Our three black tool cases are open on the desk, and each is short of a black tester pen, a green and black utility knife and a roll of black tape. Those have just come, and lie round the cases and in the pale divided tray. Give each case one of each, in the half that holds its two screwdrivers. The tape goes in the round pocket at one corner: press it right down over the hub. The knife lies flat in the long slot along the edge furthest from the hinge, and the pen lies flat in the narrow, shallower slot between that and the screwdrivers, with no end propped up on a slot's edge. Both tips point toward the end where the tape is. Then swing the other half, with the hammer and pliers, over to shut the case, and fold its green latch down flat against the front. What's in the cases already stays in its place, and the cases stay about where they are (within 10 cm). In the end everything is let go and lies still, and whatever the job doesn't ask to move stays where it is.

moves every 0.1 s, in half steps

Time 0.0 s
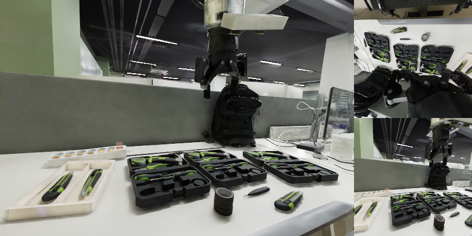C505 R531497355513595528410523463089e582396240

R471502505498502501461
R441504510495504503461
R435504511495504503462
R413510516493506504478
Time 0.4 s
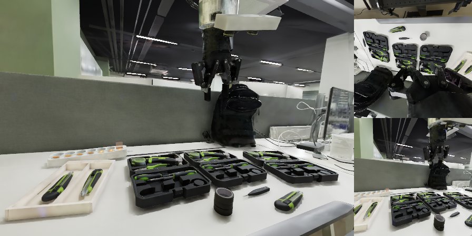C505 R527497355513595528410523463053e580395243

R401514519491506505493
R392518519491508505500
R385522520490508506500
R384526521490508506500
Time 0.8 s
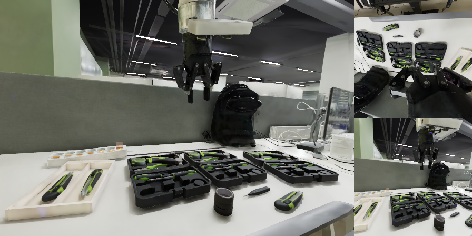C505 R514500357512596525409521464050e574392253

R386526522490508506500
R390528525491508505500
R391530526491508505500
R395530529493508504500
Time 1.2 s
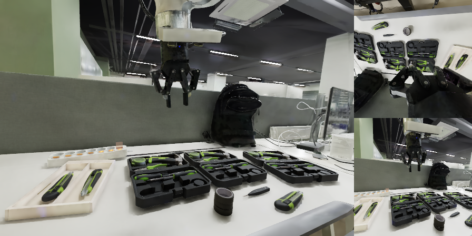C505 R499504359510598520407516466050e568391267

R398532531495506503500
R399534533495506503500
R401534532494506501500
R401536532495508503500
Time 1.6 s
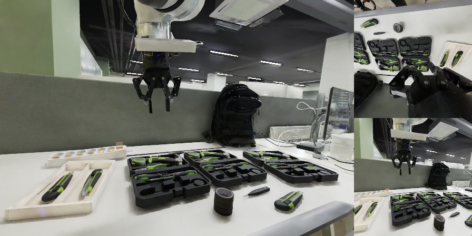C505 R485509361508598516406513468050e561393280

R400538530496508500500
R401540528496506500500
R399542524494506501500
R401544523494506501500
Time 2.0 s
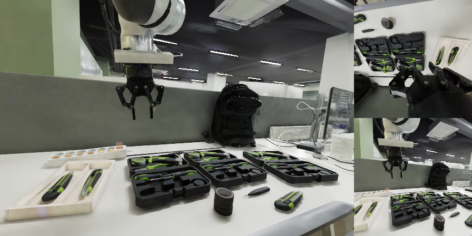C505 R472516364506599513405510470050e555397293

R403542524494506501500
R405546523496508500500
R406548525496508500500
R409550526495508498500
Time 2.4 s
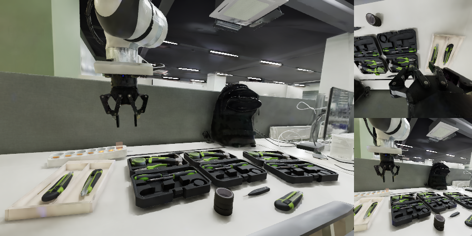C505 R459523366504599510404507472050e548404304

R412554526495506498500
R413556528497506499500
R415558529497508499500
R419564527497508499500
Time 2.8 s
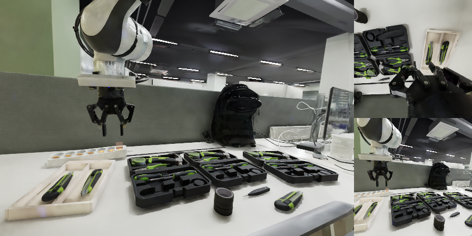C505 R448532368503600506404504474050e540413313

R422566528497508499500
R423568527497506499500
R432572526497506499500
R442570523497506499500
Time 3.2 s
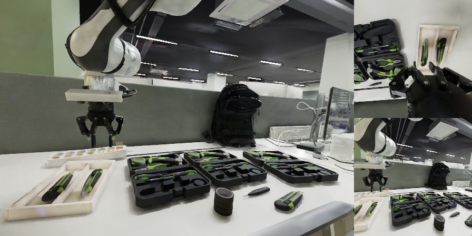C505 R438542370502600502403502475050e533424319

R453562522500506500500
R461552520502506499500
R467536519502506499500
R473528517
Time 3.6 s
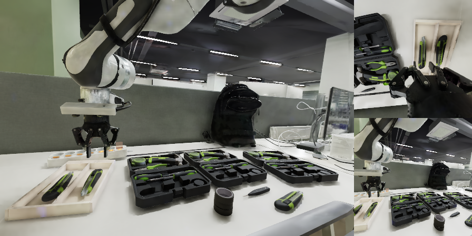C505 R434551371501600500403501477050e529432322

R479522516
R484518513503504501500
R488516511
R488516511503504501500
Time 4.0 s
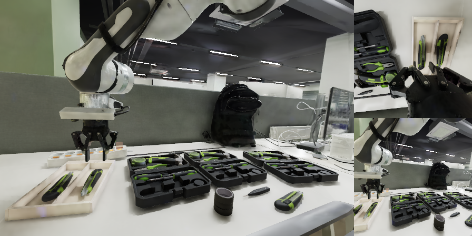C505 R433555371501600499402501478050e527435323

R488516511
R486518512503506501500
R485512511
R487508510
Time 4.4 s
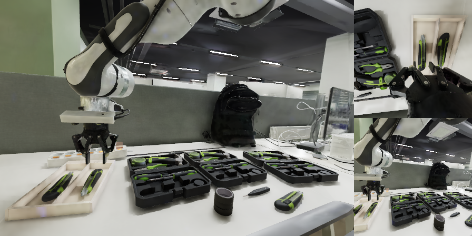C505 R432557371501600499402500479050e527437323

R487502510
R489498509
R489496509
R489498509
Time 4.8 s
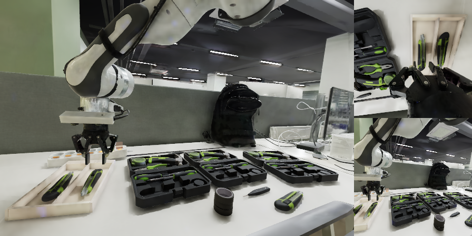C505 R432557372500600499402500480050e527437324

R490498508
R494500506
R497502504
hold
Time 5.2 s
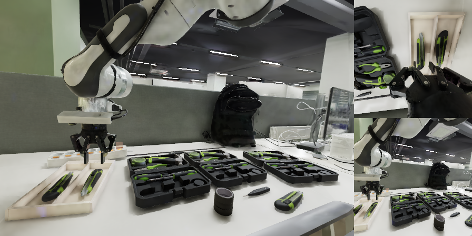C505 R431557372500600500402500481050e526438323

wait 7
R503498498
R499514498498494501500
R495530498498490501500
R494546497498490501500
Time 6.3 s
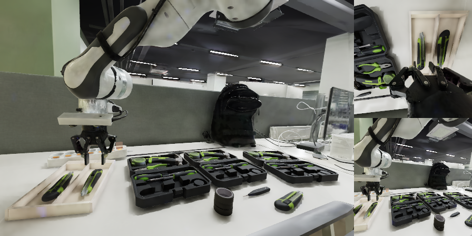C505 R431559372501600501402501480050e525439324

R492552498498490501500
R489550501499492503500
R489544504500494504500
R488534507500494504500
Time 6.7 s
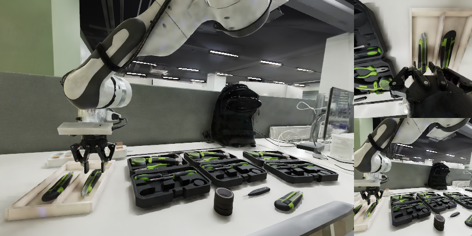C505 R431566371502600499402502479050e524443325

R490524506500494504500
R490520506502494503500
R490518506502494503500
R490520506502494503500
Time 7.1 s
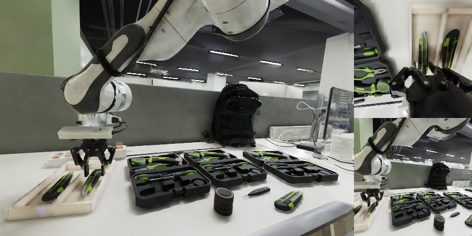C505 R431568372502600500402502479050e524445325

R490520506502494503500
R491520505500494504500
R491514505500494504500
R491510505500494504500
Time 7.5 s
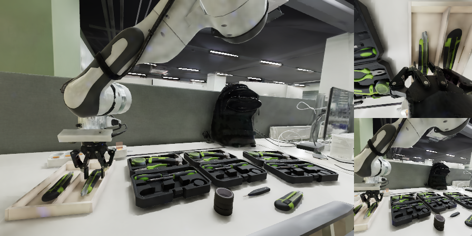C505 R431570372502600499402502478050e523446325

R491506505502494503500
R491504505502494503500
R493504504
R495504503
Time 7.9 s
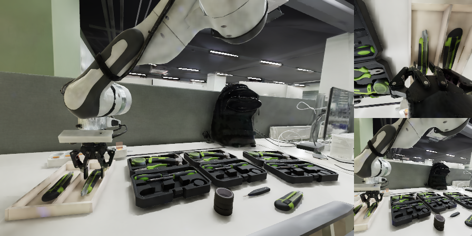C505 R430571372501600500403501476050e523447325

R498502501
R497502499
hold
hold
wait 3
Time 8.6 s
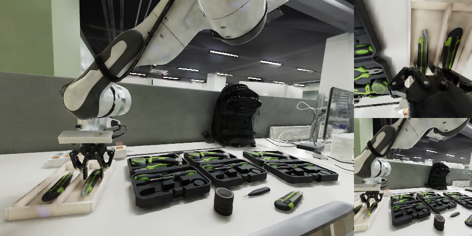C505 R430571372500600501403500476050e523447325

R502500499498502501460
R502500499498502501460
R502500499498502501460
R501498497498502501464
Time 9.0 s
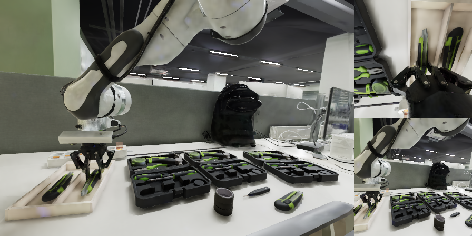C505 R430571372500600501403500476036e523447325

R501498497498502501464
R501500497498502501464
hold
hold
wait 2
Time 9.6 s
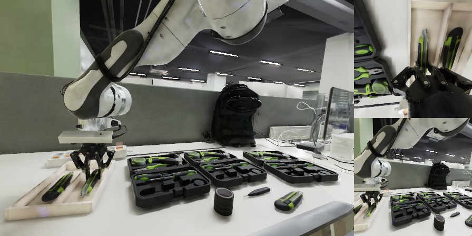C505 R430571372500600500403500476036e523447325

R501470497
R502440499
R502412499
R504388495
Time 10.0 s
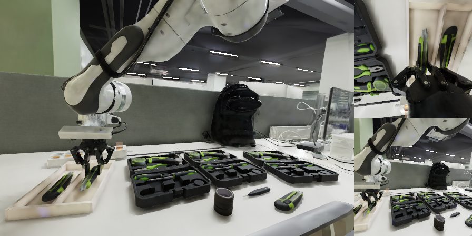C505 R428566374498600501403498478036e524445325

R537394493500482496490
R570410491499464494490
R601438487497456495490
R621458487497456495490
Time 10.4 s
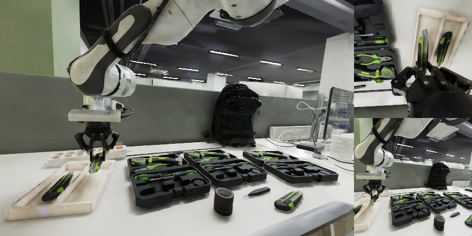C505 R434555375499600500406499465036e529436324

R620468486498460497490
R618472485501460497490
R617474483501458497490
R609474483503460496490
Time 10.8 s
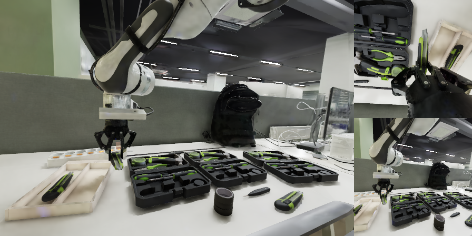C505 R449554376499600498414498448036e538427326

R611474486503460496490
R612474488503458498490
R608474488505460497490
R611476489505458497490
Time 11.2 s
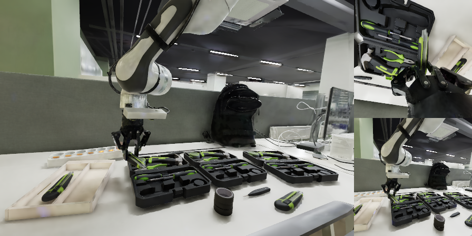C505 R463553377498600497425497434036e546421326

R613476490505458497490
R607478491505458497490
R610478491507458496490
R611480491507458496490
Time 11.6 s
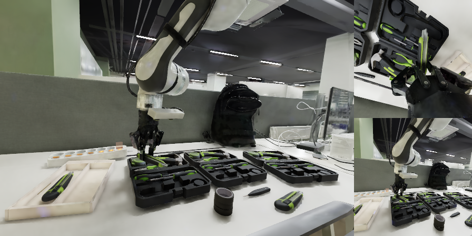C505 R476552378498600497438496422036e554416324

R607480491507460496490
R610480491507458496490
R610482491507456496490
R605482492507458496490
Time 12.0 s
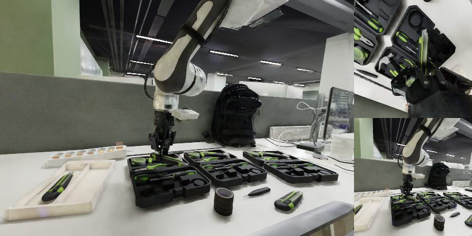C505 R490552379498600497453496412036e562412323

R608484492507458496490
R608484492507456496490
R605484492509458495490
R605486492508458493490
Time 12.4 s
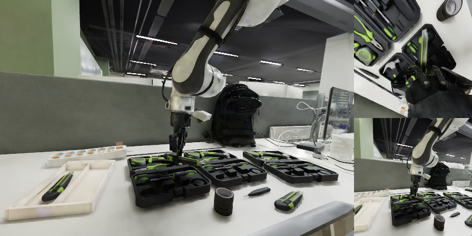C505 R504553380497600497470496405036e568409321

R608486492508458493490
R603486491508458493490
R604488493506458494490
R606490493506456494490
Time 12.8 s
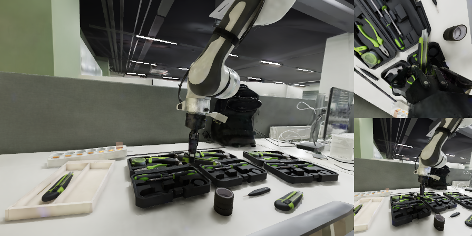C505 R518553381497600497487496401036e574407319

R601490492506458494490
R604492493508456493490
R604494493508456493490
R598494491508458493490
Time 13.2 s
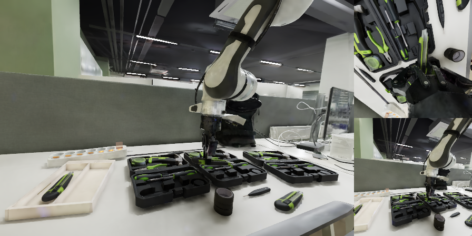C505 R532555382497600497505497400036e580406317

R595498490506460494490
R585498489506462494490
R575498490505464493490
R563498490505468493490
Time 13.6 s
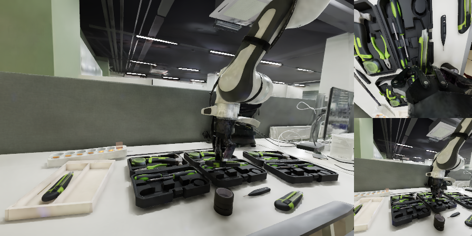C505 R544556383497600498520498402036e585406316

R549496489505474493490
R538500490506474494490
R533504489504474495490
R528506489504476495490
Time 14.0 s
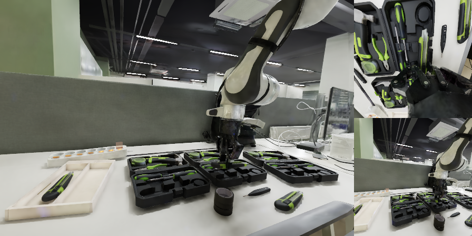C505 R549557383497600498529499404036e587406316

R526508490504476495490
R526510493504476495490
R523514492503476496490
R520514491503480496490
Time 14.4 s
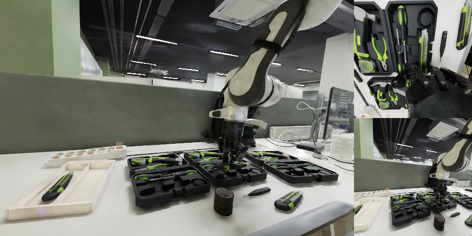C505 R552558383499600499537500407036e588406316

R514512492501484497490
R510508492501488497490
R508504493501490497490
R507502496503490496490
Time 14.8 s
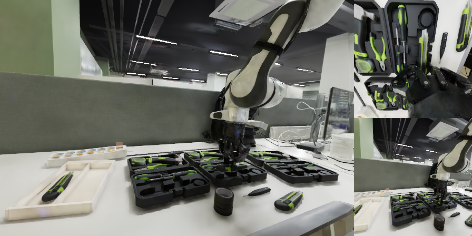C505 R552559382499600499539499408036e589406317

R507502496503490496490
R507502496503490496490
R506502494502494499490
R504502495
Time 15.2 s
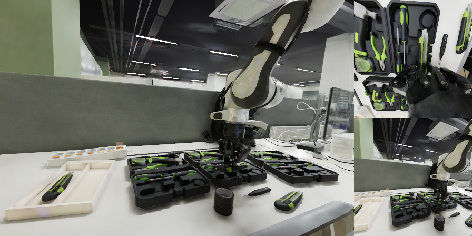C505 R553559382500600499542500409036e589406317

R503500496
R501500497
hold
hold
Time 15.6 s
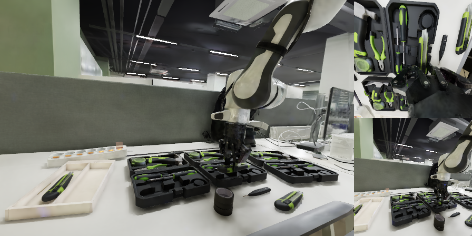C505 R553560382500600500543500409036e589406317

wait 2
R494502497500498500490
R488504495500496500490
R488504495
R489504497
R490510499
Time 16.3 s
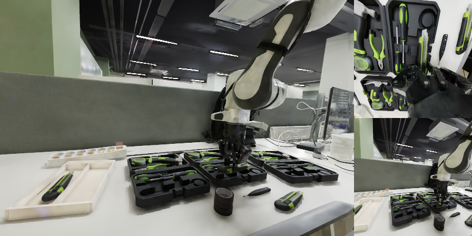C505 R553560381500600500544500410036e589407317

R490516499
R491520500
R492522502
R495522503
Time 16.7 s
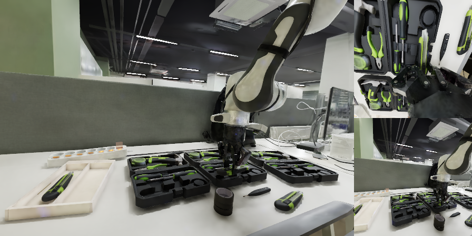C505 R552562380499600500546500411036e590408318

R494524506
R495520507
R494516510
R495510512
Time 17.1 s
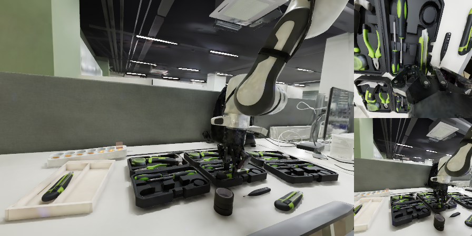C505 R552564380498600499546500411036e590409319

R496506514501506497490
R496506514501506497490
R496506514501506497490
R495506512
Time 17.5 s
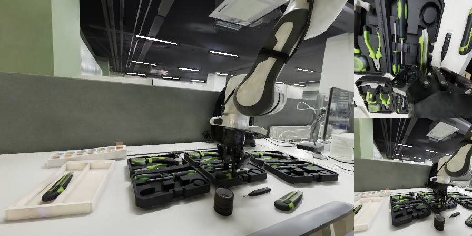C505 R552564381499600500545500411036e589409320

R497506506
R499504503
hold
hold
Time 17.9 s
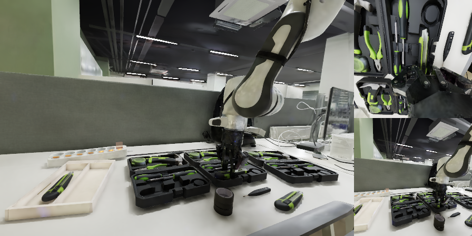C505 R551565381499600500544500410036e589410321

R503496498
R503496498
R503496498
R503496498
R502496499
R502496499
R502496499
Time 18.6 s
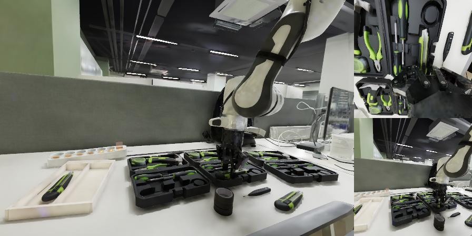C505 R552565381499600500544500410036e589410321

R501496497500498500514
R501496497500498500506
R501496497500498500506
R501496497
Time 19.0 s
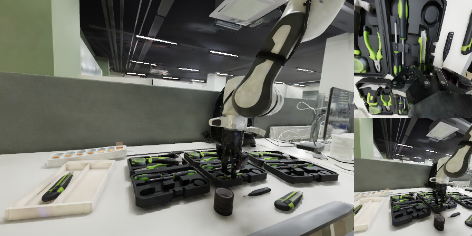C505 R552565381500600500544500410043e589410321

hold
hold
hold
hold
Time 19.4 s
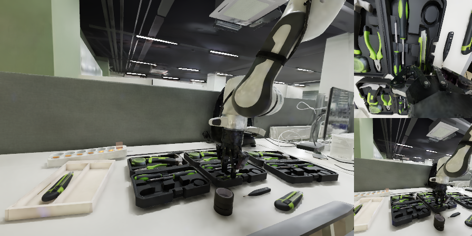C505 R552565381499600500544500410041e589410321

hold
hold
hold
hold
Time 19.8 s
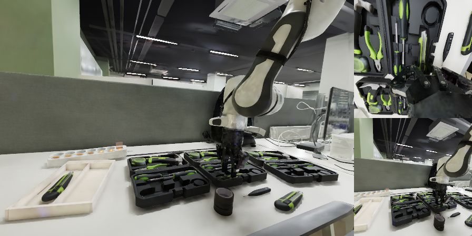C505 R552565382500600500545500411041e589410321

R501486497
R501472497
R501458497
R500450496
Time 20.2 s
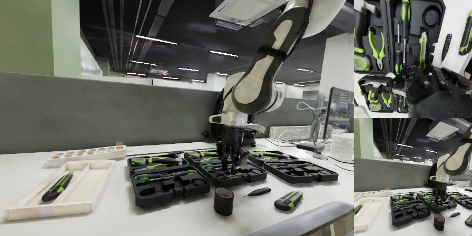C505 R552561382500600500546500411041e589408318

R521442477498500501500
R542436461498498501500
R564448446500498500515
R581460439500498500515
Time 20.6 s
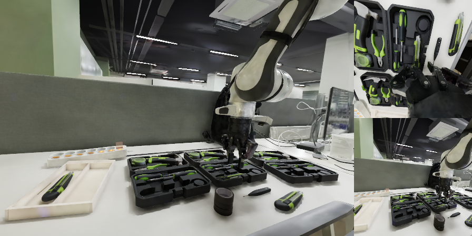C505 R558554378500600499548499412048e589402309

R583472435502498499514
R557482454
R553488459
R552490462504500503500
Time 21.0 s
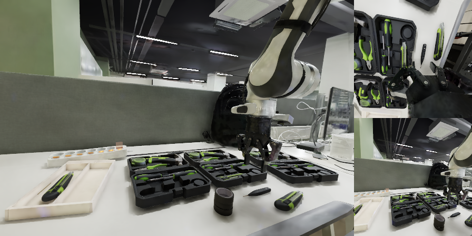C505 R569552369501600497550497414056e587397300

R559492458505498504500
R549490473506498503500
R553496473507500501500
R550500474507500501500
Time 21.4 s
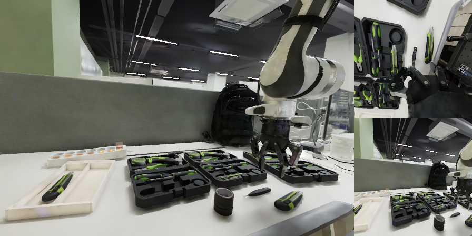C505 R578552361501600497553497415056e586395296

R546502476507500501500
R542502481508500502500
R535500489508500502500
R527502499507500501500
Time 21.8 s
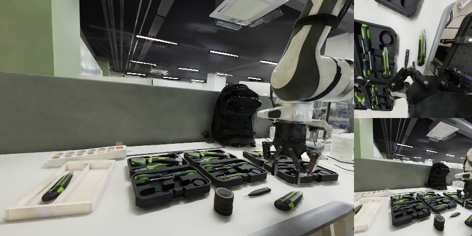C505 R585554356500600497554497416056e586395294

R521506504507500501500
R517506509507500501500
R513508511507500501500
R504512511506500503500
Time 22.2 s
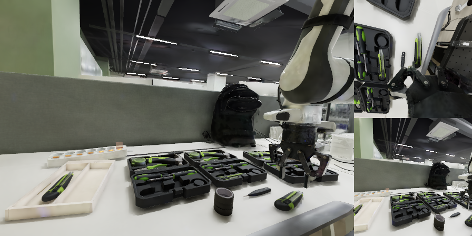C505 R589555353502600497556496417056e587395293

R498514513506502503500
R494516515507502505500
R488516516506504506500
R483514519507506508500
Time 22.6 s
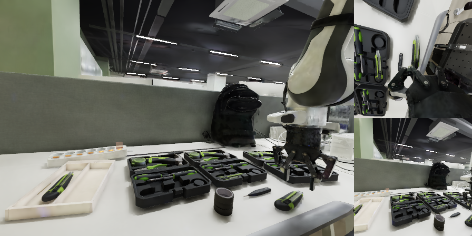C505 R592556352503600497557496418056e588395294

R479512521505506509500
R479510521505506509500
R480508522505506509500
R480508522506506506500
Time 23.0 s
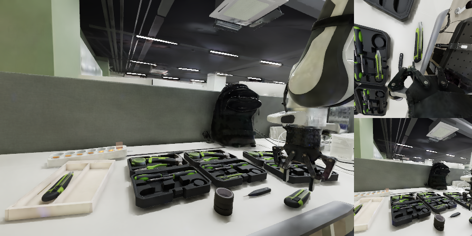C505 R591556353502600498557497418056e589395294

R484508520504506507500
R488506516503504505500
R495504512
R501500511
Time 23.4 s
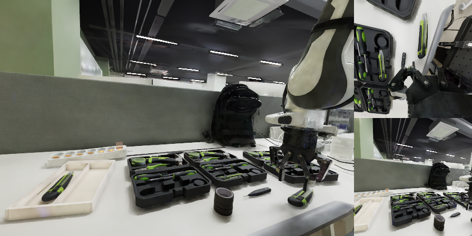C505 R589557354499600500555500416056e591396296

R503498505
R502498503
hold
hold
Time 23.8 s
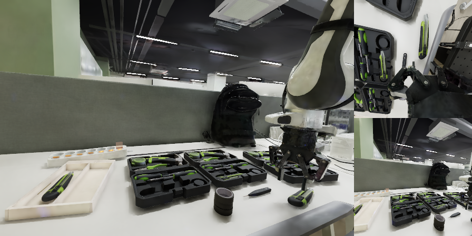C505 R589557355499600500555501416056e592396296

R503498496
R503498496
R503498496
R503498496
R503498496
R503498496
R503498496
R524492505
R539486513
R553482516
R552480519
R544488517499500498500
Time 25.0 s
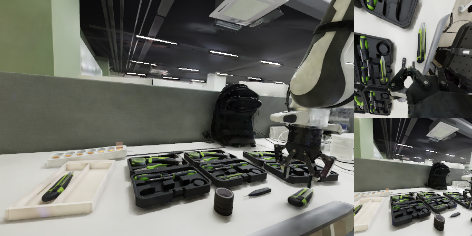C505 R595556357500600500554500416056e593396295

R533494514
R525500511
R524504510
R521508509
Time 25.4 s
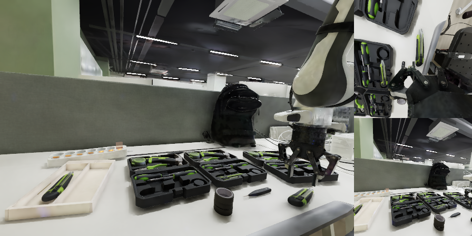C505 R600555358501600500553500415056e594396295

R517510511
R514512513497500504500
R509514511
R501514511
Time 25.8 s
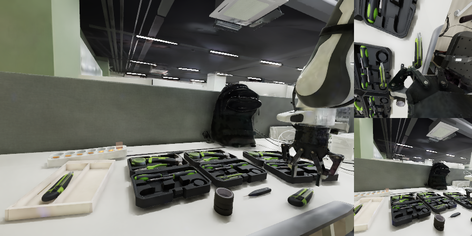C505 R602556359502600500553499415056e595397295

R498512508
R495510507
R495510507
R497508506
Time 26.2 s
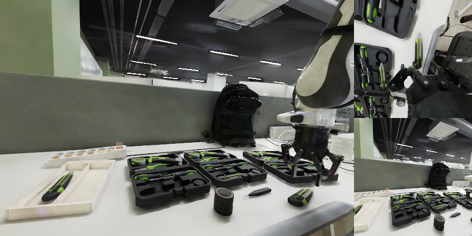C505 R602556359502600500553499415056e596397296

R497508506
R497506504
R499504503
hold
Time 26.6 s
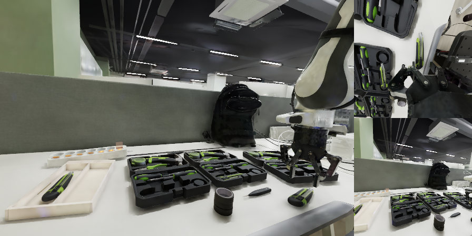C505 R602557360500600499553499415056e598398297

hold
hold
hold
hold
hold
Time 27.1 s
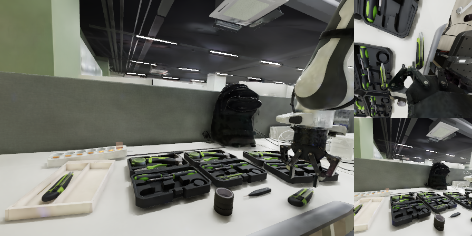C505 R602557360500600499553500415056e598398297

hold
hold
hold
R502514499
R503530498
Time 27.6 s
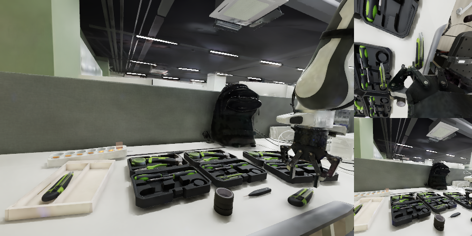C505 R603558360501600499555499416056e598399298

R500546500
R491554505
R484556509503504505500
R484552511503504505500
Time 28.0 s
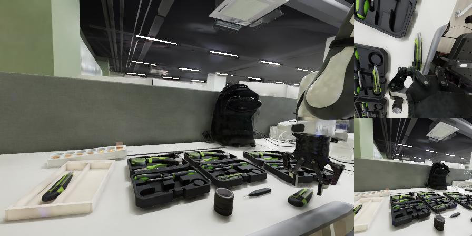C505 R604563358502600498556497417056e601401302

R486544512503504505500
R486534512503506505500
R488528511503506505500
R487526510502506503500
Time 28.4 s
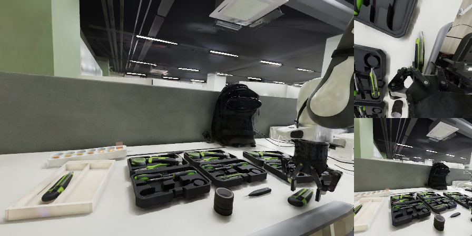C505 R604568359501600498556498417056e604405306

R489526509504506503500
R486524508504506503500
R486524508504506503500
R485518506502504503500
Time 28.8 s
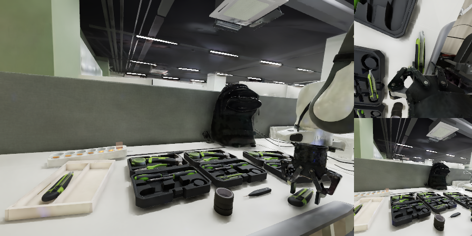C505 R604570359502600499556498417056e604406309

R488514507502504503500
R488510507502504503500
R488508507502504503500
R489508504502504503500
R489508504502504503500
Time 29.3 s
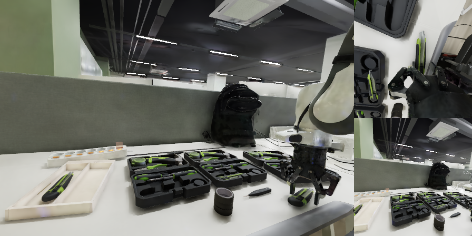C505 R603571359501600499556498417056e605407310

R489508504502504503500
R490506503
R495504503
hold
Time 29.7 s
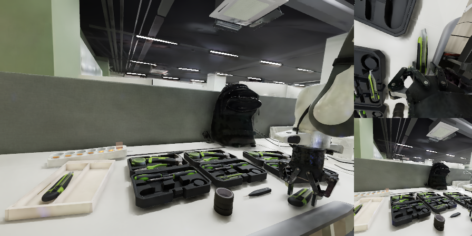C505 R602572360500600499554499416056e606408311

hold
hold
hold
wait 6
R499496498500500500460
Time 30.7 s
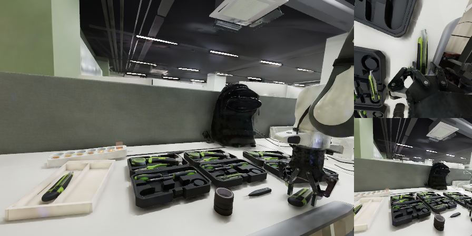C505 R602572360500600499554499416056e606408311

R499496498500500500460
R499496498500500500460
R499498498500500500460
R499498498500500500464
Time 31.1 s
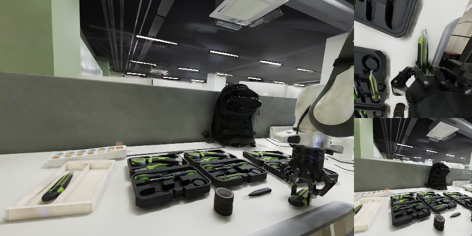C505 R602572360500600499554500416036e606408310

R499498498500500500464
R499498498500500500464
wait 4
R501466497
R501436497
R503406494
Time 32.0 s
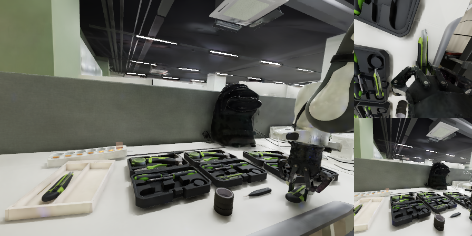C505 R601568362497600500553502415036e606406307

R511388487
R528394501498506492490
R544406517498512492490
R556436542498516492490
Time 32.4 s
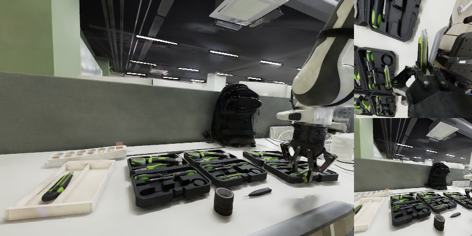C505 R604554364499600500549501413036e598398296

R557458562498514497490
R558474580498516501490
R541488569500514504490
R538500577499516507490
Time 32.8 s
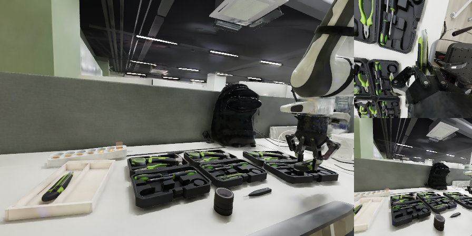C505 R613548371503600501545499410036e597397295

R534514582499516507490
R541518594498518508490
R532520578498514508490
R535530579498512505490
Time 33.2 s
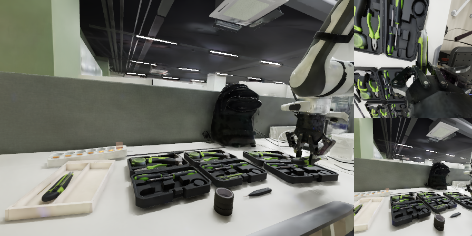C505 R619548380502600501538500407036e603400299

R536536574497512504490
R537538571497512504490
R535538567497512504490
R530534559497510502490
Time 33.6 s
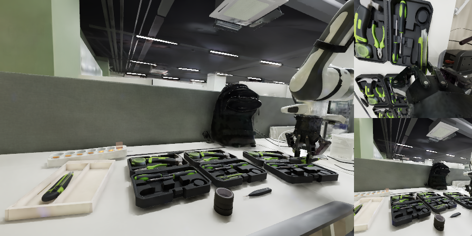C505 R623550388500600501532501405036e609405303

R524538546497510502490
R518538536497508502490
R514538529496508500490
R514538524496508500490
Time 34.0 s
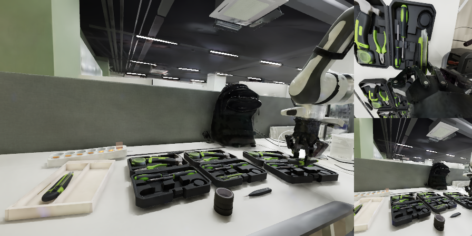C505 R625553391500600501529501404036e612408306

R514536524497508499490
R514536524497506499490
R514534524497506499490
R511530524
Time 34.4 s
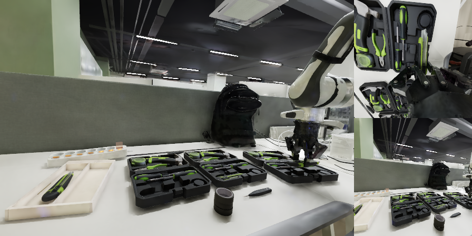C505 R626556393500600501526501403036e613410308

R509526520
R507524517
R506522515
R508520514
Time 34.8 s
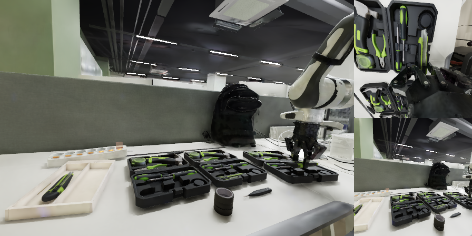C505 R627557393500600501525501403036e614411309

R508520514
R505518513
R503514510
R502508503
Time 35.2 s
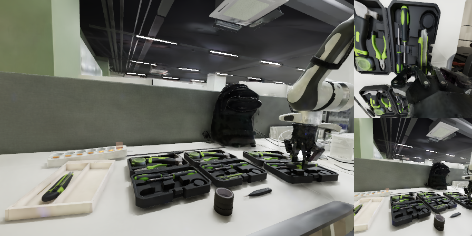C505 R627559395500600500525500403036e614413311

hold
R501496497
R501494497
R500494496
R500494496
R500494496
R500494496
R500494496
R500494496
R500494496
R493498492
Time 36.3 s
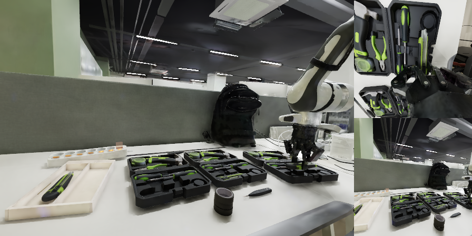C505 R628559395500600500525500403036e615414312

R486502487
R486502487
R487502489
R489506492
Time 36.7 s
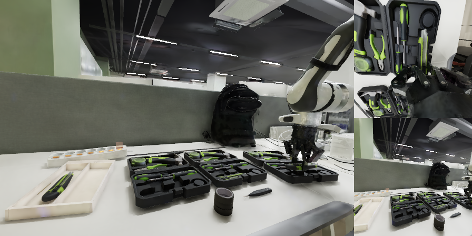C505 R627560394500600499525499403036e615414312

R493512495
R493518495
R494518497
R495524498
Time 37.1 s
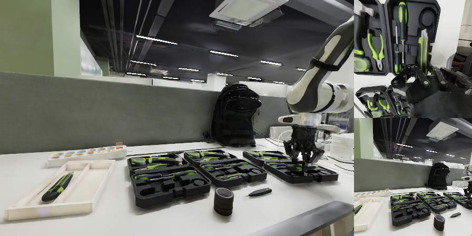C505 R627560394501600498525498403036e615414312

R494528501
R495528503
R493526504
R492524507
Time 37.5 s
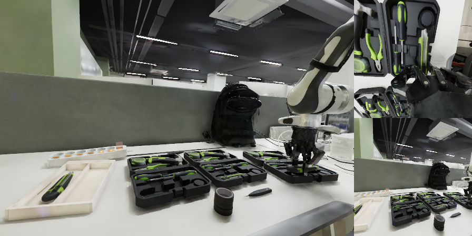C505 R627561393501600498525498403036e614414313

R492522507
R492522507
R492522507
R494520506
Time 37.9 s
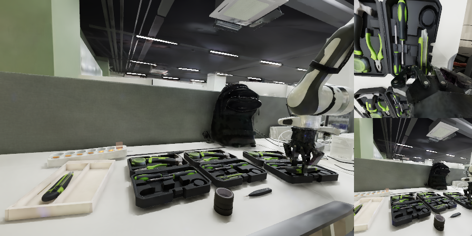C505 R626563394501600499525499403036e615415313

R495514503
R499506503
hold
R504496503
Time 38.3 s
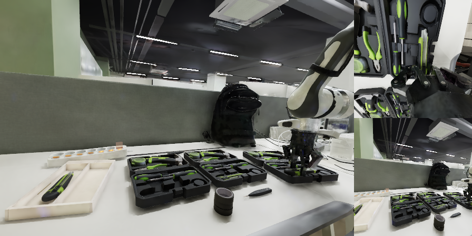C505 R626565394500600500525500403036e616416314

R504494503
R504494503
R504494503
R504494503
R503496501
hold
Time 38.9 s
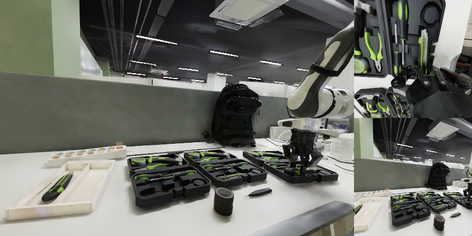C505 R626564394500600500525500403036e616416314

hold
hold
R499498498500502500514
R501498497500502500507
R499498498500502500507
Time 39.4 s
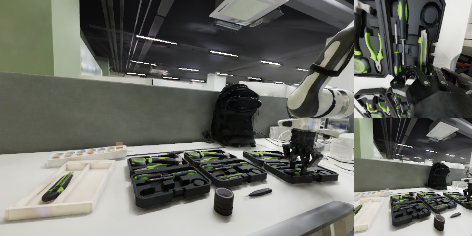C505 R626564394500600500524500403042e616416314

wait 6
R498500497
R498500497
R498486497
R498472497
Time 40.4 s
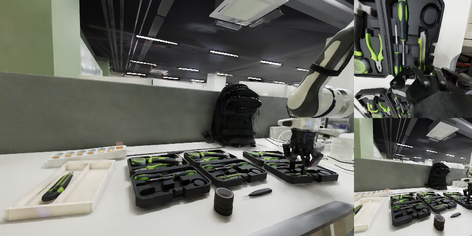C505 R626564395500600500524500403043e615415314

R497458495
R494448494
R471442482499498503500
R449440466498494505500
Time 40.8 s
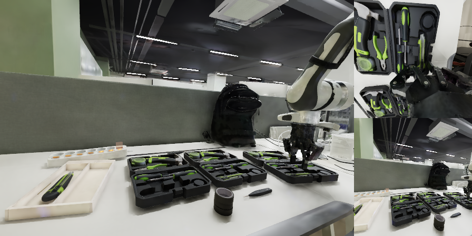C505 R626557395502600501524500403043e613412311

R425450452498492505494
R413460443498490505494
R415470442497490504495
R413478443500490504500
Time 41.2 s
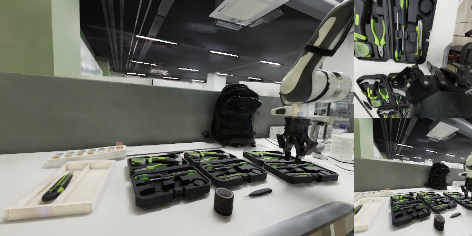C505 R614552389502600499528498404037e606405306

R413482447502490503500
R418486452505492504500
R416488453504492503500
R415490454504494503500
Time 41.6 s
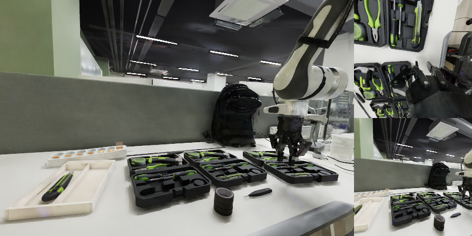C505 R602551381501600498533498405037e600401303

R418490456504494503500
R415492458504496503500
R413494459504496503500
R417496462504496500500
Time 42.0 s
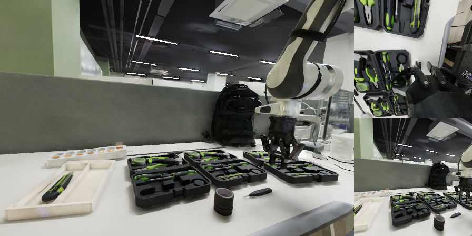C505 R590552374500600498536498407037e594399301

R420498462504496500500
R427500467504496500500
R435502474505496502500
R446500482505498502500
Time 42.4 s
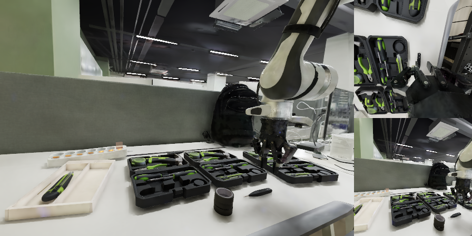C505 R580553368501600497539497408037e589397300

R456500488
R467502493505498502500
R471502498
R477504499505498502500
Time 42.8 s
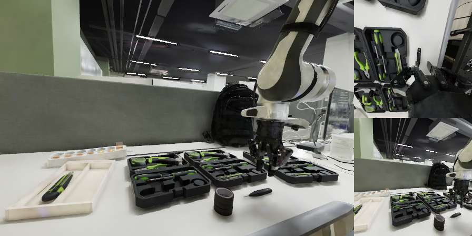C505 R575554366500600497539498408037e588397300

R480506502504496500500
R483508503504496500500
R481510504505496502500
R481510506505496502500
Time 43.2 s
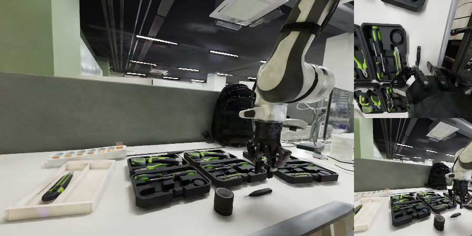C505 R573555365501600498541497409037e587397301

R483510507505496502500
R486508508505498504500
R487506510505498504500
R490506510503500505500
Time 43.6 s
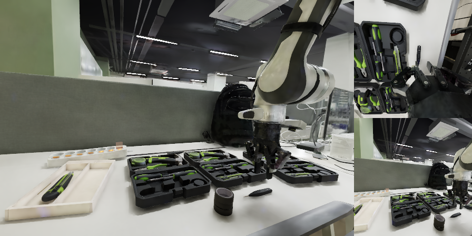C505 R573556364502600498541498409037e587397301

R490506510503500505500
R490506510503498505500
R489506509
R490506506
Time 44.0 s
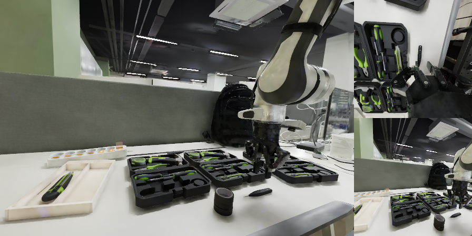C505 R572556365501600500541499409037e587398301

R493506504
R497504502
R500502504
R500498504
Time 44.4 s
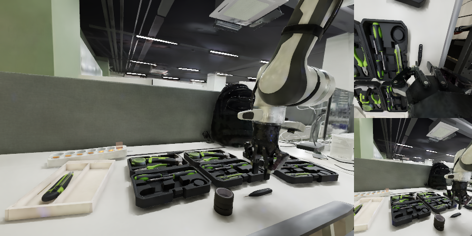C505 R571557365500600499541500409037e588398302

R501498506
R501496506
R500498504
R501498502
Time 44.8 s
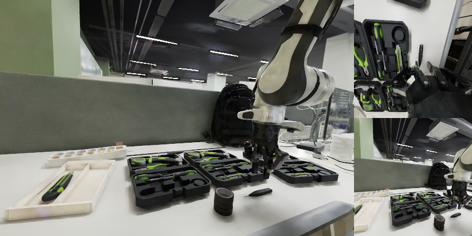C505 R571556366500600500542500409037e588398302

hold
hold
hold
R504516495500502500500
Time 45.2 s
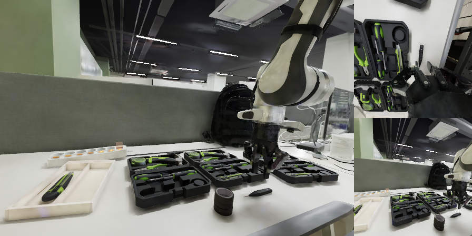C505 R571556366500600500542500409037e588398303

R505532493500504500500
R503536494
R495536496499508503500
R491542500499506503500
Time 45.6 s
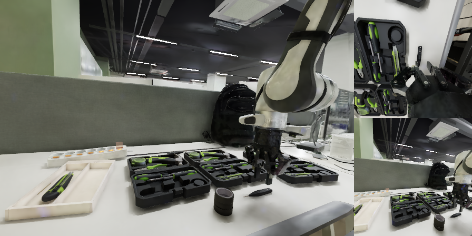C505 R573561364501600499543499410037e590400306

R491544505501506502500
R491546505501506502500
R491542505501506502500
R491536505501506502500
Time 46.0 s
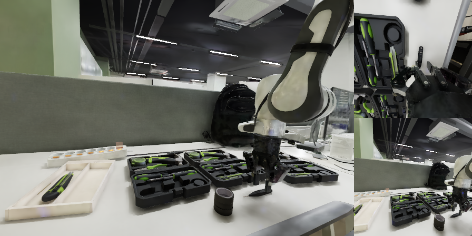C505 R573567364501600499543499410037e591404312

R493528504501506502500
R493522504503506501500
R493520504503506501500
R493520504503506501500
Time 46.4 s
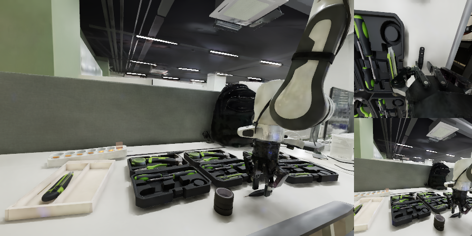C505 R573570364501600499543499410037e591407316

R493516504503506501500
R493514504501506502500
R493510504502506503500
R495506503504506503500
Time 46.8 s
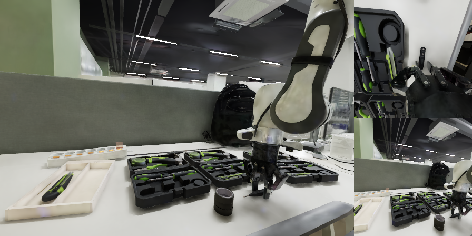C505 R573572364501600499543498410037e591408318

R494502501504506503500
R496500500503506501500
R493500499501506502500
R493498499501506502500
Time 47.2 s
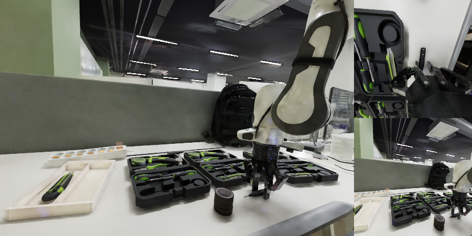C505 R573572365500600499542499409037e591408319

R494498501
R495500498
R495500498
R496500497
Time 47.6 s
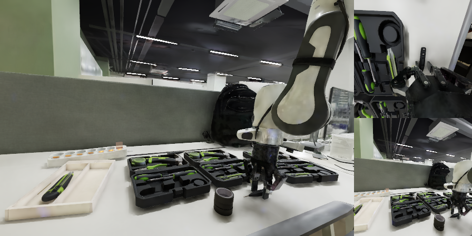C505 R572572365500600500540500408037e591408319

hold
hold
hold
R499498498500500500462
R499498498500500500462
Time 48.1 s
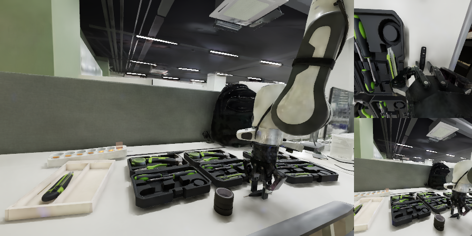C505 R572572365500600500540500409029e591409319

R501500497500500500464
R500500500500500500479
R500500500500500500483
R500500500500500500483
R500500500500500500483
R500470500
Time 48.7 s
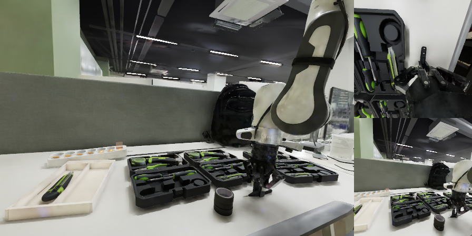C505 R571572365500600500541500409017e591408318

R500440500
R506412499
R518388492
R524396489500514491490
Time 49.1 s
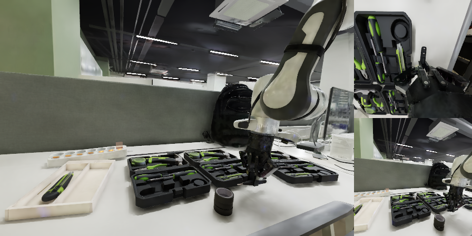C505 R568563369495600500538502408017e593404312

R522414486499528489490
R505438497499540489490
R488452511498546492490
R473464529497552495490
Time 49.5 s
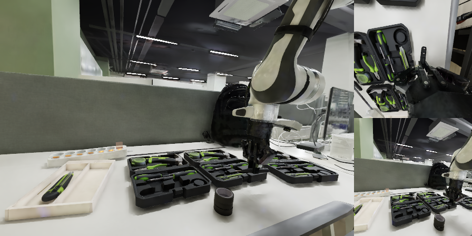C505 R567555370498600501520501402017e587398303

R463470544497554495490
R454476558498554497490
R451484564496556497490
R451496564496556500490
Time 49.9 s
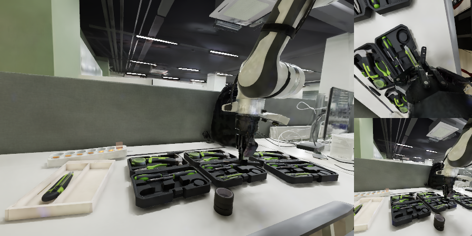C505 R560551377501600502493502400017e584399305

R449506565497556502490
R451518564495552503490
R457524558495548503490
R467524548494538501490
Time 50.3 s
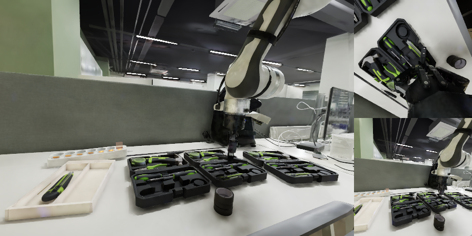C505 R552552385500600502467502406017e582402311

R477526540496534500490
R485526534496530500490
R491524528496526497490
R494520526496522497490
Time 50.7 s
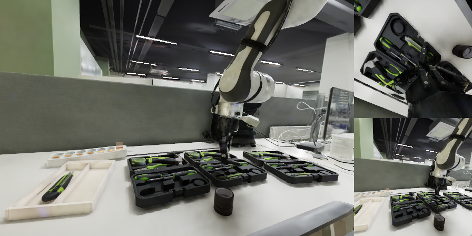C505 R548555389498600501452500412017e582405316

R497516523498516497490
R499516519498520497490
R502518515498524497490
R503520514498530497490
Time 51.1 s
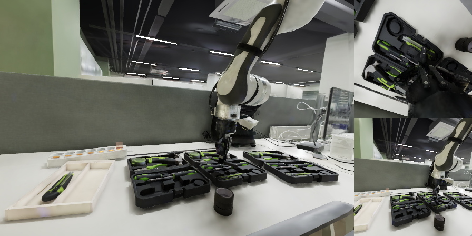C505 R547558390499600500442499418017e581407319

R503516514499524498490
R503512514499562498490
R503506514499600498490
R501504511500632500490
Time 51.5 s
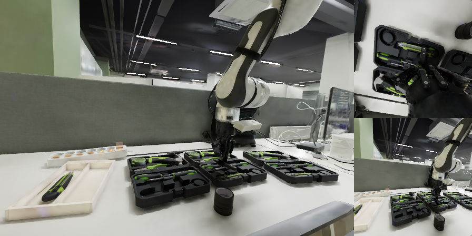C505 R548560391500600500418500443017e578408320

R498500508500646500490
R498496508500652500490
R499492507500654500490
R502486508502656499490
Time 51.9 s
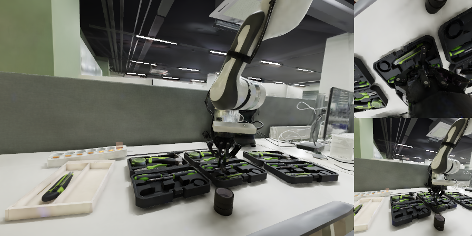C505 R547562391500600499402500518017e572409321

R503484510502656499490
R504482507502656499490
R504480507503656501490
R503478505503610501490
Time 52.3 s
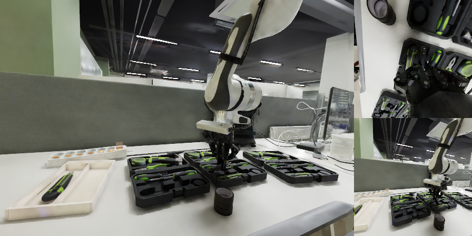C505 R547562392501600499444501583017e566409320

R503478505503564501490
R503478505501528502490
R505478504502514503490
R505478504502508503490
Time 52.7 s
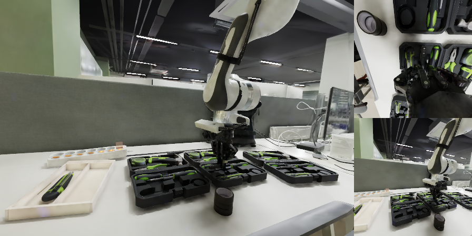C505 R547562392501600499460501592017e564409319

R505478504501506502490
R504480503
R501486497
R498494492
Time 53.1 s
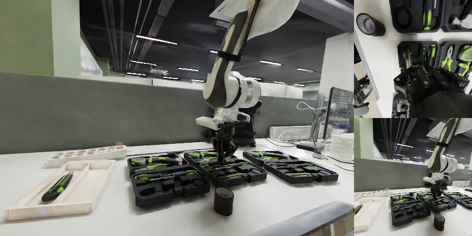C505 R548559393500600501463500593017e564408318

R500500491
R502502492
R505504493
R504502495
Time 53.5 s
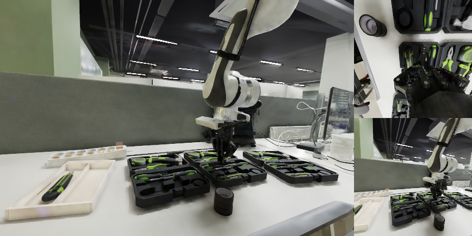C505 R548559392501600500462501593017e564407318

hold
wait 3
R499502503
R499506503501498502490
R501514502
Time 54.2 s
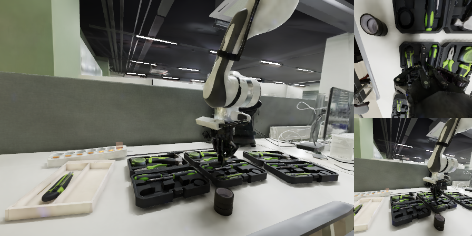C505 R548559392501600499461501592017e564407318

R501520502
R500524504
R499526507
R499530510
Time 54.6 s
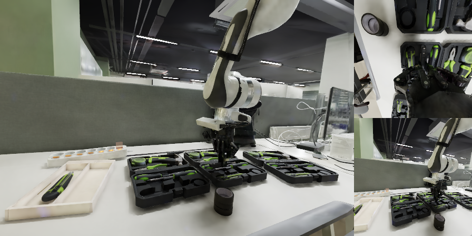C505 R548560391500600499461501592017e564408318

R499536510
R499538510
R499534510
R497528511
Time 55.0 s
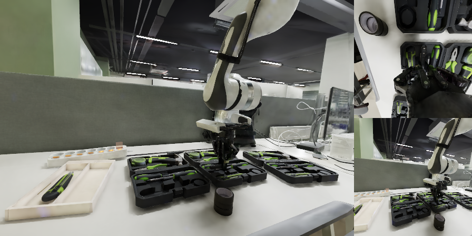C505 R548562391501600499461501592017e563408319

R498524513
R498520513
R496520514
R498520513
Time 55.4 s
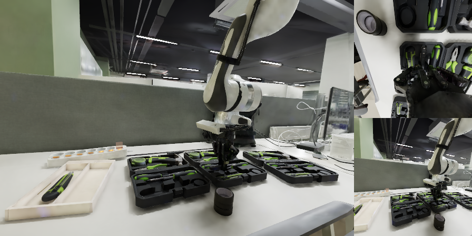C505 R548563391500600500461500592017e563409320

R497516511
R496510509
R494504510
R494498506
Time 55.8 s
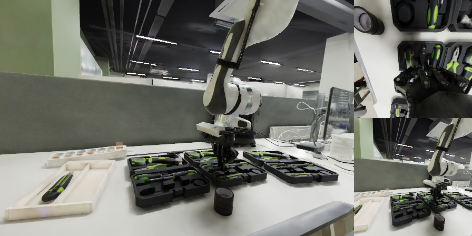C505 R548565392500600500461500592017e563411321

R497498502
hold
R501498497
R501498497
R503498496
R501498497
R501498497
R501498497
R501498497
R501498497
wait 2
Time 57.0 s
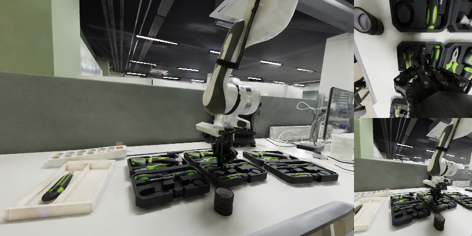C505 R548565392500600500461500592017e563411322

R500496500500500500514
hold
hold
R500496500500500500496
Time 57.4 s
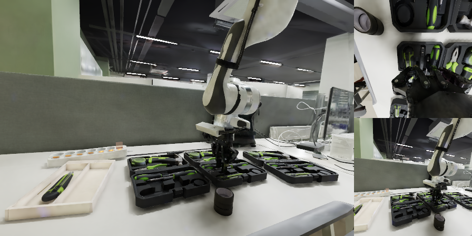C505 R548565392500600500461500592031e563411322

R500496500500500500490
R500496500500500500491
R501498497
R501498497
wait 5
R501484497
R501468497
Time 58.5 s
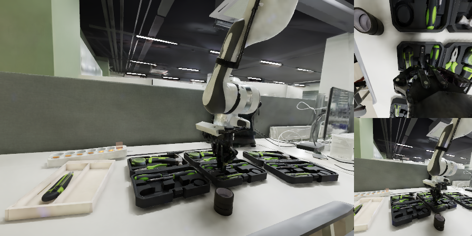C505 R548564393500600500461500592021e564410321

R501456497
R501446497
R487442514502498499500
R474442531502496499500
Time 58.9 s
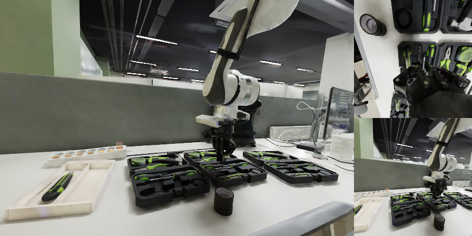C505 R547557394500600500461500592021e564407317

R457454549502494499517
R444468568502492499517
R439482575501492497515
R438496582501492497500
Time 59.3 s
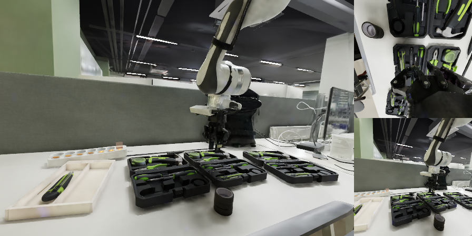C505 R540548401499600500457499590037e563406316

R438510590501494497500
R440522590502494495500
R441528595502496495500
R439530596502496495500
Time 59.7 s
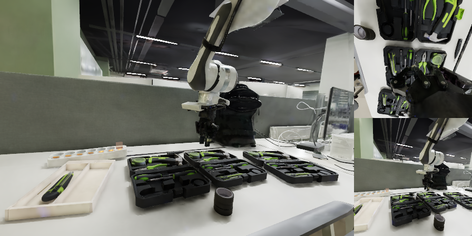C505 R531546411498600501454498589037e560410320

R442530594502496495500
R442530597502496495500
R441532599502496495500
R442532597502496492500
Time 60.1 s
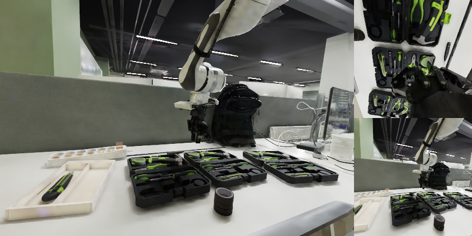C505 R522546422497600501451498587037e557417326

R441536599502496492500
R442540601502496492500
R445542599502496492500
R449546597504496491500
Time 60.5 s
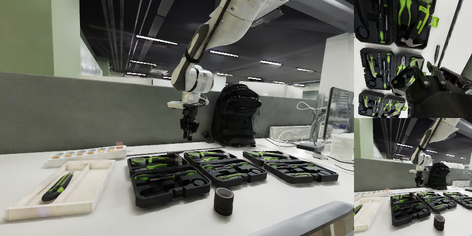C505 R513546432497600500449498586037e553426332

R455548592504496491500
R459548582504496491500
R467548573504496491500
R475544562506498490500
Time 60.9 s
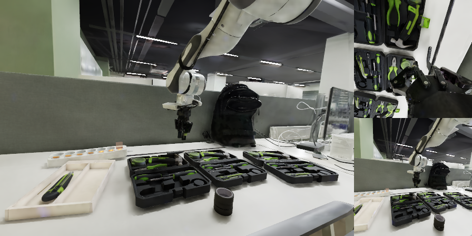C505 R507548441497600500447498585037e550436338

R482544554506498490500
R489544545506498490500
R492544539506498490500
R494544535506498490500
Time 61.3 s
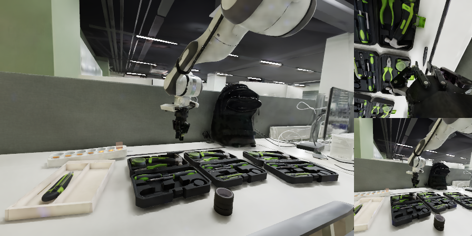C505 R504550445497600500447498584037e548443340

R495544532504496491500
R494544531504496491500
R496544530504496491500
R498540526506496490500
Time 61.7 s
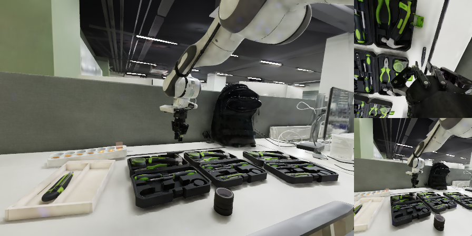C505 R503552447497600500446498584037e548447341

R501538522506496490500
R503534517506496490500
R503530514504496491500
R505530513504498491500
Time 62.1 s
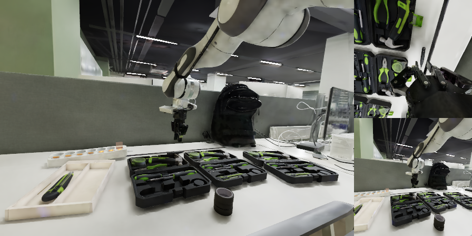C505 R502553448497600501446498584037e547449342

R505530513504498491500
R502528512505498493500
R500522512504500495500
R499510510
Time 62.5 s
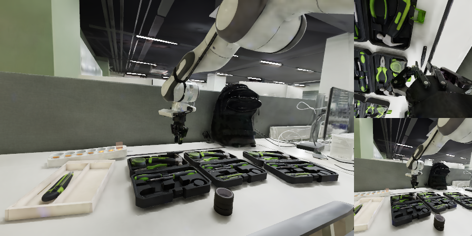C505 R503557449500600502444499583037e547452343

R499500507
R500494504
R501494502
R502496499
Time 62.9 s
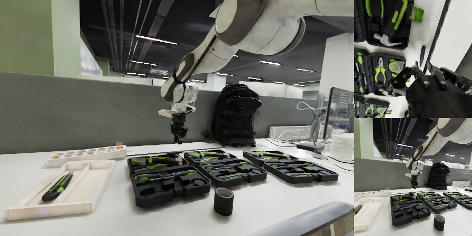C505 R503557450500600503445498583037e547453343

R503496496
R503496496
R503498494
R503498494
R503498494
R503498494
R503502501501508502500
R499506507505516504500
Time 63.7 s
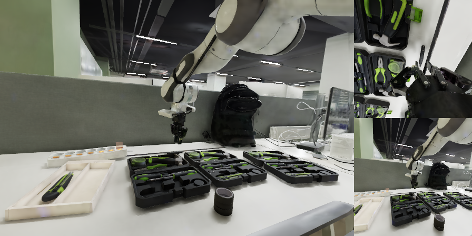C505 R502557451500600504446497584037e547453343

R499524507504514503500
R502540503503508501500
R503554501
R500560504
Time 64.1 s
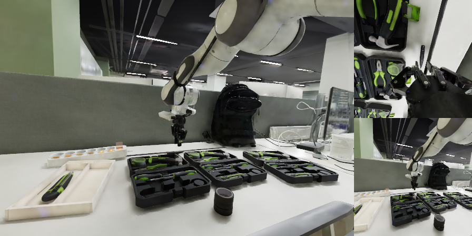C505 R503560450500600505450496587037e547454343

R498560505
R498552508
R497542511
R495530512
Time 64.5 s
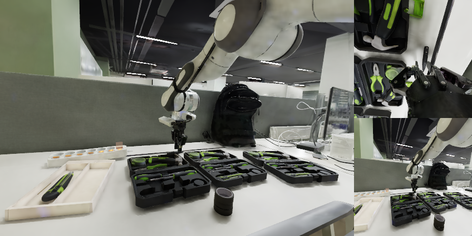C505 R503567449500600504450496587037e546457344

R494526515
R493526516
R493528516
R494524517
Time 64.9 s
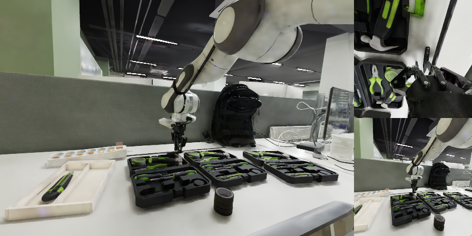C505 R503569449500600504450496587037e546458344

R494524517
R494522517
R494518517
R493518516
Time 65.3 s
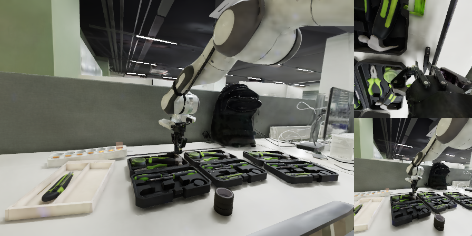C505 R503570449500600504450496587037e546459344

R493518516
R494518515
R494516515
R494516515
R495516512
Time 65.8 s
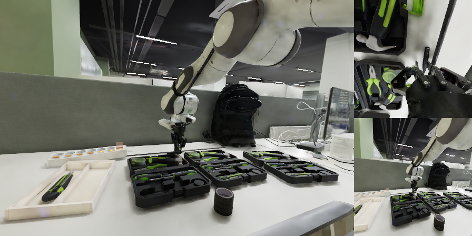C505 R503570450500600505450495587037e546460344

R496516509
R497516506
R497516504
R499516503
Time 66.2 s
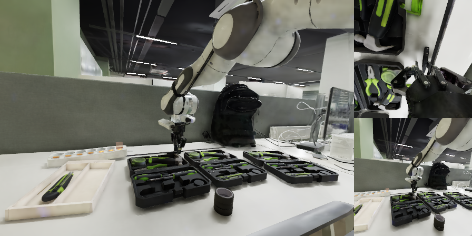C505 R503570451500600506450495586037e546461344

R499516503
R498516501
R498516501
R498516501
R500514500
R500514500
R500514500
R500514500
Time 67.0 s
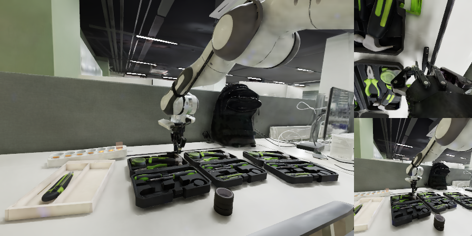C505 R503571451500600506450495586037e546461344

R500514500
R500510500
R495496507
R496496505
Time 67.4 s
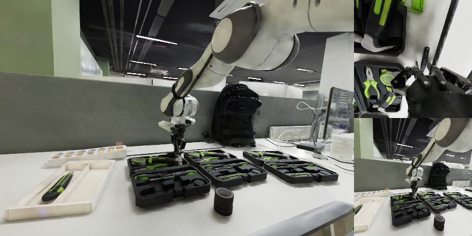C505 R503573451501600505450496587037e546463344

R496496505
R496496505
R497496502
R497496502
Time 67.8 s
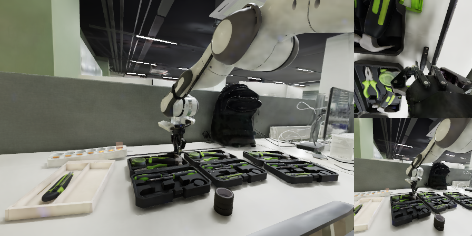C505 R503573451500600506450495587037e546463344

R497496499
R497496499
R497496499
R497496499
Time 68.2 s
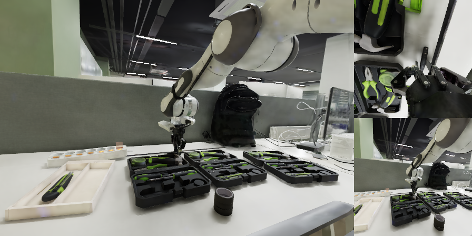C505 R503573451500600506451495587037e546464344

R497496499
R500496500
R500496500
R502496499
R502496499
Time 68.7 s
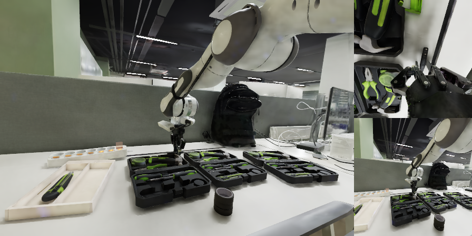C505 R502573451500600506451495587037e545464344

R502496499500500500463
R502496499500500500463
R502496499500500500464
R502498499498500501480
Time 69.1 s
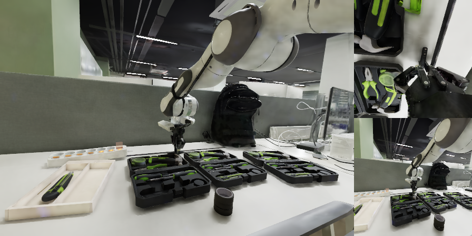C505 R502572451500600506451495587017e545463344

R502498499498500501483
R502498499500500500483
R502498499500500500483
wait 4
R502468499
R502436499
R501408497
R502390492
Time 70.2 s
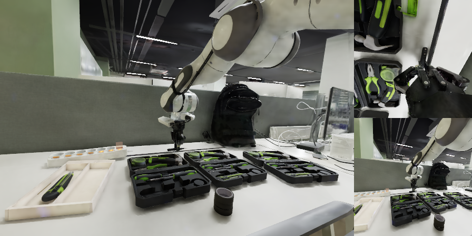C505 R502565453499600507451494587017e546460344

R501402461
R498422430
R498454426
R492474408
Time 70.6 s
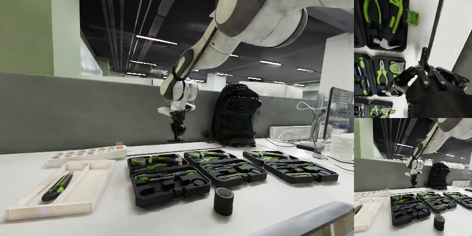C505 R501553449500600506450495586017e546447341

R489484398
R486488389
R486486380
R485484375
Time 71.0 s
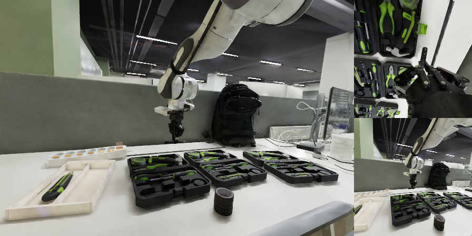C505 R498553436499600505450495586017e545436335

R488482376
R488484376
R489484378
R488486381
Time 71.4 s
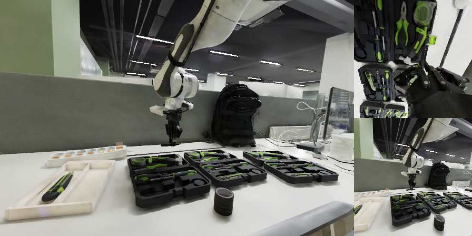C505 R496552421499600504450496587017e544426328

R488488381
R488490383
R489490385
R489492385
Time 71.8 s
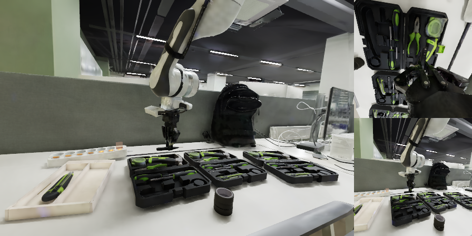C505 R493552405499600504451496587017e544418321

R487492386
R488492388
R488494388504502500490
R489496389
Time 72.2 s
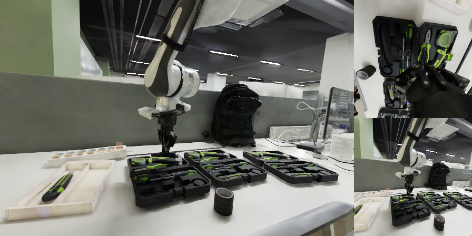C505 R490553390499600503452497587017e543413315

R489496389
R489500394
R490502405
R493502417506498499490
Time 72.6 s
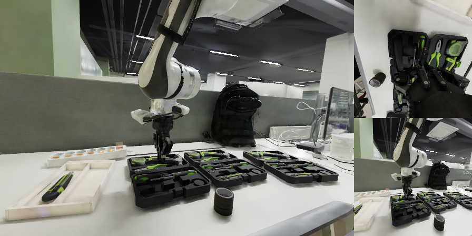C505 R488555376499600503453497588017e542410310

R494500432506498499490
R496498447506498499490
R497498458506498499490
R499500469507498501490
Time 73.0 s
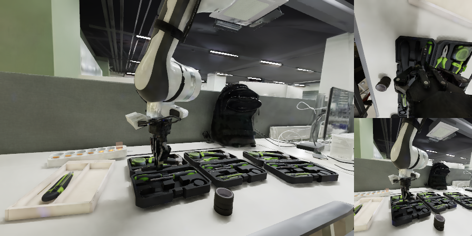C505 R487557369499600503453497588017e542409307

R499502473507498501490
R499502478507498501490
R499502478506498499490
R497502479
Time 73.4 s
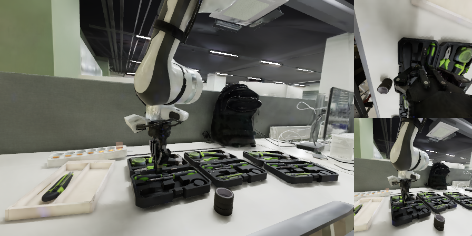C505 R487559366499600503453497588017e541409307

R496504480
R496502484504498500490
R497500490504498500490
R499498494505498502490
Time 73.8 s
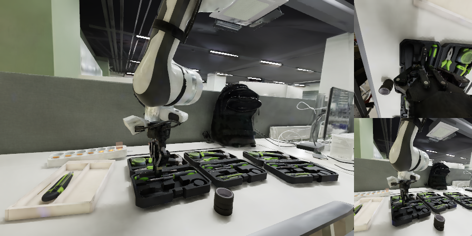C505 R487559364500600503453497588017e541409306

R497498495505498502490
R497498495505498502490
R497498495504498500490
R499498494
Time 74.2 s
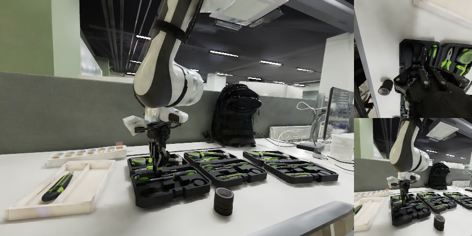C505 R486559364499600504453496588017e541409306

R499496494
R497496495
R498496497
R499494498
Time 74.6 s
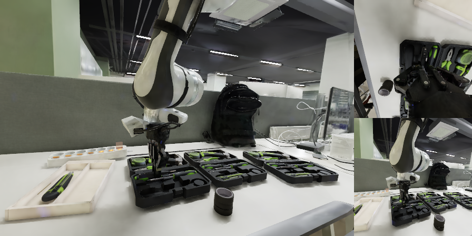C505 R486560364499600505452495588017e541409306

R502494499
R502496499
R502496499
hold
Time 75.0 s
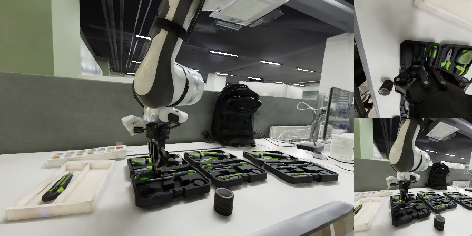C505 R486559364499600505452495588017e541408306

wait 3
R500504500
R496508500
R496514500
R496520500
R497526502
R497532502
R495536503
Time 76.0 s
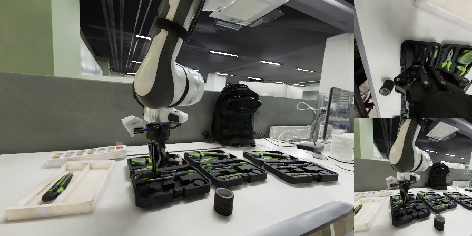C505 R487560363500600505452495588017e541408306

R494534506
R492534507
R491532509
R490528510
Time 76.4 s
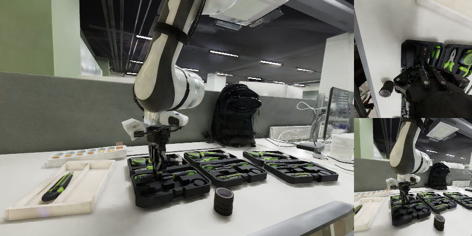C505 R487562362500600505452496588017e540409307

R490526510
R490522510
R490522510
R490520510
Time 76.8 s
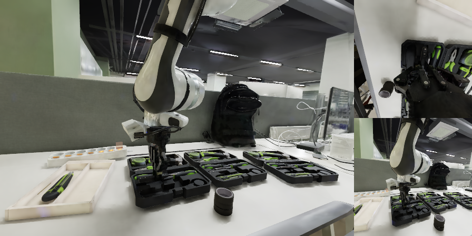C505 R487562362500600505452496588017e540410307

R490520510
R490520510
R491516512
R492508511
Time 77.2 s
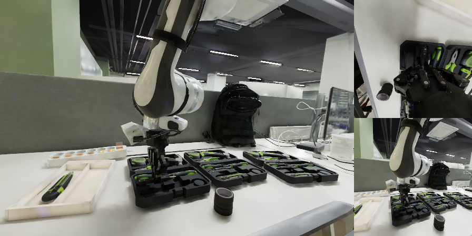C505 R486565363499600505452495588017e538411308

R495502507
R497498504
hold
R503496498
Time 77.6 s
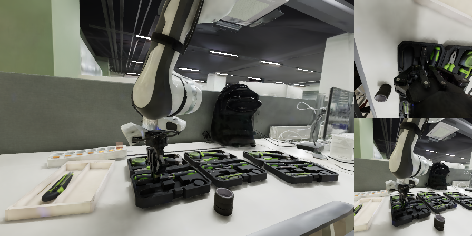C505 R485565364499600505452495588017e538412309

R503496498
R503496498
R503496496
R503496496
R503496496
R503496496
R503496496
R503496496500500500514
R503496496
R503496496
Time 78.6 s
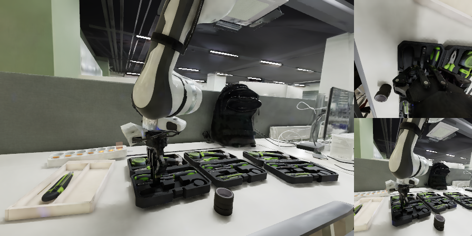C505 R485565364499600505452495588027e538412309

R503496498500500500496
R503496498500500500490
R503496498500500500491
R503496498
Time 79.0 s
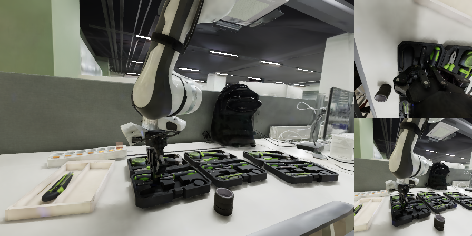C505 R485565364499600505452495588021e538412309

R503498498
R503498498
hold
hold
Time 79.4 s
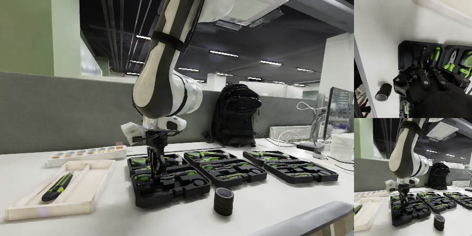C505 R486565364499600505452495588021e538412308

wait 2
R500486500
R500472500
R500458500
R500450500
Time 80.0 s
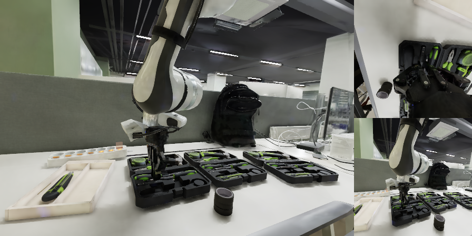C505 R486561364499600505452495588021e539410307

R486448496500484500500
R470450491498468501500
R442458486497456499529
R419468486496450500529
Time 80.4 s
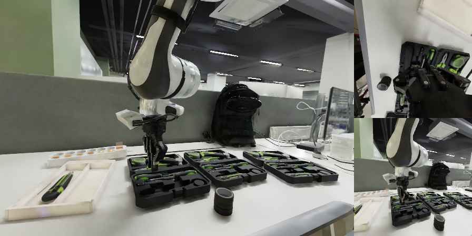C505 R482554362500600505441495581028e542406303

R425480494497460502528
R418490500497462502515
R410496502498460501500
R415502504497464499500
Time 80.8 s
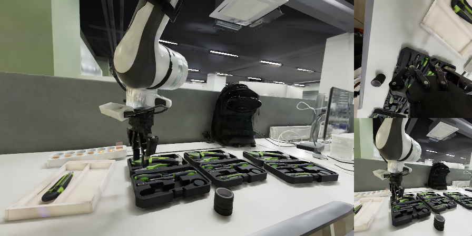C505 R473549360499600505428496569050e541406302

R402510502496462500500
R394516502496458500500
R401522503496462500500
R394524502496460500500
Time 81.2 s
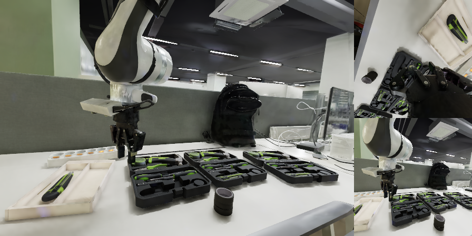C505 R462547359499600505417497555050e538409304

R388526501496458500500
R398524502494462501500
R391526501494462501500
R386528502494458501500
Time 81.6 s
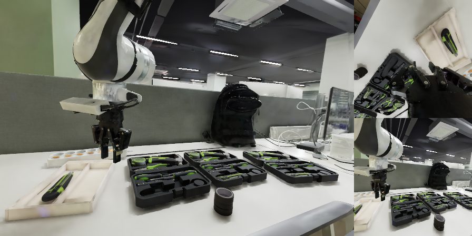C505 R450547357499600504408498539050e533413306

R398528502496462500500
R392530499496462500500
R386532497496460500500
R396532498494464501500
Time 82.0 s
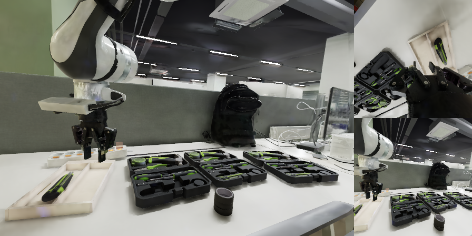C505 R438547356500600504403499522050e528419308

R391534497494460501500
R392538499494460501500
R397538500494462501500
R403540499494466501500
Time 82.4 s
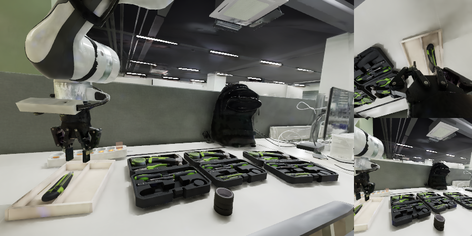C505 R427548355501600503400501505050e522426309

R413542500494468501500
R425542501493470504500
R434540500493474504500
R444538502493478504500
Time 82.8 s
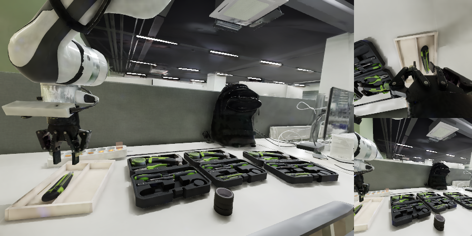C505 R419551354501600503400501492050e518432310

R455532502494484501500
R460532502494482501500
R462534498494480501500
R462538498495476503500
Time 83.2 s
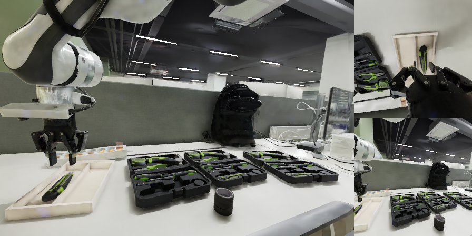C505 R417552354502600503401502485050e516436311

R462540498493474504500
R464540497493476504500
R469536499493482504500
R472532499493488504500
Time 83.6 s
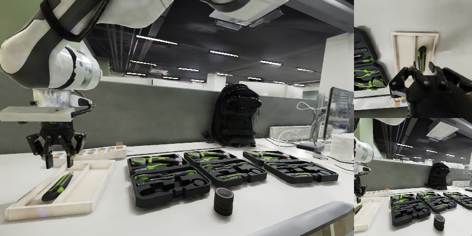C505 R415554354501600503403502476050e515438311

R477528499492492502500
R477524499492494502500
R478524498493494504500
R477524497493494504500
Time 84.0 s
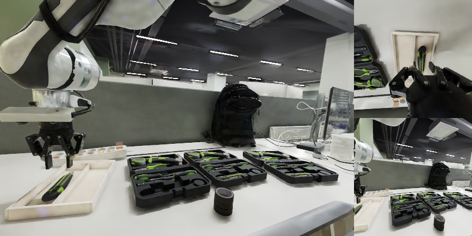C505 R414554354502600502403502475050e515439311

R480524497495496503500
R485518502
R490510506
R496502505
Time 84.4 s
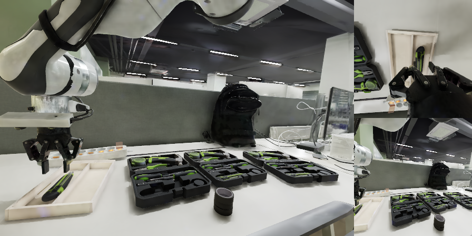C505 R412558354501600500404501473050e514443313

R499496503
R501492497
R502494495
R503496494
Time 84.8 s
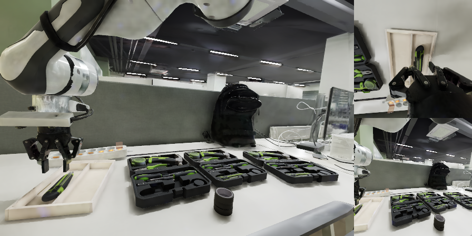C505 R411557354500600500404500473050e514444313

R505496497
R506498499
R506498499
R506498499
R506498499
R506514499
R504530500
R504544500
R502552503
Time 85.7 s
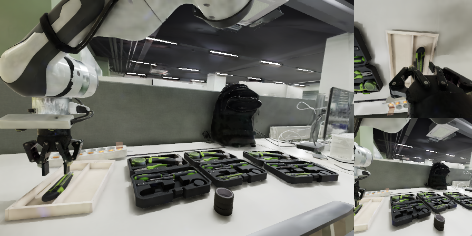C505 R413560353501600499404501473050e513445313

R497556506
R492552507
R489546509
R487534510
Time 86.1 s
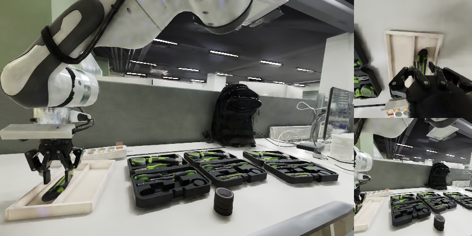C505 R414565353502600498404502473050e513447314

R485528511
R484528511
R484530511
R484530513
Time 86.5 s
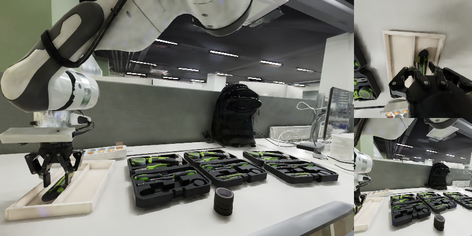C505 R414567353502600498404502473050e512448314

R484530513
R484530513
R484530513
R484530513
R484530513
R486530512
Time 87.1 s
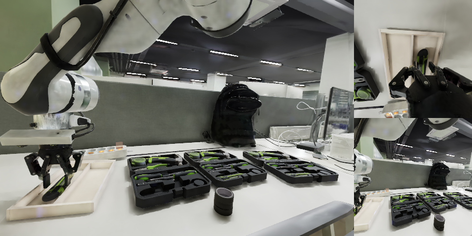C505 R413569353501600500404501473050e512449314

R490522508
R492504507
R493488504
R498486501
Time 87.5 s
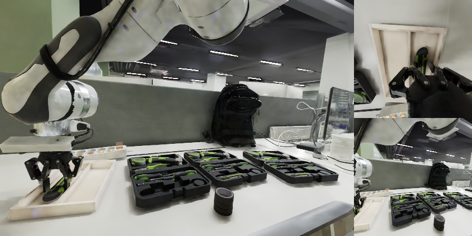C505 R412572355500600501404500473050e511453314

R503488498
R504490495
R507492496
R507492496
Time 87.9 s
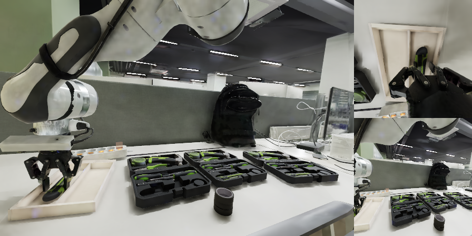C505 R411572355500600501404500473050e511453314

R507492496
R505492497
R505492497
R504494495
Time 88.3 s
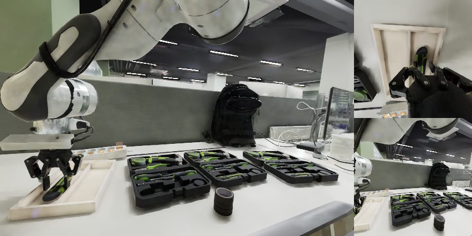C505 R412571355500600501404501473050e511452313

R504498495
R504500495
R504502495
R504502495
R503502496
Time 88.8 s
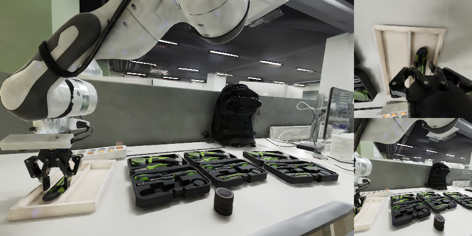C505 R412571354501600501404501473050e511452313

hold
hold
hold
hold
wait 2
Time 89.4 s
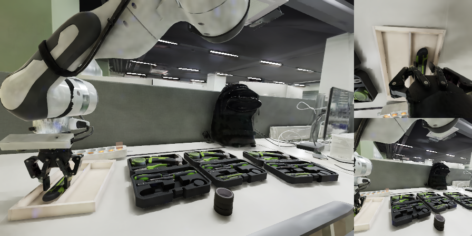C505 R412571354501600500404501473050e511452313

R498500501499500503460
R498500501499500503460
R500500500498500501460
R501500502498500501464
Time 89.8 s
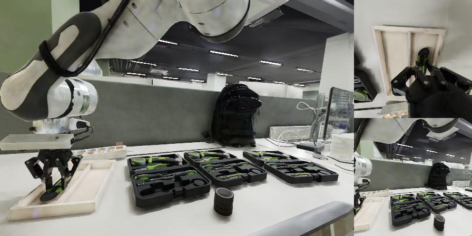C505 R412571354500600501404501473036e511452313

R500500500498500501464
R500500500498500501464
hold
hold
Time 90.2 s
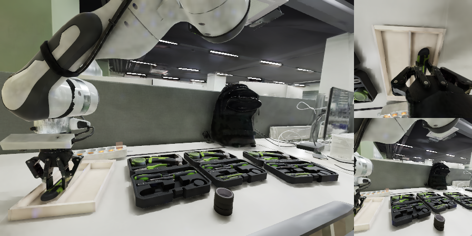C505 R412571354500600500404500474036e511451314

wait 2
R501472497
R501442497
R501414497
R503394498
R529404495498514497490
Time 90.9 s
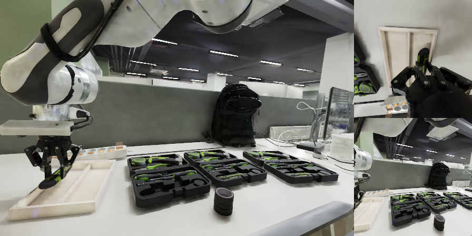C505 R411560355499600501404499474036e513445313

R553422493498532497490
R580448492496542497490
R601466492498546497490
R591478495499540498490
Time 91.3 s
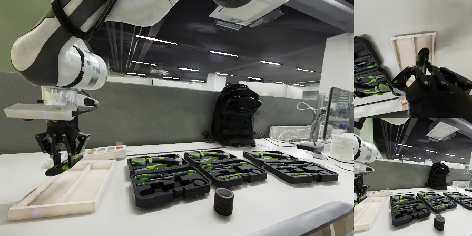C505 R420552354500600500400500491036e519434312

R595482498499540498490
R594484496500542500490
R580484496500538500490
R586484498501540502490
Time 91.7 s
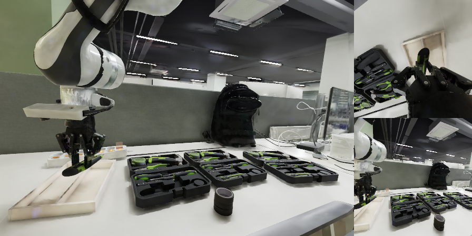C505 R433552354501600500400501509036e525425311

R589482499501542502490
R576484501501538502490
R581484501501540502490
R585484501501542502490
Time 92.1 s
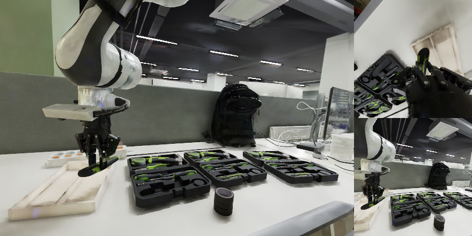C505 R445552353501600500404501527036e530418308

R572484501501538502490
R577486503501540502490
R580486504501542502490
R568486503502538503490
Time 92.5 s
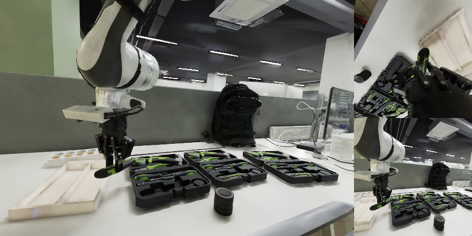C505 R458552353502600500410502544036e535412306

R574488505502540503490
R578488505502544503490
R566488504502538503490
R570490507502540503490
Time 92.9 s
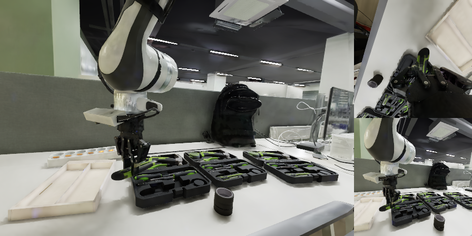C505 R470553353502600500420502560036e539408304

R574492505502542503490
R563492506502538503490
R559496508502536503490
R549498509502534503490
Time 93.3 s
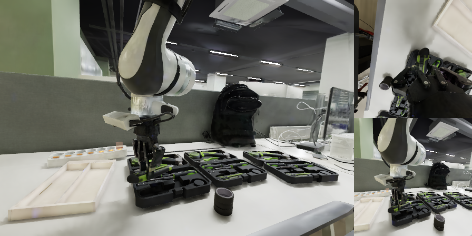C505 R482555352502600499432502573036e543405302

R540498510502530503490
R534498511502526503490
R523494512502522503490
R514496513502522503490
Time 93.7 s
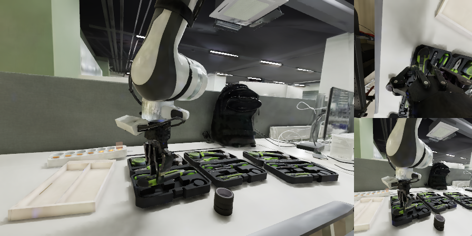C505 R489557352502600499440502580036e544405302

R505496513502522503490
R501496513502524503490
R497498515502522503490
R497500515502522503490
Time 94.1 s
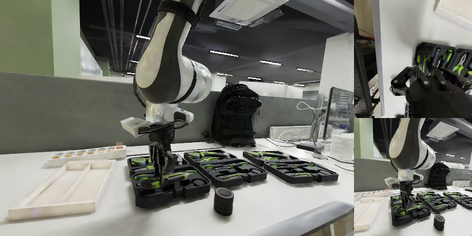C505 R491559351502600499448502585036e544405302

R497504515504522503490
R494502517504518503490
R488500516504512503490
R484496516502508503490
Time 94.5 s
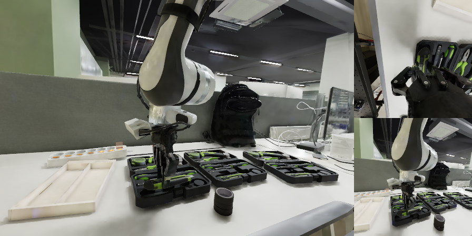C505 R493560351502600499453502588036e544405302

R480496518502506503490
R480496518502504503490
R480496518
R481496515
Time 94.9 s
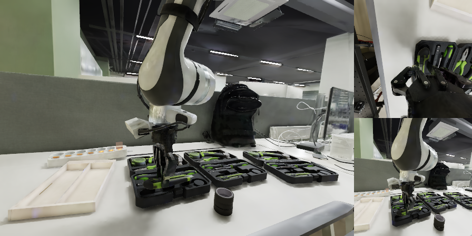C505 R492559352500600499455501589036e544405302

R484496513
R488498511
R495502507
R499506503
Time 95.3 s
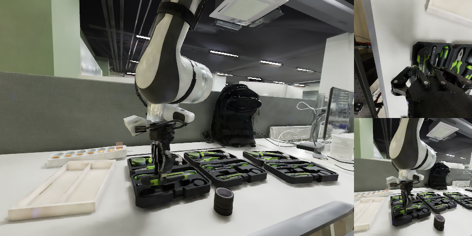C505 R490558353499600501455499590036e544405302

R503506501
R502506499
R502504499
hold
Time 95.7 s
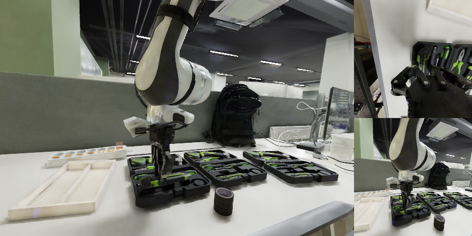C505 R490559353500600500455500589036e543405302

hold
hold
hold
hold
R500502500500496500490
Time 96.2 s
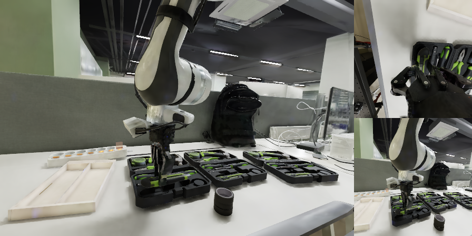C505 R490559353500600500455500589036e543405302

R497504499500490500490
R497510499500492500490
R497516499
R497522499
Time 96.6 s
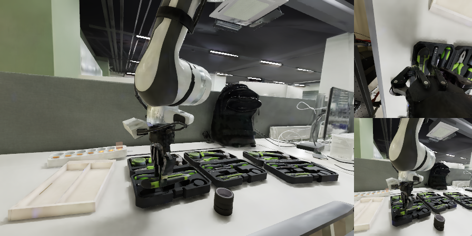C505 R491560353501600499452501588036e543406303

R496526500
R494526501
R493524504
R493522504
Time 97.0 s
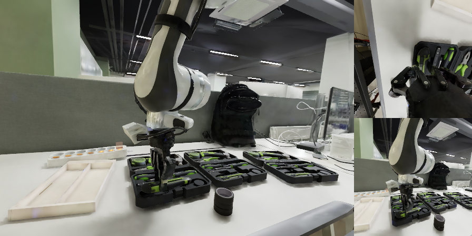C505 R491563353501600499452502588036e541407304

R493514504
R495508503
R495504503
R495502503
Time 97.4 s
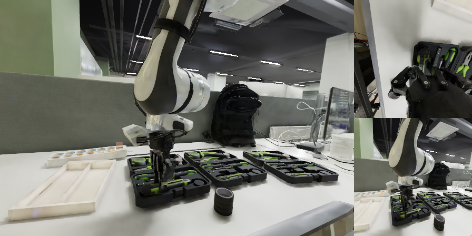C505 R491564353501600498452502588036e540408305

R495502503
R495502503
R496504500
R497504499
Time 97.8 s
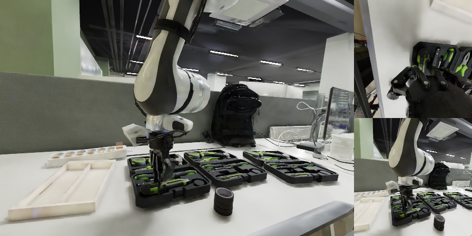C505 R490564353500600499452501588036e540408305

hold
hold
hold
hold
hold
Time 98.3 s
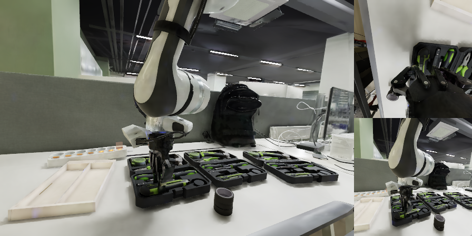C505 R490565353500600500452500587036e540409305

hold
hold
hold
hold
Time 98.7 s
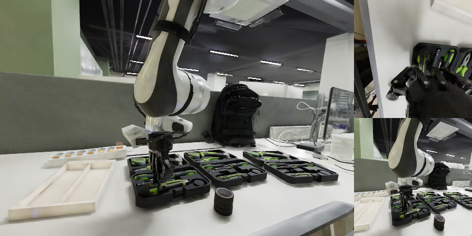C505 R490565353500600500451500587036e540409305

R503498501502500499514
R503498501502500499506
R503498501500502500506
R504498500
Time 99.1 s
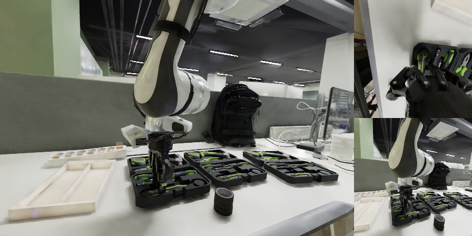C505 R490565353500600500450500587043e540409305

R503498498
R503498498
R503498498
R503498498
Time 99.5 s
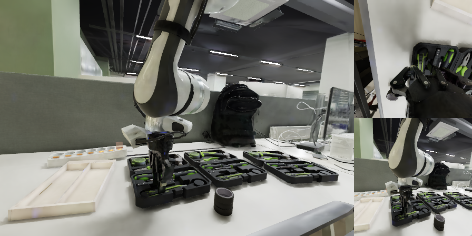C505 R490565353500600500451500587041e540409305

R503498498
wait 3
R499482498
R500468500
R499454498
R503446496
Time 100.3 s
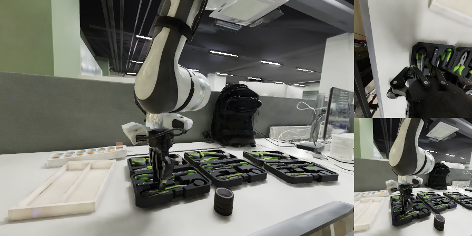C505 R490562354500600501451499587041e542407304

R522436490499512498500
R542428486499524498500
R569438480499530498530
R589446478497532499529
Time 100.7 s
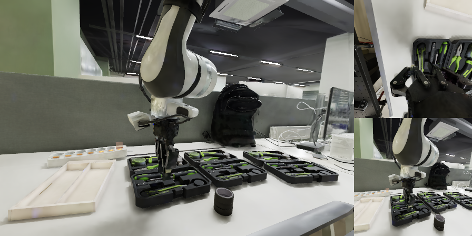C505 R495554353500600501460499592049e547402299

R588460476497528499528
R591470474497528499516
R591478474498530501500
R580482476498528501500
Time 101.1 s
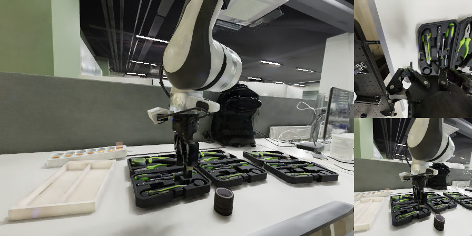C505 R509551351502600500474500596071e555397294

R582486479499528503500
R583490481500530504500
R577492482500528504500
R574498484500526504500
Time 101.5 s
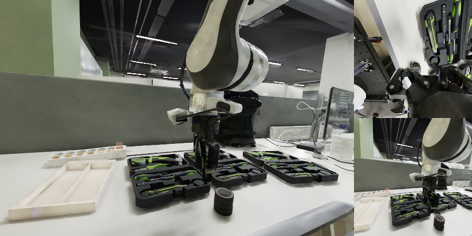C505 R522551348502600500487500599071e560395291

R565500485500524504500
R555500488500522504500
R545500491502520503500
R532498496502516503500
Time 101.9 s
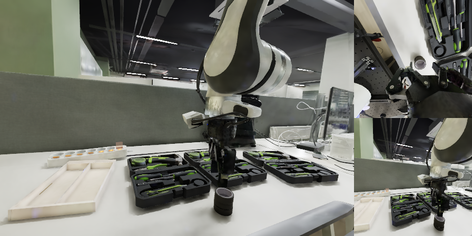C505 R532552346502600499497501600071e563394290

R521500497502516503500
R516502500502516503500
R513504502502516503500
R511506503502514503500
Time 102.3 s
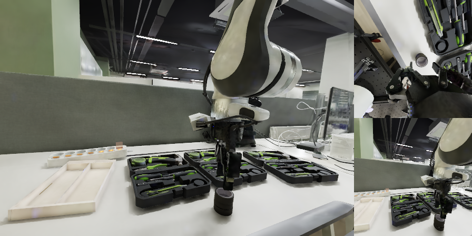C505 R535553345501600500504500600071e564394290

R509510504501514502500
R509512504501514502500
R507512505501512502500
R504510507501508502500
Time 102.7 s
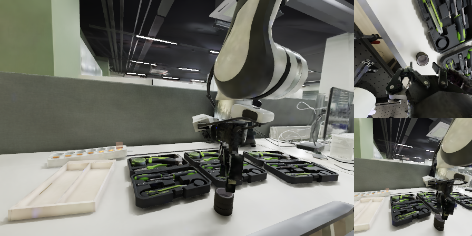C505 R536554344501600500509500600071e564394290

R502510508500506500500
R499508510
R499508510
R497508511
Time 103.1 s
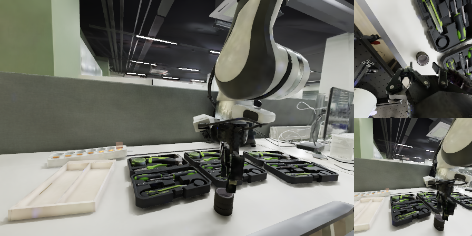C505 R537554344501600500511500599071e564394290

R497508511
R496508509
R496506509
R493506508
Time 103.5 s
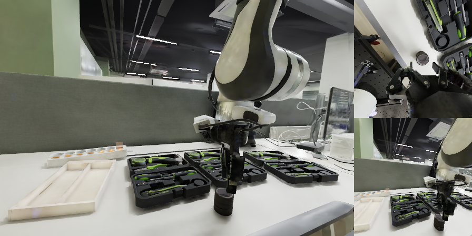C505 R537555344501600500512500599071e564394291

R493504508
R494502506
hold
hold
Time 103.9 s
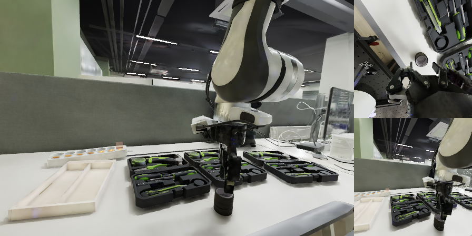C505 R536556345501600500512500599071e562395292

hold
R502496499
R501496497
R501496497
R501496497
R501496497
R501496497
R501496497
R503508501
R503518501
R502526503
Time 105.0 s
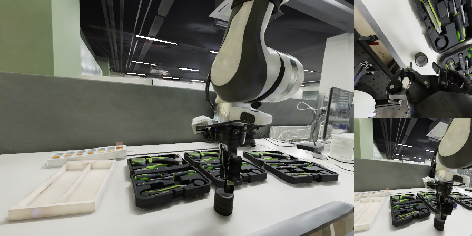C505 R536556346501600500511500599071e562395292

R502528503
R501524502
R498516501
R497516502
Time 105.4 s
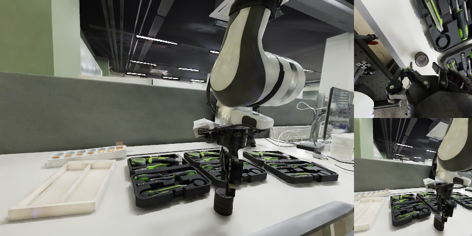C505 R537558345501600500511500599071e561396294

R495520503
R495526503
R495528503
R496528505
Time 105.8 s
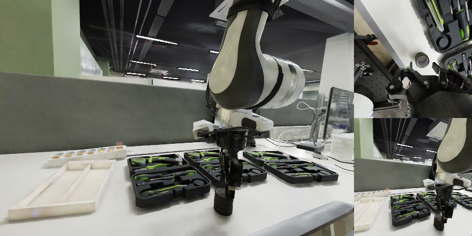C505 R537559345501600500511499599071e560396295

R497524506
R497518506
R497514506
R497512506
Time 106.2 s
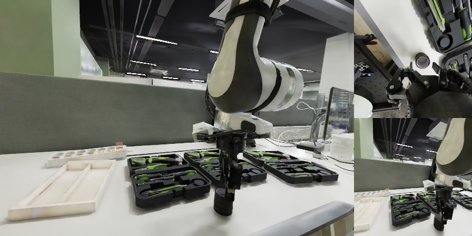C505 R537560345501600500511500599071e559397297

R496510505
R497510504
R499508503
R499506503
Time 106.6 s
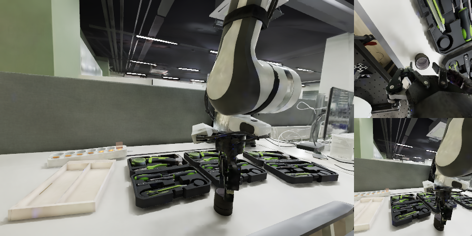C505 R537562346501600500511500599071e558398298

hold
hold
hold
hold
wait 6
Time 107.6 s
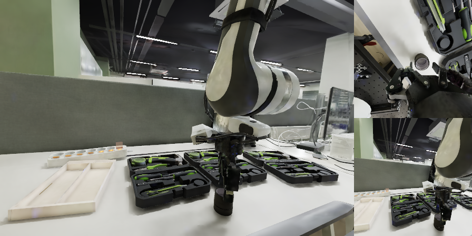C505 R537562346501600500511500599071e557398299

R501496497501500502460
R501496497501500502460
R501496497500500500460
R503498496500500500460
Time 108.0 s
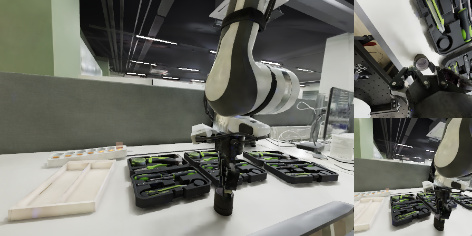C505 R536562346500600500511500599050e557398299

R503498496498500501460
R503498496498500501460
R503498496500500500460
R503498496
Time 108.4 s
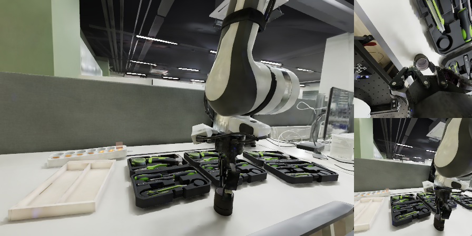C505 R536562346500600500511500599050e558398299

R503498496
R503498496
R503498496
R501478497
R501458497
R488444516500508500490
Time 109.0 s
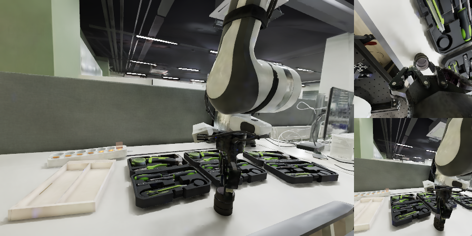C505 R537560346500600500511500599050e559397297

R475438532500518500490
R458450556500524500490
R446466576500526500490
R452484575499522498490
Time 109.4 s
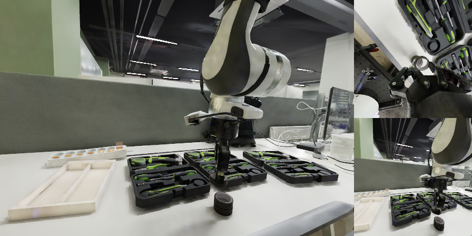C505 R532552352498600501521500598050e562395292

R455506575498522497490
R460522568498520497490
R463532564497518495490
R466538558497516495490
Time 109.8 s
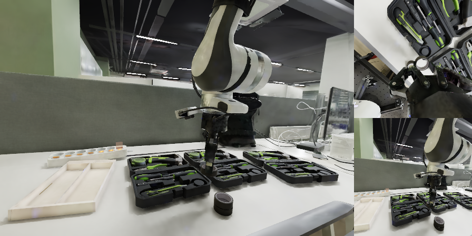C505 R527550359498600501528499596050e560396294

R470538549497514495490
R475538541497516495490
R480538534496516497490
R483538530496516497490
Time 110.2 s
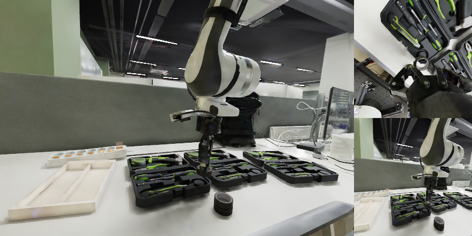C505 R525553363499600501533499594050e557398298

R484536529496516497490
R482536529498516497490
R482538529498516497490
R482534526499512498490
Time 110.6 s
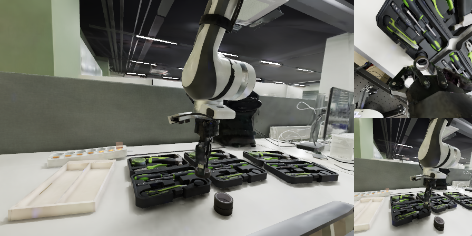C505 R524555364499600501538500593050e555400300

R485530522499508498490
R488526520499506498490
R488524520499506498490
R488522520499506498490
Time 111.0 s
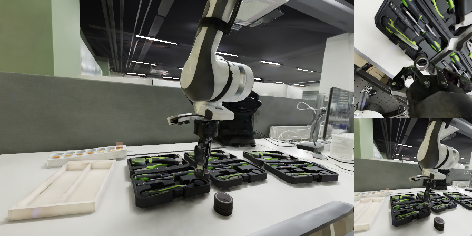C505 R523556365499600500539500592050e554400302

R487522518499506498490
R491522517
R494518510
R498512505
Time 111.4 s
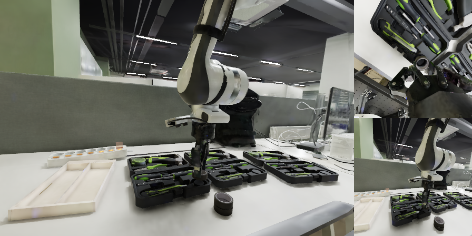C505 R522559367500600500540500591050e552402304

R501504502
R502496499
R503492498
R503492496
R503492496
R503492496
R503492496
R502492495
R502492495
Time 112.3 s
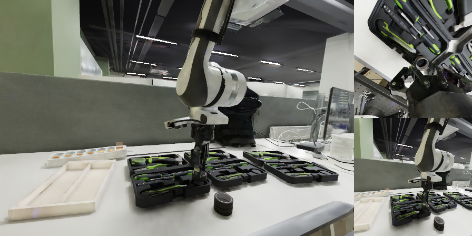C505 R522559368501600500541500591050e551403305

R502494495
R503496494
R505498493
R503498494
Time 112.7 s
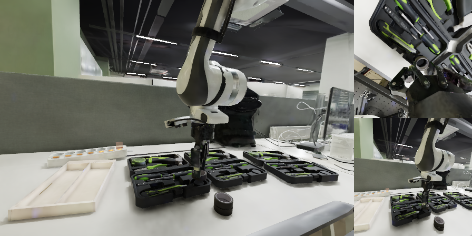C505 R522559367500600500541500591050e551403304

R503500496
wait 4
R498504501
R497510504
R497514502
R497518502
R498522501
R500524500
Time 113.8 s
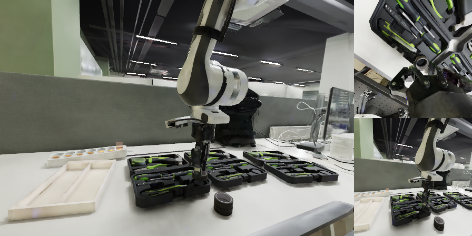C505 R522559366500600500541500591050e551402304

R498524501
R497524504
R497522506
R495522507
R495522507
R495522507
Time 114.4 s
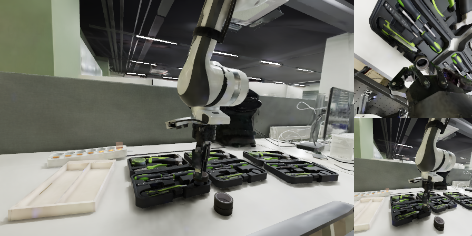C505 R523560366500600499542500591050e551403304

R495520507
R495516507
R495508507
R494502510
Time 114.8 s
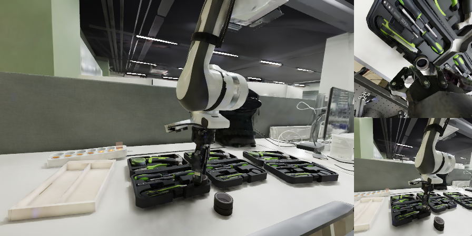C505 R522562366500600500541500591050e550404306

R497500506
R498500505
hold
hold
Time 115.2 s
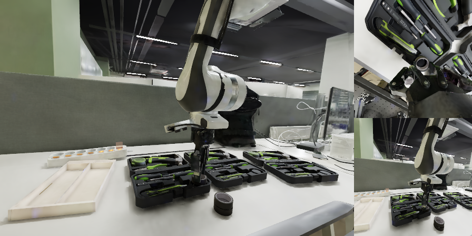C505 R522562367500600500541500591050e550405307

R502496499
R501496497
R501496497
R501496497
R501496497
R501496497
R501496497
R501498497
R501502497
R501504497
R501506497
R501508497
R501512497
R502514499
R502516499
R503516501
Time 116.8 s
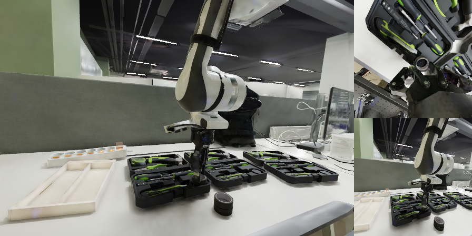C505 R522563367500600499541500591050e550405307

R503514501
R501512502
R501512502
R501512502
R502510503
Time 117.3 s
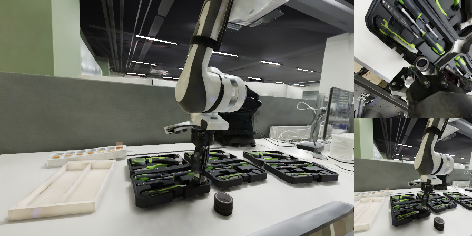C505 R522563366500600499541501591050e549405307

R500508504
R500504504
R499502503
hold
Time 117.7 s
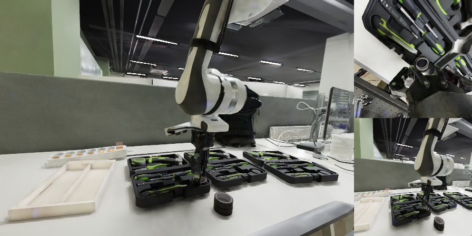C505 R522564367500600500541500591050e549406308

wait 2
R498502501
R500506500
R500510500
R500514500
R500514500
R500514500
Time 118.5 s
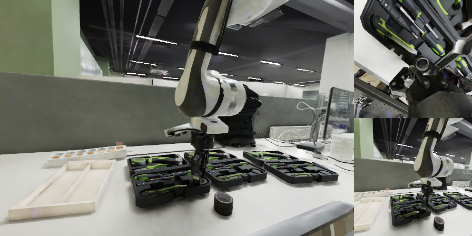C505 R522566367500600500541500591050e548406309

R500512500
R500500500
hold
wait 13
R500500500500500500514
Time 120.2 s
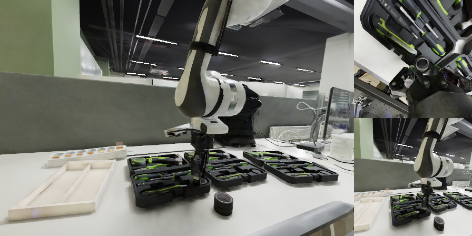C505 R522566367500600500541500591050e548407309

R500500500500500500505
R500500500500500500505
hold
hold
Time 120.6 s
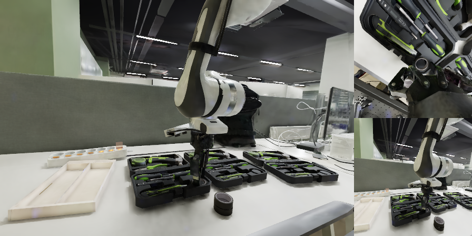C505 R522566367500600500541500591055e548407309

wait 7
R501480497
R501462497
R501462497
R502464499
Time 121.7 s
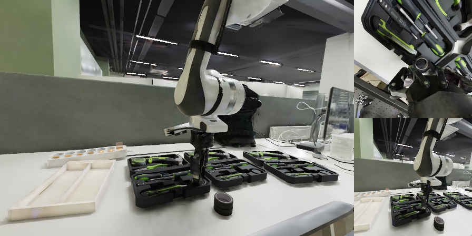C505 R522564367500600499541501591055e548406309

R502470499
R504478495
R506482494
R506484494
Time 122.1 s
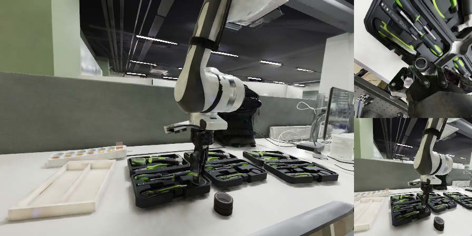C505 R521563368500600499541501591055e549405307

R506484494
R503486494
R503490494
R504496495
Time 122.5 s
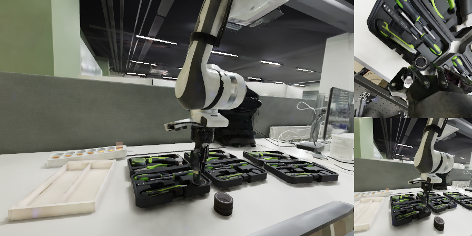C505 R522561367500600500541501591055e550404306

hold
hold
R499504503
R497504504
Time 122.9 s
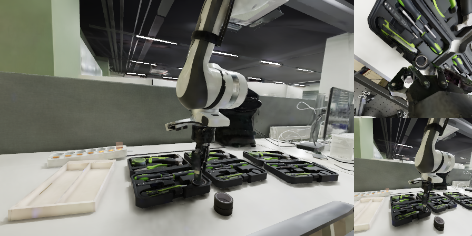C505 R522561366500600500540500592055e550404305

R497504504
R497504504
R497504504
R497504504
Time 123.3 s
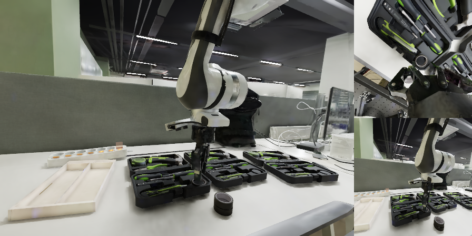C505 R522561366500600500541500591055e551403305

R497504504
R497504504
R508486489
R519470473500502500500
R535466448500504500516
R550462426500504500516
R548464425501502502515
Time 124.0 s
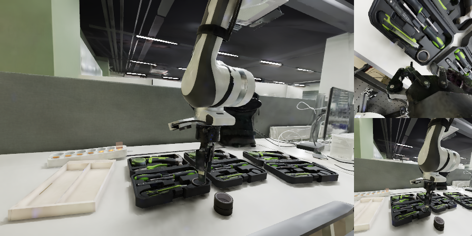C505 R527559362501600499542500591070e553401302

R543472426
R538482433502502503500
R534488442
R530492451
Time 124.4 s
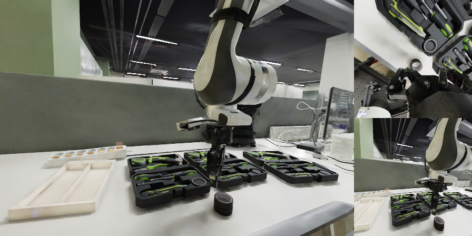C505 R532558353501600499543501590071e557398297

R522492462
R517494470
R514496476504502503500
R512500480
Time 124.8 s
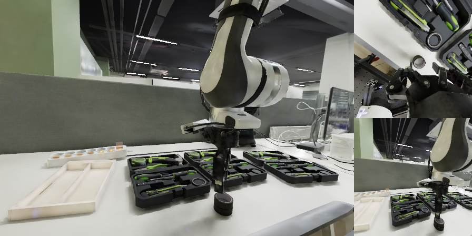C505 R535559349501600499543500590071e558397296

R510500481
R508502482
R508504482501504502500
R504502486
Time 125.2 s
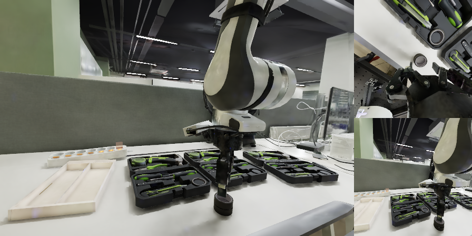C505 R536560347501600499543500590071e558397296

R501500490
R499498494
R500498496
R500498496
R500498496
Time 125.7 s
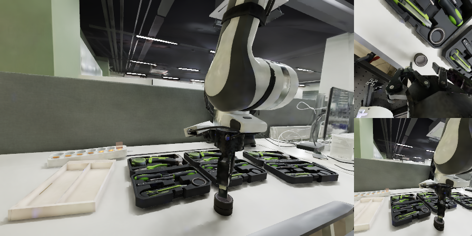C505 R537560346501600500545500589071e558397296

R497498495
R498498497
R496496497
hold
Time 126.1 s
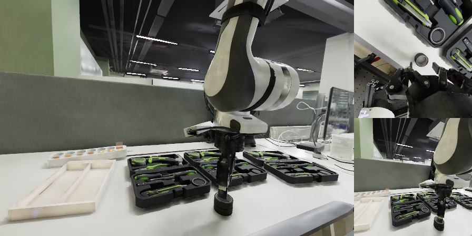C505 R536560346501600500546500589071e558397296

hold
hold
hold
hold
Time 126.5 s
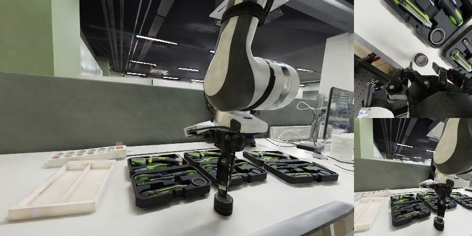C505 R536560346501600500545500589071e558397296

hold
hold
hold
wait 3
R502514503
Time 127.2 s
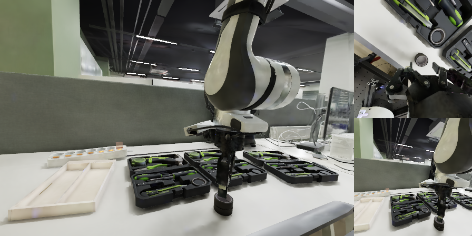C505 R536559346500600500545500589071e558397296

R503524505
R502532508
R503532510
R504528511
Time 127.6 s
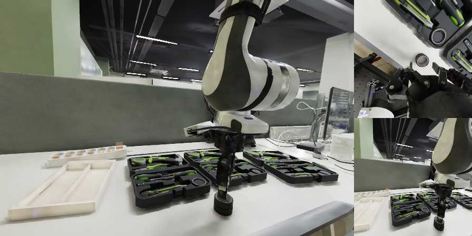C505 R536560345499600500545501589071e558397296

R505522513
R502524512
R502530512
R503536514
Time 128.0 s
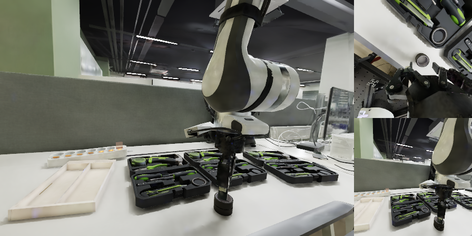C505 R536561345500600500545500589071e557398297

R503538514
R503538514
R502534515
R499530514
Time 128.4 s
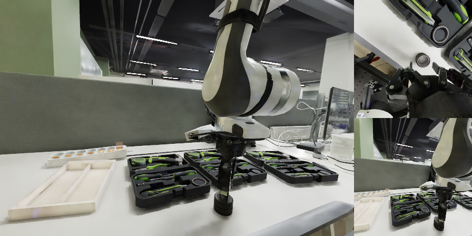C505 R537563345500600500545500589071e556398299

R498526517
R496524518
R496522518
R496522518
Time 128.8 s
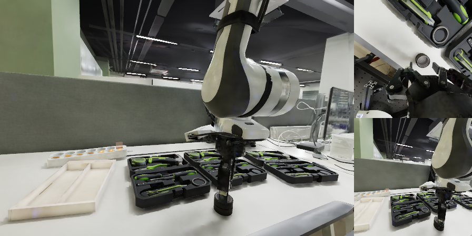C505 R536563345500600500545500589071e556399299

R499522514
R502522508
R502516503
R502508499
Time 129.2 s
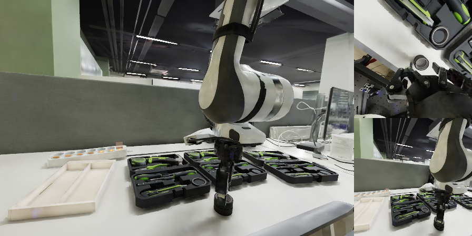C505 R537566347501600500545500589071e554401303

hold
R499494498
R499490498
R499490498
R499490498
R499490498
R499490498
R501492497
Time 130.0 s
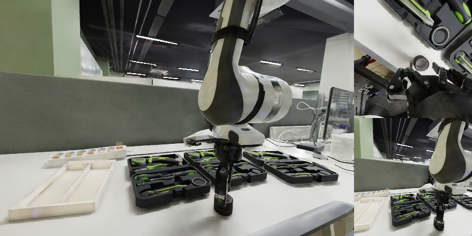C505 R536567347501600500545500589071e554402304

R500492496
R502494495
R502498492
R504500491
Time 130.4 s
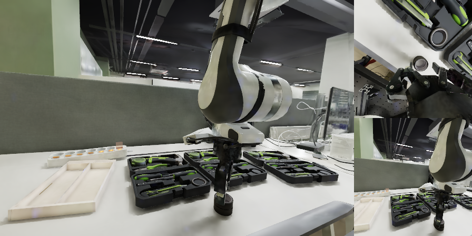C505 R536566348500600501545499589071e554401303

R504500491
R503500494
hold
hold
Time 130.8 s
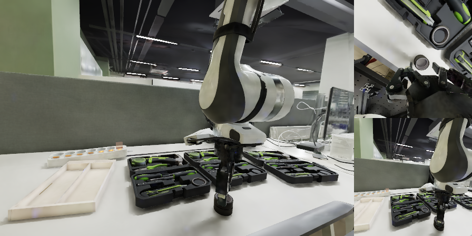C505 R537566347500600500545500589071e554401303

hold
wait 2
R500500500500500500460
R500500500500500500460
R501500502500500500460
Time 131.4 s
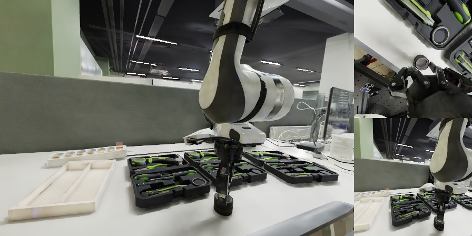C505 R536566347500600500545500589052e554401302

R501500502500500500460
R501500502500500500460
R501502502500500500460
R501502502500500500460
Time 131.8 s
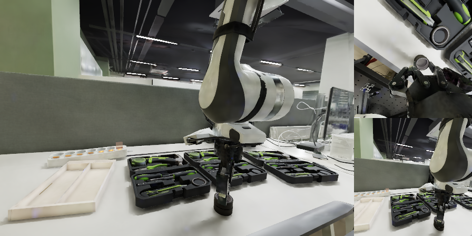C505 R537566347500600500545500589049e554400302

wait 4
R500484500
R500468500
R500452500
R497440499
R516434516
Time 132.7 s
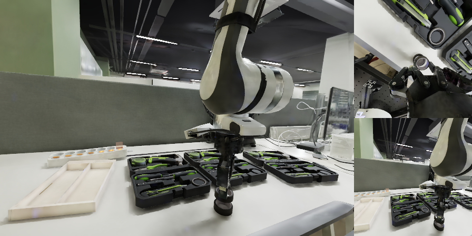C505 R537561348500600499544501590049e557398298

R536432532
R558446550
R568460561
R575472568502498499490
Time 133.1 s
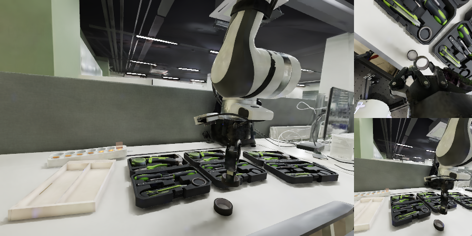C505 R544553354499600499545501589049e564395293

R555486554
R555492561
R556494567
R566496578
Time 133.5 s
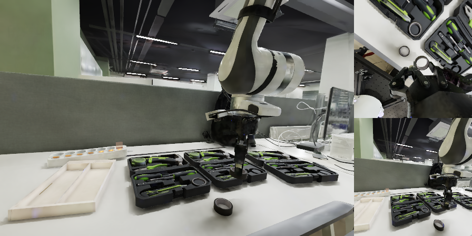C505 R552551360498600500544501590049e567394293

R555500566
R560508570
R561516573
R569520583
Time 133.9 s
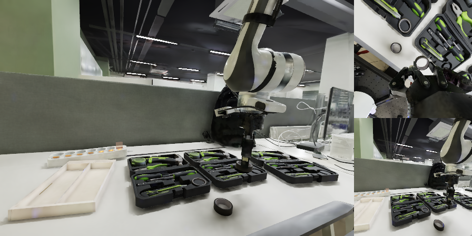C505 R559549368498600501544500590049e569395295

R557522569497500495490
R561524572497500495490
R564526574497500495490
R572528584
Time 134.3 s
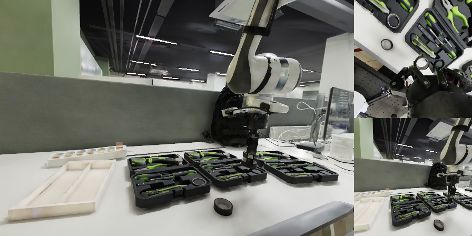C505 R567549376498600500544501590049e568397300

R559526568
R561532569499500494490
R557536565
R554536564
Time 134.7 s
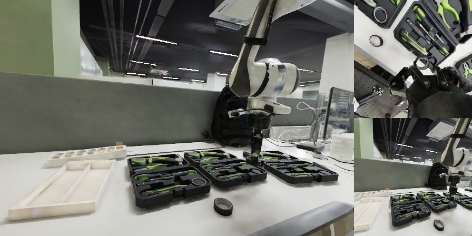C505 R575550384498600501543500590049e568399306

R552536560
R544534554
R535536547
R526538538
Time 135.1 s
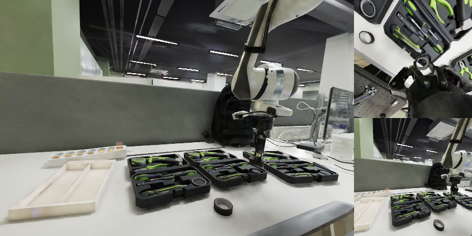C505 R581552389499600501544500590049e568402311

R521538534
R519538530
R518538529
R518538529
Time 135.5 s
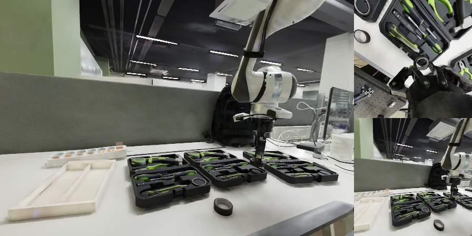C505 R582554391499600500543500590049e568404314

R518536529
R517532527
R514530524
R512526521
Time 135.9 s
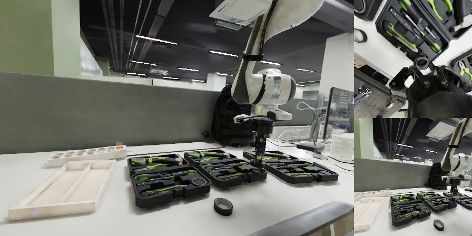C505 R583556392499600500543500590049e568405315

R510524517
R510524517
R509522516
R509522516
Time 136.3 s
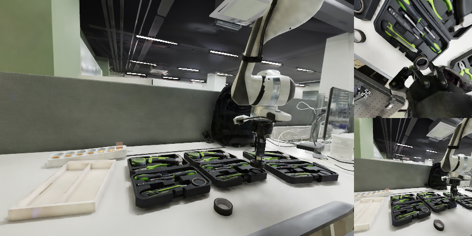C505 R584557393500600500544500590049e568406317

R507518512
R505510509
R500502504
R498496501
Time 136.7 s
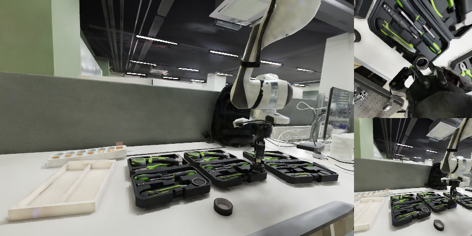C505 R585560395500600499543500590049e568408320

R499494498
R498494497
R498494497
R500494496
R499494494
R499494494
R499494494
R499494494
R497498495
R494502494
R494506494
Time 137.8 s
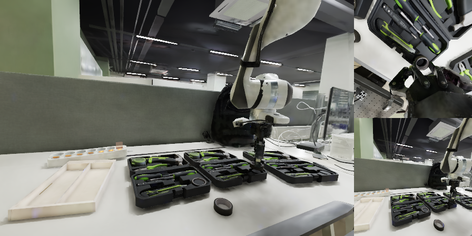C505 R584559395500600500543500590049e568408319

R496510493
R499512494
R501514493
R502514495
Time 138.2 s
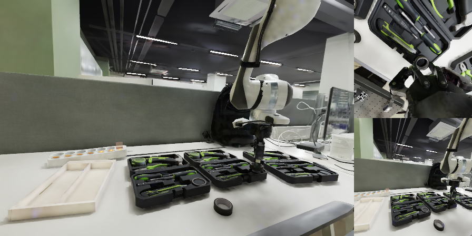C505 R584560394500600500544500590049e568408319

R501512497
R502512499
R502510499
R503510501
R503510501
R503510501
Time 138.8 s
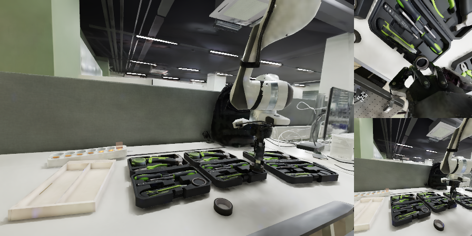C505 R584560394500600500544500590049e568408319

R503510501
R503508501
R501508502
R501504502
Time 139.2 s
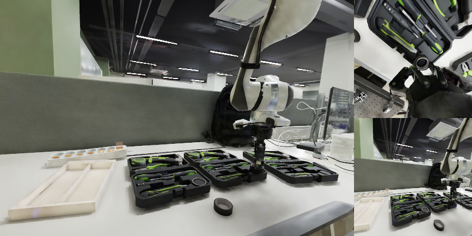C505 R584561393500600500543500590049e568409320

hold
R500500504
R500498504
R498498505
R498498505
R500498504
hold
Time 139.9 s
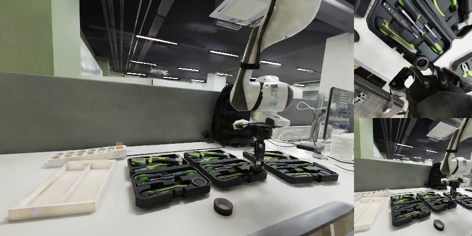C505 R584561394500600500543500590049e568409320

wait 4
R499504498
R499506498
R499508498
R500510500
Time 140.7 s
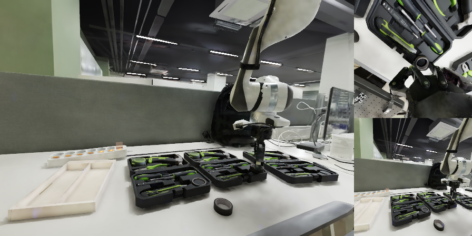C505 R584562394500600500544500590049e568409321

R498510501
R498510501
R498510501
R499510503
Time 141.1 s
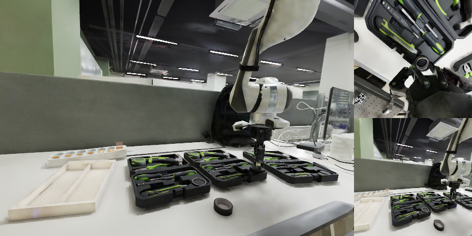C505 R584563393500600499544501590049e567410321

R499508503
R500506504
R502504503
R502504503
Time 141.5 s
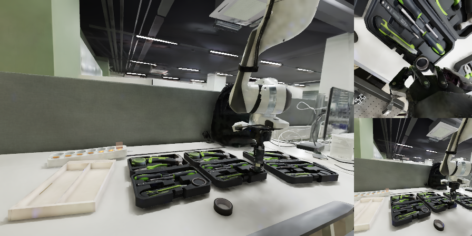C505 R584564394500600499544501590049e567410322

hold
hold
hold
hold
R500504500
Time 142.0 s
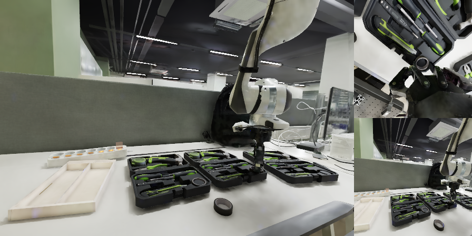C505 R584564394500600500544500590049e568410322

R499506498
R499510498
R501514497
R501514497
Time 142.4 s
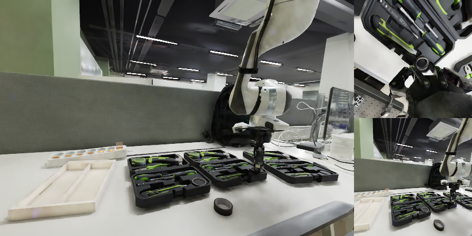C505 R584565394500600500544500590049e568411323

R499514498
R501514497
R500512496
R500510496
R500510496
R500510496
R500510496
R500510496
R500510496
R500510496
R500510496
R500510496
R500510496
R500510496
R500510496
R500510496
R500504496
R500498496
R500498496
R500498496
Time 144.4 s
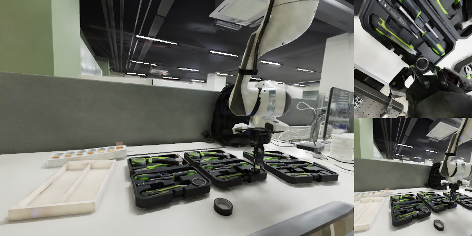C505 R584566394500600500544499590049e568411323

R500498496498498501514
R500498496498498501505
R500498496498500501505
R500498496
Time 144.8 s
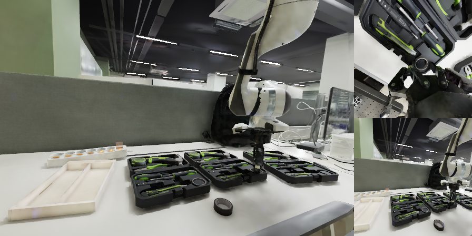C505 R584566394500600501543499590056e568411323

R502498495
R500498496
R498498497
R498498497
R498498497
R498498497
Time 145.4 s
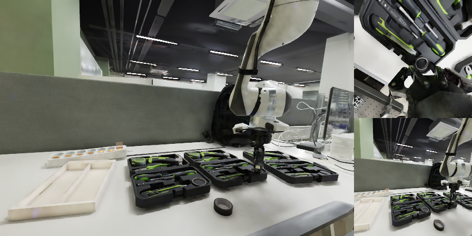C505 R584566394500600500543500590054e568411323

hold
hold
R499480498
R501460497
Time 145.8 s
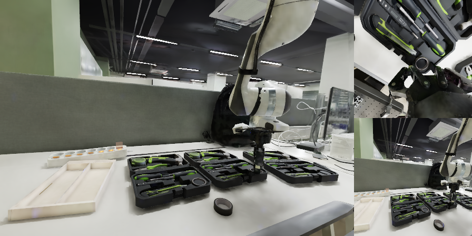C505 R584565394499600499543501590054e568411323

R501460497
R502464499
R502472499
R503482496
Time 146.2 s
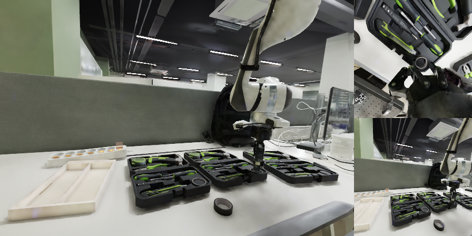C505 R584562394498600499544502590054e568410321

R504486495
R504488495
R503488494
R502490495
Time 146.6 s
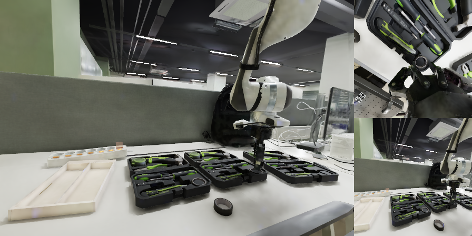C505 R584561394499600499543501590054e568409321

R500492496
R501496497
hold
hold
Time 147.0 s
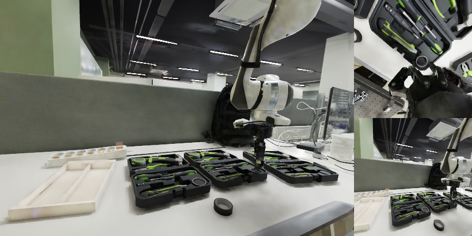C505 R584560393499600499543501590054e568408320

R502502503
R502502503
R502504503
R502504503
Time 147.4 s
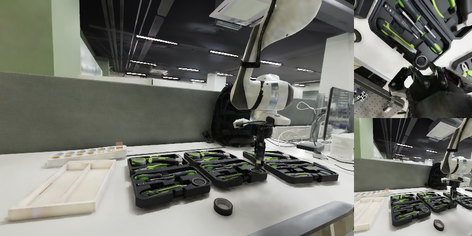C505 R584560393500600500543500590054e568408319

R501504502
R501504502
R501504502
R481488483
R462470464
R441466444500500500517
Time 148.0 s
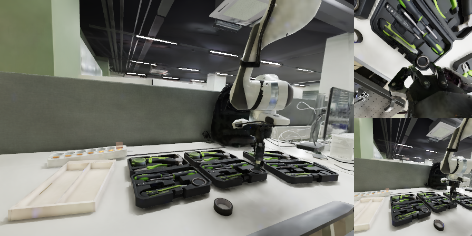C505 R582560392500600499544500590055e567407318

R429462430500500500517
R424462421501500502516
R448470440
R451476440
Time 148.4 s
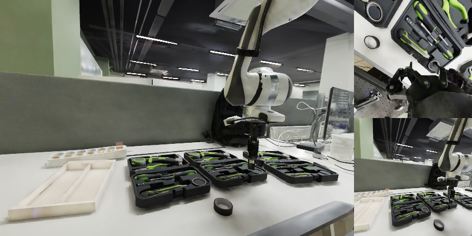C505 R572557382501600499543501590071e565402311

R451480440
R442482434
R453484448
R449484446
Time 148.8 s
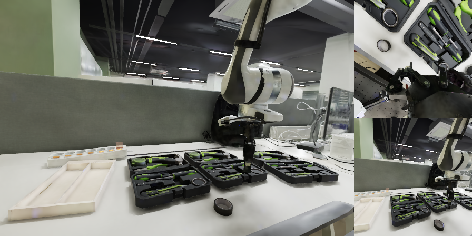C505 R564556374501600499543501590071e564400305

R447486442
R439486436
R454486450
R448488449
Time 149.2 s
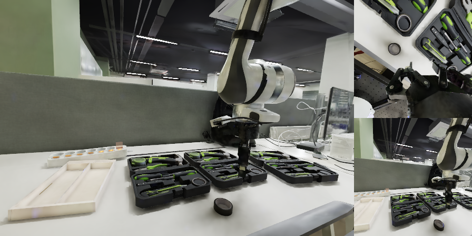C505 R556556366501600499543500590071e563398301

R447490445
R437492437
R449492450
R447496450
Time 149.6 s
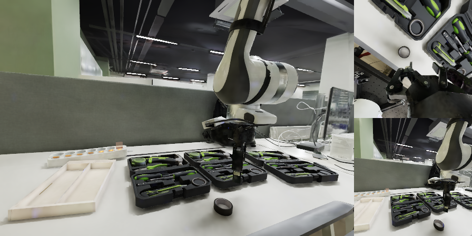C505 R549557358501600499544500590071e562397298

R449498453
R449500453
R451500457
R459498463
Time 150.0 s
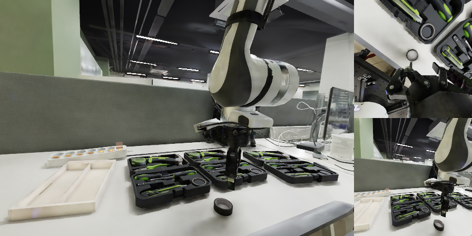C505 R543558352501600499543500590071e560397296

R467500473
R473502481
R478504485
R481506486
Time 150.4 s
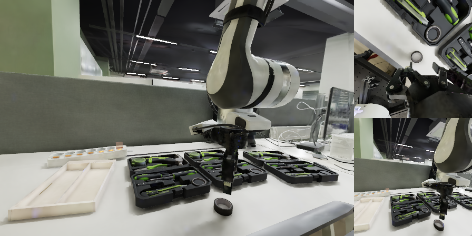C505 R540559348501600500542500591071e559397296

R482510487
R482512487501506502500
R483514489
R486514492
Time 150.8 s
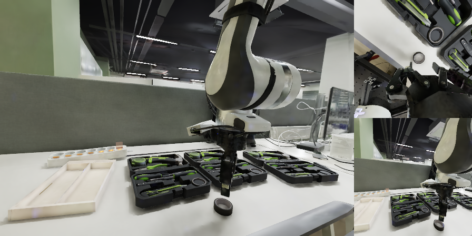C505 R538559347500600500543499590071e558397295

R488514495
R490512499
R491510500
R491510500
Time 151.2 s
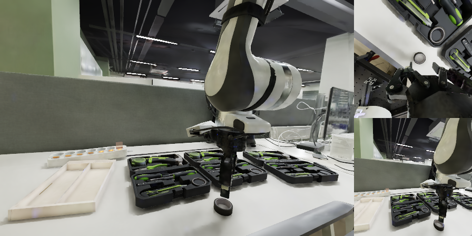C505 R538560346500600500543499590071e558397296

R491510500
R493508499
R495506503
R497504506
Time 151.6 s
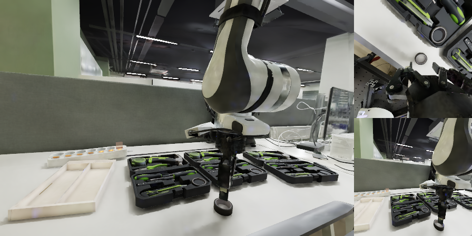C505 R537561345500600500545500589071e557398296

R498502508
R499500507
R500500504
hold
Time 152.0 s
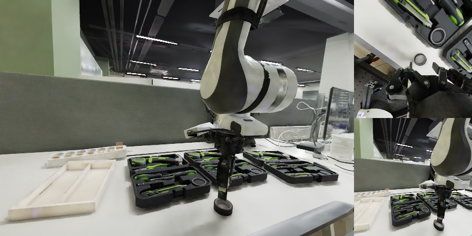C505 R536561346500600500545499589071e556398297

hold
hold
hold
R501512497
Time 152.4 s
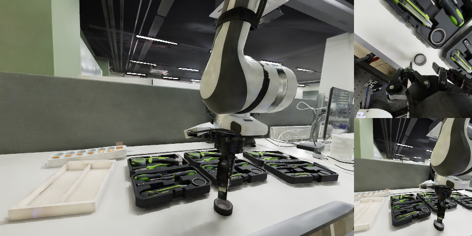C505 R536561346500600500544500590071e556398297

R502524495
R502530495
R504532500
R504530503
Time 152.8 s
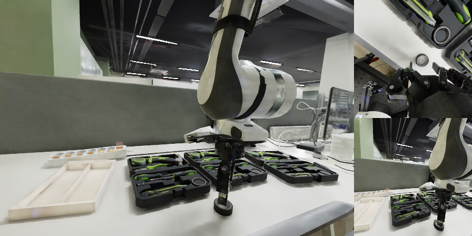C505 R536565345500600500544500590071e554400300

R503522505
R501520506
R500518504
R500518504
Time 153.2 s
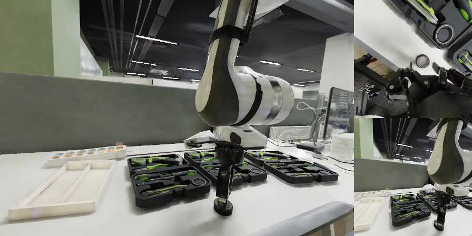C505 R536568345500600500544500590071e552402304

R500518504
R500516504
R500510504
R500506504
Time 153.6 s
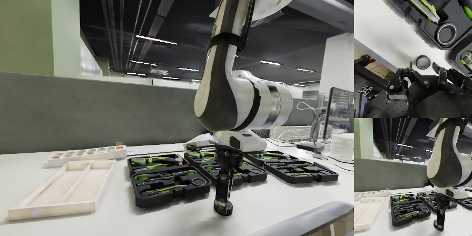C505 R536570345500600500544500590071e551403306

R500502504
R502500503
R502498503
hold
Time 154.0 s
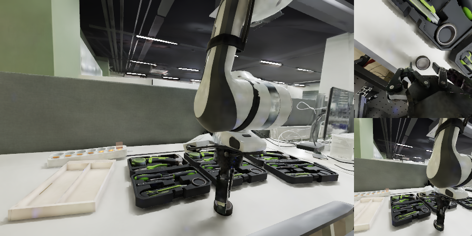C505 R536570346500600500544500590071e551404306

hold
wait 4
R502500499
hold
hold
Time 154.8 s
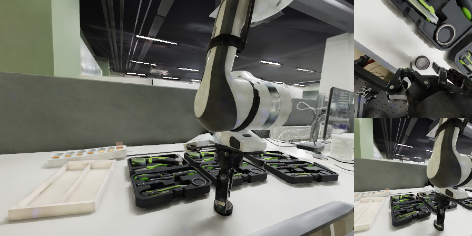C505 R536570346500600500544500590071e552404306

R502500499500500500460
R502500499500500500460
R501500497500500500460
R501500497500500500460
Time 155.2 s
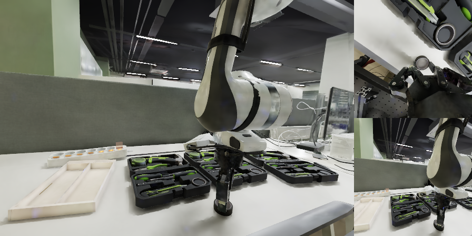C505 R536570346500600500545500590050e552404307

R501502497500500500460
R501502497500500500460
R501500497500500500460
hold
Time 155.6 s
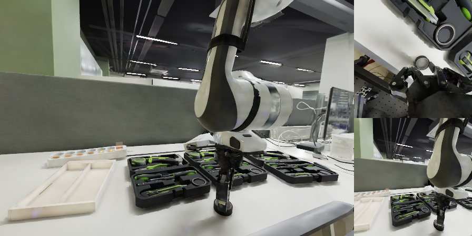C505 R536570346500600500545500590050e552403306

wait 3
R501476497
R501450497
R501426497
R496402497
R516400505499504503490
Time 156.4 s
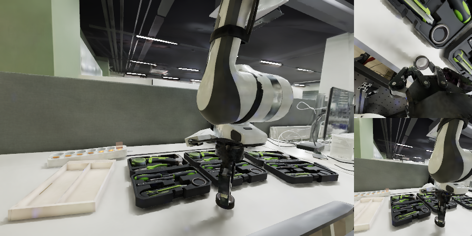C505 R538564348502600501544499590050e553400301

R540408510497508504490
R542430506497508504490
R558450514497510504490
R566462520499510503490
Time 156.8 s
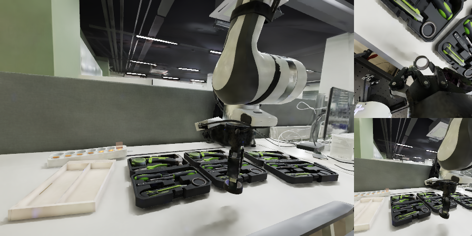C505 R545556350501600500547500588050e562395294

R577468528498508501490
R588470535498506501490
R590470539498506501490
R588470543499506503490
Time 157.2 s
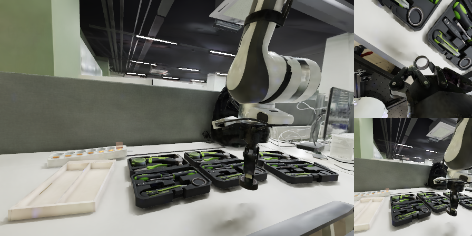C505 R558555354501600500551500586050e566395294

R585470546499506503490
R585470549499506503490
R586472551499506503490
R586474551499508503490
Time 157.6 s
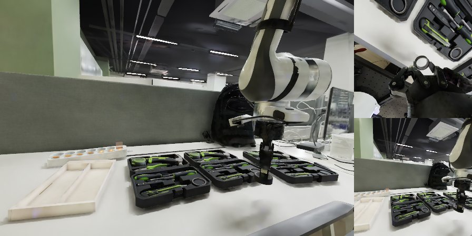C505 R572553360501600500554499584050e570395295

R587478553499508503490
R587482553498508501490
R589488553498508501490
R593492556497508499490
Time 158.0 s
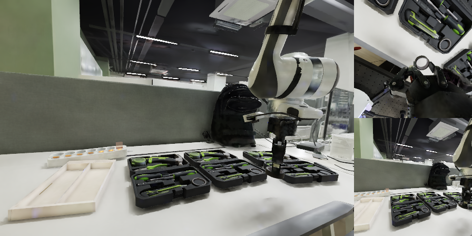C505 R584551365500600501557499582050e573395297

R596496557497508499490
R598498557496508497490
R598500557496508497490
R600500556497508499490
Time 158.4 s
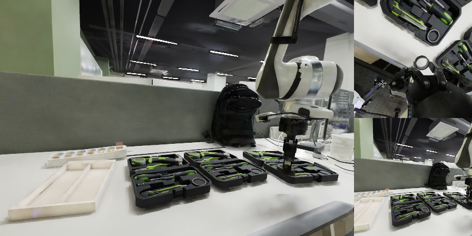C505 R597551371500600501560499580050e574397302

R600500556497508499490
R600500556497508499490
R597498558496508500490
R595500559496508500490
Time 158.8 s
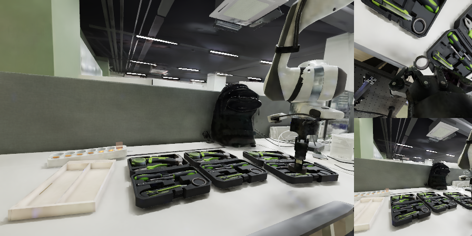C505 R611552377500600501564499577050e576400308

R596500561497508499490
R598500560498508501490
R598502560498508501490
R598504560498508501490
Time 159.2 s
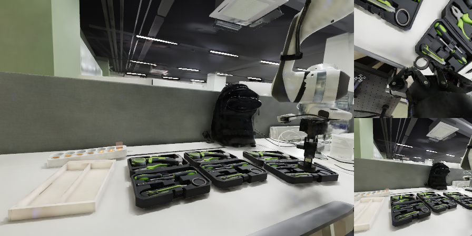C505 R625552383500600501567499574050e579404315

R596504561498508501490
R596504561498508501490
R597506563498506501490
R599506562498506501490
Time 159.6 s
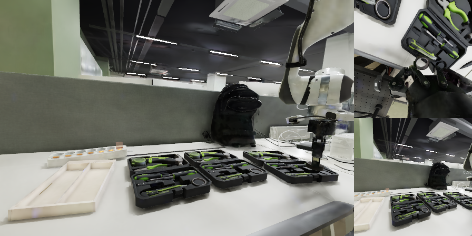C505 R638553389500600500570499572050e583409321

R598508560498506501490
R591508557498506501490
R579506552
R567504547498504501490
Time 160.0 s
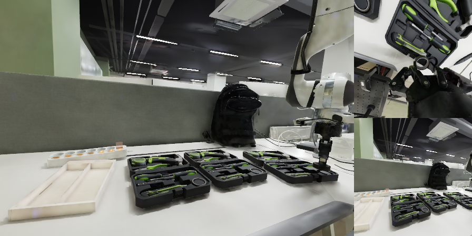C505 R650556394500600500572500569050e587415327

R555500541
R545500535500504500490
R538500531
R533500527500504500490
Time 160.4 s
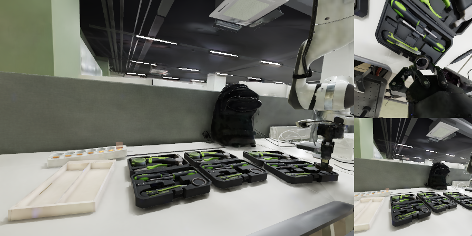C505 R655558397501600500573500568050e590419330

R530500525
R529498523
R529498523498504501490
R529496523
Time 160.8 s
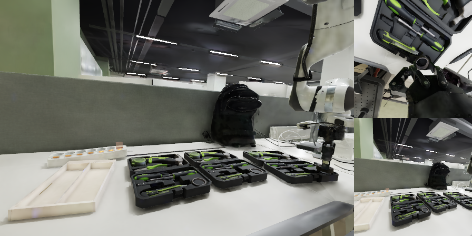C505 R657559398501600500574500567050e591422332

R525494520
R520492519
R516488516
R513486516
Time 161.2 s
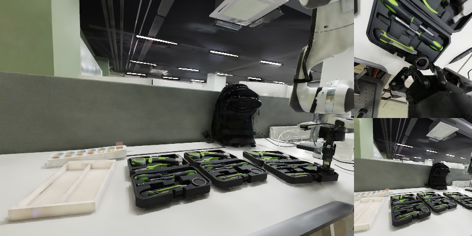C505 R659560399500600500574500567050e592423333

R511486516
R512486514
R511492508
R507498501
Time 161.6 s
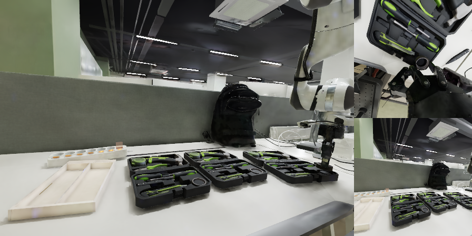C505 R660558401499600500574500567050e593423333

R505502497
R503502496
hold
hold
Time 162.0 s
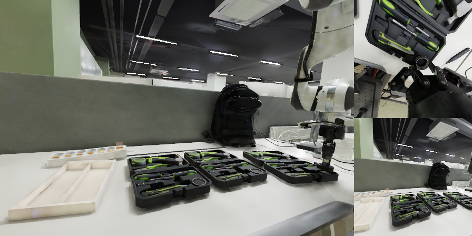C505 R660559401500600500575500566050e593424333

hold
R499496498
hold
hold
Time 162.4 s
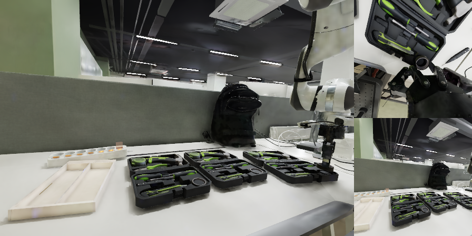C505 R660559401500600500575500566050e592424333

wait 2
R500500496
R500504496
R500508496
R499512494
R499514494
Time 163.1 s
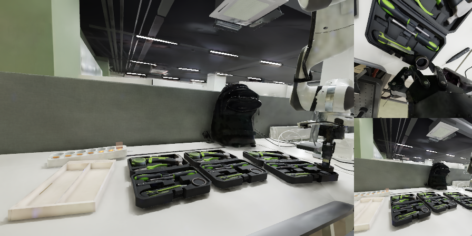C505 R660559401500600499575500566050e592424334

R502516495
R502516495
R501512497
R502510499
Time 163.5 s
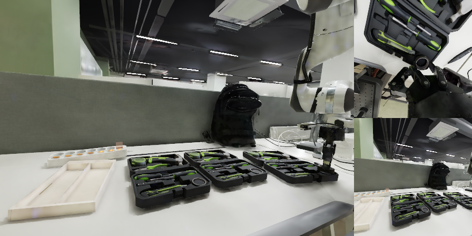C505 R660560400500600498575501566050e592425334

R503506501
R501506502
R501504502
R501504502
R501504502
R501504502
R498504501
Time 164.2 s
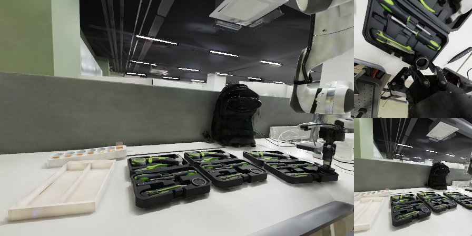C505 R661561400501600499575500566050e592425334

hold
hold
hold
hold
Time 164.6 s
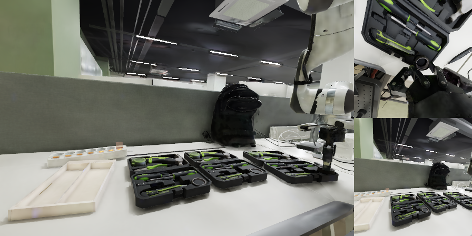C505 R660561400501600499575500566050e593425334

hold
R498500501
R500502500
R500506500
R500508500
R500510500
R500510500
R501512502
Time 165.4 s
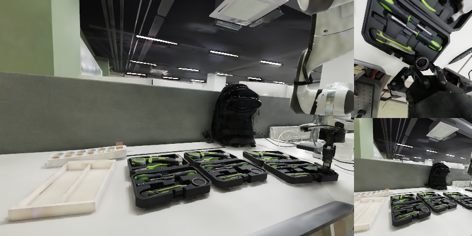C505 R660562400500600499575500566050e593425334

R501514502
R501512502
R503510501
R504506503
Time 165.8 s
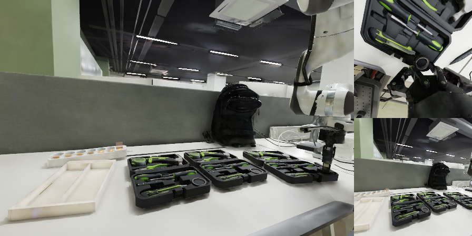C505 R660563399500600499575500566050e593426334

R504506503
R502504503
R502504503
R502504503
R502504503
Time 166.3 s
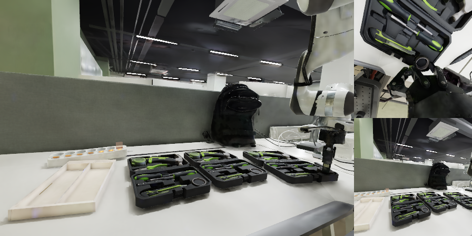C505 R660563400500600499575500566050e593426335

R502504503
R501502502
R501502502
hold
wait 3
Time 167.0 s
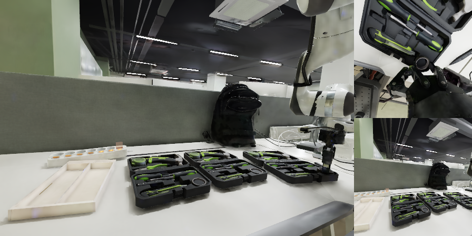C505 R660564400500600500575500566050e593426335

hold
hold
R500502500
R500504500
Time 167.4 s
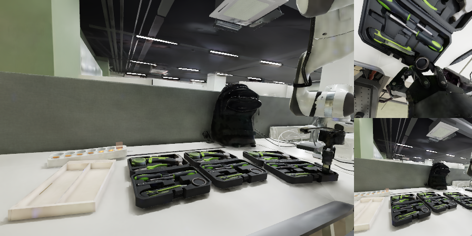C505 R660564400500600499575500566050e593427335

R500508500
R500510500
R500512500
R500514500
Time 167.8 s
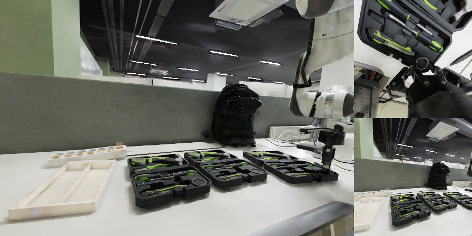C505 R660565400500600499575500566050e593427335

R499514498
R499514498
R499514498
R499514498
R499514498
R499514498
R501514497
R501514497
R501514497
R501512497
R501512497
R501514497
R501514497
R499512498
R501512497
R499506498
R499500498
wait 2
R499500498500500500514
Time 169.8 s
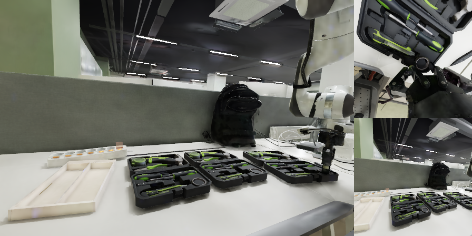C505 R660565400500600499575500566050e594427336

R499500498500500500505
R499500498500500500505
hold
R503496498
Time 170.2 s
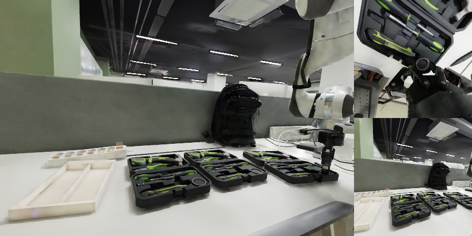C505 R660566400500600499575500566055e594427336

R501496497
R501496497
R501496497
R501496497
R501496497
R501496497
R501496497
R501478497
R501460497
R507446505501514502500
R513432511503528501500
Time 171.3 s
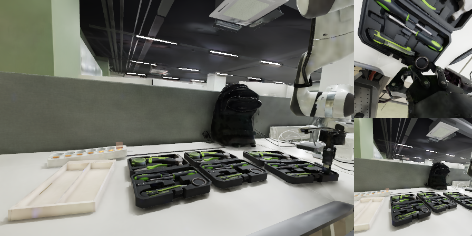C505 R662563400500600500577500564055e594427335

R526430531504540503482
R537434550504548503482
R547448568504548503483
R556462576503548501500
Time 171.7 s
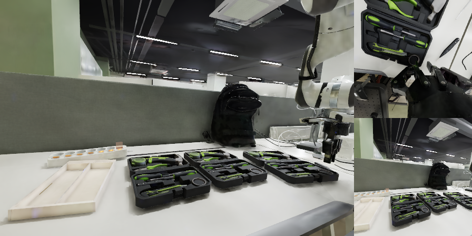C505 R667554405499600503589500546037e596426334

R548482565502536499500
R552500569502536499500
R555508575502540499500
R546508566501532497500
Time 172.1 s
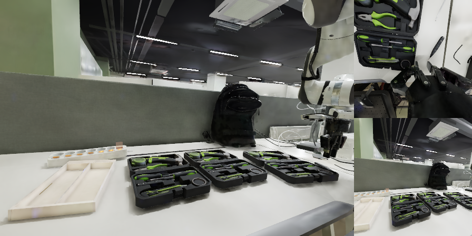C505 R675552413499600505596500529037e599432337

R551510570501534497500
R549510571501534497500
R545510569502532499500
R540512564501530497500
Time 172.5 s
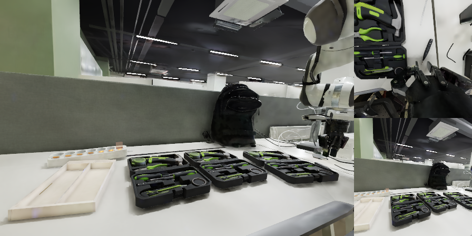C505 R682554420499600506599500514037e604440339

R534516557501528497500
R526516552501526497500
R519514547501522497500
R513510541501518497500
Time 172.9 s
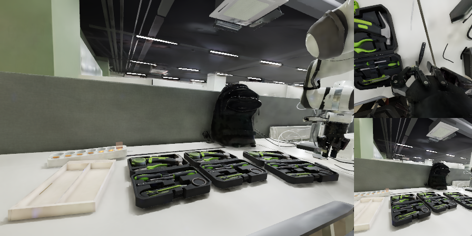C505 R687556424500600507600500502037e607448341

R507504533499512498500
R504504528499514498500
R503506526501518497500
R503510526501522497500
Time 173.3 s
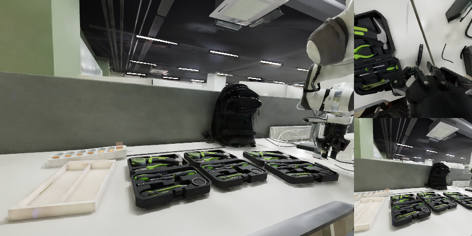C505 R688558426501600507600500495037e609451341

R500512525501524497500
R500510525501520497500
R499504523500514496500
R498500522500508496500
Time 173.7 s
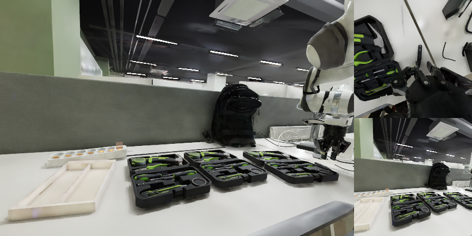C505 R689560427501600507599500487037e609453342

R497496520500506496500
R497494520
R496494518
R495496516
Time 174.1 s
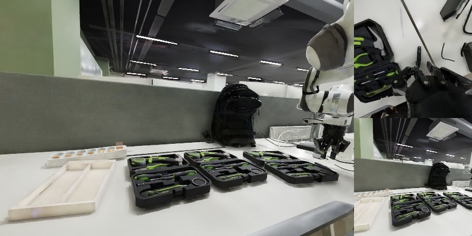C505 R689559428502600508599499485037e609454342

R494500510
R494502506
hold
hold
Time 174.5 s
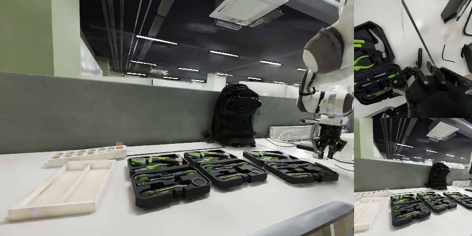C505 R688560430504600507599498485037e608455343

R503498496
R503498496
hold
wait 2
R498502492500496504500
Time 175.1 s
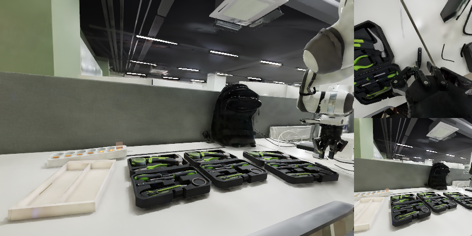C505 R689560429504600507599498485037e608455343

R495506487498494505500
R494524490498494505500
R494538494500494504500
R496538500502494503500
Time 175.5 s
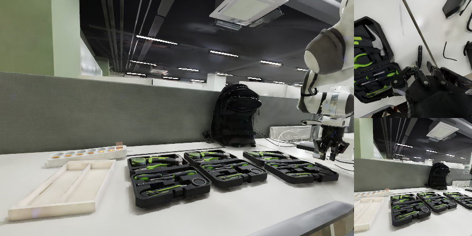C505 R688562427501600505599499485037e609456343

R497542504501494502500
R499538507503494501500
R501534511504494500500
R503530510504494500500
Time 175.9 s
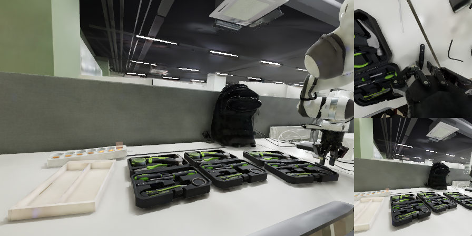C505 R688567426500600504599500485037e609459343

R504526511506494499500
R504524511506494499500
R504524511506494499500
R502518512504494500500
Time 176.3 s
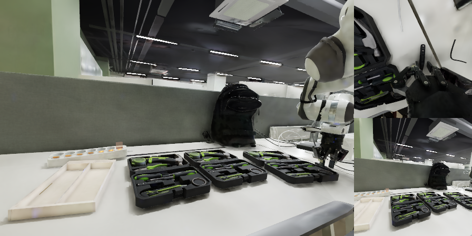C505 R688570426500600504599500485037e610461343

R504516511504494500500
R504514511503494498500
R503510510504494500500
R500508509504494500500
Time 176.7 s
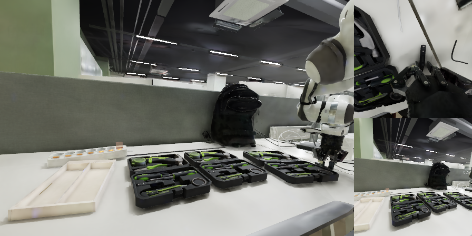C505 R688571427500600504599500485037e611462343

R500506509504496500500
R500504509504496500500
R500504509504496500500
R502504508503496498500
R503504505
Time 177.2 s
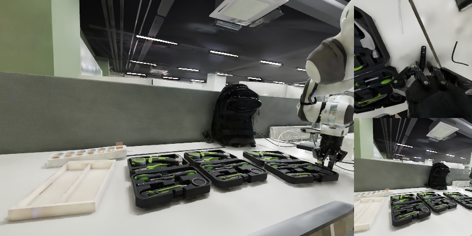C505 R688572428500600506599500486037e611462343

hold
hold
hold
hold
hold
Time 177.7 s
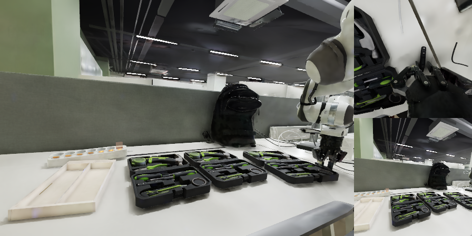C505 R688572428501600507599500487037e611463343

R500500500500500500463
R500500500500500500463
R500500500500500500464
R498502497498500501480
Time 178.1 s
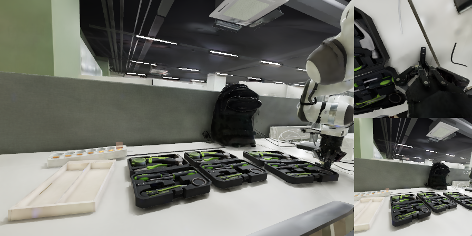C505 R688572428501600507599500487017e611463343

R498502497498500501483
R498502497498500501483
R498502497498500501483
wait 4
R498476497
R499452498
R499426498
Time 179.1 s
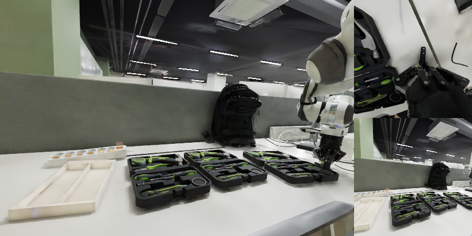C505 R688571428500600507599501487017e611462343

R501404497
R494404490499482498490
R485414481499466498490
R463434470497454499490
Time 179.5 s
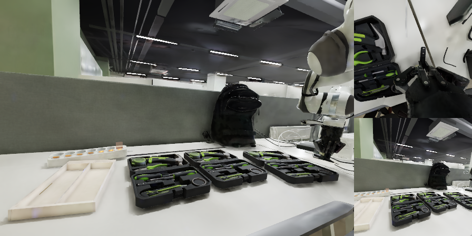C505 R688560430500600508600501497017e610456342

R442450461497448499490
R421460457497446499490
R410462454497446499490
R406464451498446497490
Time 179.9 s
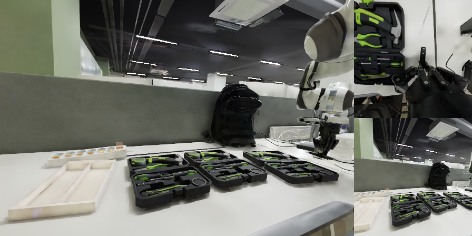C505 R680557427497600507597501525017e606448341

R406466447498444497490
R405468445499444498490
R407470444499444498490
R409472443501444497490
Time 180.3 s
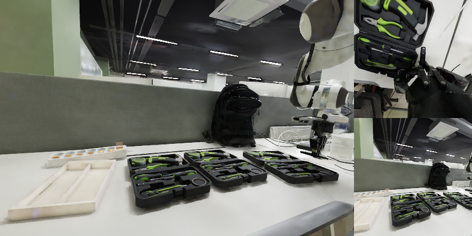C505 R668556424495600505586501552017e601438339

R410474445501444497490
R409476443501444497490
R409476443501444497490
R412476444501444497490
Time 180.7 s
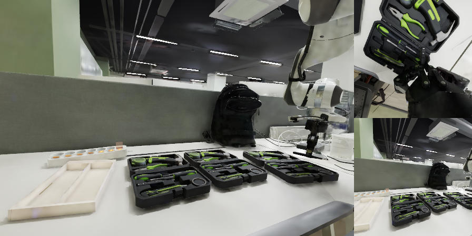C505 R657555419494600504567501574017e597430336

R412478444501444497490
R412480444501444497490
R413482446503444496490
R414484445503444496490
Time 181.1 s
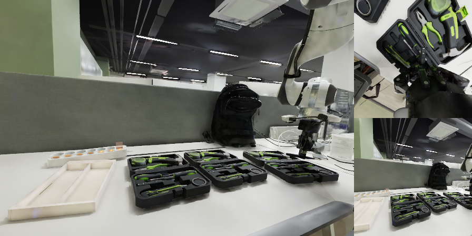C505 R645556415492600502543502590017e593424333

R414486445503442496490
R417488446503444496490
R425488448503450496490
R440488453503460496490
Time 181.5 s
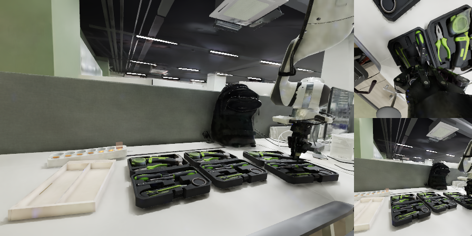C505 R634557411492600500518501598017e591420331

R451488457501464497490
R461490462501468497490
R467490466503470496490
R472490470503476496490
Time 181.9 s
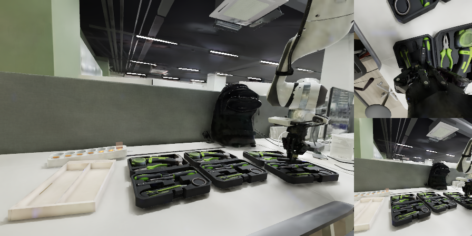C505 R629558409491600499502501600017e590418329

R475490471503480496490
R477490471503476496490
R481492474503470496490
R483494473503464496490
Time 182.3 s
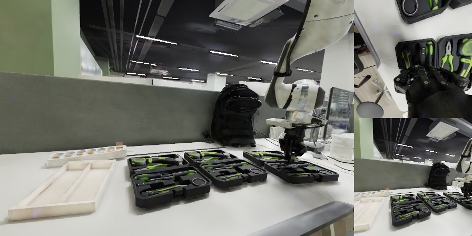C505 R626560408492600498490501599017e590418329

R486492476503472496490
R492490477503482498490
R496486480503492498490
R497484479
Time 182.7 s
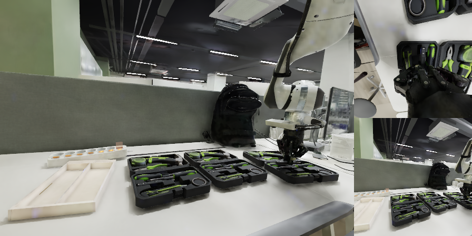C505 R625561407492600497481501598017e590418329

R498484480
R496484480
R494486481
R494488481
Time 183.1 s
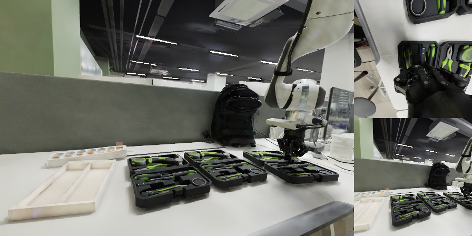C505 R625559406493600499480500598017e590417328

R496492484
R500498491
hold
R501506502
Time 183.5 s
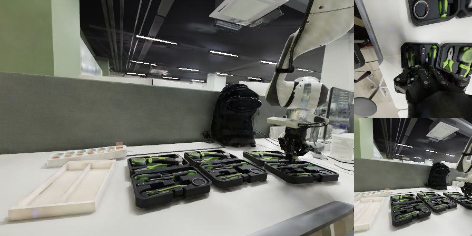C505 R625558404493600499480500598017e590415326

R502506503
R501506506
R503506505
R503506505
R503506505
R503506505
R503506505
R501508506
R499510507
R498516508
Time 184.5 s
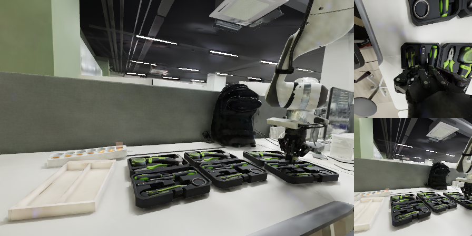C505 R624559404493600499480500598017e590415327

R498518508
R499520507
R499520507
R501520506
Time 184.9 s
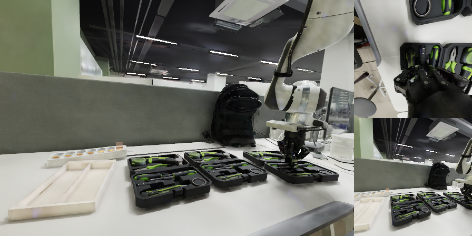C505 R624562404493600498480500598017e590417328

R499514507
R499512507
R499510507
R499506507
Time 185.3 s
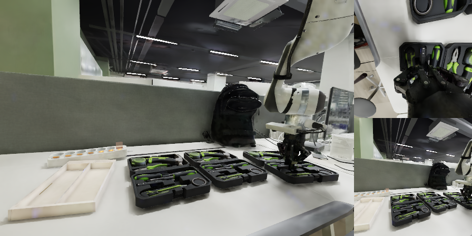C505 R624564404494600498479501598017e590418329

R499504507
R499502507
R499500507
R499500507
R498498505
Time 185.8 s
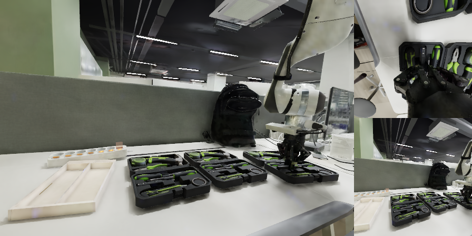C505 R625564405494600498480501598017e590419330

R498500505
R497500504
R497500502
R497500502
R496500500
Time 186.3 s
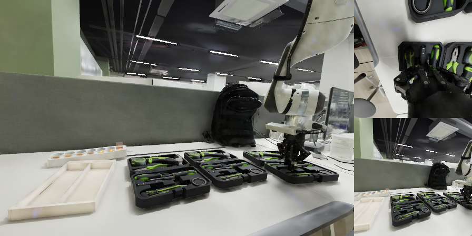C505 R625564405494600499480500598017e590419330

hold
hold
hold
hold
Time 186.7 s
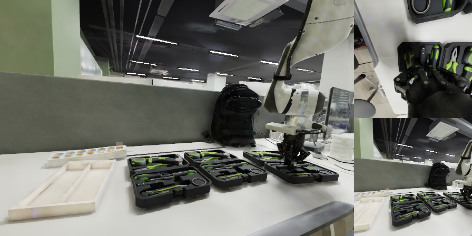C505 R624564405493600499480500598017e590419330

R499500498500498500514
hold
hold
R499500498500500500496
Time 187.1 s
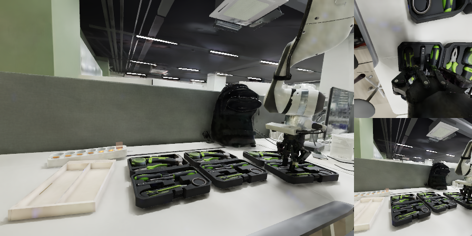C505 R624564405493600499480500598031e590419330

R499500498500500500490
R499500498500500500491
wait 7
R499482498
R499466498
R500452500499486498500
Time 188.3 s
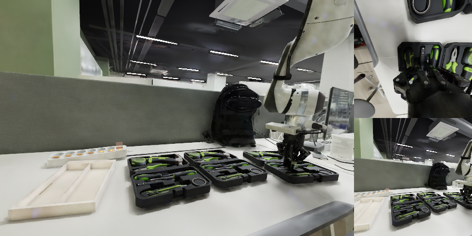C505 R624564405493600499479500598021e590418329

R500440500499470498500
R502426503500458496540
R506420506499452494540
R508416514499450494540
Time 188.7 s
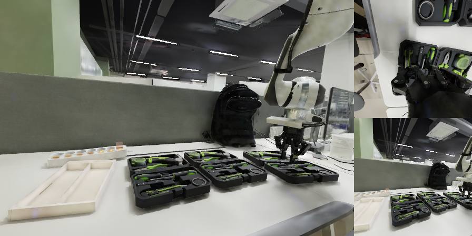C505 R624556407493600499461498592040e590415326

R509416520499448494530
R510422531499448494517
R512430539501448493505
R516440549500448491500
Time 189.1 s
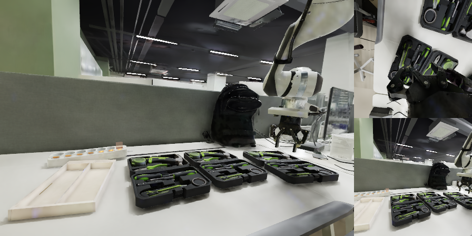C505 R623546412494600499439497579064e589412324

R519448554500448491500
R520456560500448491500
R523464565498448492500
R525478569498450492500
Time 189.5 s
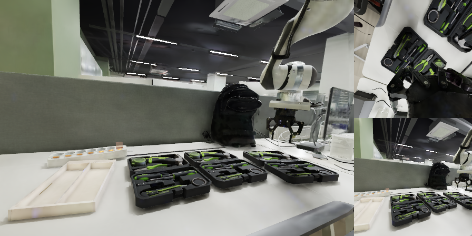C505 R623539420496600499420497560064e590413324

R526490568498456492500
R527498561498464492500
R526504552498468492500
R526504543498472492500
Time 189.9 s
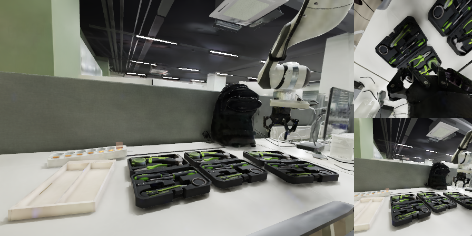C505 R624538428496600500410497544064e592417328

R525502536498474492500
R524500530498478492500
R524500526498480492500
R522502522498476492500
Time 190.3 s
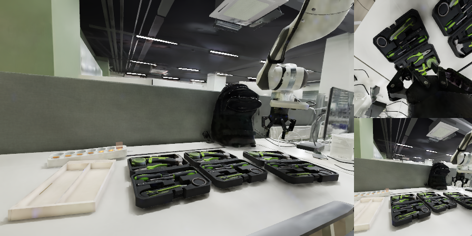C505 R624539432497600500406497534064e593420330

R522504522498470492500
R521506521499468494500
R520504516501430493500
R520502512501394493500
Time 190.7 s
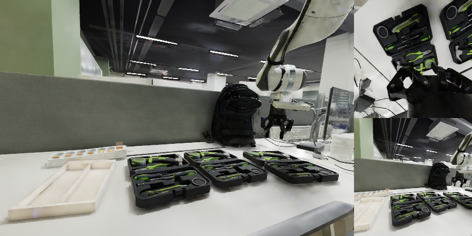C505 R624540434497600501400497509064e594421331

R521500509501412493500
R520498507498448492500
R520498507498478492500
R517498506498490492500
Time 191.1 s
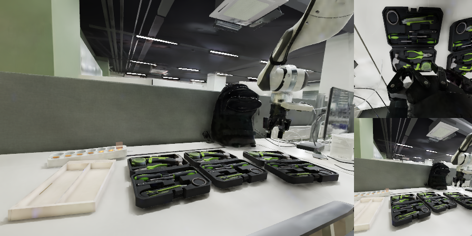C505 R625540435496600501402497481064e597422330

R516498507498494492500
R517498506498496492500
R515500506497498495500
R511500503
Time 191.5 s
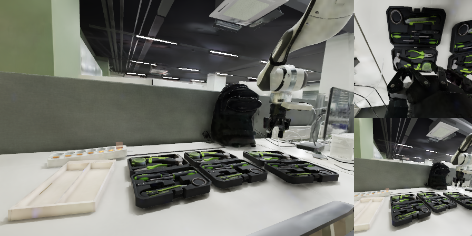C505 R627539435499600500403499478064e597422331

R505502502
hold
hold
hold
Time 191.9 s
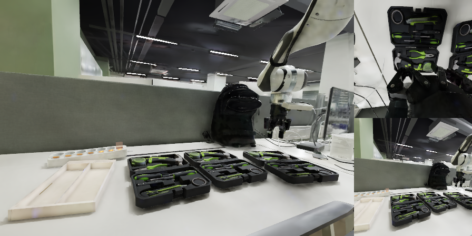C505 R627540436499600500402499478064e597423331

hold
hold
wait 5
R497502527506500499500
R495508558512500500500
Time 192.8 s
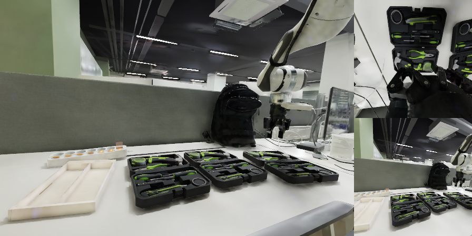C505 R627539436499600500402499479064e597424332

R494518584517500502500
R493534602520500503500
R494542600518500504500
R495552601518500504500
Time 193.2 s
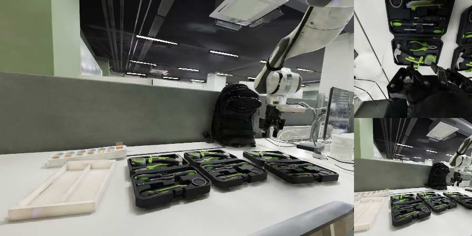C505 R626542447499600507402501478064e598429335

R493556602518502504500
R492552596518502504500
R491560594519502505500
R490566593521500504500
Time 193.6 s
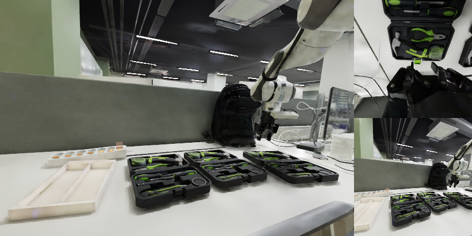C505 R625549458499599514402502478064e599440341

R490564585519500505500
R492568571522500506500
R492568559524500507500
R494550542520500507500
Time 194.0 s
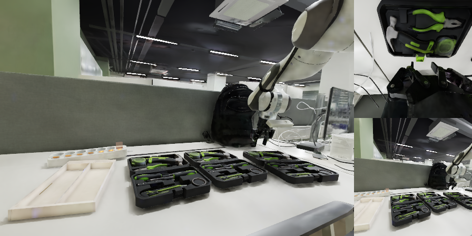C505 R625559466499598522402503479064e600450344

R494546526515500506500
R495538519510498506500
R495532516508498507500
R495530516507498505500
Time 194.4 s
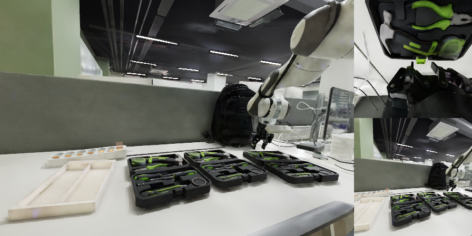C505 R625565467498597524402503480064e601454345

R495528516507498505500
R495528516507498505500
R495524516507498505500
R494524515506496506500
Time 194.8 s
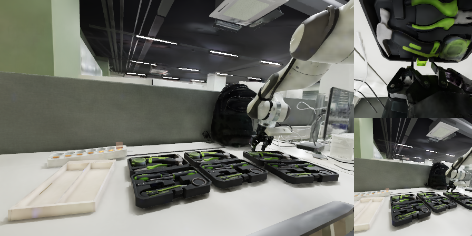C505 R625568467498597525402503480064e601457346

R494526515506496506500
R493524513506496506500
R495520512506496506500
R494518510505496504500
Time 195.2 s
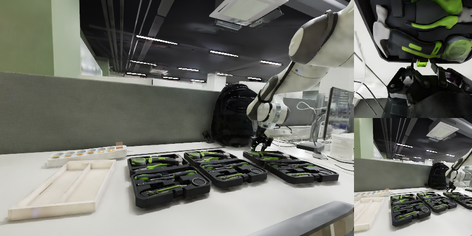C505 R625570468498597525402503480064e601459346

R496514509505496504500
R496512509505496504500
R495510507505496504500
R495510507505496504500
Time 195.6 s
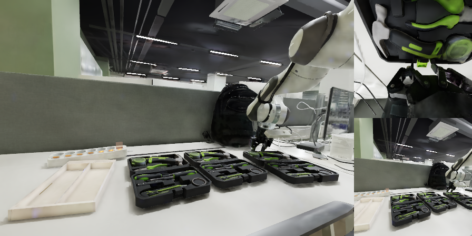C505 R625570468498597525402503480064e601460346

R495510507505496504500
R495508507505496504500
R498506508
R499502507
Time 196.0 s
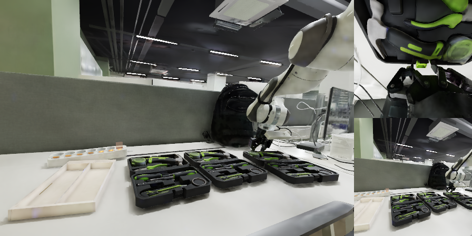C505 R624572468496596526402501479064e601461346

R500498504
R499496503
R500496500
hold
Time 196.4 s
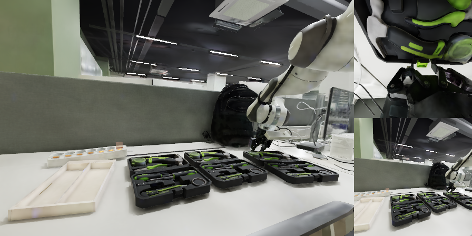C505 R624572469496596527402502479064e601461347

hold
hold
R499498498500500500460
R499498498500500500460
R499498498500500500460
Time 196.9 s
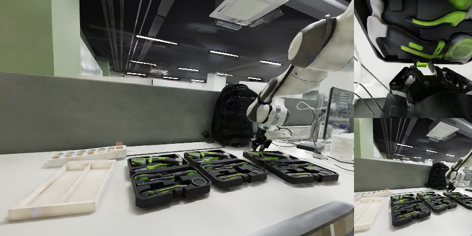C505 R624572469496596527402502479041e601461347

R499498498500500500460
R498498497500500500464
R498498497500500500464
R498498497500500500464
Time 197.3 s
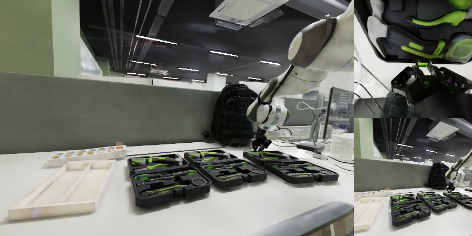C505 R624572469496596527402502479036e601461347

hold
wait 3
R499486498
R497474499
R499448498
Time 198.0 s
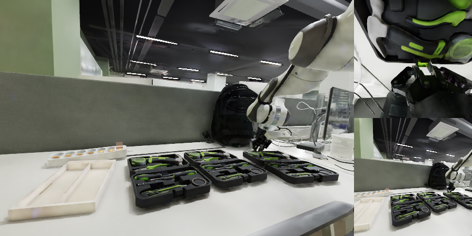C505 R624571469495596528402502479036e601460346

R498424497
R500396488
R503378480
R508366461
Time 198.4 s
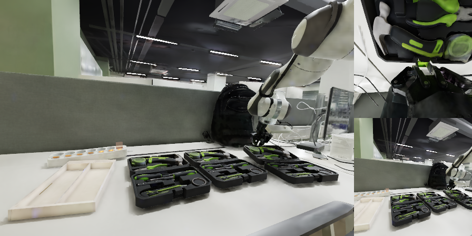C505 R624561469495596529402502478036e601452344

R511362446
R517364424
R519368407
R524380386
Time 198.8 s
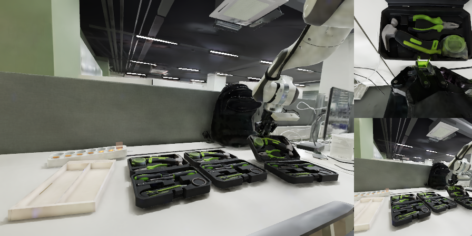C505 R626544462495596529402502479036e602435337

R526394371
R529418367495500498490
R528438370492500498490
R528454377492500498490
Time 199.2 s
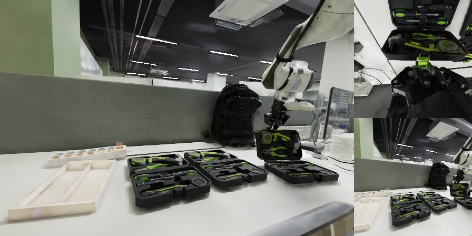C505 R629531446495596527402501479036e601419326

R526470382489500497490
R527478384486500496490
R527484384485500497490
R529496383482500496490
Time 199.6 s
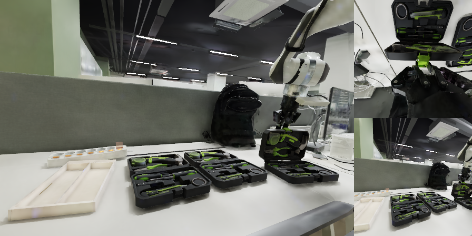C505 R632528432496597524402502478036e600411318

R529504379480500497490
R528510381478502498490
R529520383477502497490
R528530386477502497490
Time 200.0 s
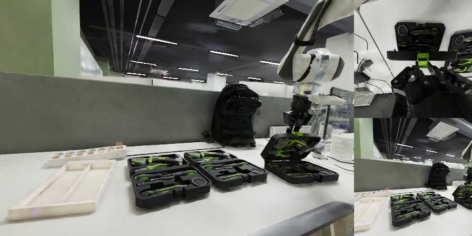C505 R635529418497598517402501478036e599406312

R528534398479500496490
R526544403479500496490
R525552408479500496490
R522544428481502495490
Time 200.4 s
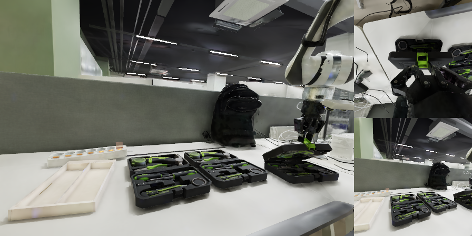C505 R638536404497600509402499478036e599404309

R521548438483500494490
R520548450485500494490
R520540466487502493490
R521540472490502494490
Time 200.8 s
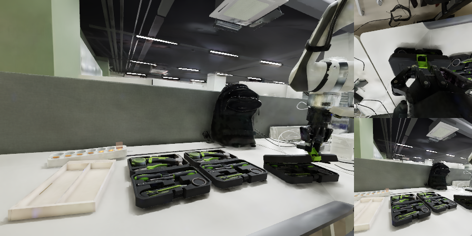C505 R638543395497600503403498477036e600405310

R523538480492502493490
R523536483494502494490
R523532487494502494490
R523528492497502495490
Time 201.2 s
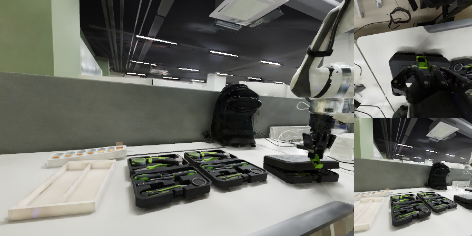C505 R639548391497600501403498478036e601406311

R523522496497502495490
R522518499497502495490
R523518501497502495490
R523518501497502495490
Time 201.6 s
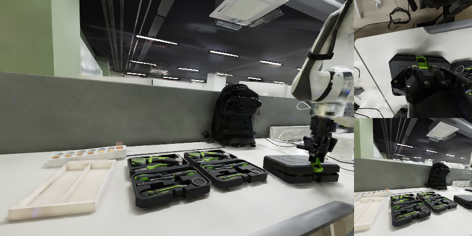C505 R639551390498600501402498478036e601407312

R523518501497500495490
R524514502497500495490
R524510505497500495490
R524504505497500495490
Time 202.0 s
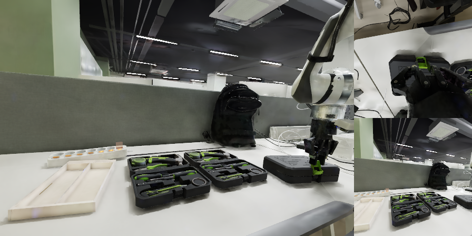C505 R639553389497600501402498478036e602407313

R523502508497500495490
R523500508497500495490
R523500508497500495490
R523500508
R521500509
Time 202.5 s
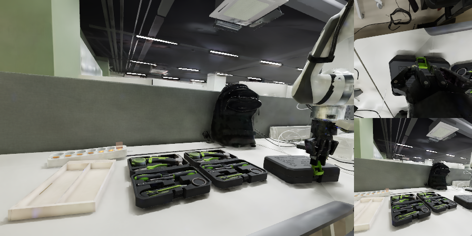C505 R640553389499600501403499477036e602408313

R519500510
R515500510
R509500509
R504500507
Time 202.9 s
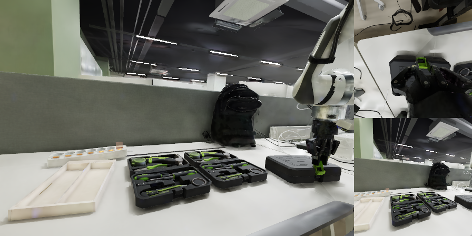C505 R642553390500600500402500478036e603408314

R497500504
R497500502
R496500500
R496500500
R496500500
R496500500
R496500500
R496500500
R496500500
R496500500
R497498499
R500498500
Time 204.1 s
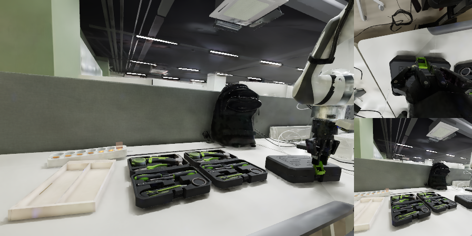C505 R642553390500600500402500479036e603409314

R500498500500500500514
R499498498500500500511
R499498498500500500511
R499498498500500500507
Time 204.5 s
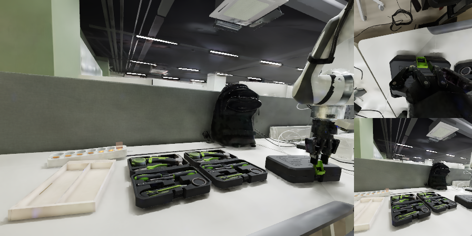C505 R642553391500600500402500479047e603409314

R500498496
R501500493
R501500493
R501500493
R501500493
R501500493
R499500494
R493504513
R487510535
R485506543
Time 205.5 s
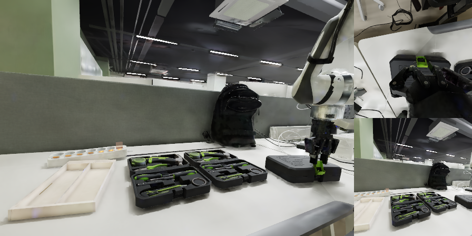C505 R642553392500600500402500479047e602409314

R487504551
R493504541498500501461
R498506529498502501461
R502508520498502501462
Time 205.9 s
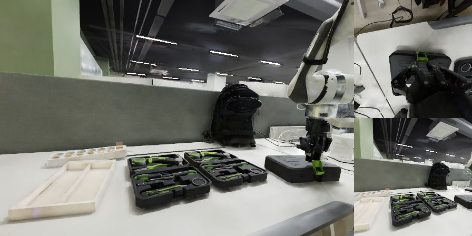C505 R641552395500600500402500478035e602410316

R499508514498502501473
R499508514498502501473
R499508514498502501473
R499508514
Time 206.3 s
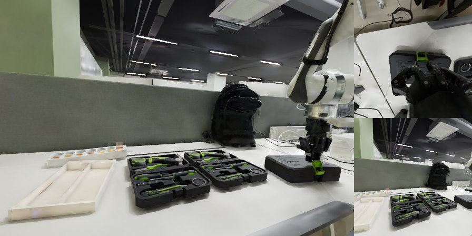C505 R641552396500600499402500478035e602410316

R499508514
R501508513
R500508512
R506506485
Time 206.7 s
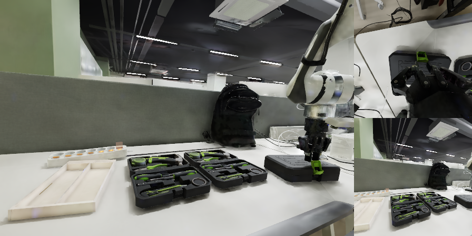C505 R641553397500600499402499479035e602411317

R510504460
R516506434
R522506408
R525512392
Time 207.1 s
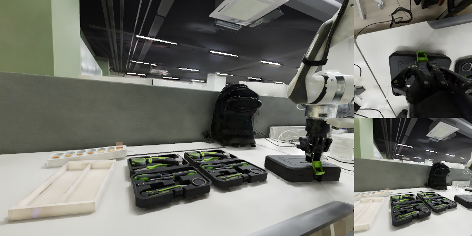C505 R641553395500600500402500480035e603410316

R527518380
R519532386
R510536403
R502522426
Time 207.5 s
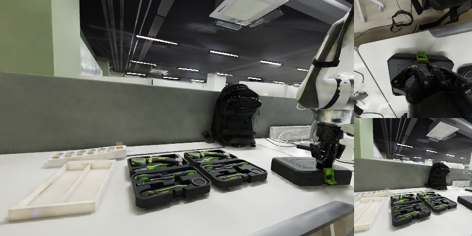C505 R645556387501600501402501481035e604409314

R497528437
R497534437497494502490
R497542437497494502490
R497544437497494502490
R497550437497494502490
R496556440497494502490
R496562440497494502490
R496568440497494502490
R497568442497494502490
R497568442497494502490
R497568442497494502490
R497568442497494502490
R497568442497494502490
R497568442497494502490
R497568442497494502490
R497568442497494502490
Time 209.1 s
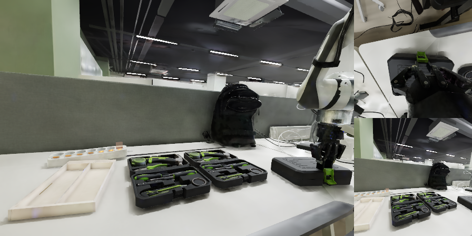C505 R645556387501600502402501481035e604409314

R497568442497494502490
R497568442497494502490
R497568442497494502490
R497568442497494502490
R497568442497494502490
R497568442497494502490
R500500500500500500490
hold
R501490497
R501492497
R501492497
R500486496
R502480495
R501474493
R501468493
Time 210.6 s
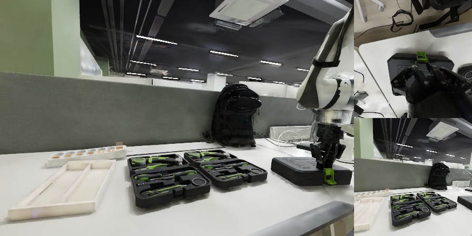C505 R645556387501600501402501481035e604409314

R500464496
R501458497
R501456497
R501454497
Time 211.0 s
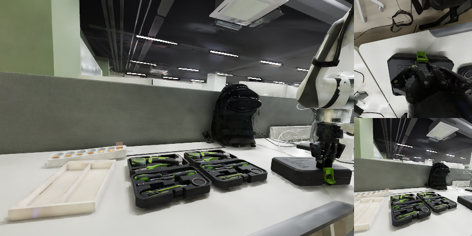C505 R645556388501600501402501481035e604409314

R500456496
R500458496
R499458494
R499460494
R499460494
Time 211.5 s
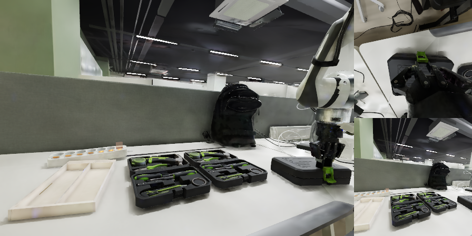C505 R645555388501600500402501481035e604409314

R499460494
R499462494
R498468492
R498478492
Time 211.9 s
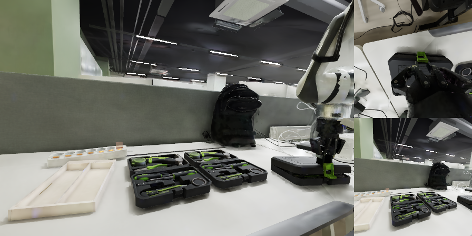C505 R645551388501600501402501480035e603407312

R498490492
R498500492
R499508494
R498510497
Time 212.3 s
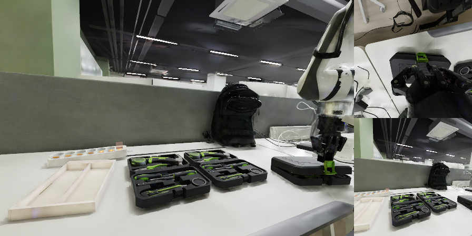C505 R645549388501600502402502482035e601406310

R501510497
R501508497
R502508499
R500508500
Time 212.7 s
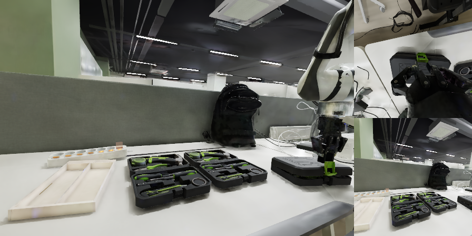C505 R645550387501600502402502481035e601406310

R500506500
R500506500
R499506503
R499506503
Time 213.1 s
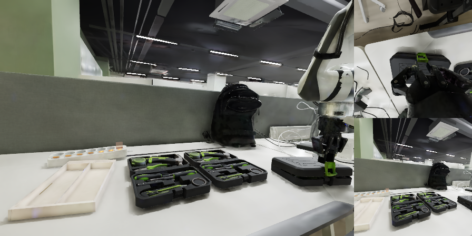C505 R645550387501600502402502481035e602406310

R499504503
R499504503
hold
hold
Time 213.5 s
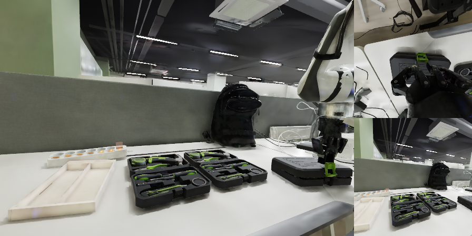C505 R645550387501600502402502481035e602406311

hold
R500500504
R500500504
R500498504
R500498504
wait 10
R501500497
R500500496
R500502496
R500504496
R500504496
R500504496
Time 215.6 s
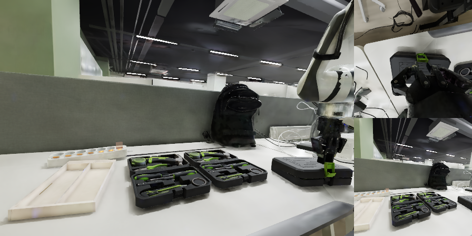C505 R645550387501600502402501480035e602406311

R500504496500500500525
R500504496500500500525
R500504496500500500525
R500504496500500500517
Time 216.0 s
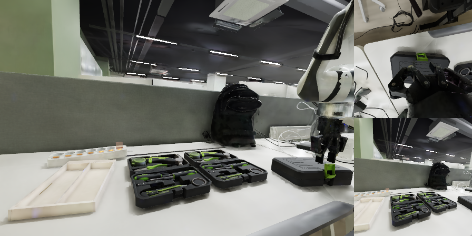C505 R645550387501600502402501480057e602406311

R500504496500500500505
R500504496
R500504496
R500504496
R500504496
R498504497
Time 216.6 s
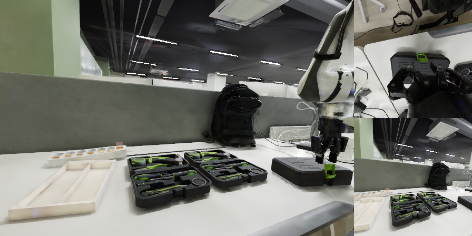C505 R645551387501600501402501481060e602406311

hold
hold
R497504511502504499500
R496508518502506499500
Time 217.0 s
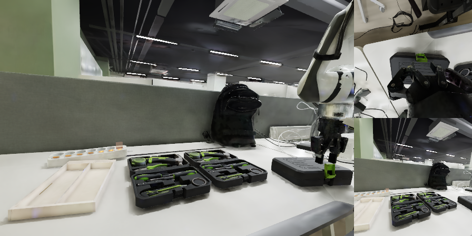C505 R645551387501600501402501481060e602406311

R495510524502510499500
R494512526500512500500
R498510524500510500500
R500504530500506500500
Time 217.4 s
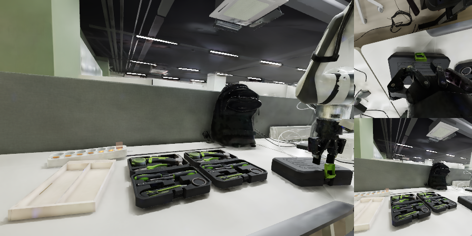C505 R643552388501600502401501484060e602407312

R501500534
R500498537
R500498532
R498500524
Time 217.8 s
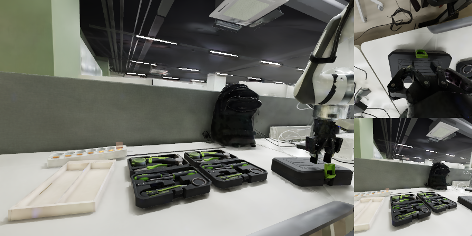C505 R643552391501600503401501483060e602408313

R499500519
R501500513497506499460
R501500513497506499460
R500498512497504499460
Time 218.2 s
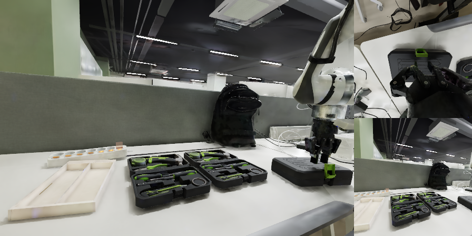C505 R643552392501600503401501485035e602408314

R501500511497502499465
R505500504497502499480
R507500501499502498490
R505500497
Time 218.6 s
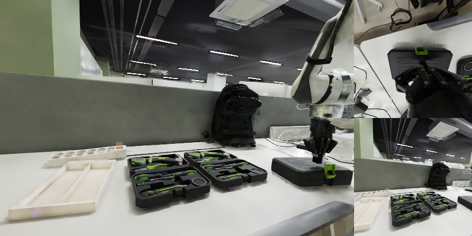C505 R643552393501600502401501486008e602409315

R503500496
hold
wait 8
R506502469
R513502440
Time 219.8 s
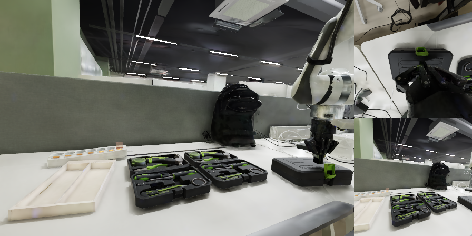C505 R644553392501600501401501486008e602409314

R515502416
R515496404
R512494406
R508496415501494502500
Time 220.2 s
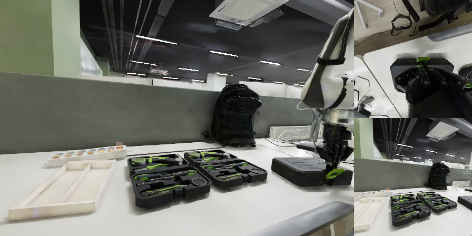C505 R647556381502600501401502488008e603407312

R502506435501494502500
R499516453503494501500
R498512471503494501500
R497516483503494501500
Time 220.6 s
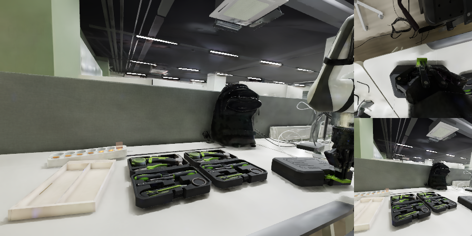C505 R647558374502600501401502488008e604407310

R500520491
R502524495
R503524496
R503526498
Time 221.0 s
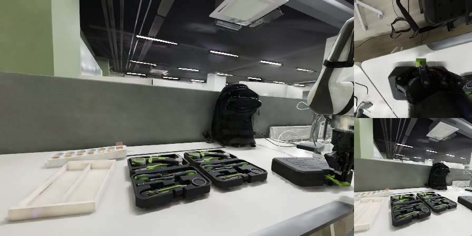C505 R646560374502600501401502488008e604407311

R503524501
R504524503
R505524504
R505520504
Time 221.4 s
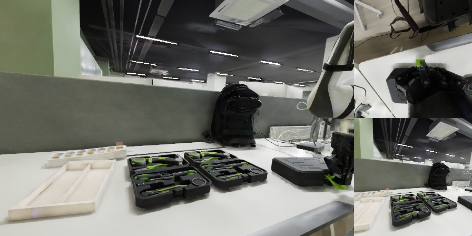C505 R646563373502600501401502488008e605409312

R506514506
R507510508
R507506508
R508506507
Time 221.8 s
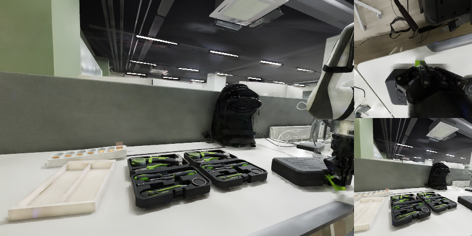C505 R646564373502600501401502487008e606409313

R508506507
R507504508
R506504506
R505504504
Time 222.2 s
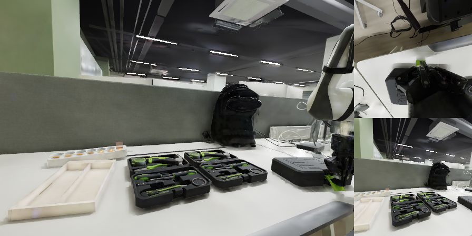C505 R647565374502600501401502485008e606410313

hold
hold
R497498502
R496498500
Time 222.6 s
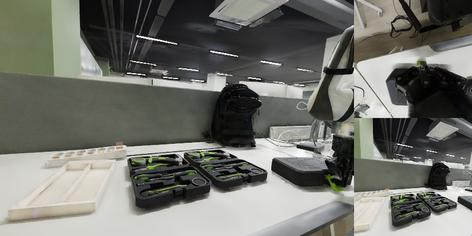C505 R647565374502600502401502485008e607410313

R494498501
R496498500
R496498500
hold
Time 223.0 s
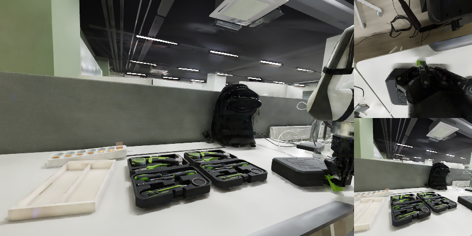C505 R647565374501600502401501485008e607410314

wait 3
R498490505
R496484514
R496476521
R496470525
R494470522
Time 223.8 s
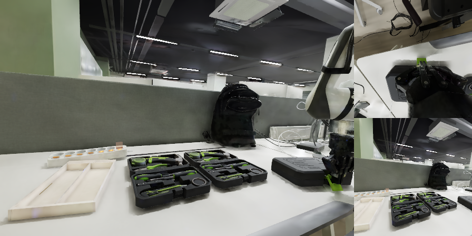C505 R647564377501600503401502484008e607410314

R494470517
R493480516
R493492513
R494500510
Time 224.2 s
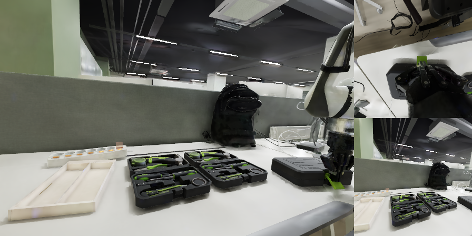C505 R647563378501600503401502484008e606410313

R494506510
R492512511
R492512511
R493518513
R493524513
R493522513
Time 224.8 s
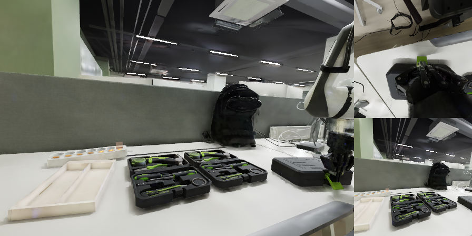C505 R647563378501600503401501484008e607410314

R493522513
R493520513
R493518513
R493516513
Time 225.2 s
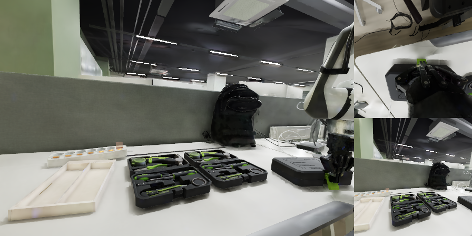C505 R646564379501600502401501484008e607411314

R495512512
R495510512
R498506508
R502502503
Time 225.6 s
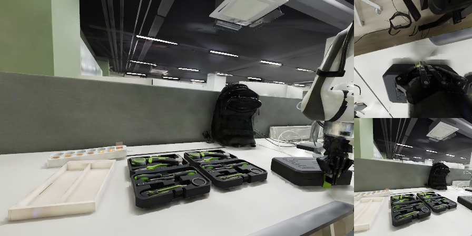C505 R645566380501600502401501485008e607412316

R505498502
R505498502
R505498502
R505498502
R505498502
R505498502
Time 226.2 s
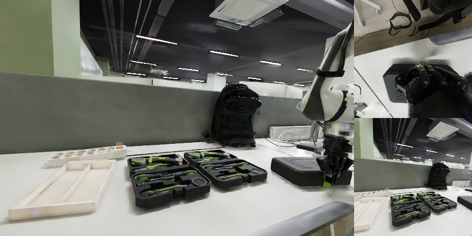C505 R645566380501600502401501486008e607412316

R504498500
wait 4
R502498487
R502496476
R504476470
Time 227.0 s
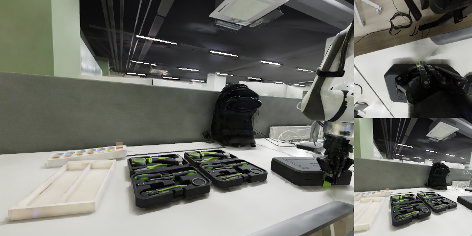C505 R646566380501600502401502486008e607412316

R504456466
R499424466
R495392466
R470380475498494501500
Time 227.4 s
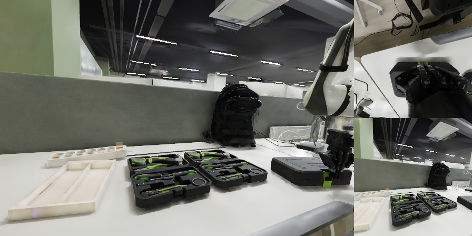C505 R648559381502600503401502487008e605409313

R443382484497492502500
R415406492497490502540
R397432496497490502540
R392452499497492502540
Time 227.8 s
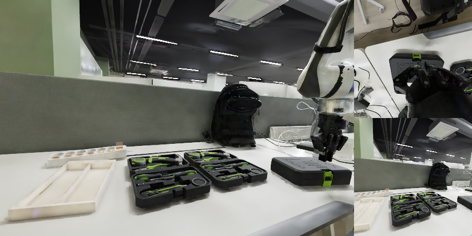C505 R639546385502600504402502483028e598403307

R392466499495492503540
R396472498494494501530
R402472500494494501518
R404472501496494500506
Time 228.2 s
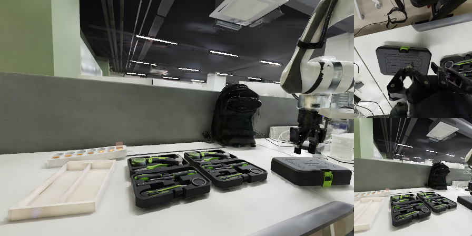C505 R625544391500600504402501480063e593401307

R404472501496492500500
R407472501495492498500
R410474502495492498500
R412474506495494498500
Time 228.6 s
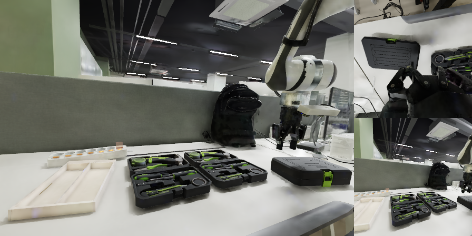C505 R610542396500600504403501477063e589401307

R414474509495494498500
R416476513495492498500
R416478513494492497500
R416482514494492497500
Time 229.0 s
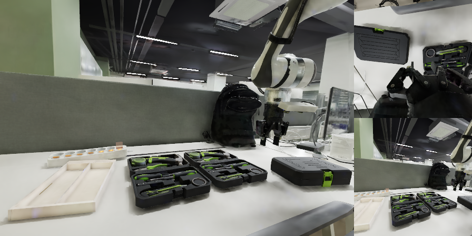C505 R596540401500600504403501474063e585401308

R416486517494492497500
R417490519495492498500
R419494522495492498500
R420498524495494498500
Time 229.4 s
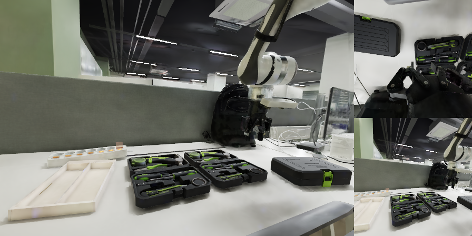C505 R582538406500600504404501471063e582401310

R419502527493494499500
R420504529492494498500
R418504530494492497500
R419504531494492497500
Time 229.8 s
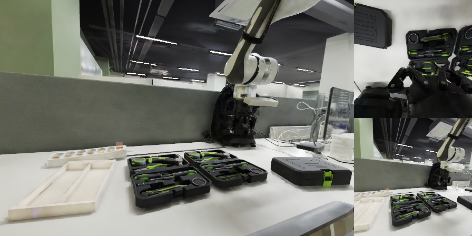C505 R569537412499600503405500468063e579403314

R419504531495492498500
R423504529495492498500
R430506527495494498500
R441506521494494497500
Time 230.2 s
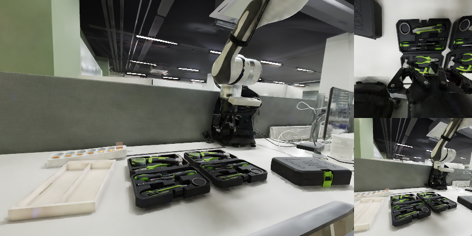C505 R556538417499600503406500465063e576407318

R452506517494494497500
R467504511494496497500
R475504509495496496500
R482504505495496496500
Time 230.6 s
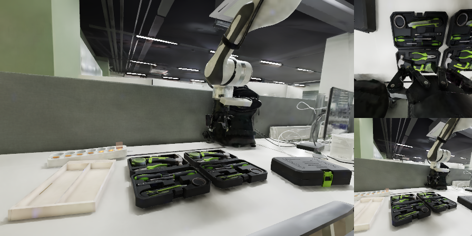C505 R549538420499600502407500464063e574409321

R485504502495496496500
R486504499495496496500
R487502498495496496500
R487502498496496497500
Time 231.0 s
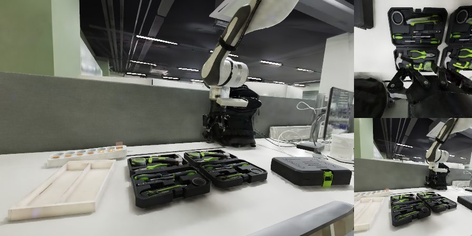C505 R546539422499600502407500463063e573411323

R489502497495496498500
R493502495494496497500
R499500494494496497500
R502500492495498496500
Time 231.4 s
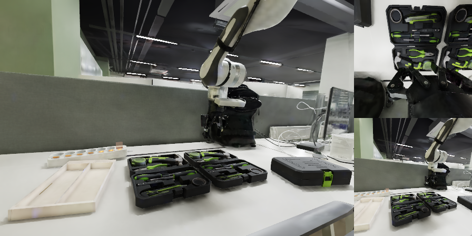C505 R544539423499600502407499462063e573411324

R504500491
R506500490
R505500488
R504498491
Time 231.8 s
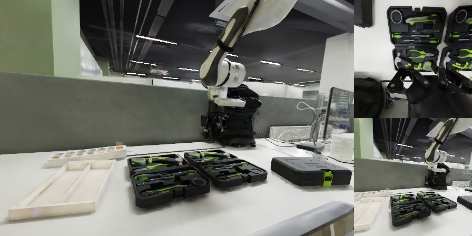C505 R545540422500600501408500462063e573411324

R503498494
R503498496
R503498498
hold
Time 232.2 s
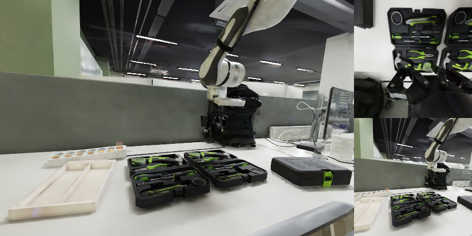C505 R545539422501600500408501461063e573411324

hold
hold
hold
hold
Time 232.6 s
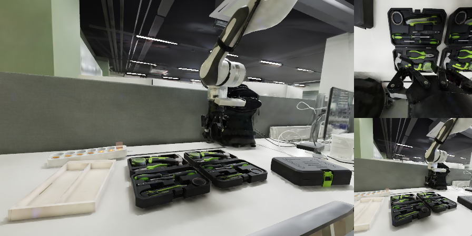C505 R545539422500600500408500462063e573412324

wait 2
R492504527
R486508556
R485510554
R478526572
R474538581
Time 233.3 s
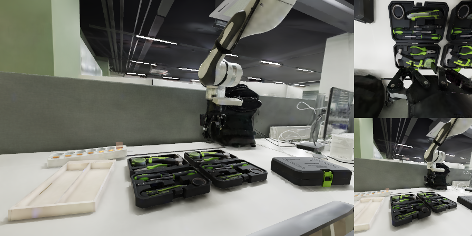C505 R544539428500600500408500461063e573416328

R472544585
R471552592
R473558595
R475558592
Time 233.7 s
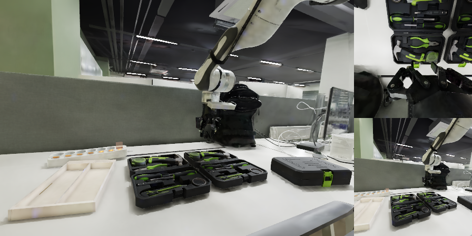C505 R540544439499600500408499462063e571426336

R476566589
R477574586
R479574578
R481576565
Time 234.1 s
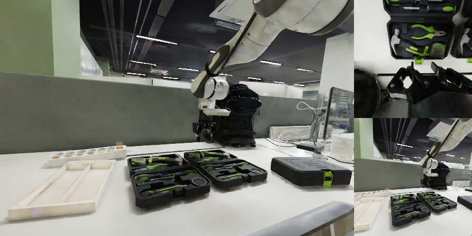C505 R538553449499600499407499462063e569439343

R484576553
R488558536
R491552525
R494546517
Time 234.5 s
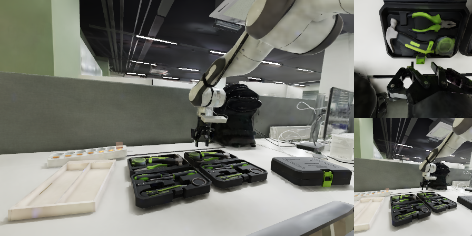C505 R537562453499600499407499463063e568449347

R493538513
R492536511
R492534511503496498500
R492532511503496498500
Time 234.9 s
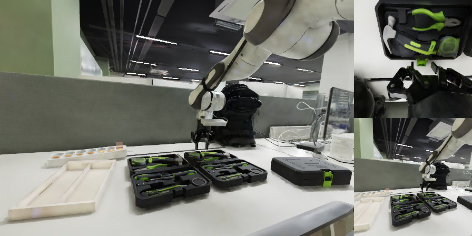C505 R537566453499600498407498463063e567452348

R492530511503496498500
R492530514505494497500
R492530514505494497500
R492526514505494497500
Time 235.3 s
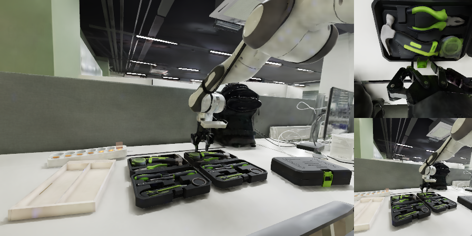C505 R537569453499600498407498464063e567454348

R492522514505494497500
R492520514505494497500
R492516514505494497500
R492514514505494497500
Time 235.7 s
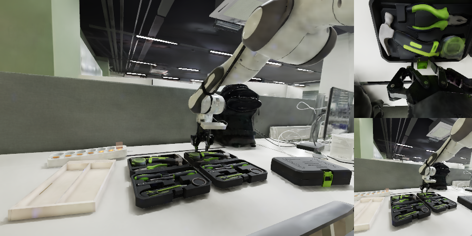C505 R537570453499600498407498464063e567455349

R492512514505494497500
R492510514505494497500
R492510511505494497500
R492512511505494497500
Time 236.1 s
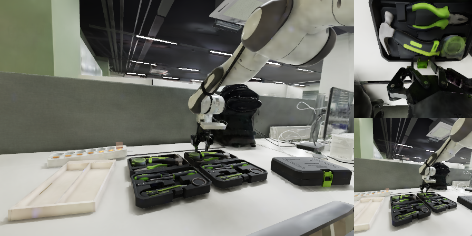C505 R537571453499600499407499463063e567456349

R491512509503494498500
R495508507
R498504505
hold
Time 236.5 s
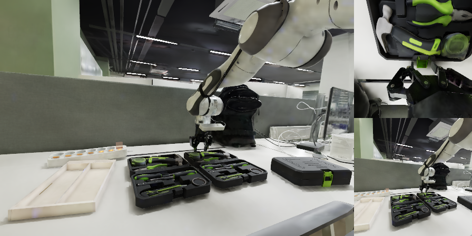C505 R536572454501600500408501461063e565457349

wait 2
R498498497
R498498497
R498498497
R498498497
R497498495
R497498495
R497498495
R497498495
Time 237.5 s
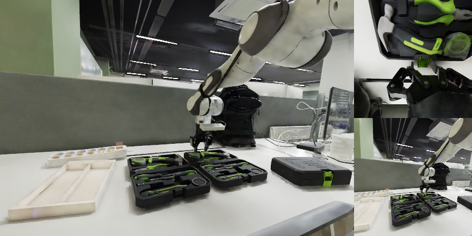C505 R537572455501600500408501461063e565458349

R497498495499502503460
R497498495499500503460
R498498497500500500460
R498498497500500500460
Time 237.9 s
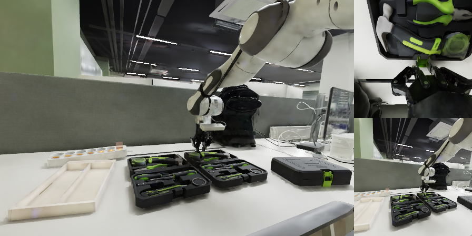C505 R536572455500600500408500461036e565458349

R500500496500500500464
R500500496500500500464
R500500496500500500464
R500500496
R500500496
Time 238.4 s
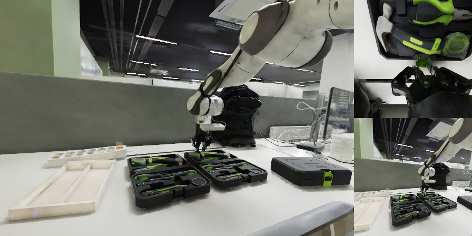C505 R536572455500600500408500461036e565457349

R500500496
R500500496
R498488497
R499474498
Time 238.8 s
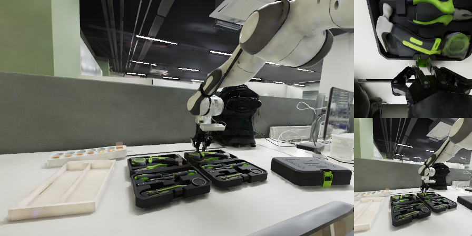C505 R536572455500600501408500461036e566456349

R499450498
R501424497
R504396491
R508376482
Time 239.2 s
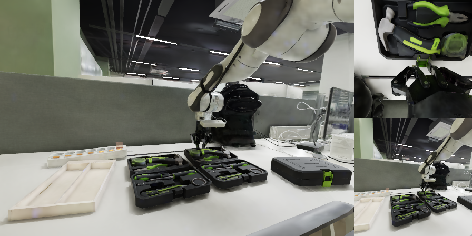C505 R536565455499600501408500461036e566451347

R515364466
R524360452
R531364432
R538368417
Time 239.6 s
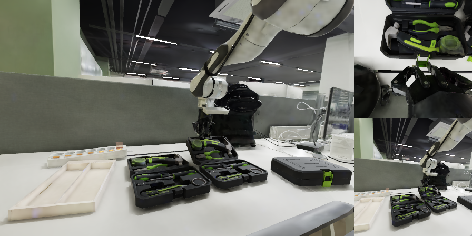C505 R538548450499600501408500461036e569436342

R546382399
R552394384
R554418383
R554436387
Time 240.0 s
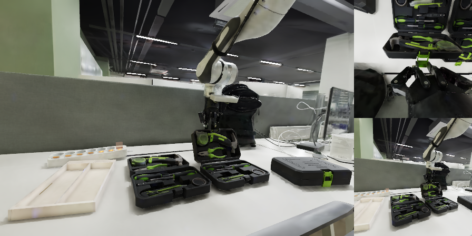C505 R544534435500600500408500461036e572418330

R550450397
R548462402
R547470403
R547476403
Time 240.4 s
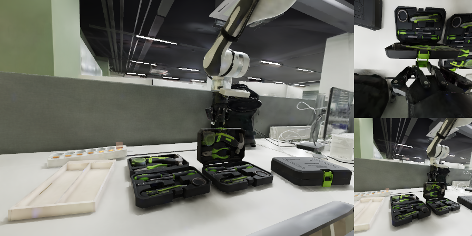C505 R550529421500600500408500461036e574407319

R536484429
R538494428
R537502427
R540508423
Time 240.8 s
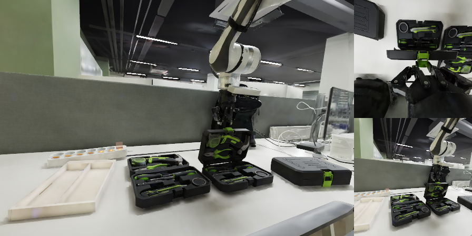C505 R554528410500600501408500461036e575401310

R545520416
R545530413
R543536421
R541550429
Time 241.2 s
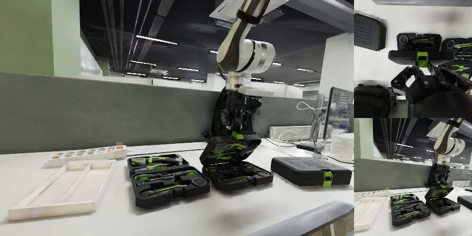C505 R560531396501600499408501461036e575397301

R537558438
R527552462
R520554475
R516548489506502503490
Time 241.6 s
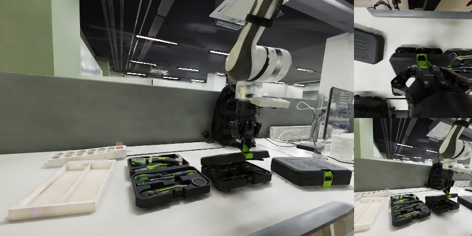C505 R565541383501600497408500461036e575396299

R510532506506500503490
R509532511506500503490
R507528517
R506526519
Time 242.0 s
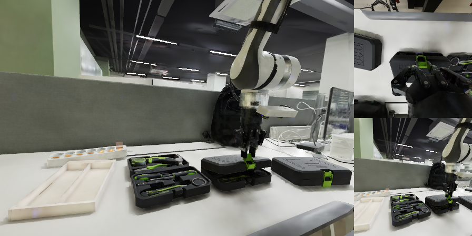C505 R567547379500600499408500461036e576396300

R505524522
R503520526
R502518529
R503514530
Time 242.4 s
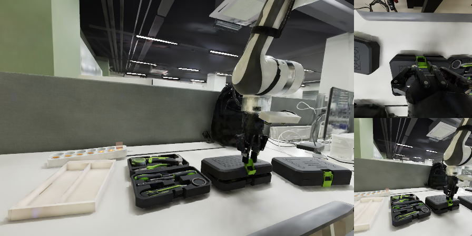C505 R567550377499600499408499462036e576397303

R504514532
R504514532
R504514532
R503510535
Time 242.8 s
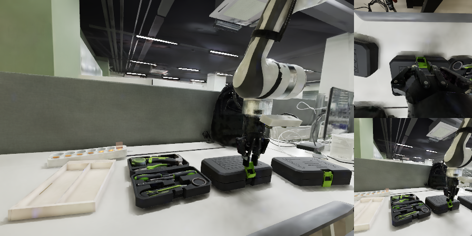C505 R567553376499600499408499462036e577398304

R503506535
R503502537
R503502537
R503502537
R503502537
R503502537
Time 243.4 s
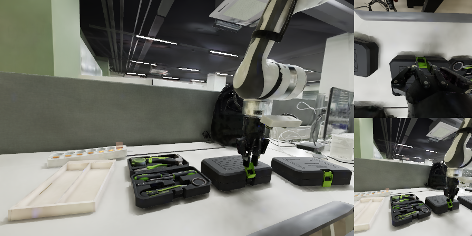C505 R568553376499600499408499461036e577398305

R502502536
R500502530
R498502522
R497502511
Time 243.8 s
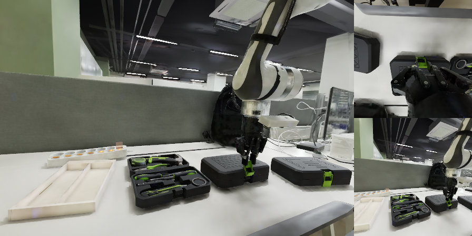C505 R568553380500600501408500460036e577399307

R497502502
R496502497
R497500495
R497500495
R497500495
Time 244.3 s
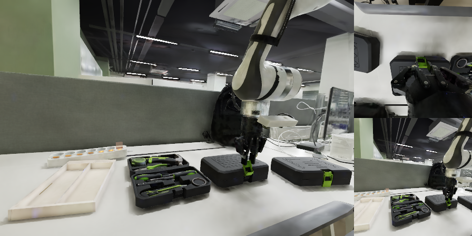C505 R568553381500600501408500461036e577399307

R497500495
R499500494
R499500494
R499500494
R499500494
R500498496
R501496497
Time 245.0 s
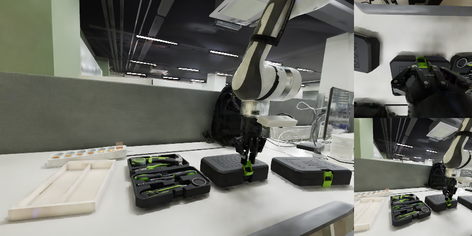C505 R568553381500600501408500461036e577400307

R501496497497500499524
R501496497497500499524
R501496497497500499524
R501496497497500499518
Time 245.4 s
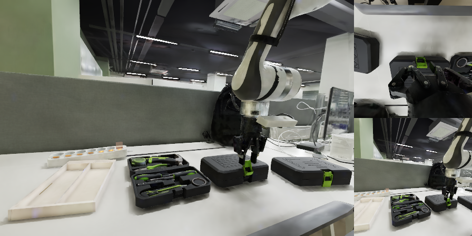C505 R568553381500600501408500462057e577400307

R503494498499498498506
R504494500
R504492500
R505492502
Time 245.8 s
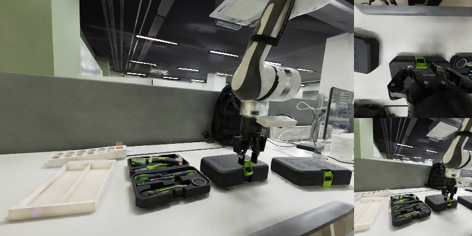C505 R568553381500600500408500462060e577400307

R504492503
R504492503
R504494500
R503496498
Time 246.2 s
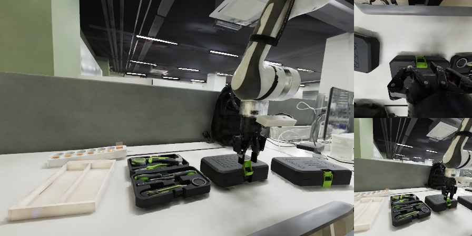C505 R568553381500600500408500461060e577400307

R499498510
R492500518
R487502526
R485506527
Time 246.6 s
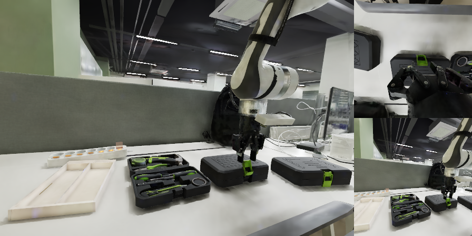C505 R567552383501600501408501461060e577400307

R485512527
R488516520
R488518520
R488520520
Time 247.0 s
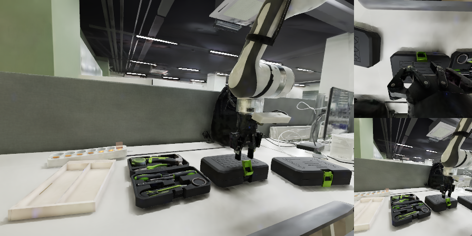C505 R566551385501600501408501461060e577400308

R488518523
R488518520
R491518517
R492520511
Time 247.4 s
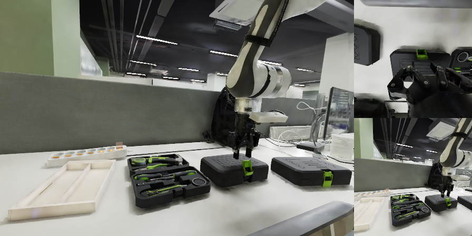C505 R565551387501600501408501461060e576401309

R495520507499502503460
R494520506499502503460
R494518506499502503460
R494516506499502503465
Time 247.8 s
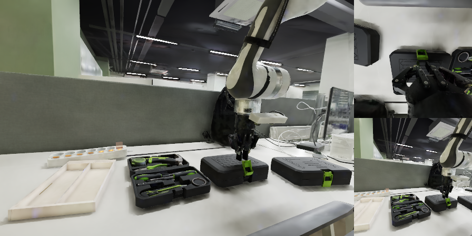C505 R565552387501600500408501461023e577401310

R495512507499502503480
R497508506501500502490
R497502504
hold
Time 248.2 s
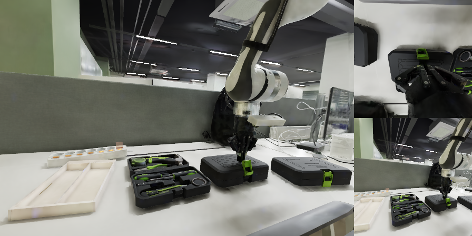C505 R565554389500600500408500461008e577402312

R499496498
R501496497
R501496497
R500496496
R500496496
R500496496
R500496496
R500496496
R500496496
R500496496
R500496496
R500496496
R500496496
R500496496
R501496497
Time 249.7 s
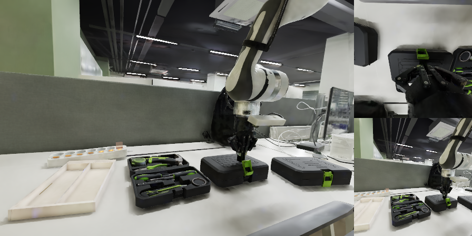C505 R565553388500600500408500461008e577402312

hold
hold
hold
hold
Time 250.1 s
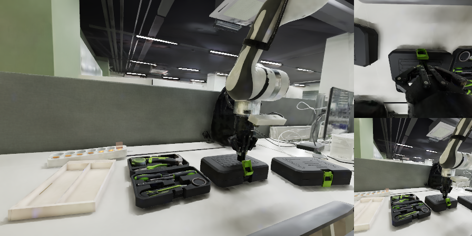C505 R565553388500600501408500461008e577402311

hold
R508502477
R516502455
R527502433
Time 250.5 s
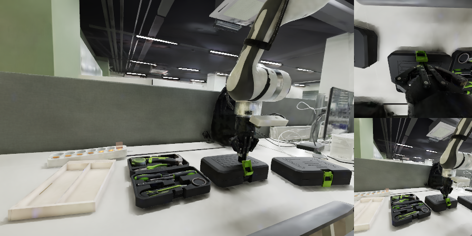C505 R565554385500600500408500461008e577401310

R536498420
R537502422
R534506429
R524518448
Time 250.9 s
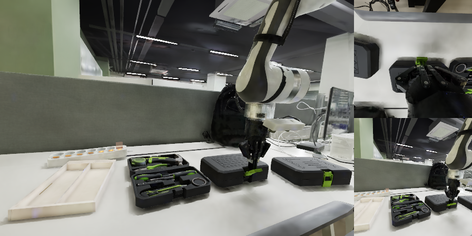C505 R570555374500600500408500461008e577399306

R515528466
R510524485
R507528496
R506534503
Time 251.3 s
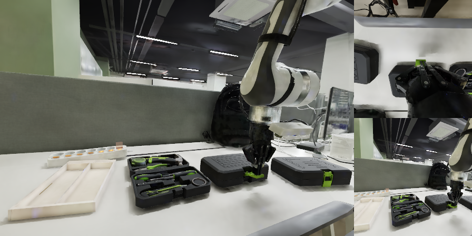C505 R571557370500600501408500462008e578399305

R504540507
R502540508
R500542509
R500540512
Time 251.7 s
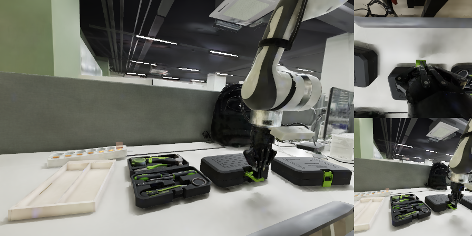C505 R572560370499600501407500462008e578400308

R499540514
R498540517
R498534517
R499528519
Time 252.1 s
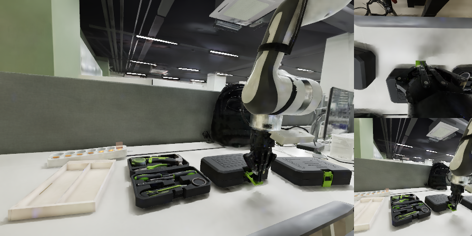C505 R571562369499600501408499461008e578401310

R499524519
R499522519
R499520519
R499520519
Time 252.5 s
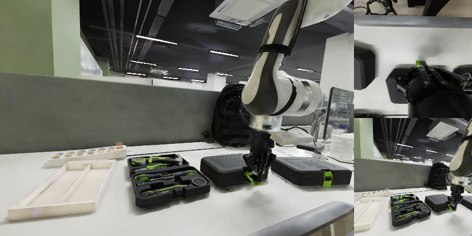C505 R572563370499600501408500461008e578402311

R498520517
R497516511
R497510506
hold
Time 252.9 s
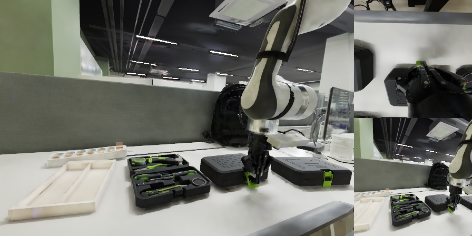C505 R571566372500600500408500461008e579404315

hold
R501492497
R501492497
R501492497
R501492497
R501492497
R501492497
R501492497
R503492496
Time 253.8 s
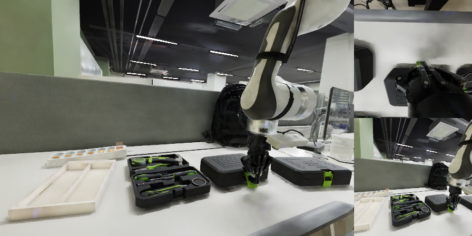C505 R571566372500600501408500461008e579404315

R502494495
R501496493
R501498490
R500500491
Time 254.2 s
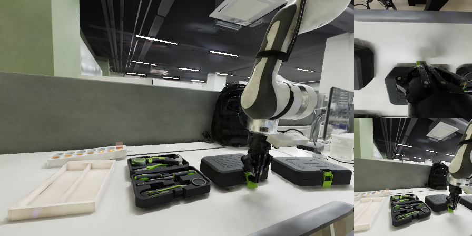C505 R571565372500600501408500461008e578404314

R501500493
hold
R497492506
R493486516
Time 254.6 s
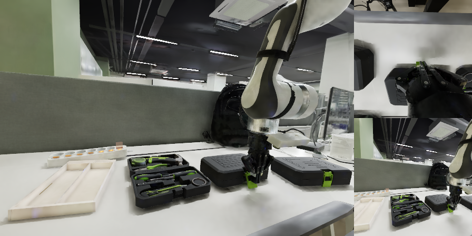C505 R571565372500600501408500461008e578403314

R491480521
R487476526
R486478528
R484480529
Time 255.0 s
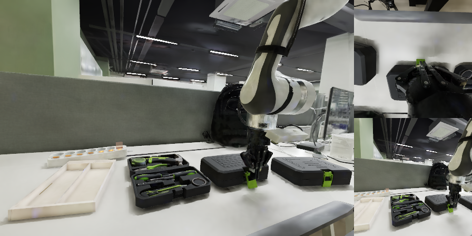C505 R571562374501600501408501460008e578402311

R487496526
R488510520
R488520520
R488526520
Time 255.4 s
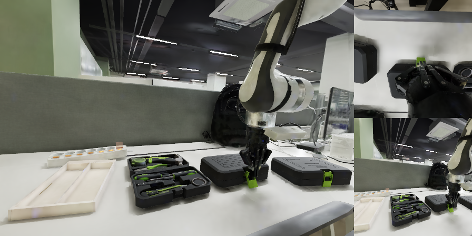C505 R571561374501600501408501461008e578402311

R487532521
R488532523
R490536524
R491540525
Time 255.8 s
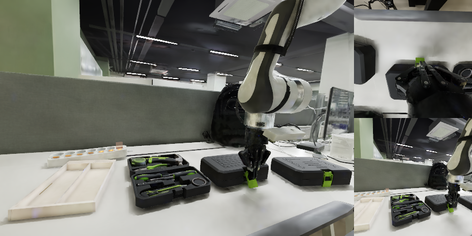C505 R570562374501600500408501461008e577402312

R494536526
R494534526
R494530526
R494526526
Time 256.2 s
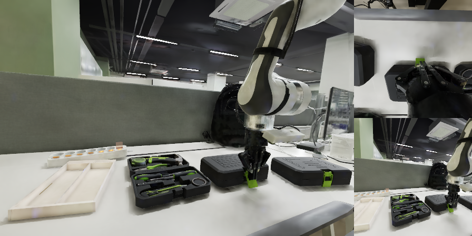C505 R570563374501600500408501461008e577403313

R494526526
R494524526
R493524524
R494522517
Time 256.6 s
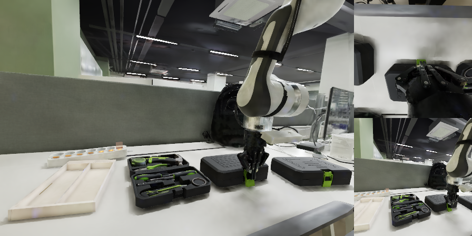C505 R570565377500600501408501461008e578404315

R493516508
R497508502
hold
hold
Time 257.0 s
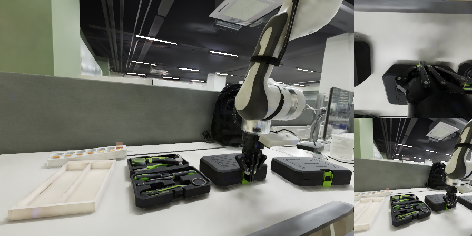C505 R569567377500600500408500461008e578406318

R501494497
R502494499
R502494499
R501494497
R503494496
R503494496
R503494496
R501494497
R507492487
R511490478
R512470473
R515450469
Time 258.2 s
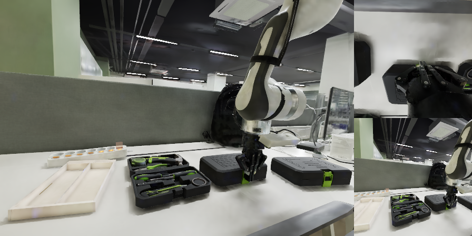C505 R569566378500600501408500461008e578405316

R514418467
R511394466
R488388470
R463392475494498501500
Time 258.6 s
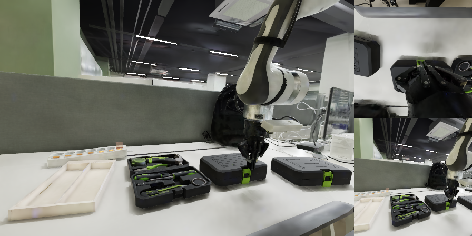C505 R569553378501600503408502462008e577399306

R435418479494498501540
R419442481494498501540
R410462486493500504540
R431480488493502504540
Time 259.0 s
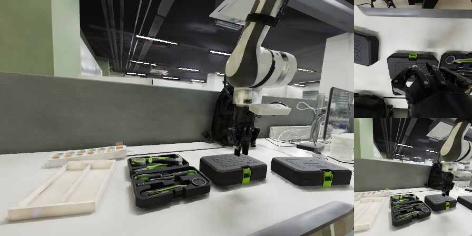C505 R558544379502600504408503460040e573395297

R429486496493502504530
R425486501493502504518
R412486506493502504506
R428490501490502503500
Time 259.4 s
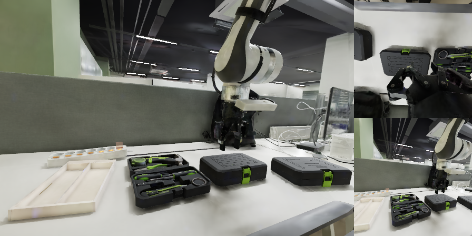C505 R548541380501600504408503460063e571395297

R424494503490502503500
R421500505490502503500
R409502509490500503500
R428508506490500503500
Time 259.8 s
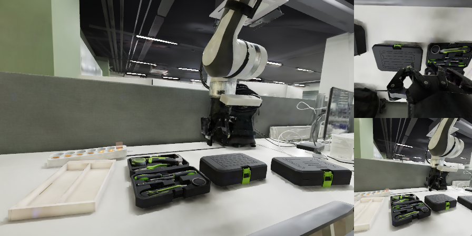C505 R537538382500600504408502460063e569396297

R425512510491500500500
R422512512491500500500
R410512516491500500500
R428514510491498500500
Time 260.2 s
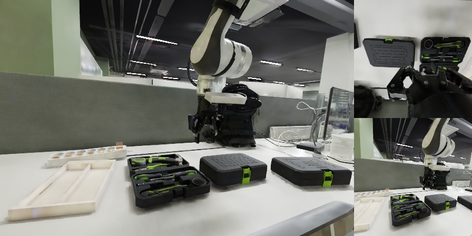C505 R526537384500600504408502460063e567397300

R424514512491498500500
R423516513490500499500
R413514516490500499500
R431516511490500499500
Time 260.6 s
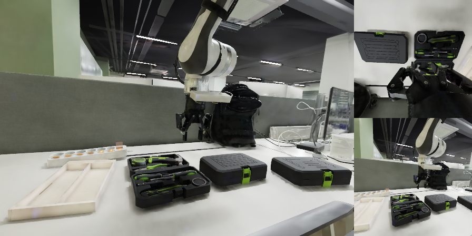C505 R515536387500600504408501460063e564399304

R424516512491498500500
R423518513491498500500
R411518517490498499500
R431518511490500499500
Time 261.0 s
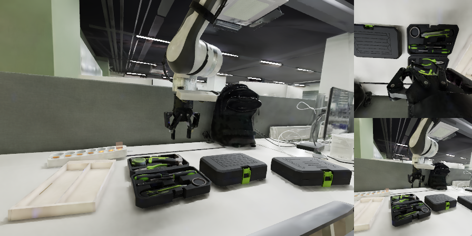C505 R504536389499600504409501459063e561402308

R427520513490500499500
R432522513492500498500
R433520515492500498500
R436520513492500498500
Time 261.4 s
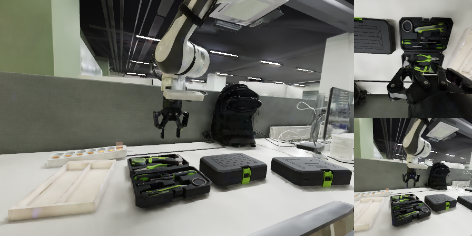C505 R493536391499600504409501459063e558405313

R450520509492498498500
R461522508492498498500
R469524506492500498500
R475522505492500498500
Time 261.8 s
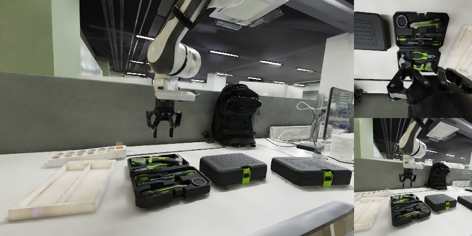C505 R487536393499600503409500459063e555408315

R479522503492500498500
R480522502492500498500
R480522502492500498500
R480522502494500497500
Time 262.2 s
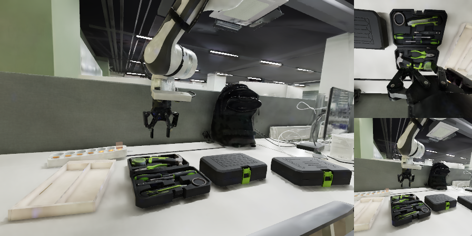C505 R484537393499600503409500459063e554409317

R485520502494498497500
R491520500494498497500
R497520499492500498500
R502518499492500498500
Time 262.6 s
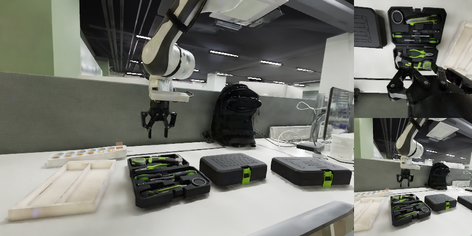C505 R482537394499600503409500459063e553410318

R503518498494500497500
R503518496494500497500
R501516497494500497500
R497512499
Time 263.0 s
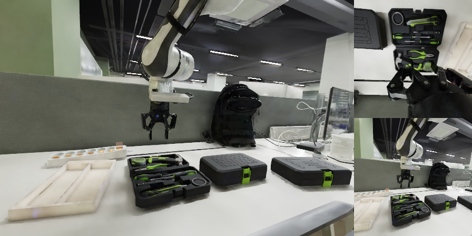C505 R483539393500600501409500459063e553411319

R498506501
hold
hold
R500496496
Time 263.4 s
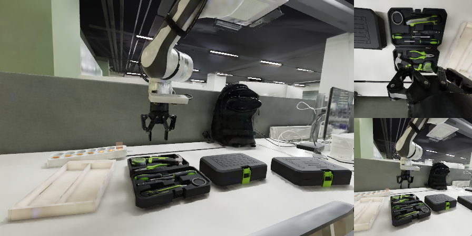C505 R482540394500600500409500459063e552413320

R500496496
R501496497
R503496498
R503496498
R503496498
R503496498
R494500526
R486506556
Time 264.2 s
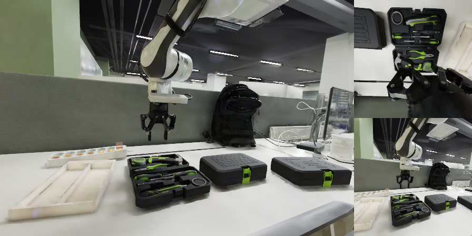C505 R482539394500600500409500459063e552413320

R485508554
R477526570
R470542578
R468548582
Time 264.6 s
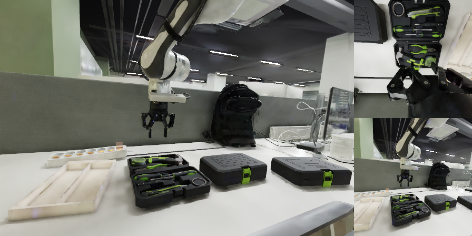C505 R480540403501600500408501460063e551418324

R465558588
R462564592
R464564587
R464572584
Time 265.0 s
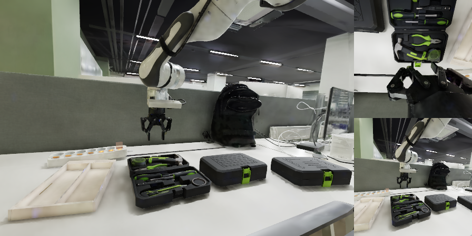C505 R477546414501600500408501460063e547428331

R466580583
R468578575
R473582563
R479582548
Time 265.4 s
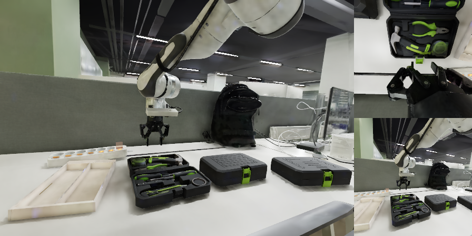C505 R474555422501600500408500460063e543441337

R485562534
R488558523
R491550517
R493544513
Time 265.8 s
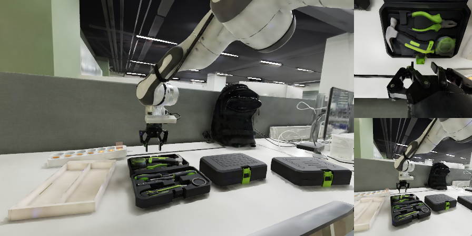C505 R473563425501600499408500460063e541449339

R494544510
R494542510
R494540510
R493536513
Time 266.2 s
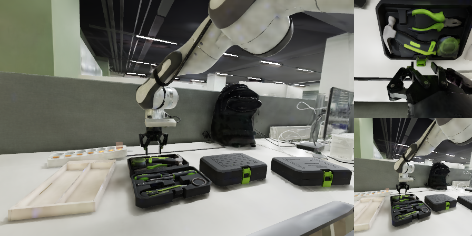C505 R473567424501600498408501460063e540451339

R493534513
R493534513
R493532513504496503500
R492530514504496503500
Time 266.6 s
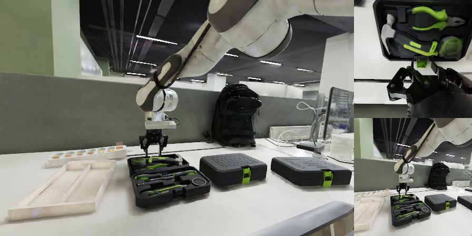C505 R473569424501600498408501460063e540453340

R492526514504498503500
R492522514
R492520511
R492518511
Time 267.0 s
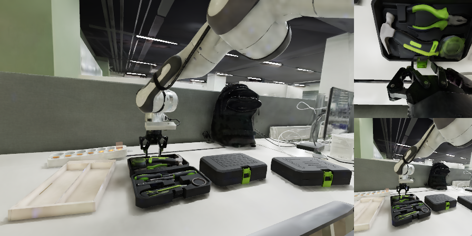C505 R473570425501600498408500460063e540454340

R492518511
R494516510
R495512507
R497506504
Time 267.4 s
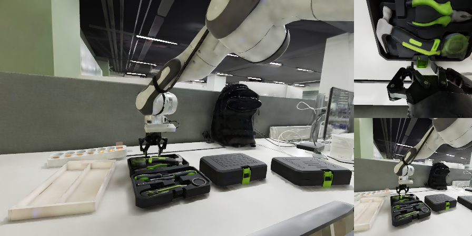C505 R472572426500600500409500459063e539456340

hold
hold
R502496499
R502496499
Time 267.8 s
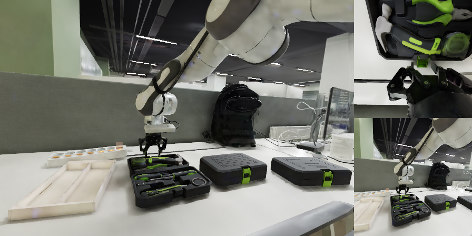C505 R472572426500600500409500459063e539457340

R501498497
R503498496
R503498496
R503498496
R503498496
R503498496
R503498496500500500460
R503498496500500500460
R503498496500500500460
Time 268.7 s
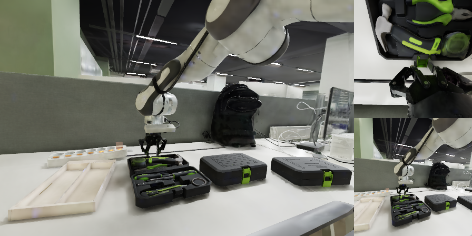C505 R472572426500600500409500459041e539457340

R503498496500500500460
R503498496500500500464
R503498496500500500464
R503498496500500500464
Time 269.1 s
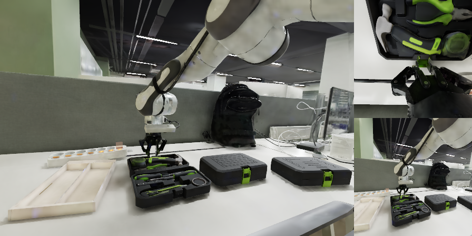C505 R472572426500600500409500459036e539457340

R503498496
R503498496
hold
hold
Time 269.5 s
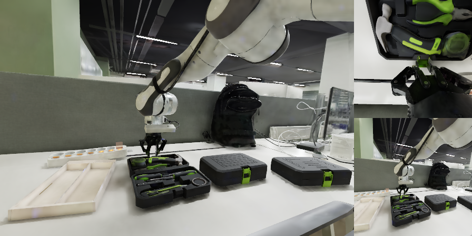C505 R472572426500600501409500459036e539456340

R502486499
R500474500
R500448500
R502424499
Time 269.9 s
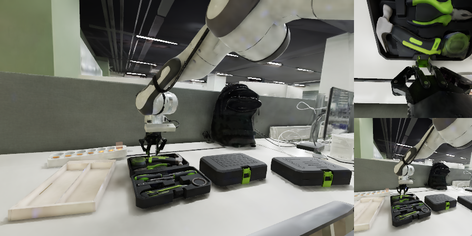C505 R472570426500600501409500458036e540454340

R505398493
R509380483
R516370468
R524366452
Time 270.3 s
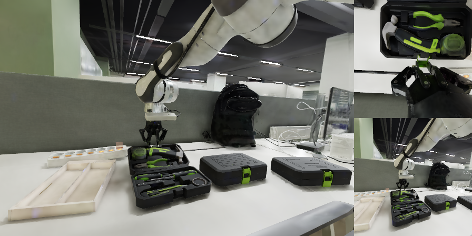C505 R473557425501600502410502457036e542443337

R532370434
R538374417495504503490
R546386397495504503490
R549396383495504503490
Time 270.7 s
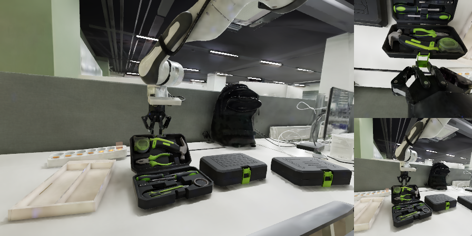C505 R478540415502600502410502457036e547426330

R548418384496506505490
R544436386496506505490
R539452393496506505490
R537464397496506505490
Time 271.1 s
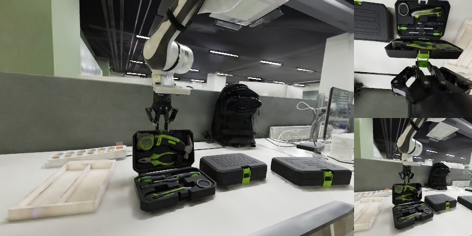C505 R486531400502600502410503456036e553411318

R535474398496506505490
R535480398497506506490
R522486424497506506490
R522496421496506505490
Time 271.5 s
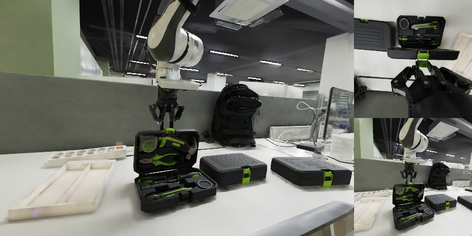C505 R491528388502600502410503456036e557403308

R522504421494506506490
R525508417494506506490
R526520412494506506490
R528530407494504506490
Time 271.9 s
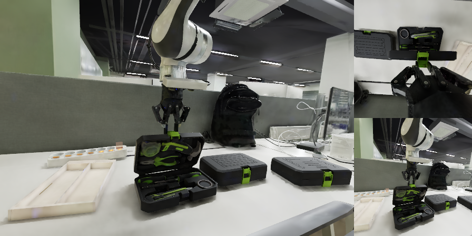C505 R496529377502600502410503457036e560398300

R526536415496504505490
R523550418496502505490
R521560427497502506490
R508552448497504506490
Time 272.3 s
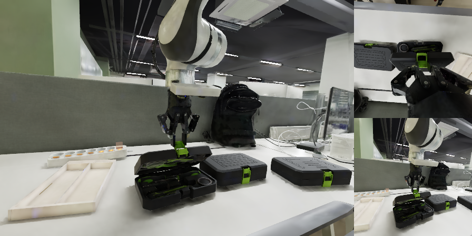C505 R504536363504600501410504457036e561396294

R497552458498506508490
R488546470499506510490
R478532485500506509490
R476532490499506507490
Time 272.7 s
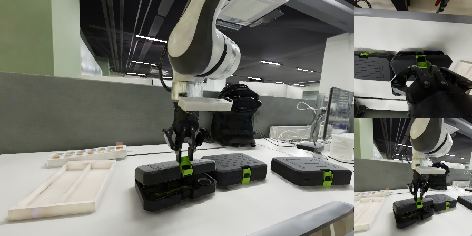C505 R508544355503600500410502457036e561396294

R473528497499506507490
R470526500501504506490
R471526505501504506490
R469522510503504505490
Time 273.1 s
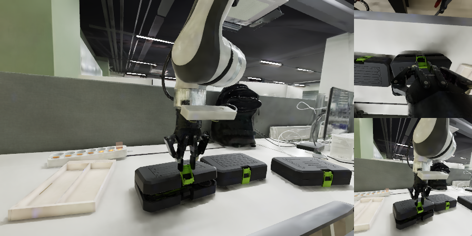C505 R510549352502600499410501457036e560396296

R468520513
R467516514
R466514517
R466514517
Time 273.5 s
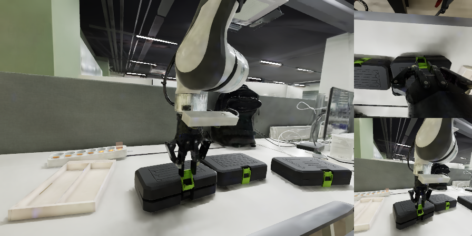C505 R510552351501600499410501457036e560397298

R466514517
R464510518
R463506520
R463502520
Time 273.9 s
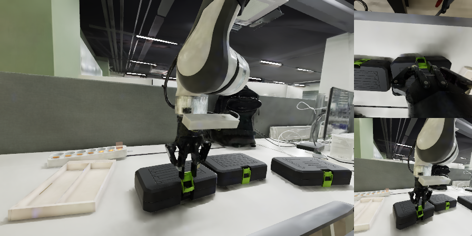C505 R510553350501600500410501457036e559398299

R463502520
R463502520
R463502520
R464502522
R468502520
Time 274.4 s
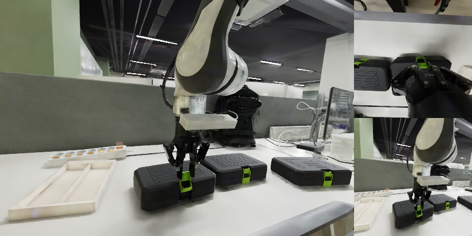C505 R509553350501600500409501459036e559398299

R474502519
R484502516
R494502510
R500502504
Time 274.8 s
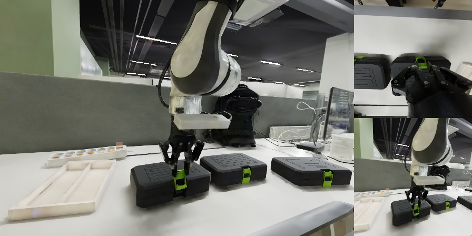C505 R505553353500600501409500459036e558399301

R504502500
R506502499
R506502499
R506502499
R506502499
R506502499
R506502499
R506500499
R506500499
R503498498
R501496497
R501496497499498498525
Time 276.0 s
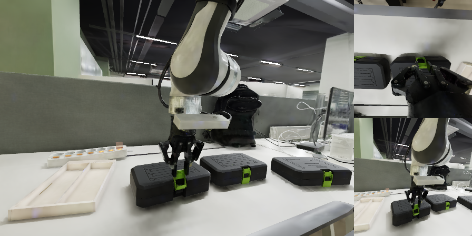C505 R505553353499600501409500459035e558399302

R501496497499498498525
R501496497499498498525
R501496497499498498518
R499494498500498500506
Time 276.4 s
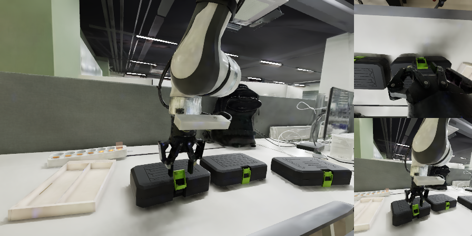C505 R505554353500600500409500459060e558399302

R499492498
R499492498
R499492498
R499492498
R499492498
R499494498
R501494497
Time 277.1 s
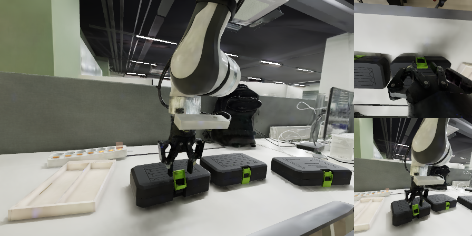C505 R505553353500600501409500458060e558399302

R494496510
R489498522
R486502528
R487506530
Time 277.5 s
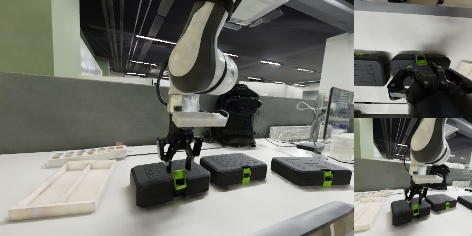C505 R504552355499600501409500458060e558399302

R490512526
R493518520
R494522517
R493522520
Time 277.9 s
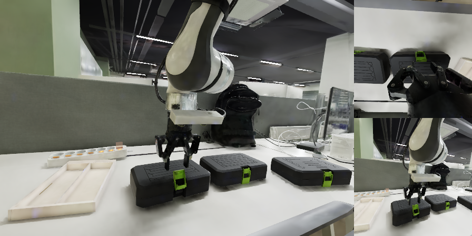C505 R502551358499600502409500458060e558400303

R492520523
R493518524
R496520521
R500520516
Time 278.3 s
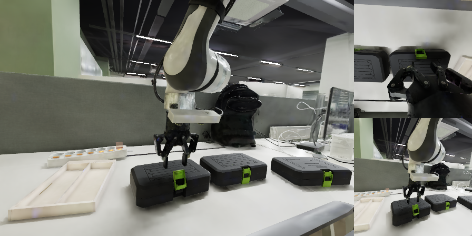C505 R501551360499600501409500459060e557400304

R501522511
R502522508496500497460
R502520508496500497460
R502520508497500499460
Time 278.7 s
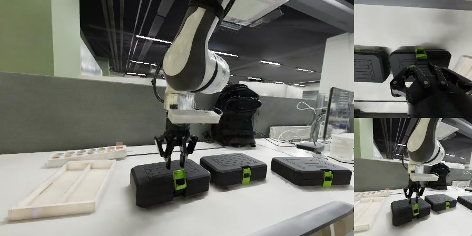C505 R501551360500600501409500459036e557401305

R499518507499500498465
R500514504500500500480
R497508504500500500490
R496502500
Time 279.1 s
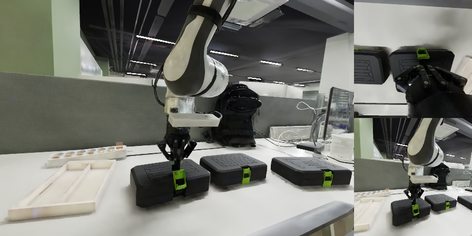C505 R502554361500600499409500459008e557402307

R496496500
R497496499
R499496498
R501496497
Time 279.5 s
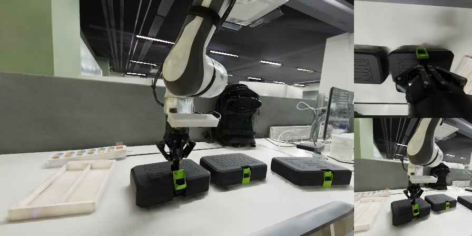C505 R501554361500600499409500458008e556403307

R502496499
R503496498
R503496498
R503496498
R503496496
R503496496
R503496496
R503496496
R503496496
R503496496
R503496496
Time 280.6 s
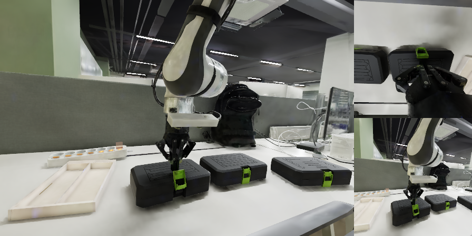C505 R501554361500600500409500459008e556402307

R503498496
hold
hold
hold
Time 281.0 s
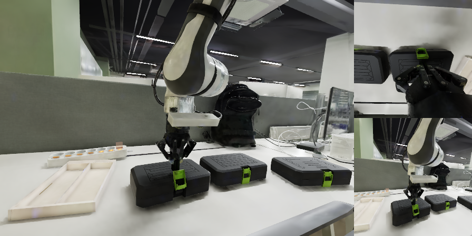C505 R501553361500600500409500459008e557402306

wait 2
R510500476
R521500452
R532500430
R537498418
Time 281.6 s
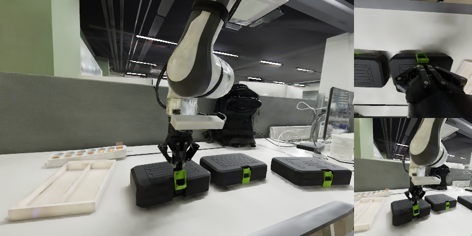C505 R504555355500600500409500458008e557401304

R534500421
R532506430
R524518448
R514528463
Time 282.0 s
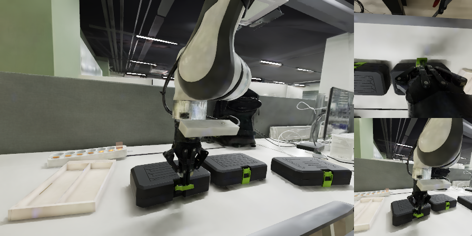C505 R509556345500600500409500458008e558399300

R505524481
R502528495
R498532501
R495538503
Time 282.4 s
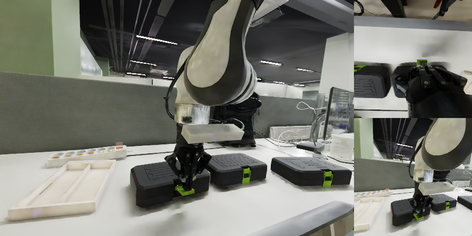C505 R510558344500600502409501459008e557399300

R494538501
R492540502
R491538505
R489538509
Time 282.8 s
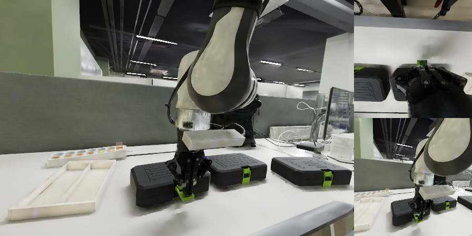C505 R511561343500600501409500459008e556400303

R488538511
R486534512
R486530512
R486524512
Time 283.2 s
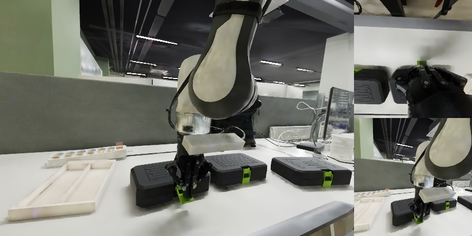C505 R510563343500600501409500459008e555401304

R486522512
R488520511
R488520511
R490518510
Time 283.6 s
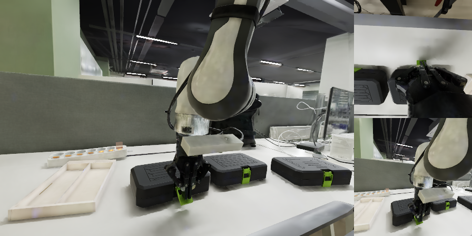C505 R510564343500600501409500459008e554402306

R493516508
R496510505
R499502503
R500496500
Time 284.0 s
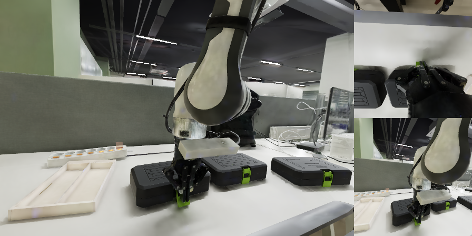C505 R509566344500600500409500459008e553404308

R502494499
R502492499
R502492499
R502492499
R502492499
R502492499
R503492498
R503494498
R503494498
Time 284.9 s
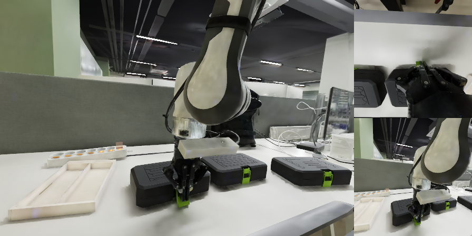C505 R508566345500600500409500459008e553404308

R504496495
R501490502
R498484508
R496480514
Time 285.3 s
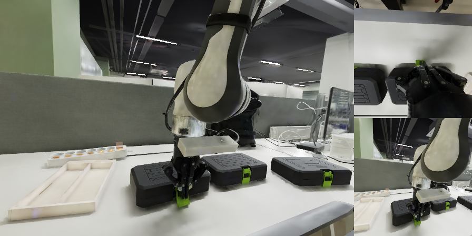C505 R508564345499600501409500459008e553403307

R494476517
R495478519
R494482522
R492496518
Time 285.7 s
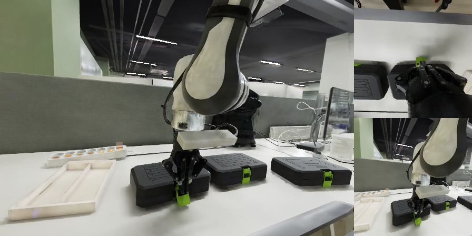C505 R508561347500600502409501459008e555402305

R491508517
R492518514
R492524514
R491530517
R491530517
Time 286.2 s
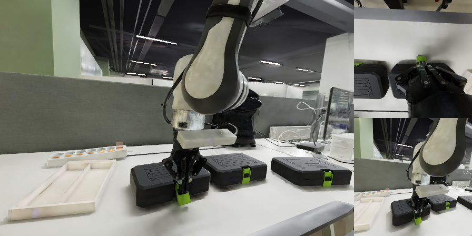C505 R508561348500600502409501459008e555402305

R488536516
R486540517
R485536515
R485534515
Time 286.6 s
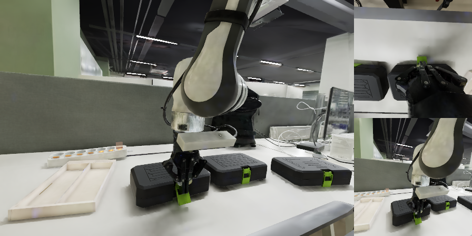C505 R508563348501600501409501459008e554403307

R487530514
R487526514
R487524514
R487524514
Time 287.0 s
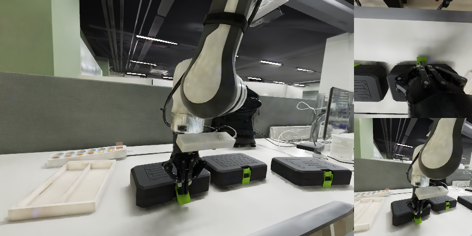C505 R508564348501600501409501459008e554404308

R487524514
R489522513
R493516508
R495508503
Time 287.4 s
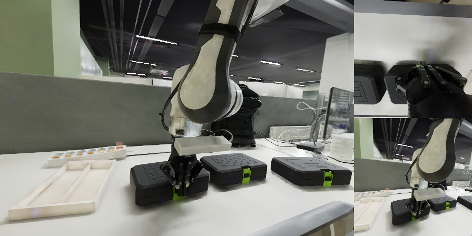C505 R506567350500600500409500459008e552406311

hold
R503496498
R503492498
R503490498
R503490498
R503490498
R503490498
R503490498
R503490498
R509488488
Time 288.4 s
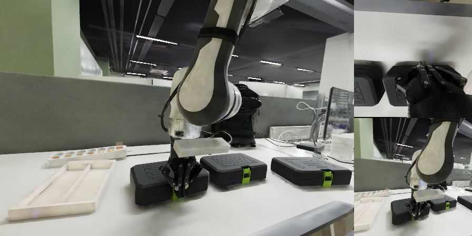C505 R506567350500600500409499459008e552406311

R513486479
R517468472
R516454468
R515426469
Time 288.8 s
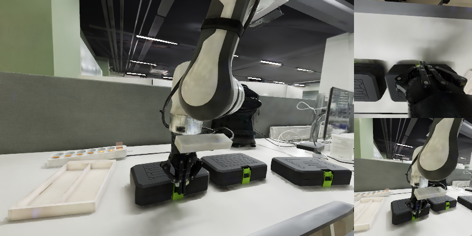C505 R506563349499600501409499458008e554404307

R517404472
R526388469496502497540
R535382464498502497540
R543382458498502497540
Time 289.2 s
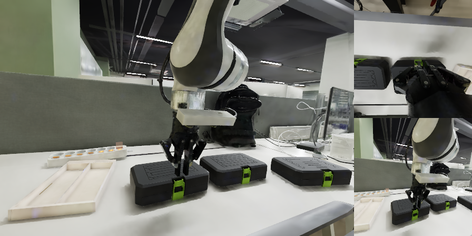C505 R506548348498600501409498458028e560396293

R545386454500502496540
R544386455500500496540
R542388456500502496540
R530422463499502498530
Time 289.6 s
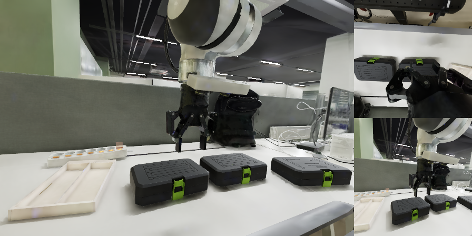C505 R511531344500600501409501458076e566391271

R517456470497502499518
R510488476497502502506
R504506479494502501500
R501512481492502502500
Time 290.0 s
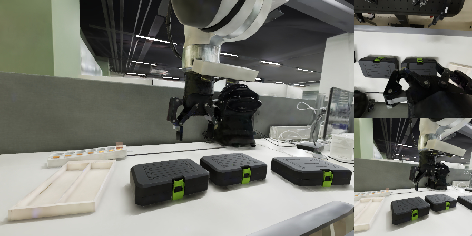C505 R513526342501600503409502458088e568391262

R498510485492502502500
R498508488494500501500
R498506492
R497504495
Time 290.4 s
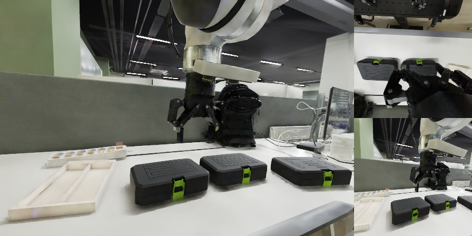C505 R514527341500600501409500458088e568391262

R496504497
R497504499
hold
hold
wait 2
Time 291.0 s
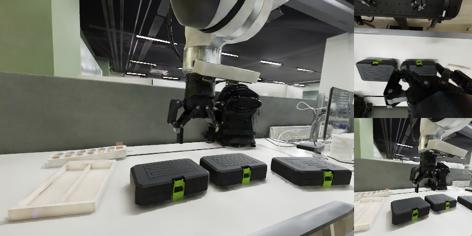C505 R514527340500600500409500458088e568391263

R497500504
R497498504
R497498504
R496498505
R496498505
R496498505
R497498502
hold
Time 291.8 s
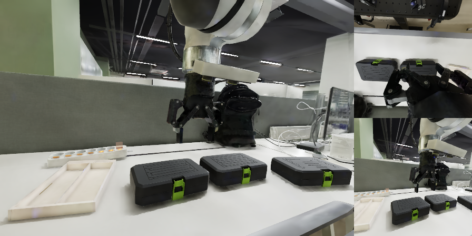C505 R513527340500600500409500458088e568391263

hold
hold
hold
hold
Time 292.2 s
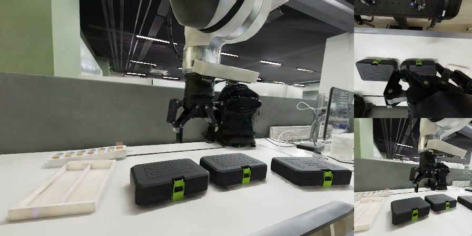C505 R513527340500600500409500458088e568391263

hold
hold
hold
hold
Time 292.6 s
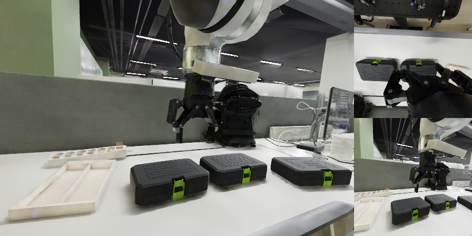C505 R513527340500600500409500458088e568391263

done
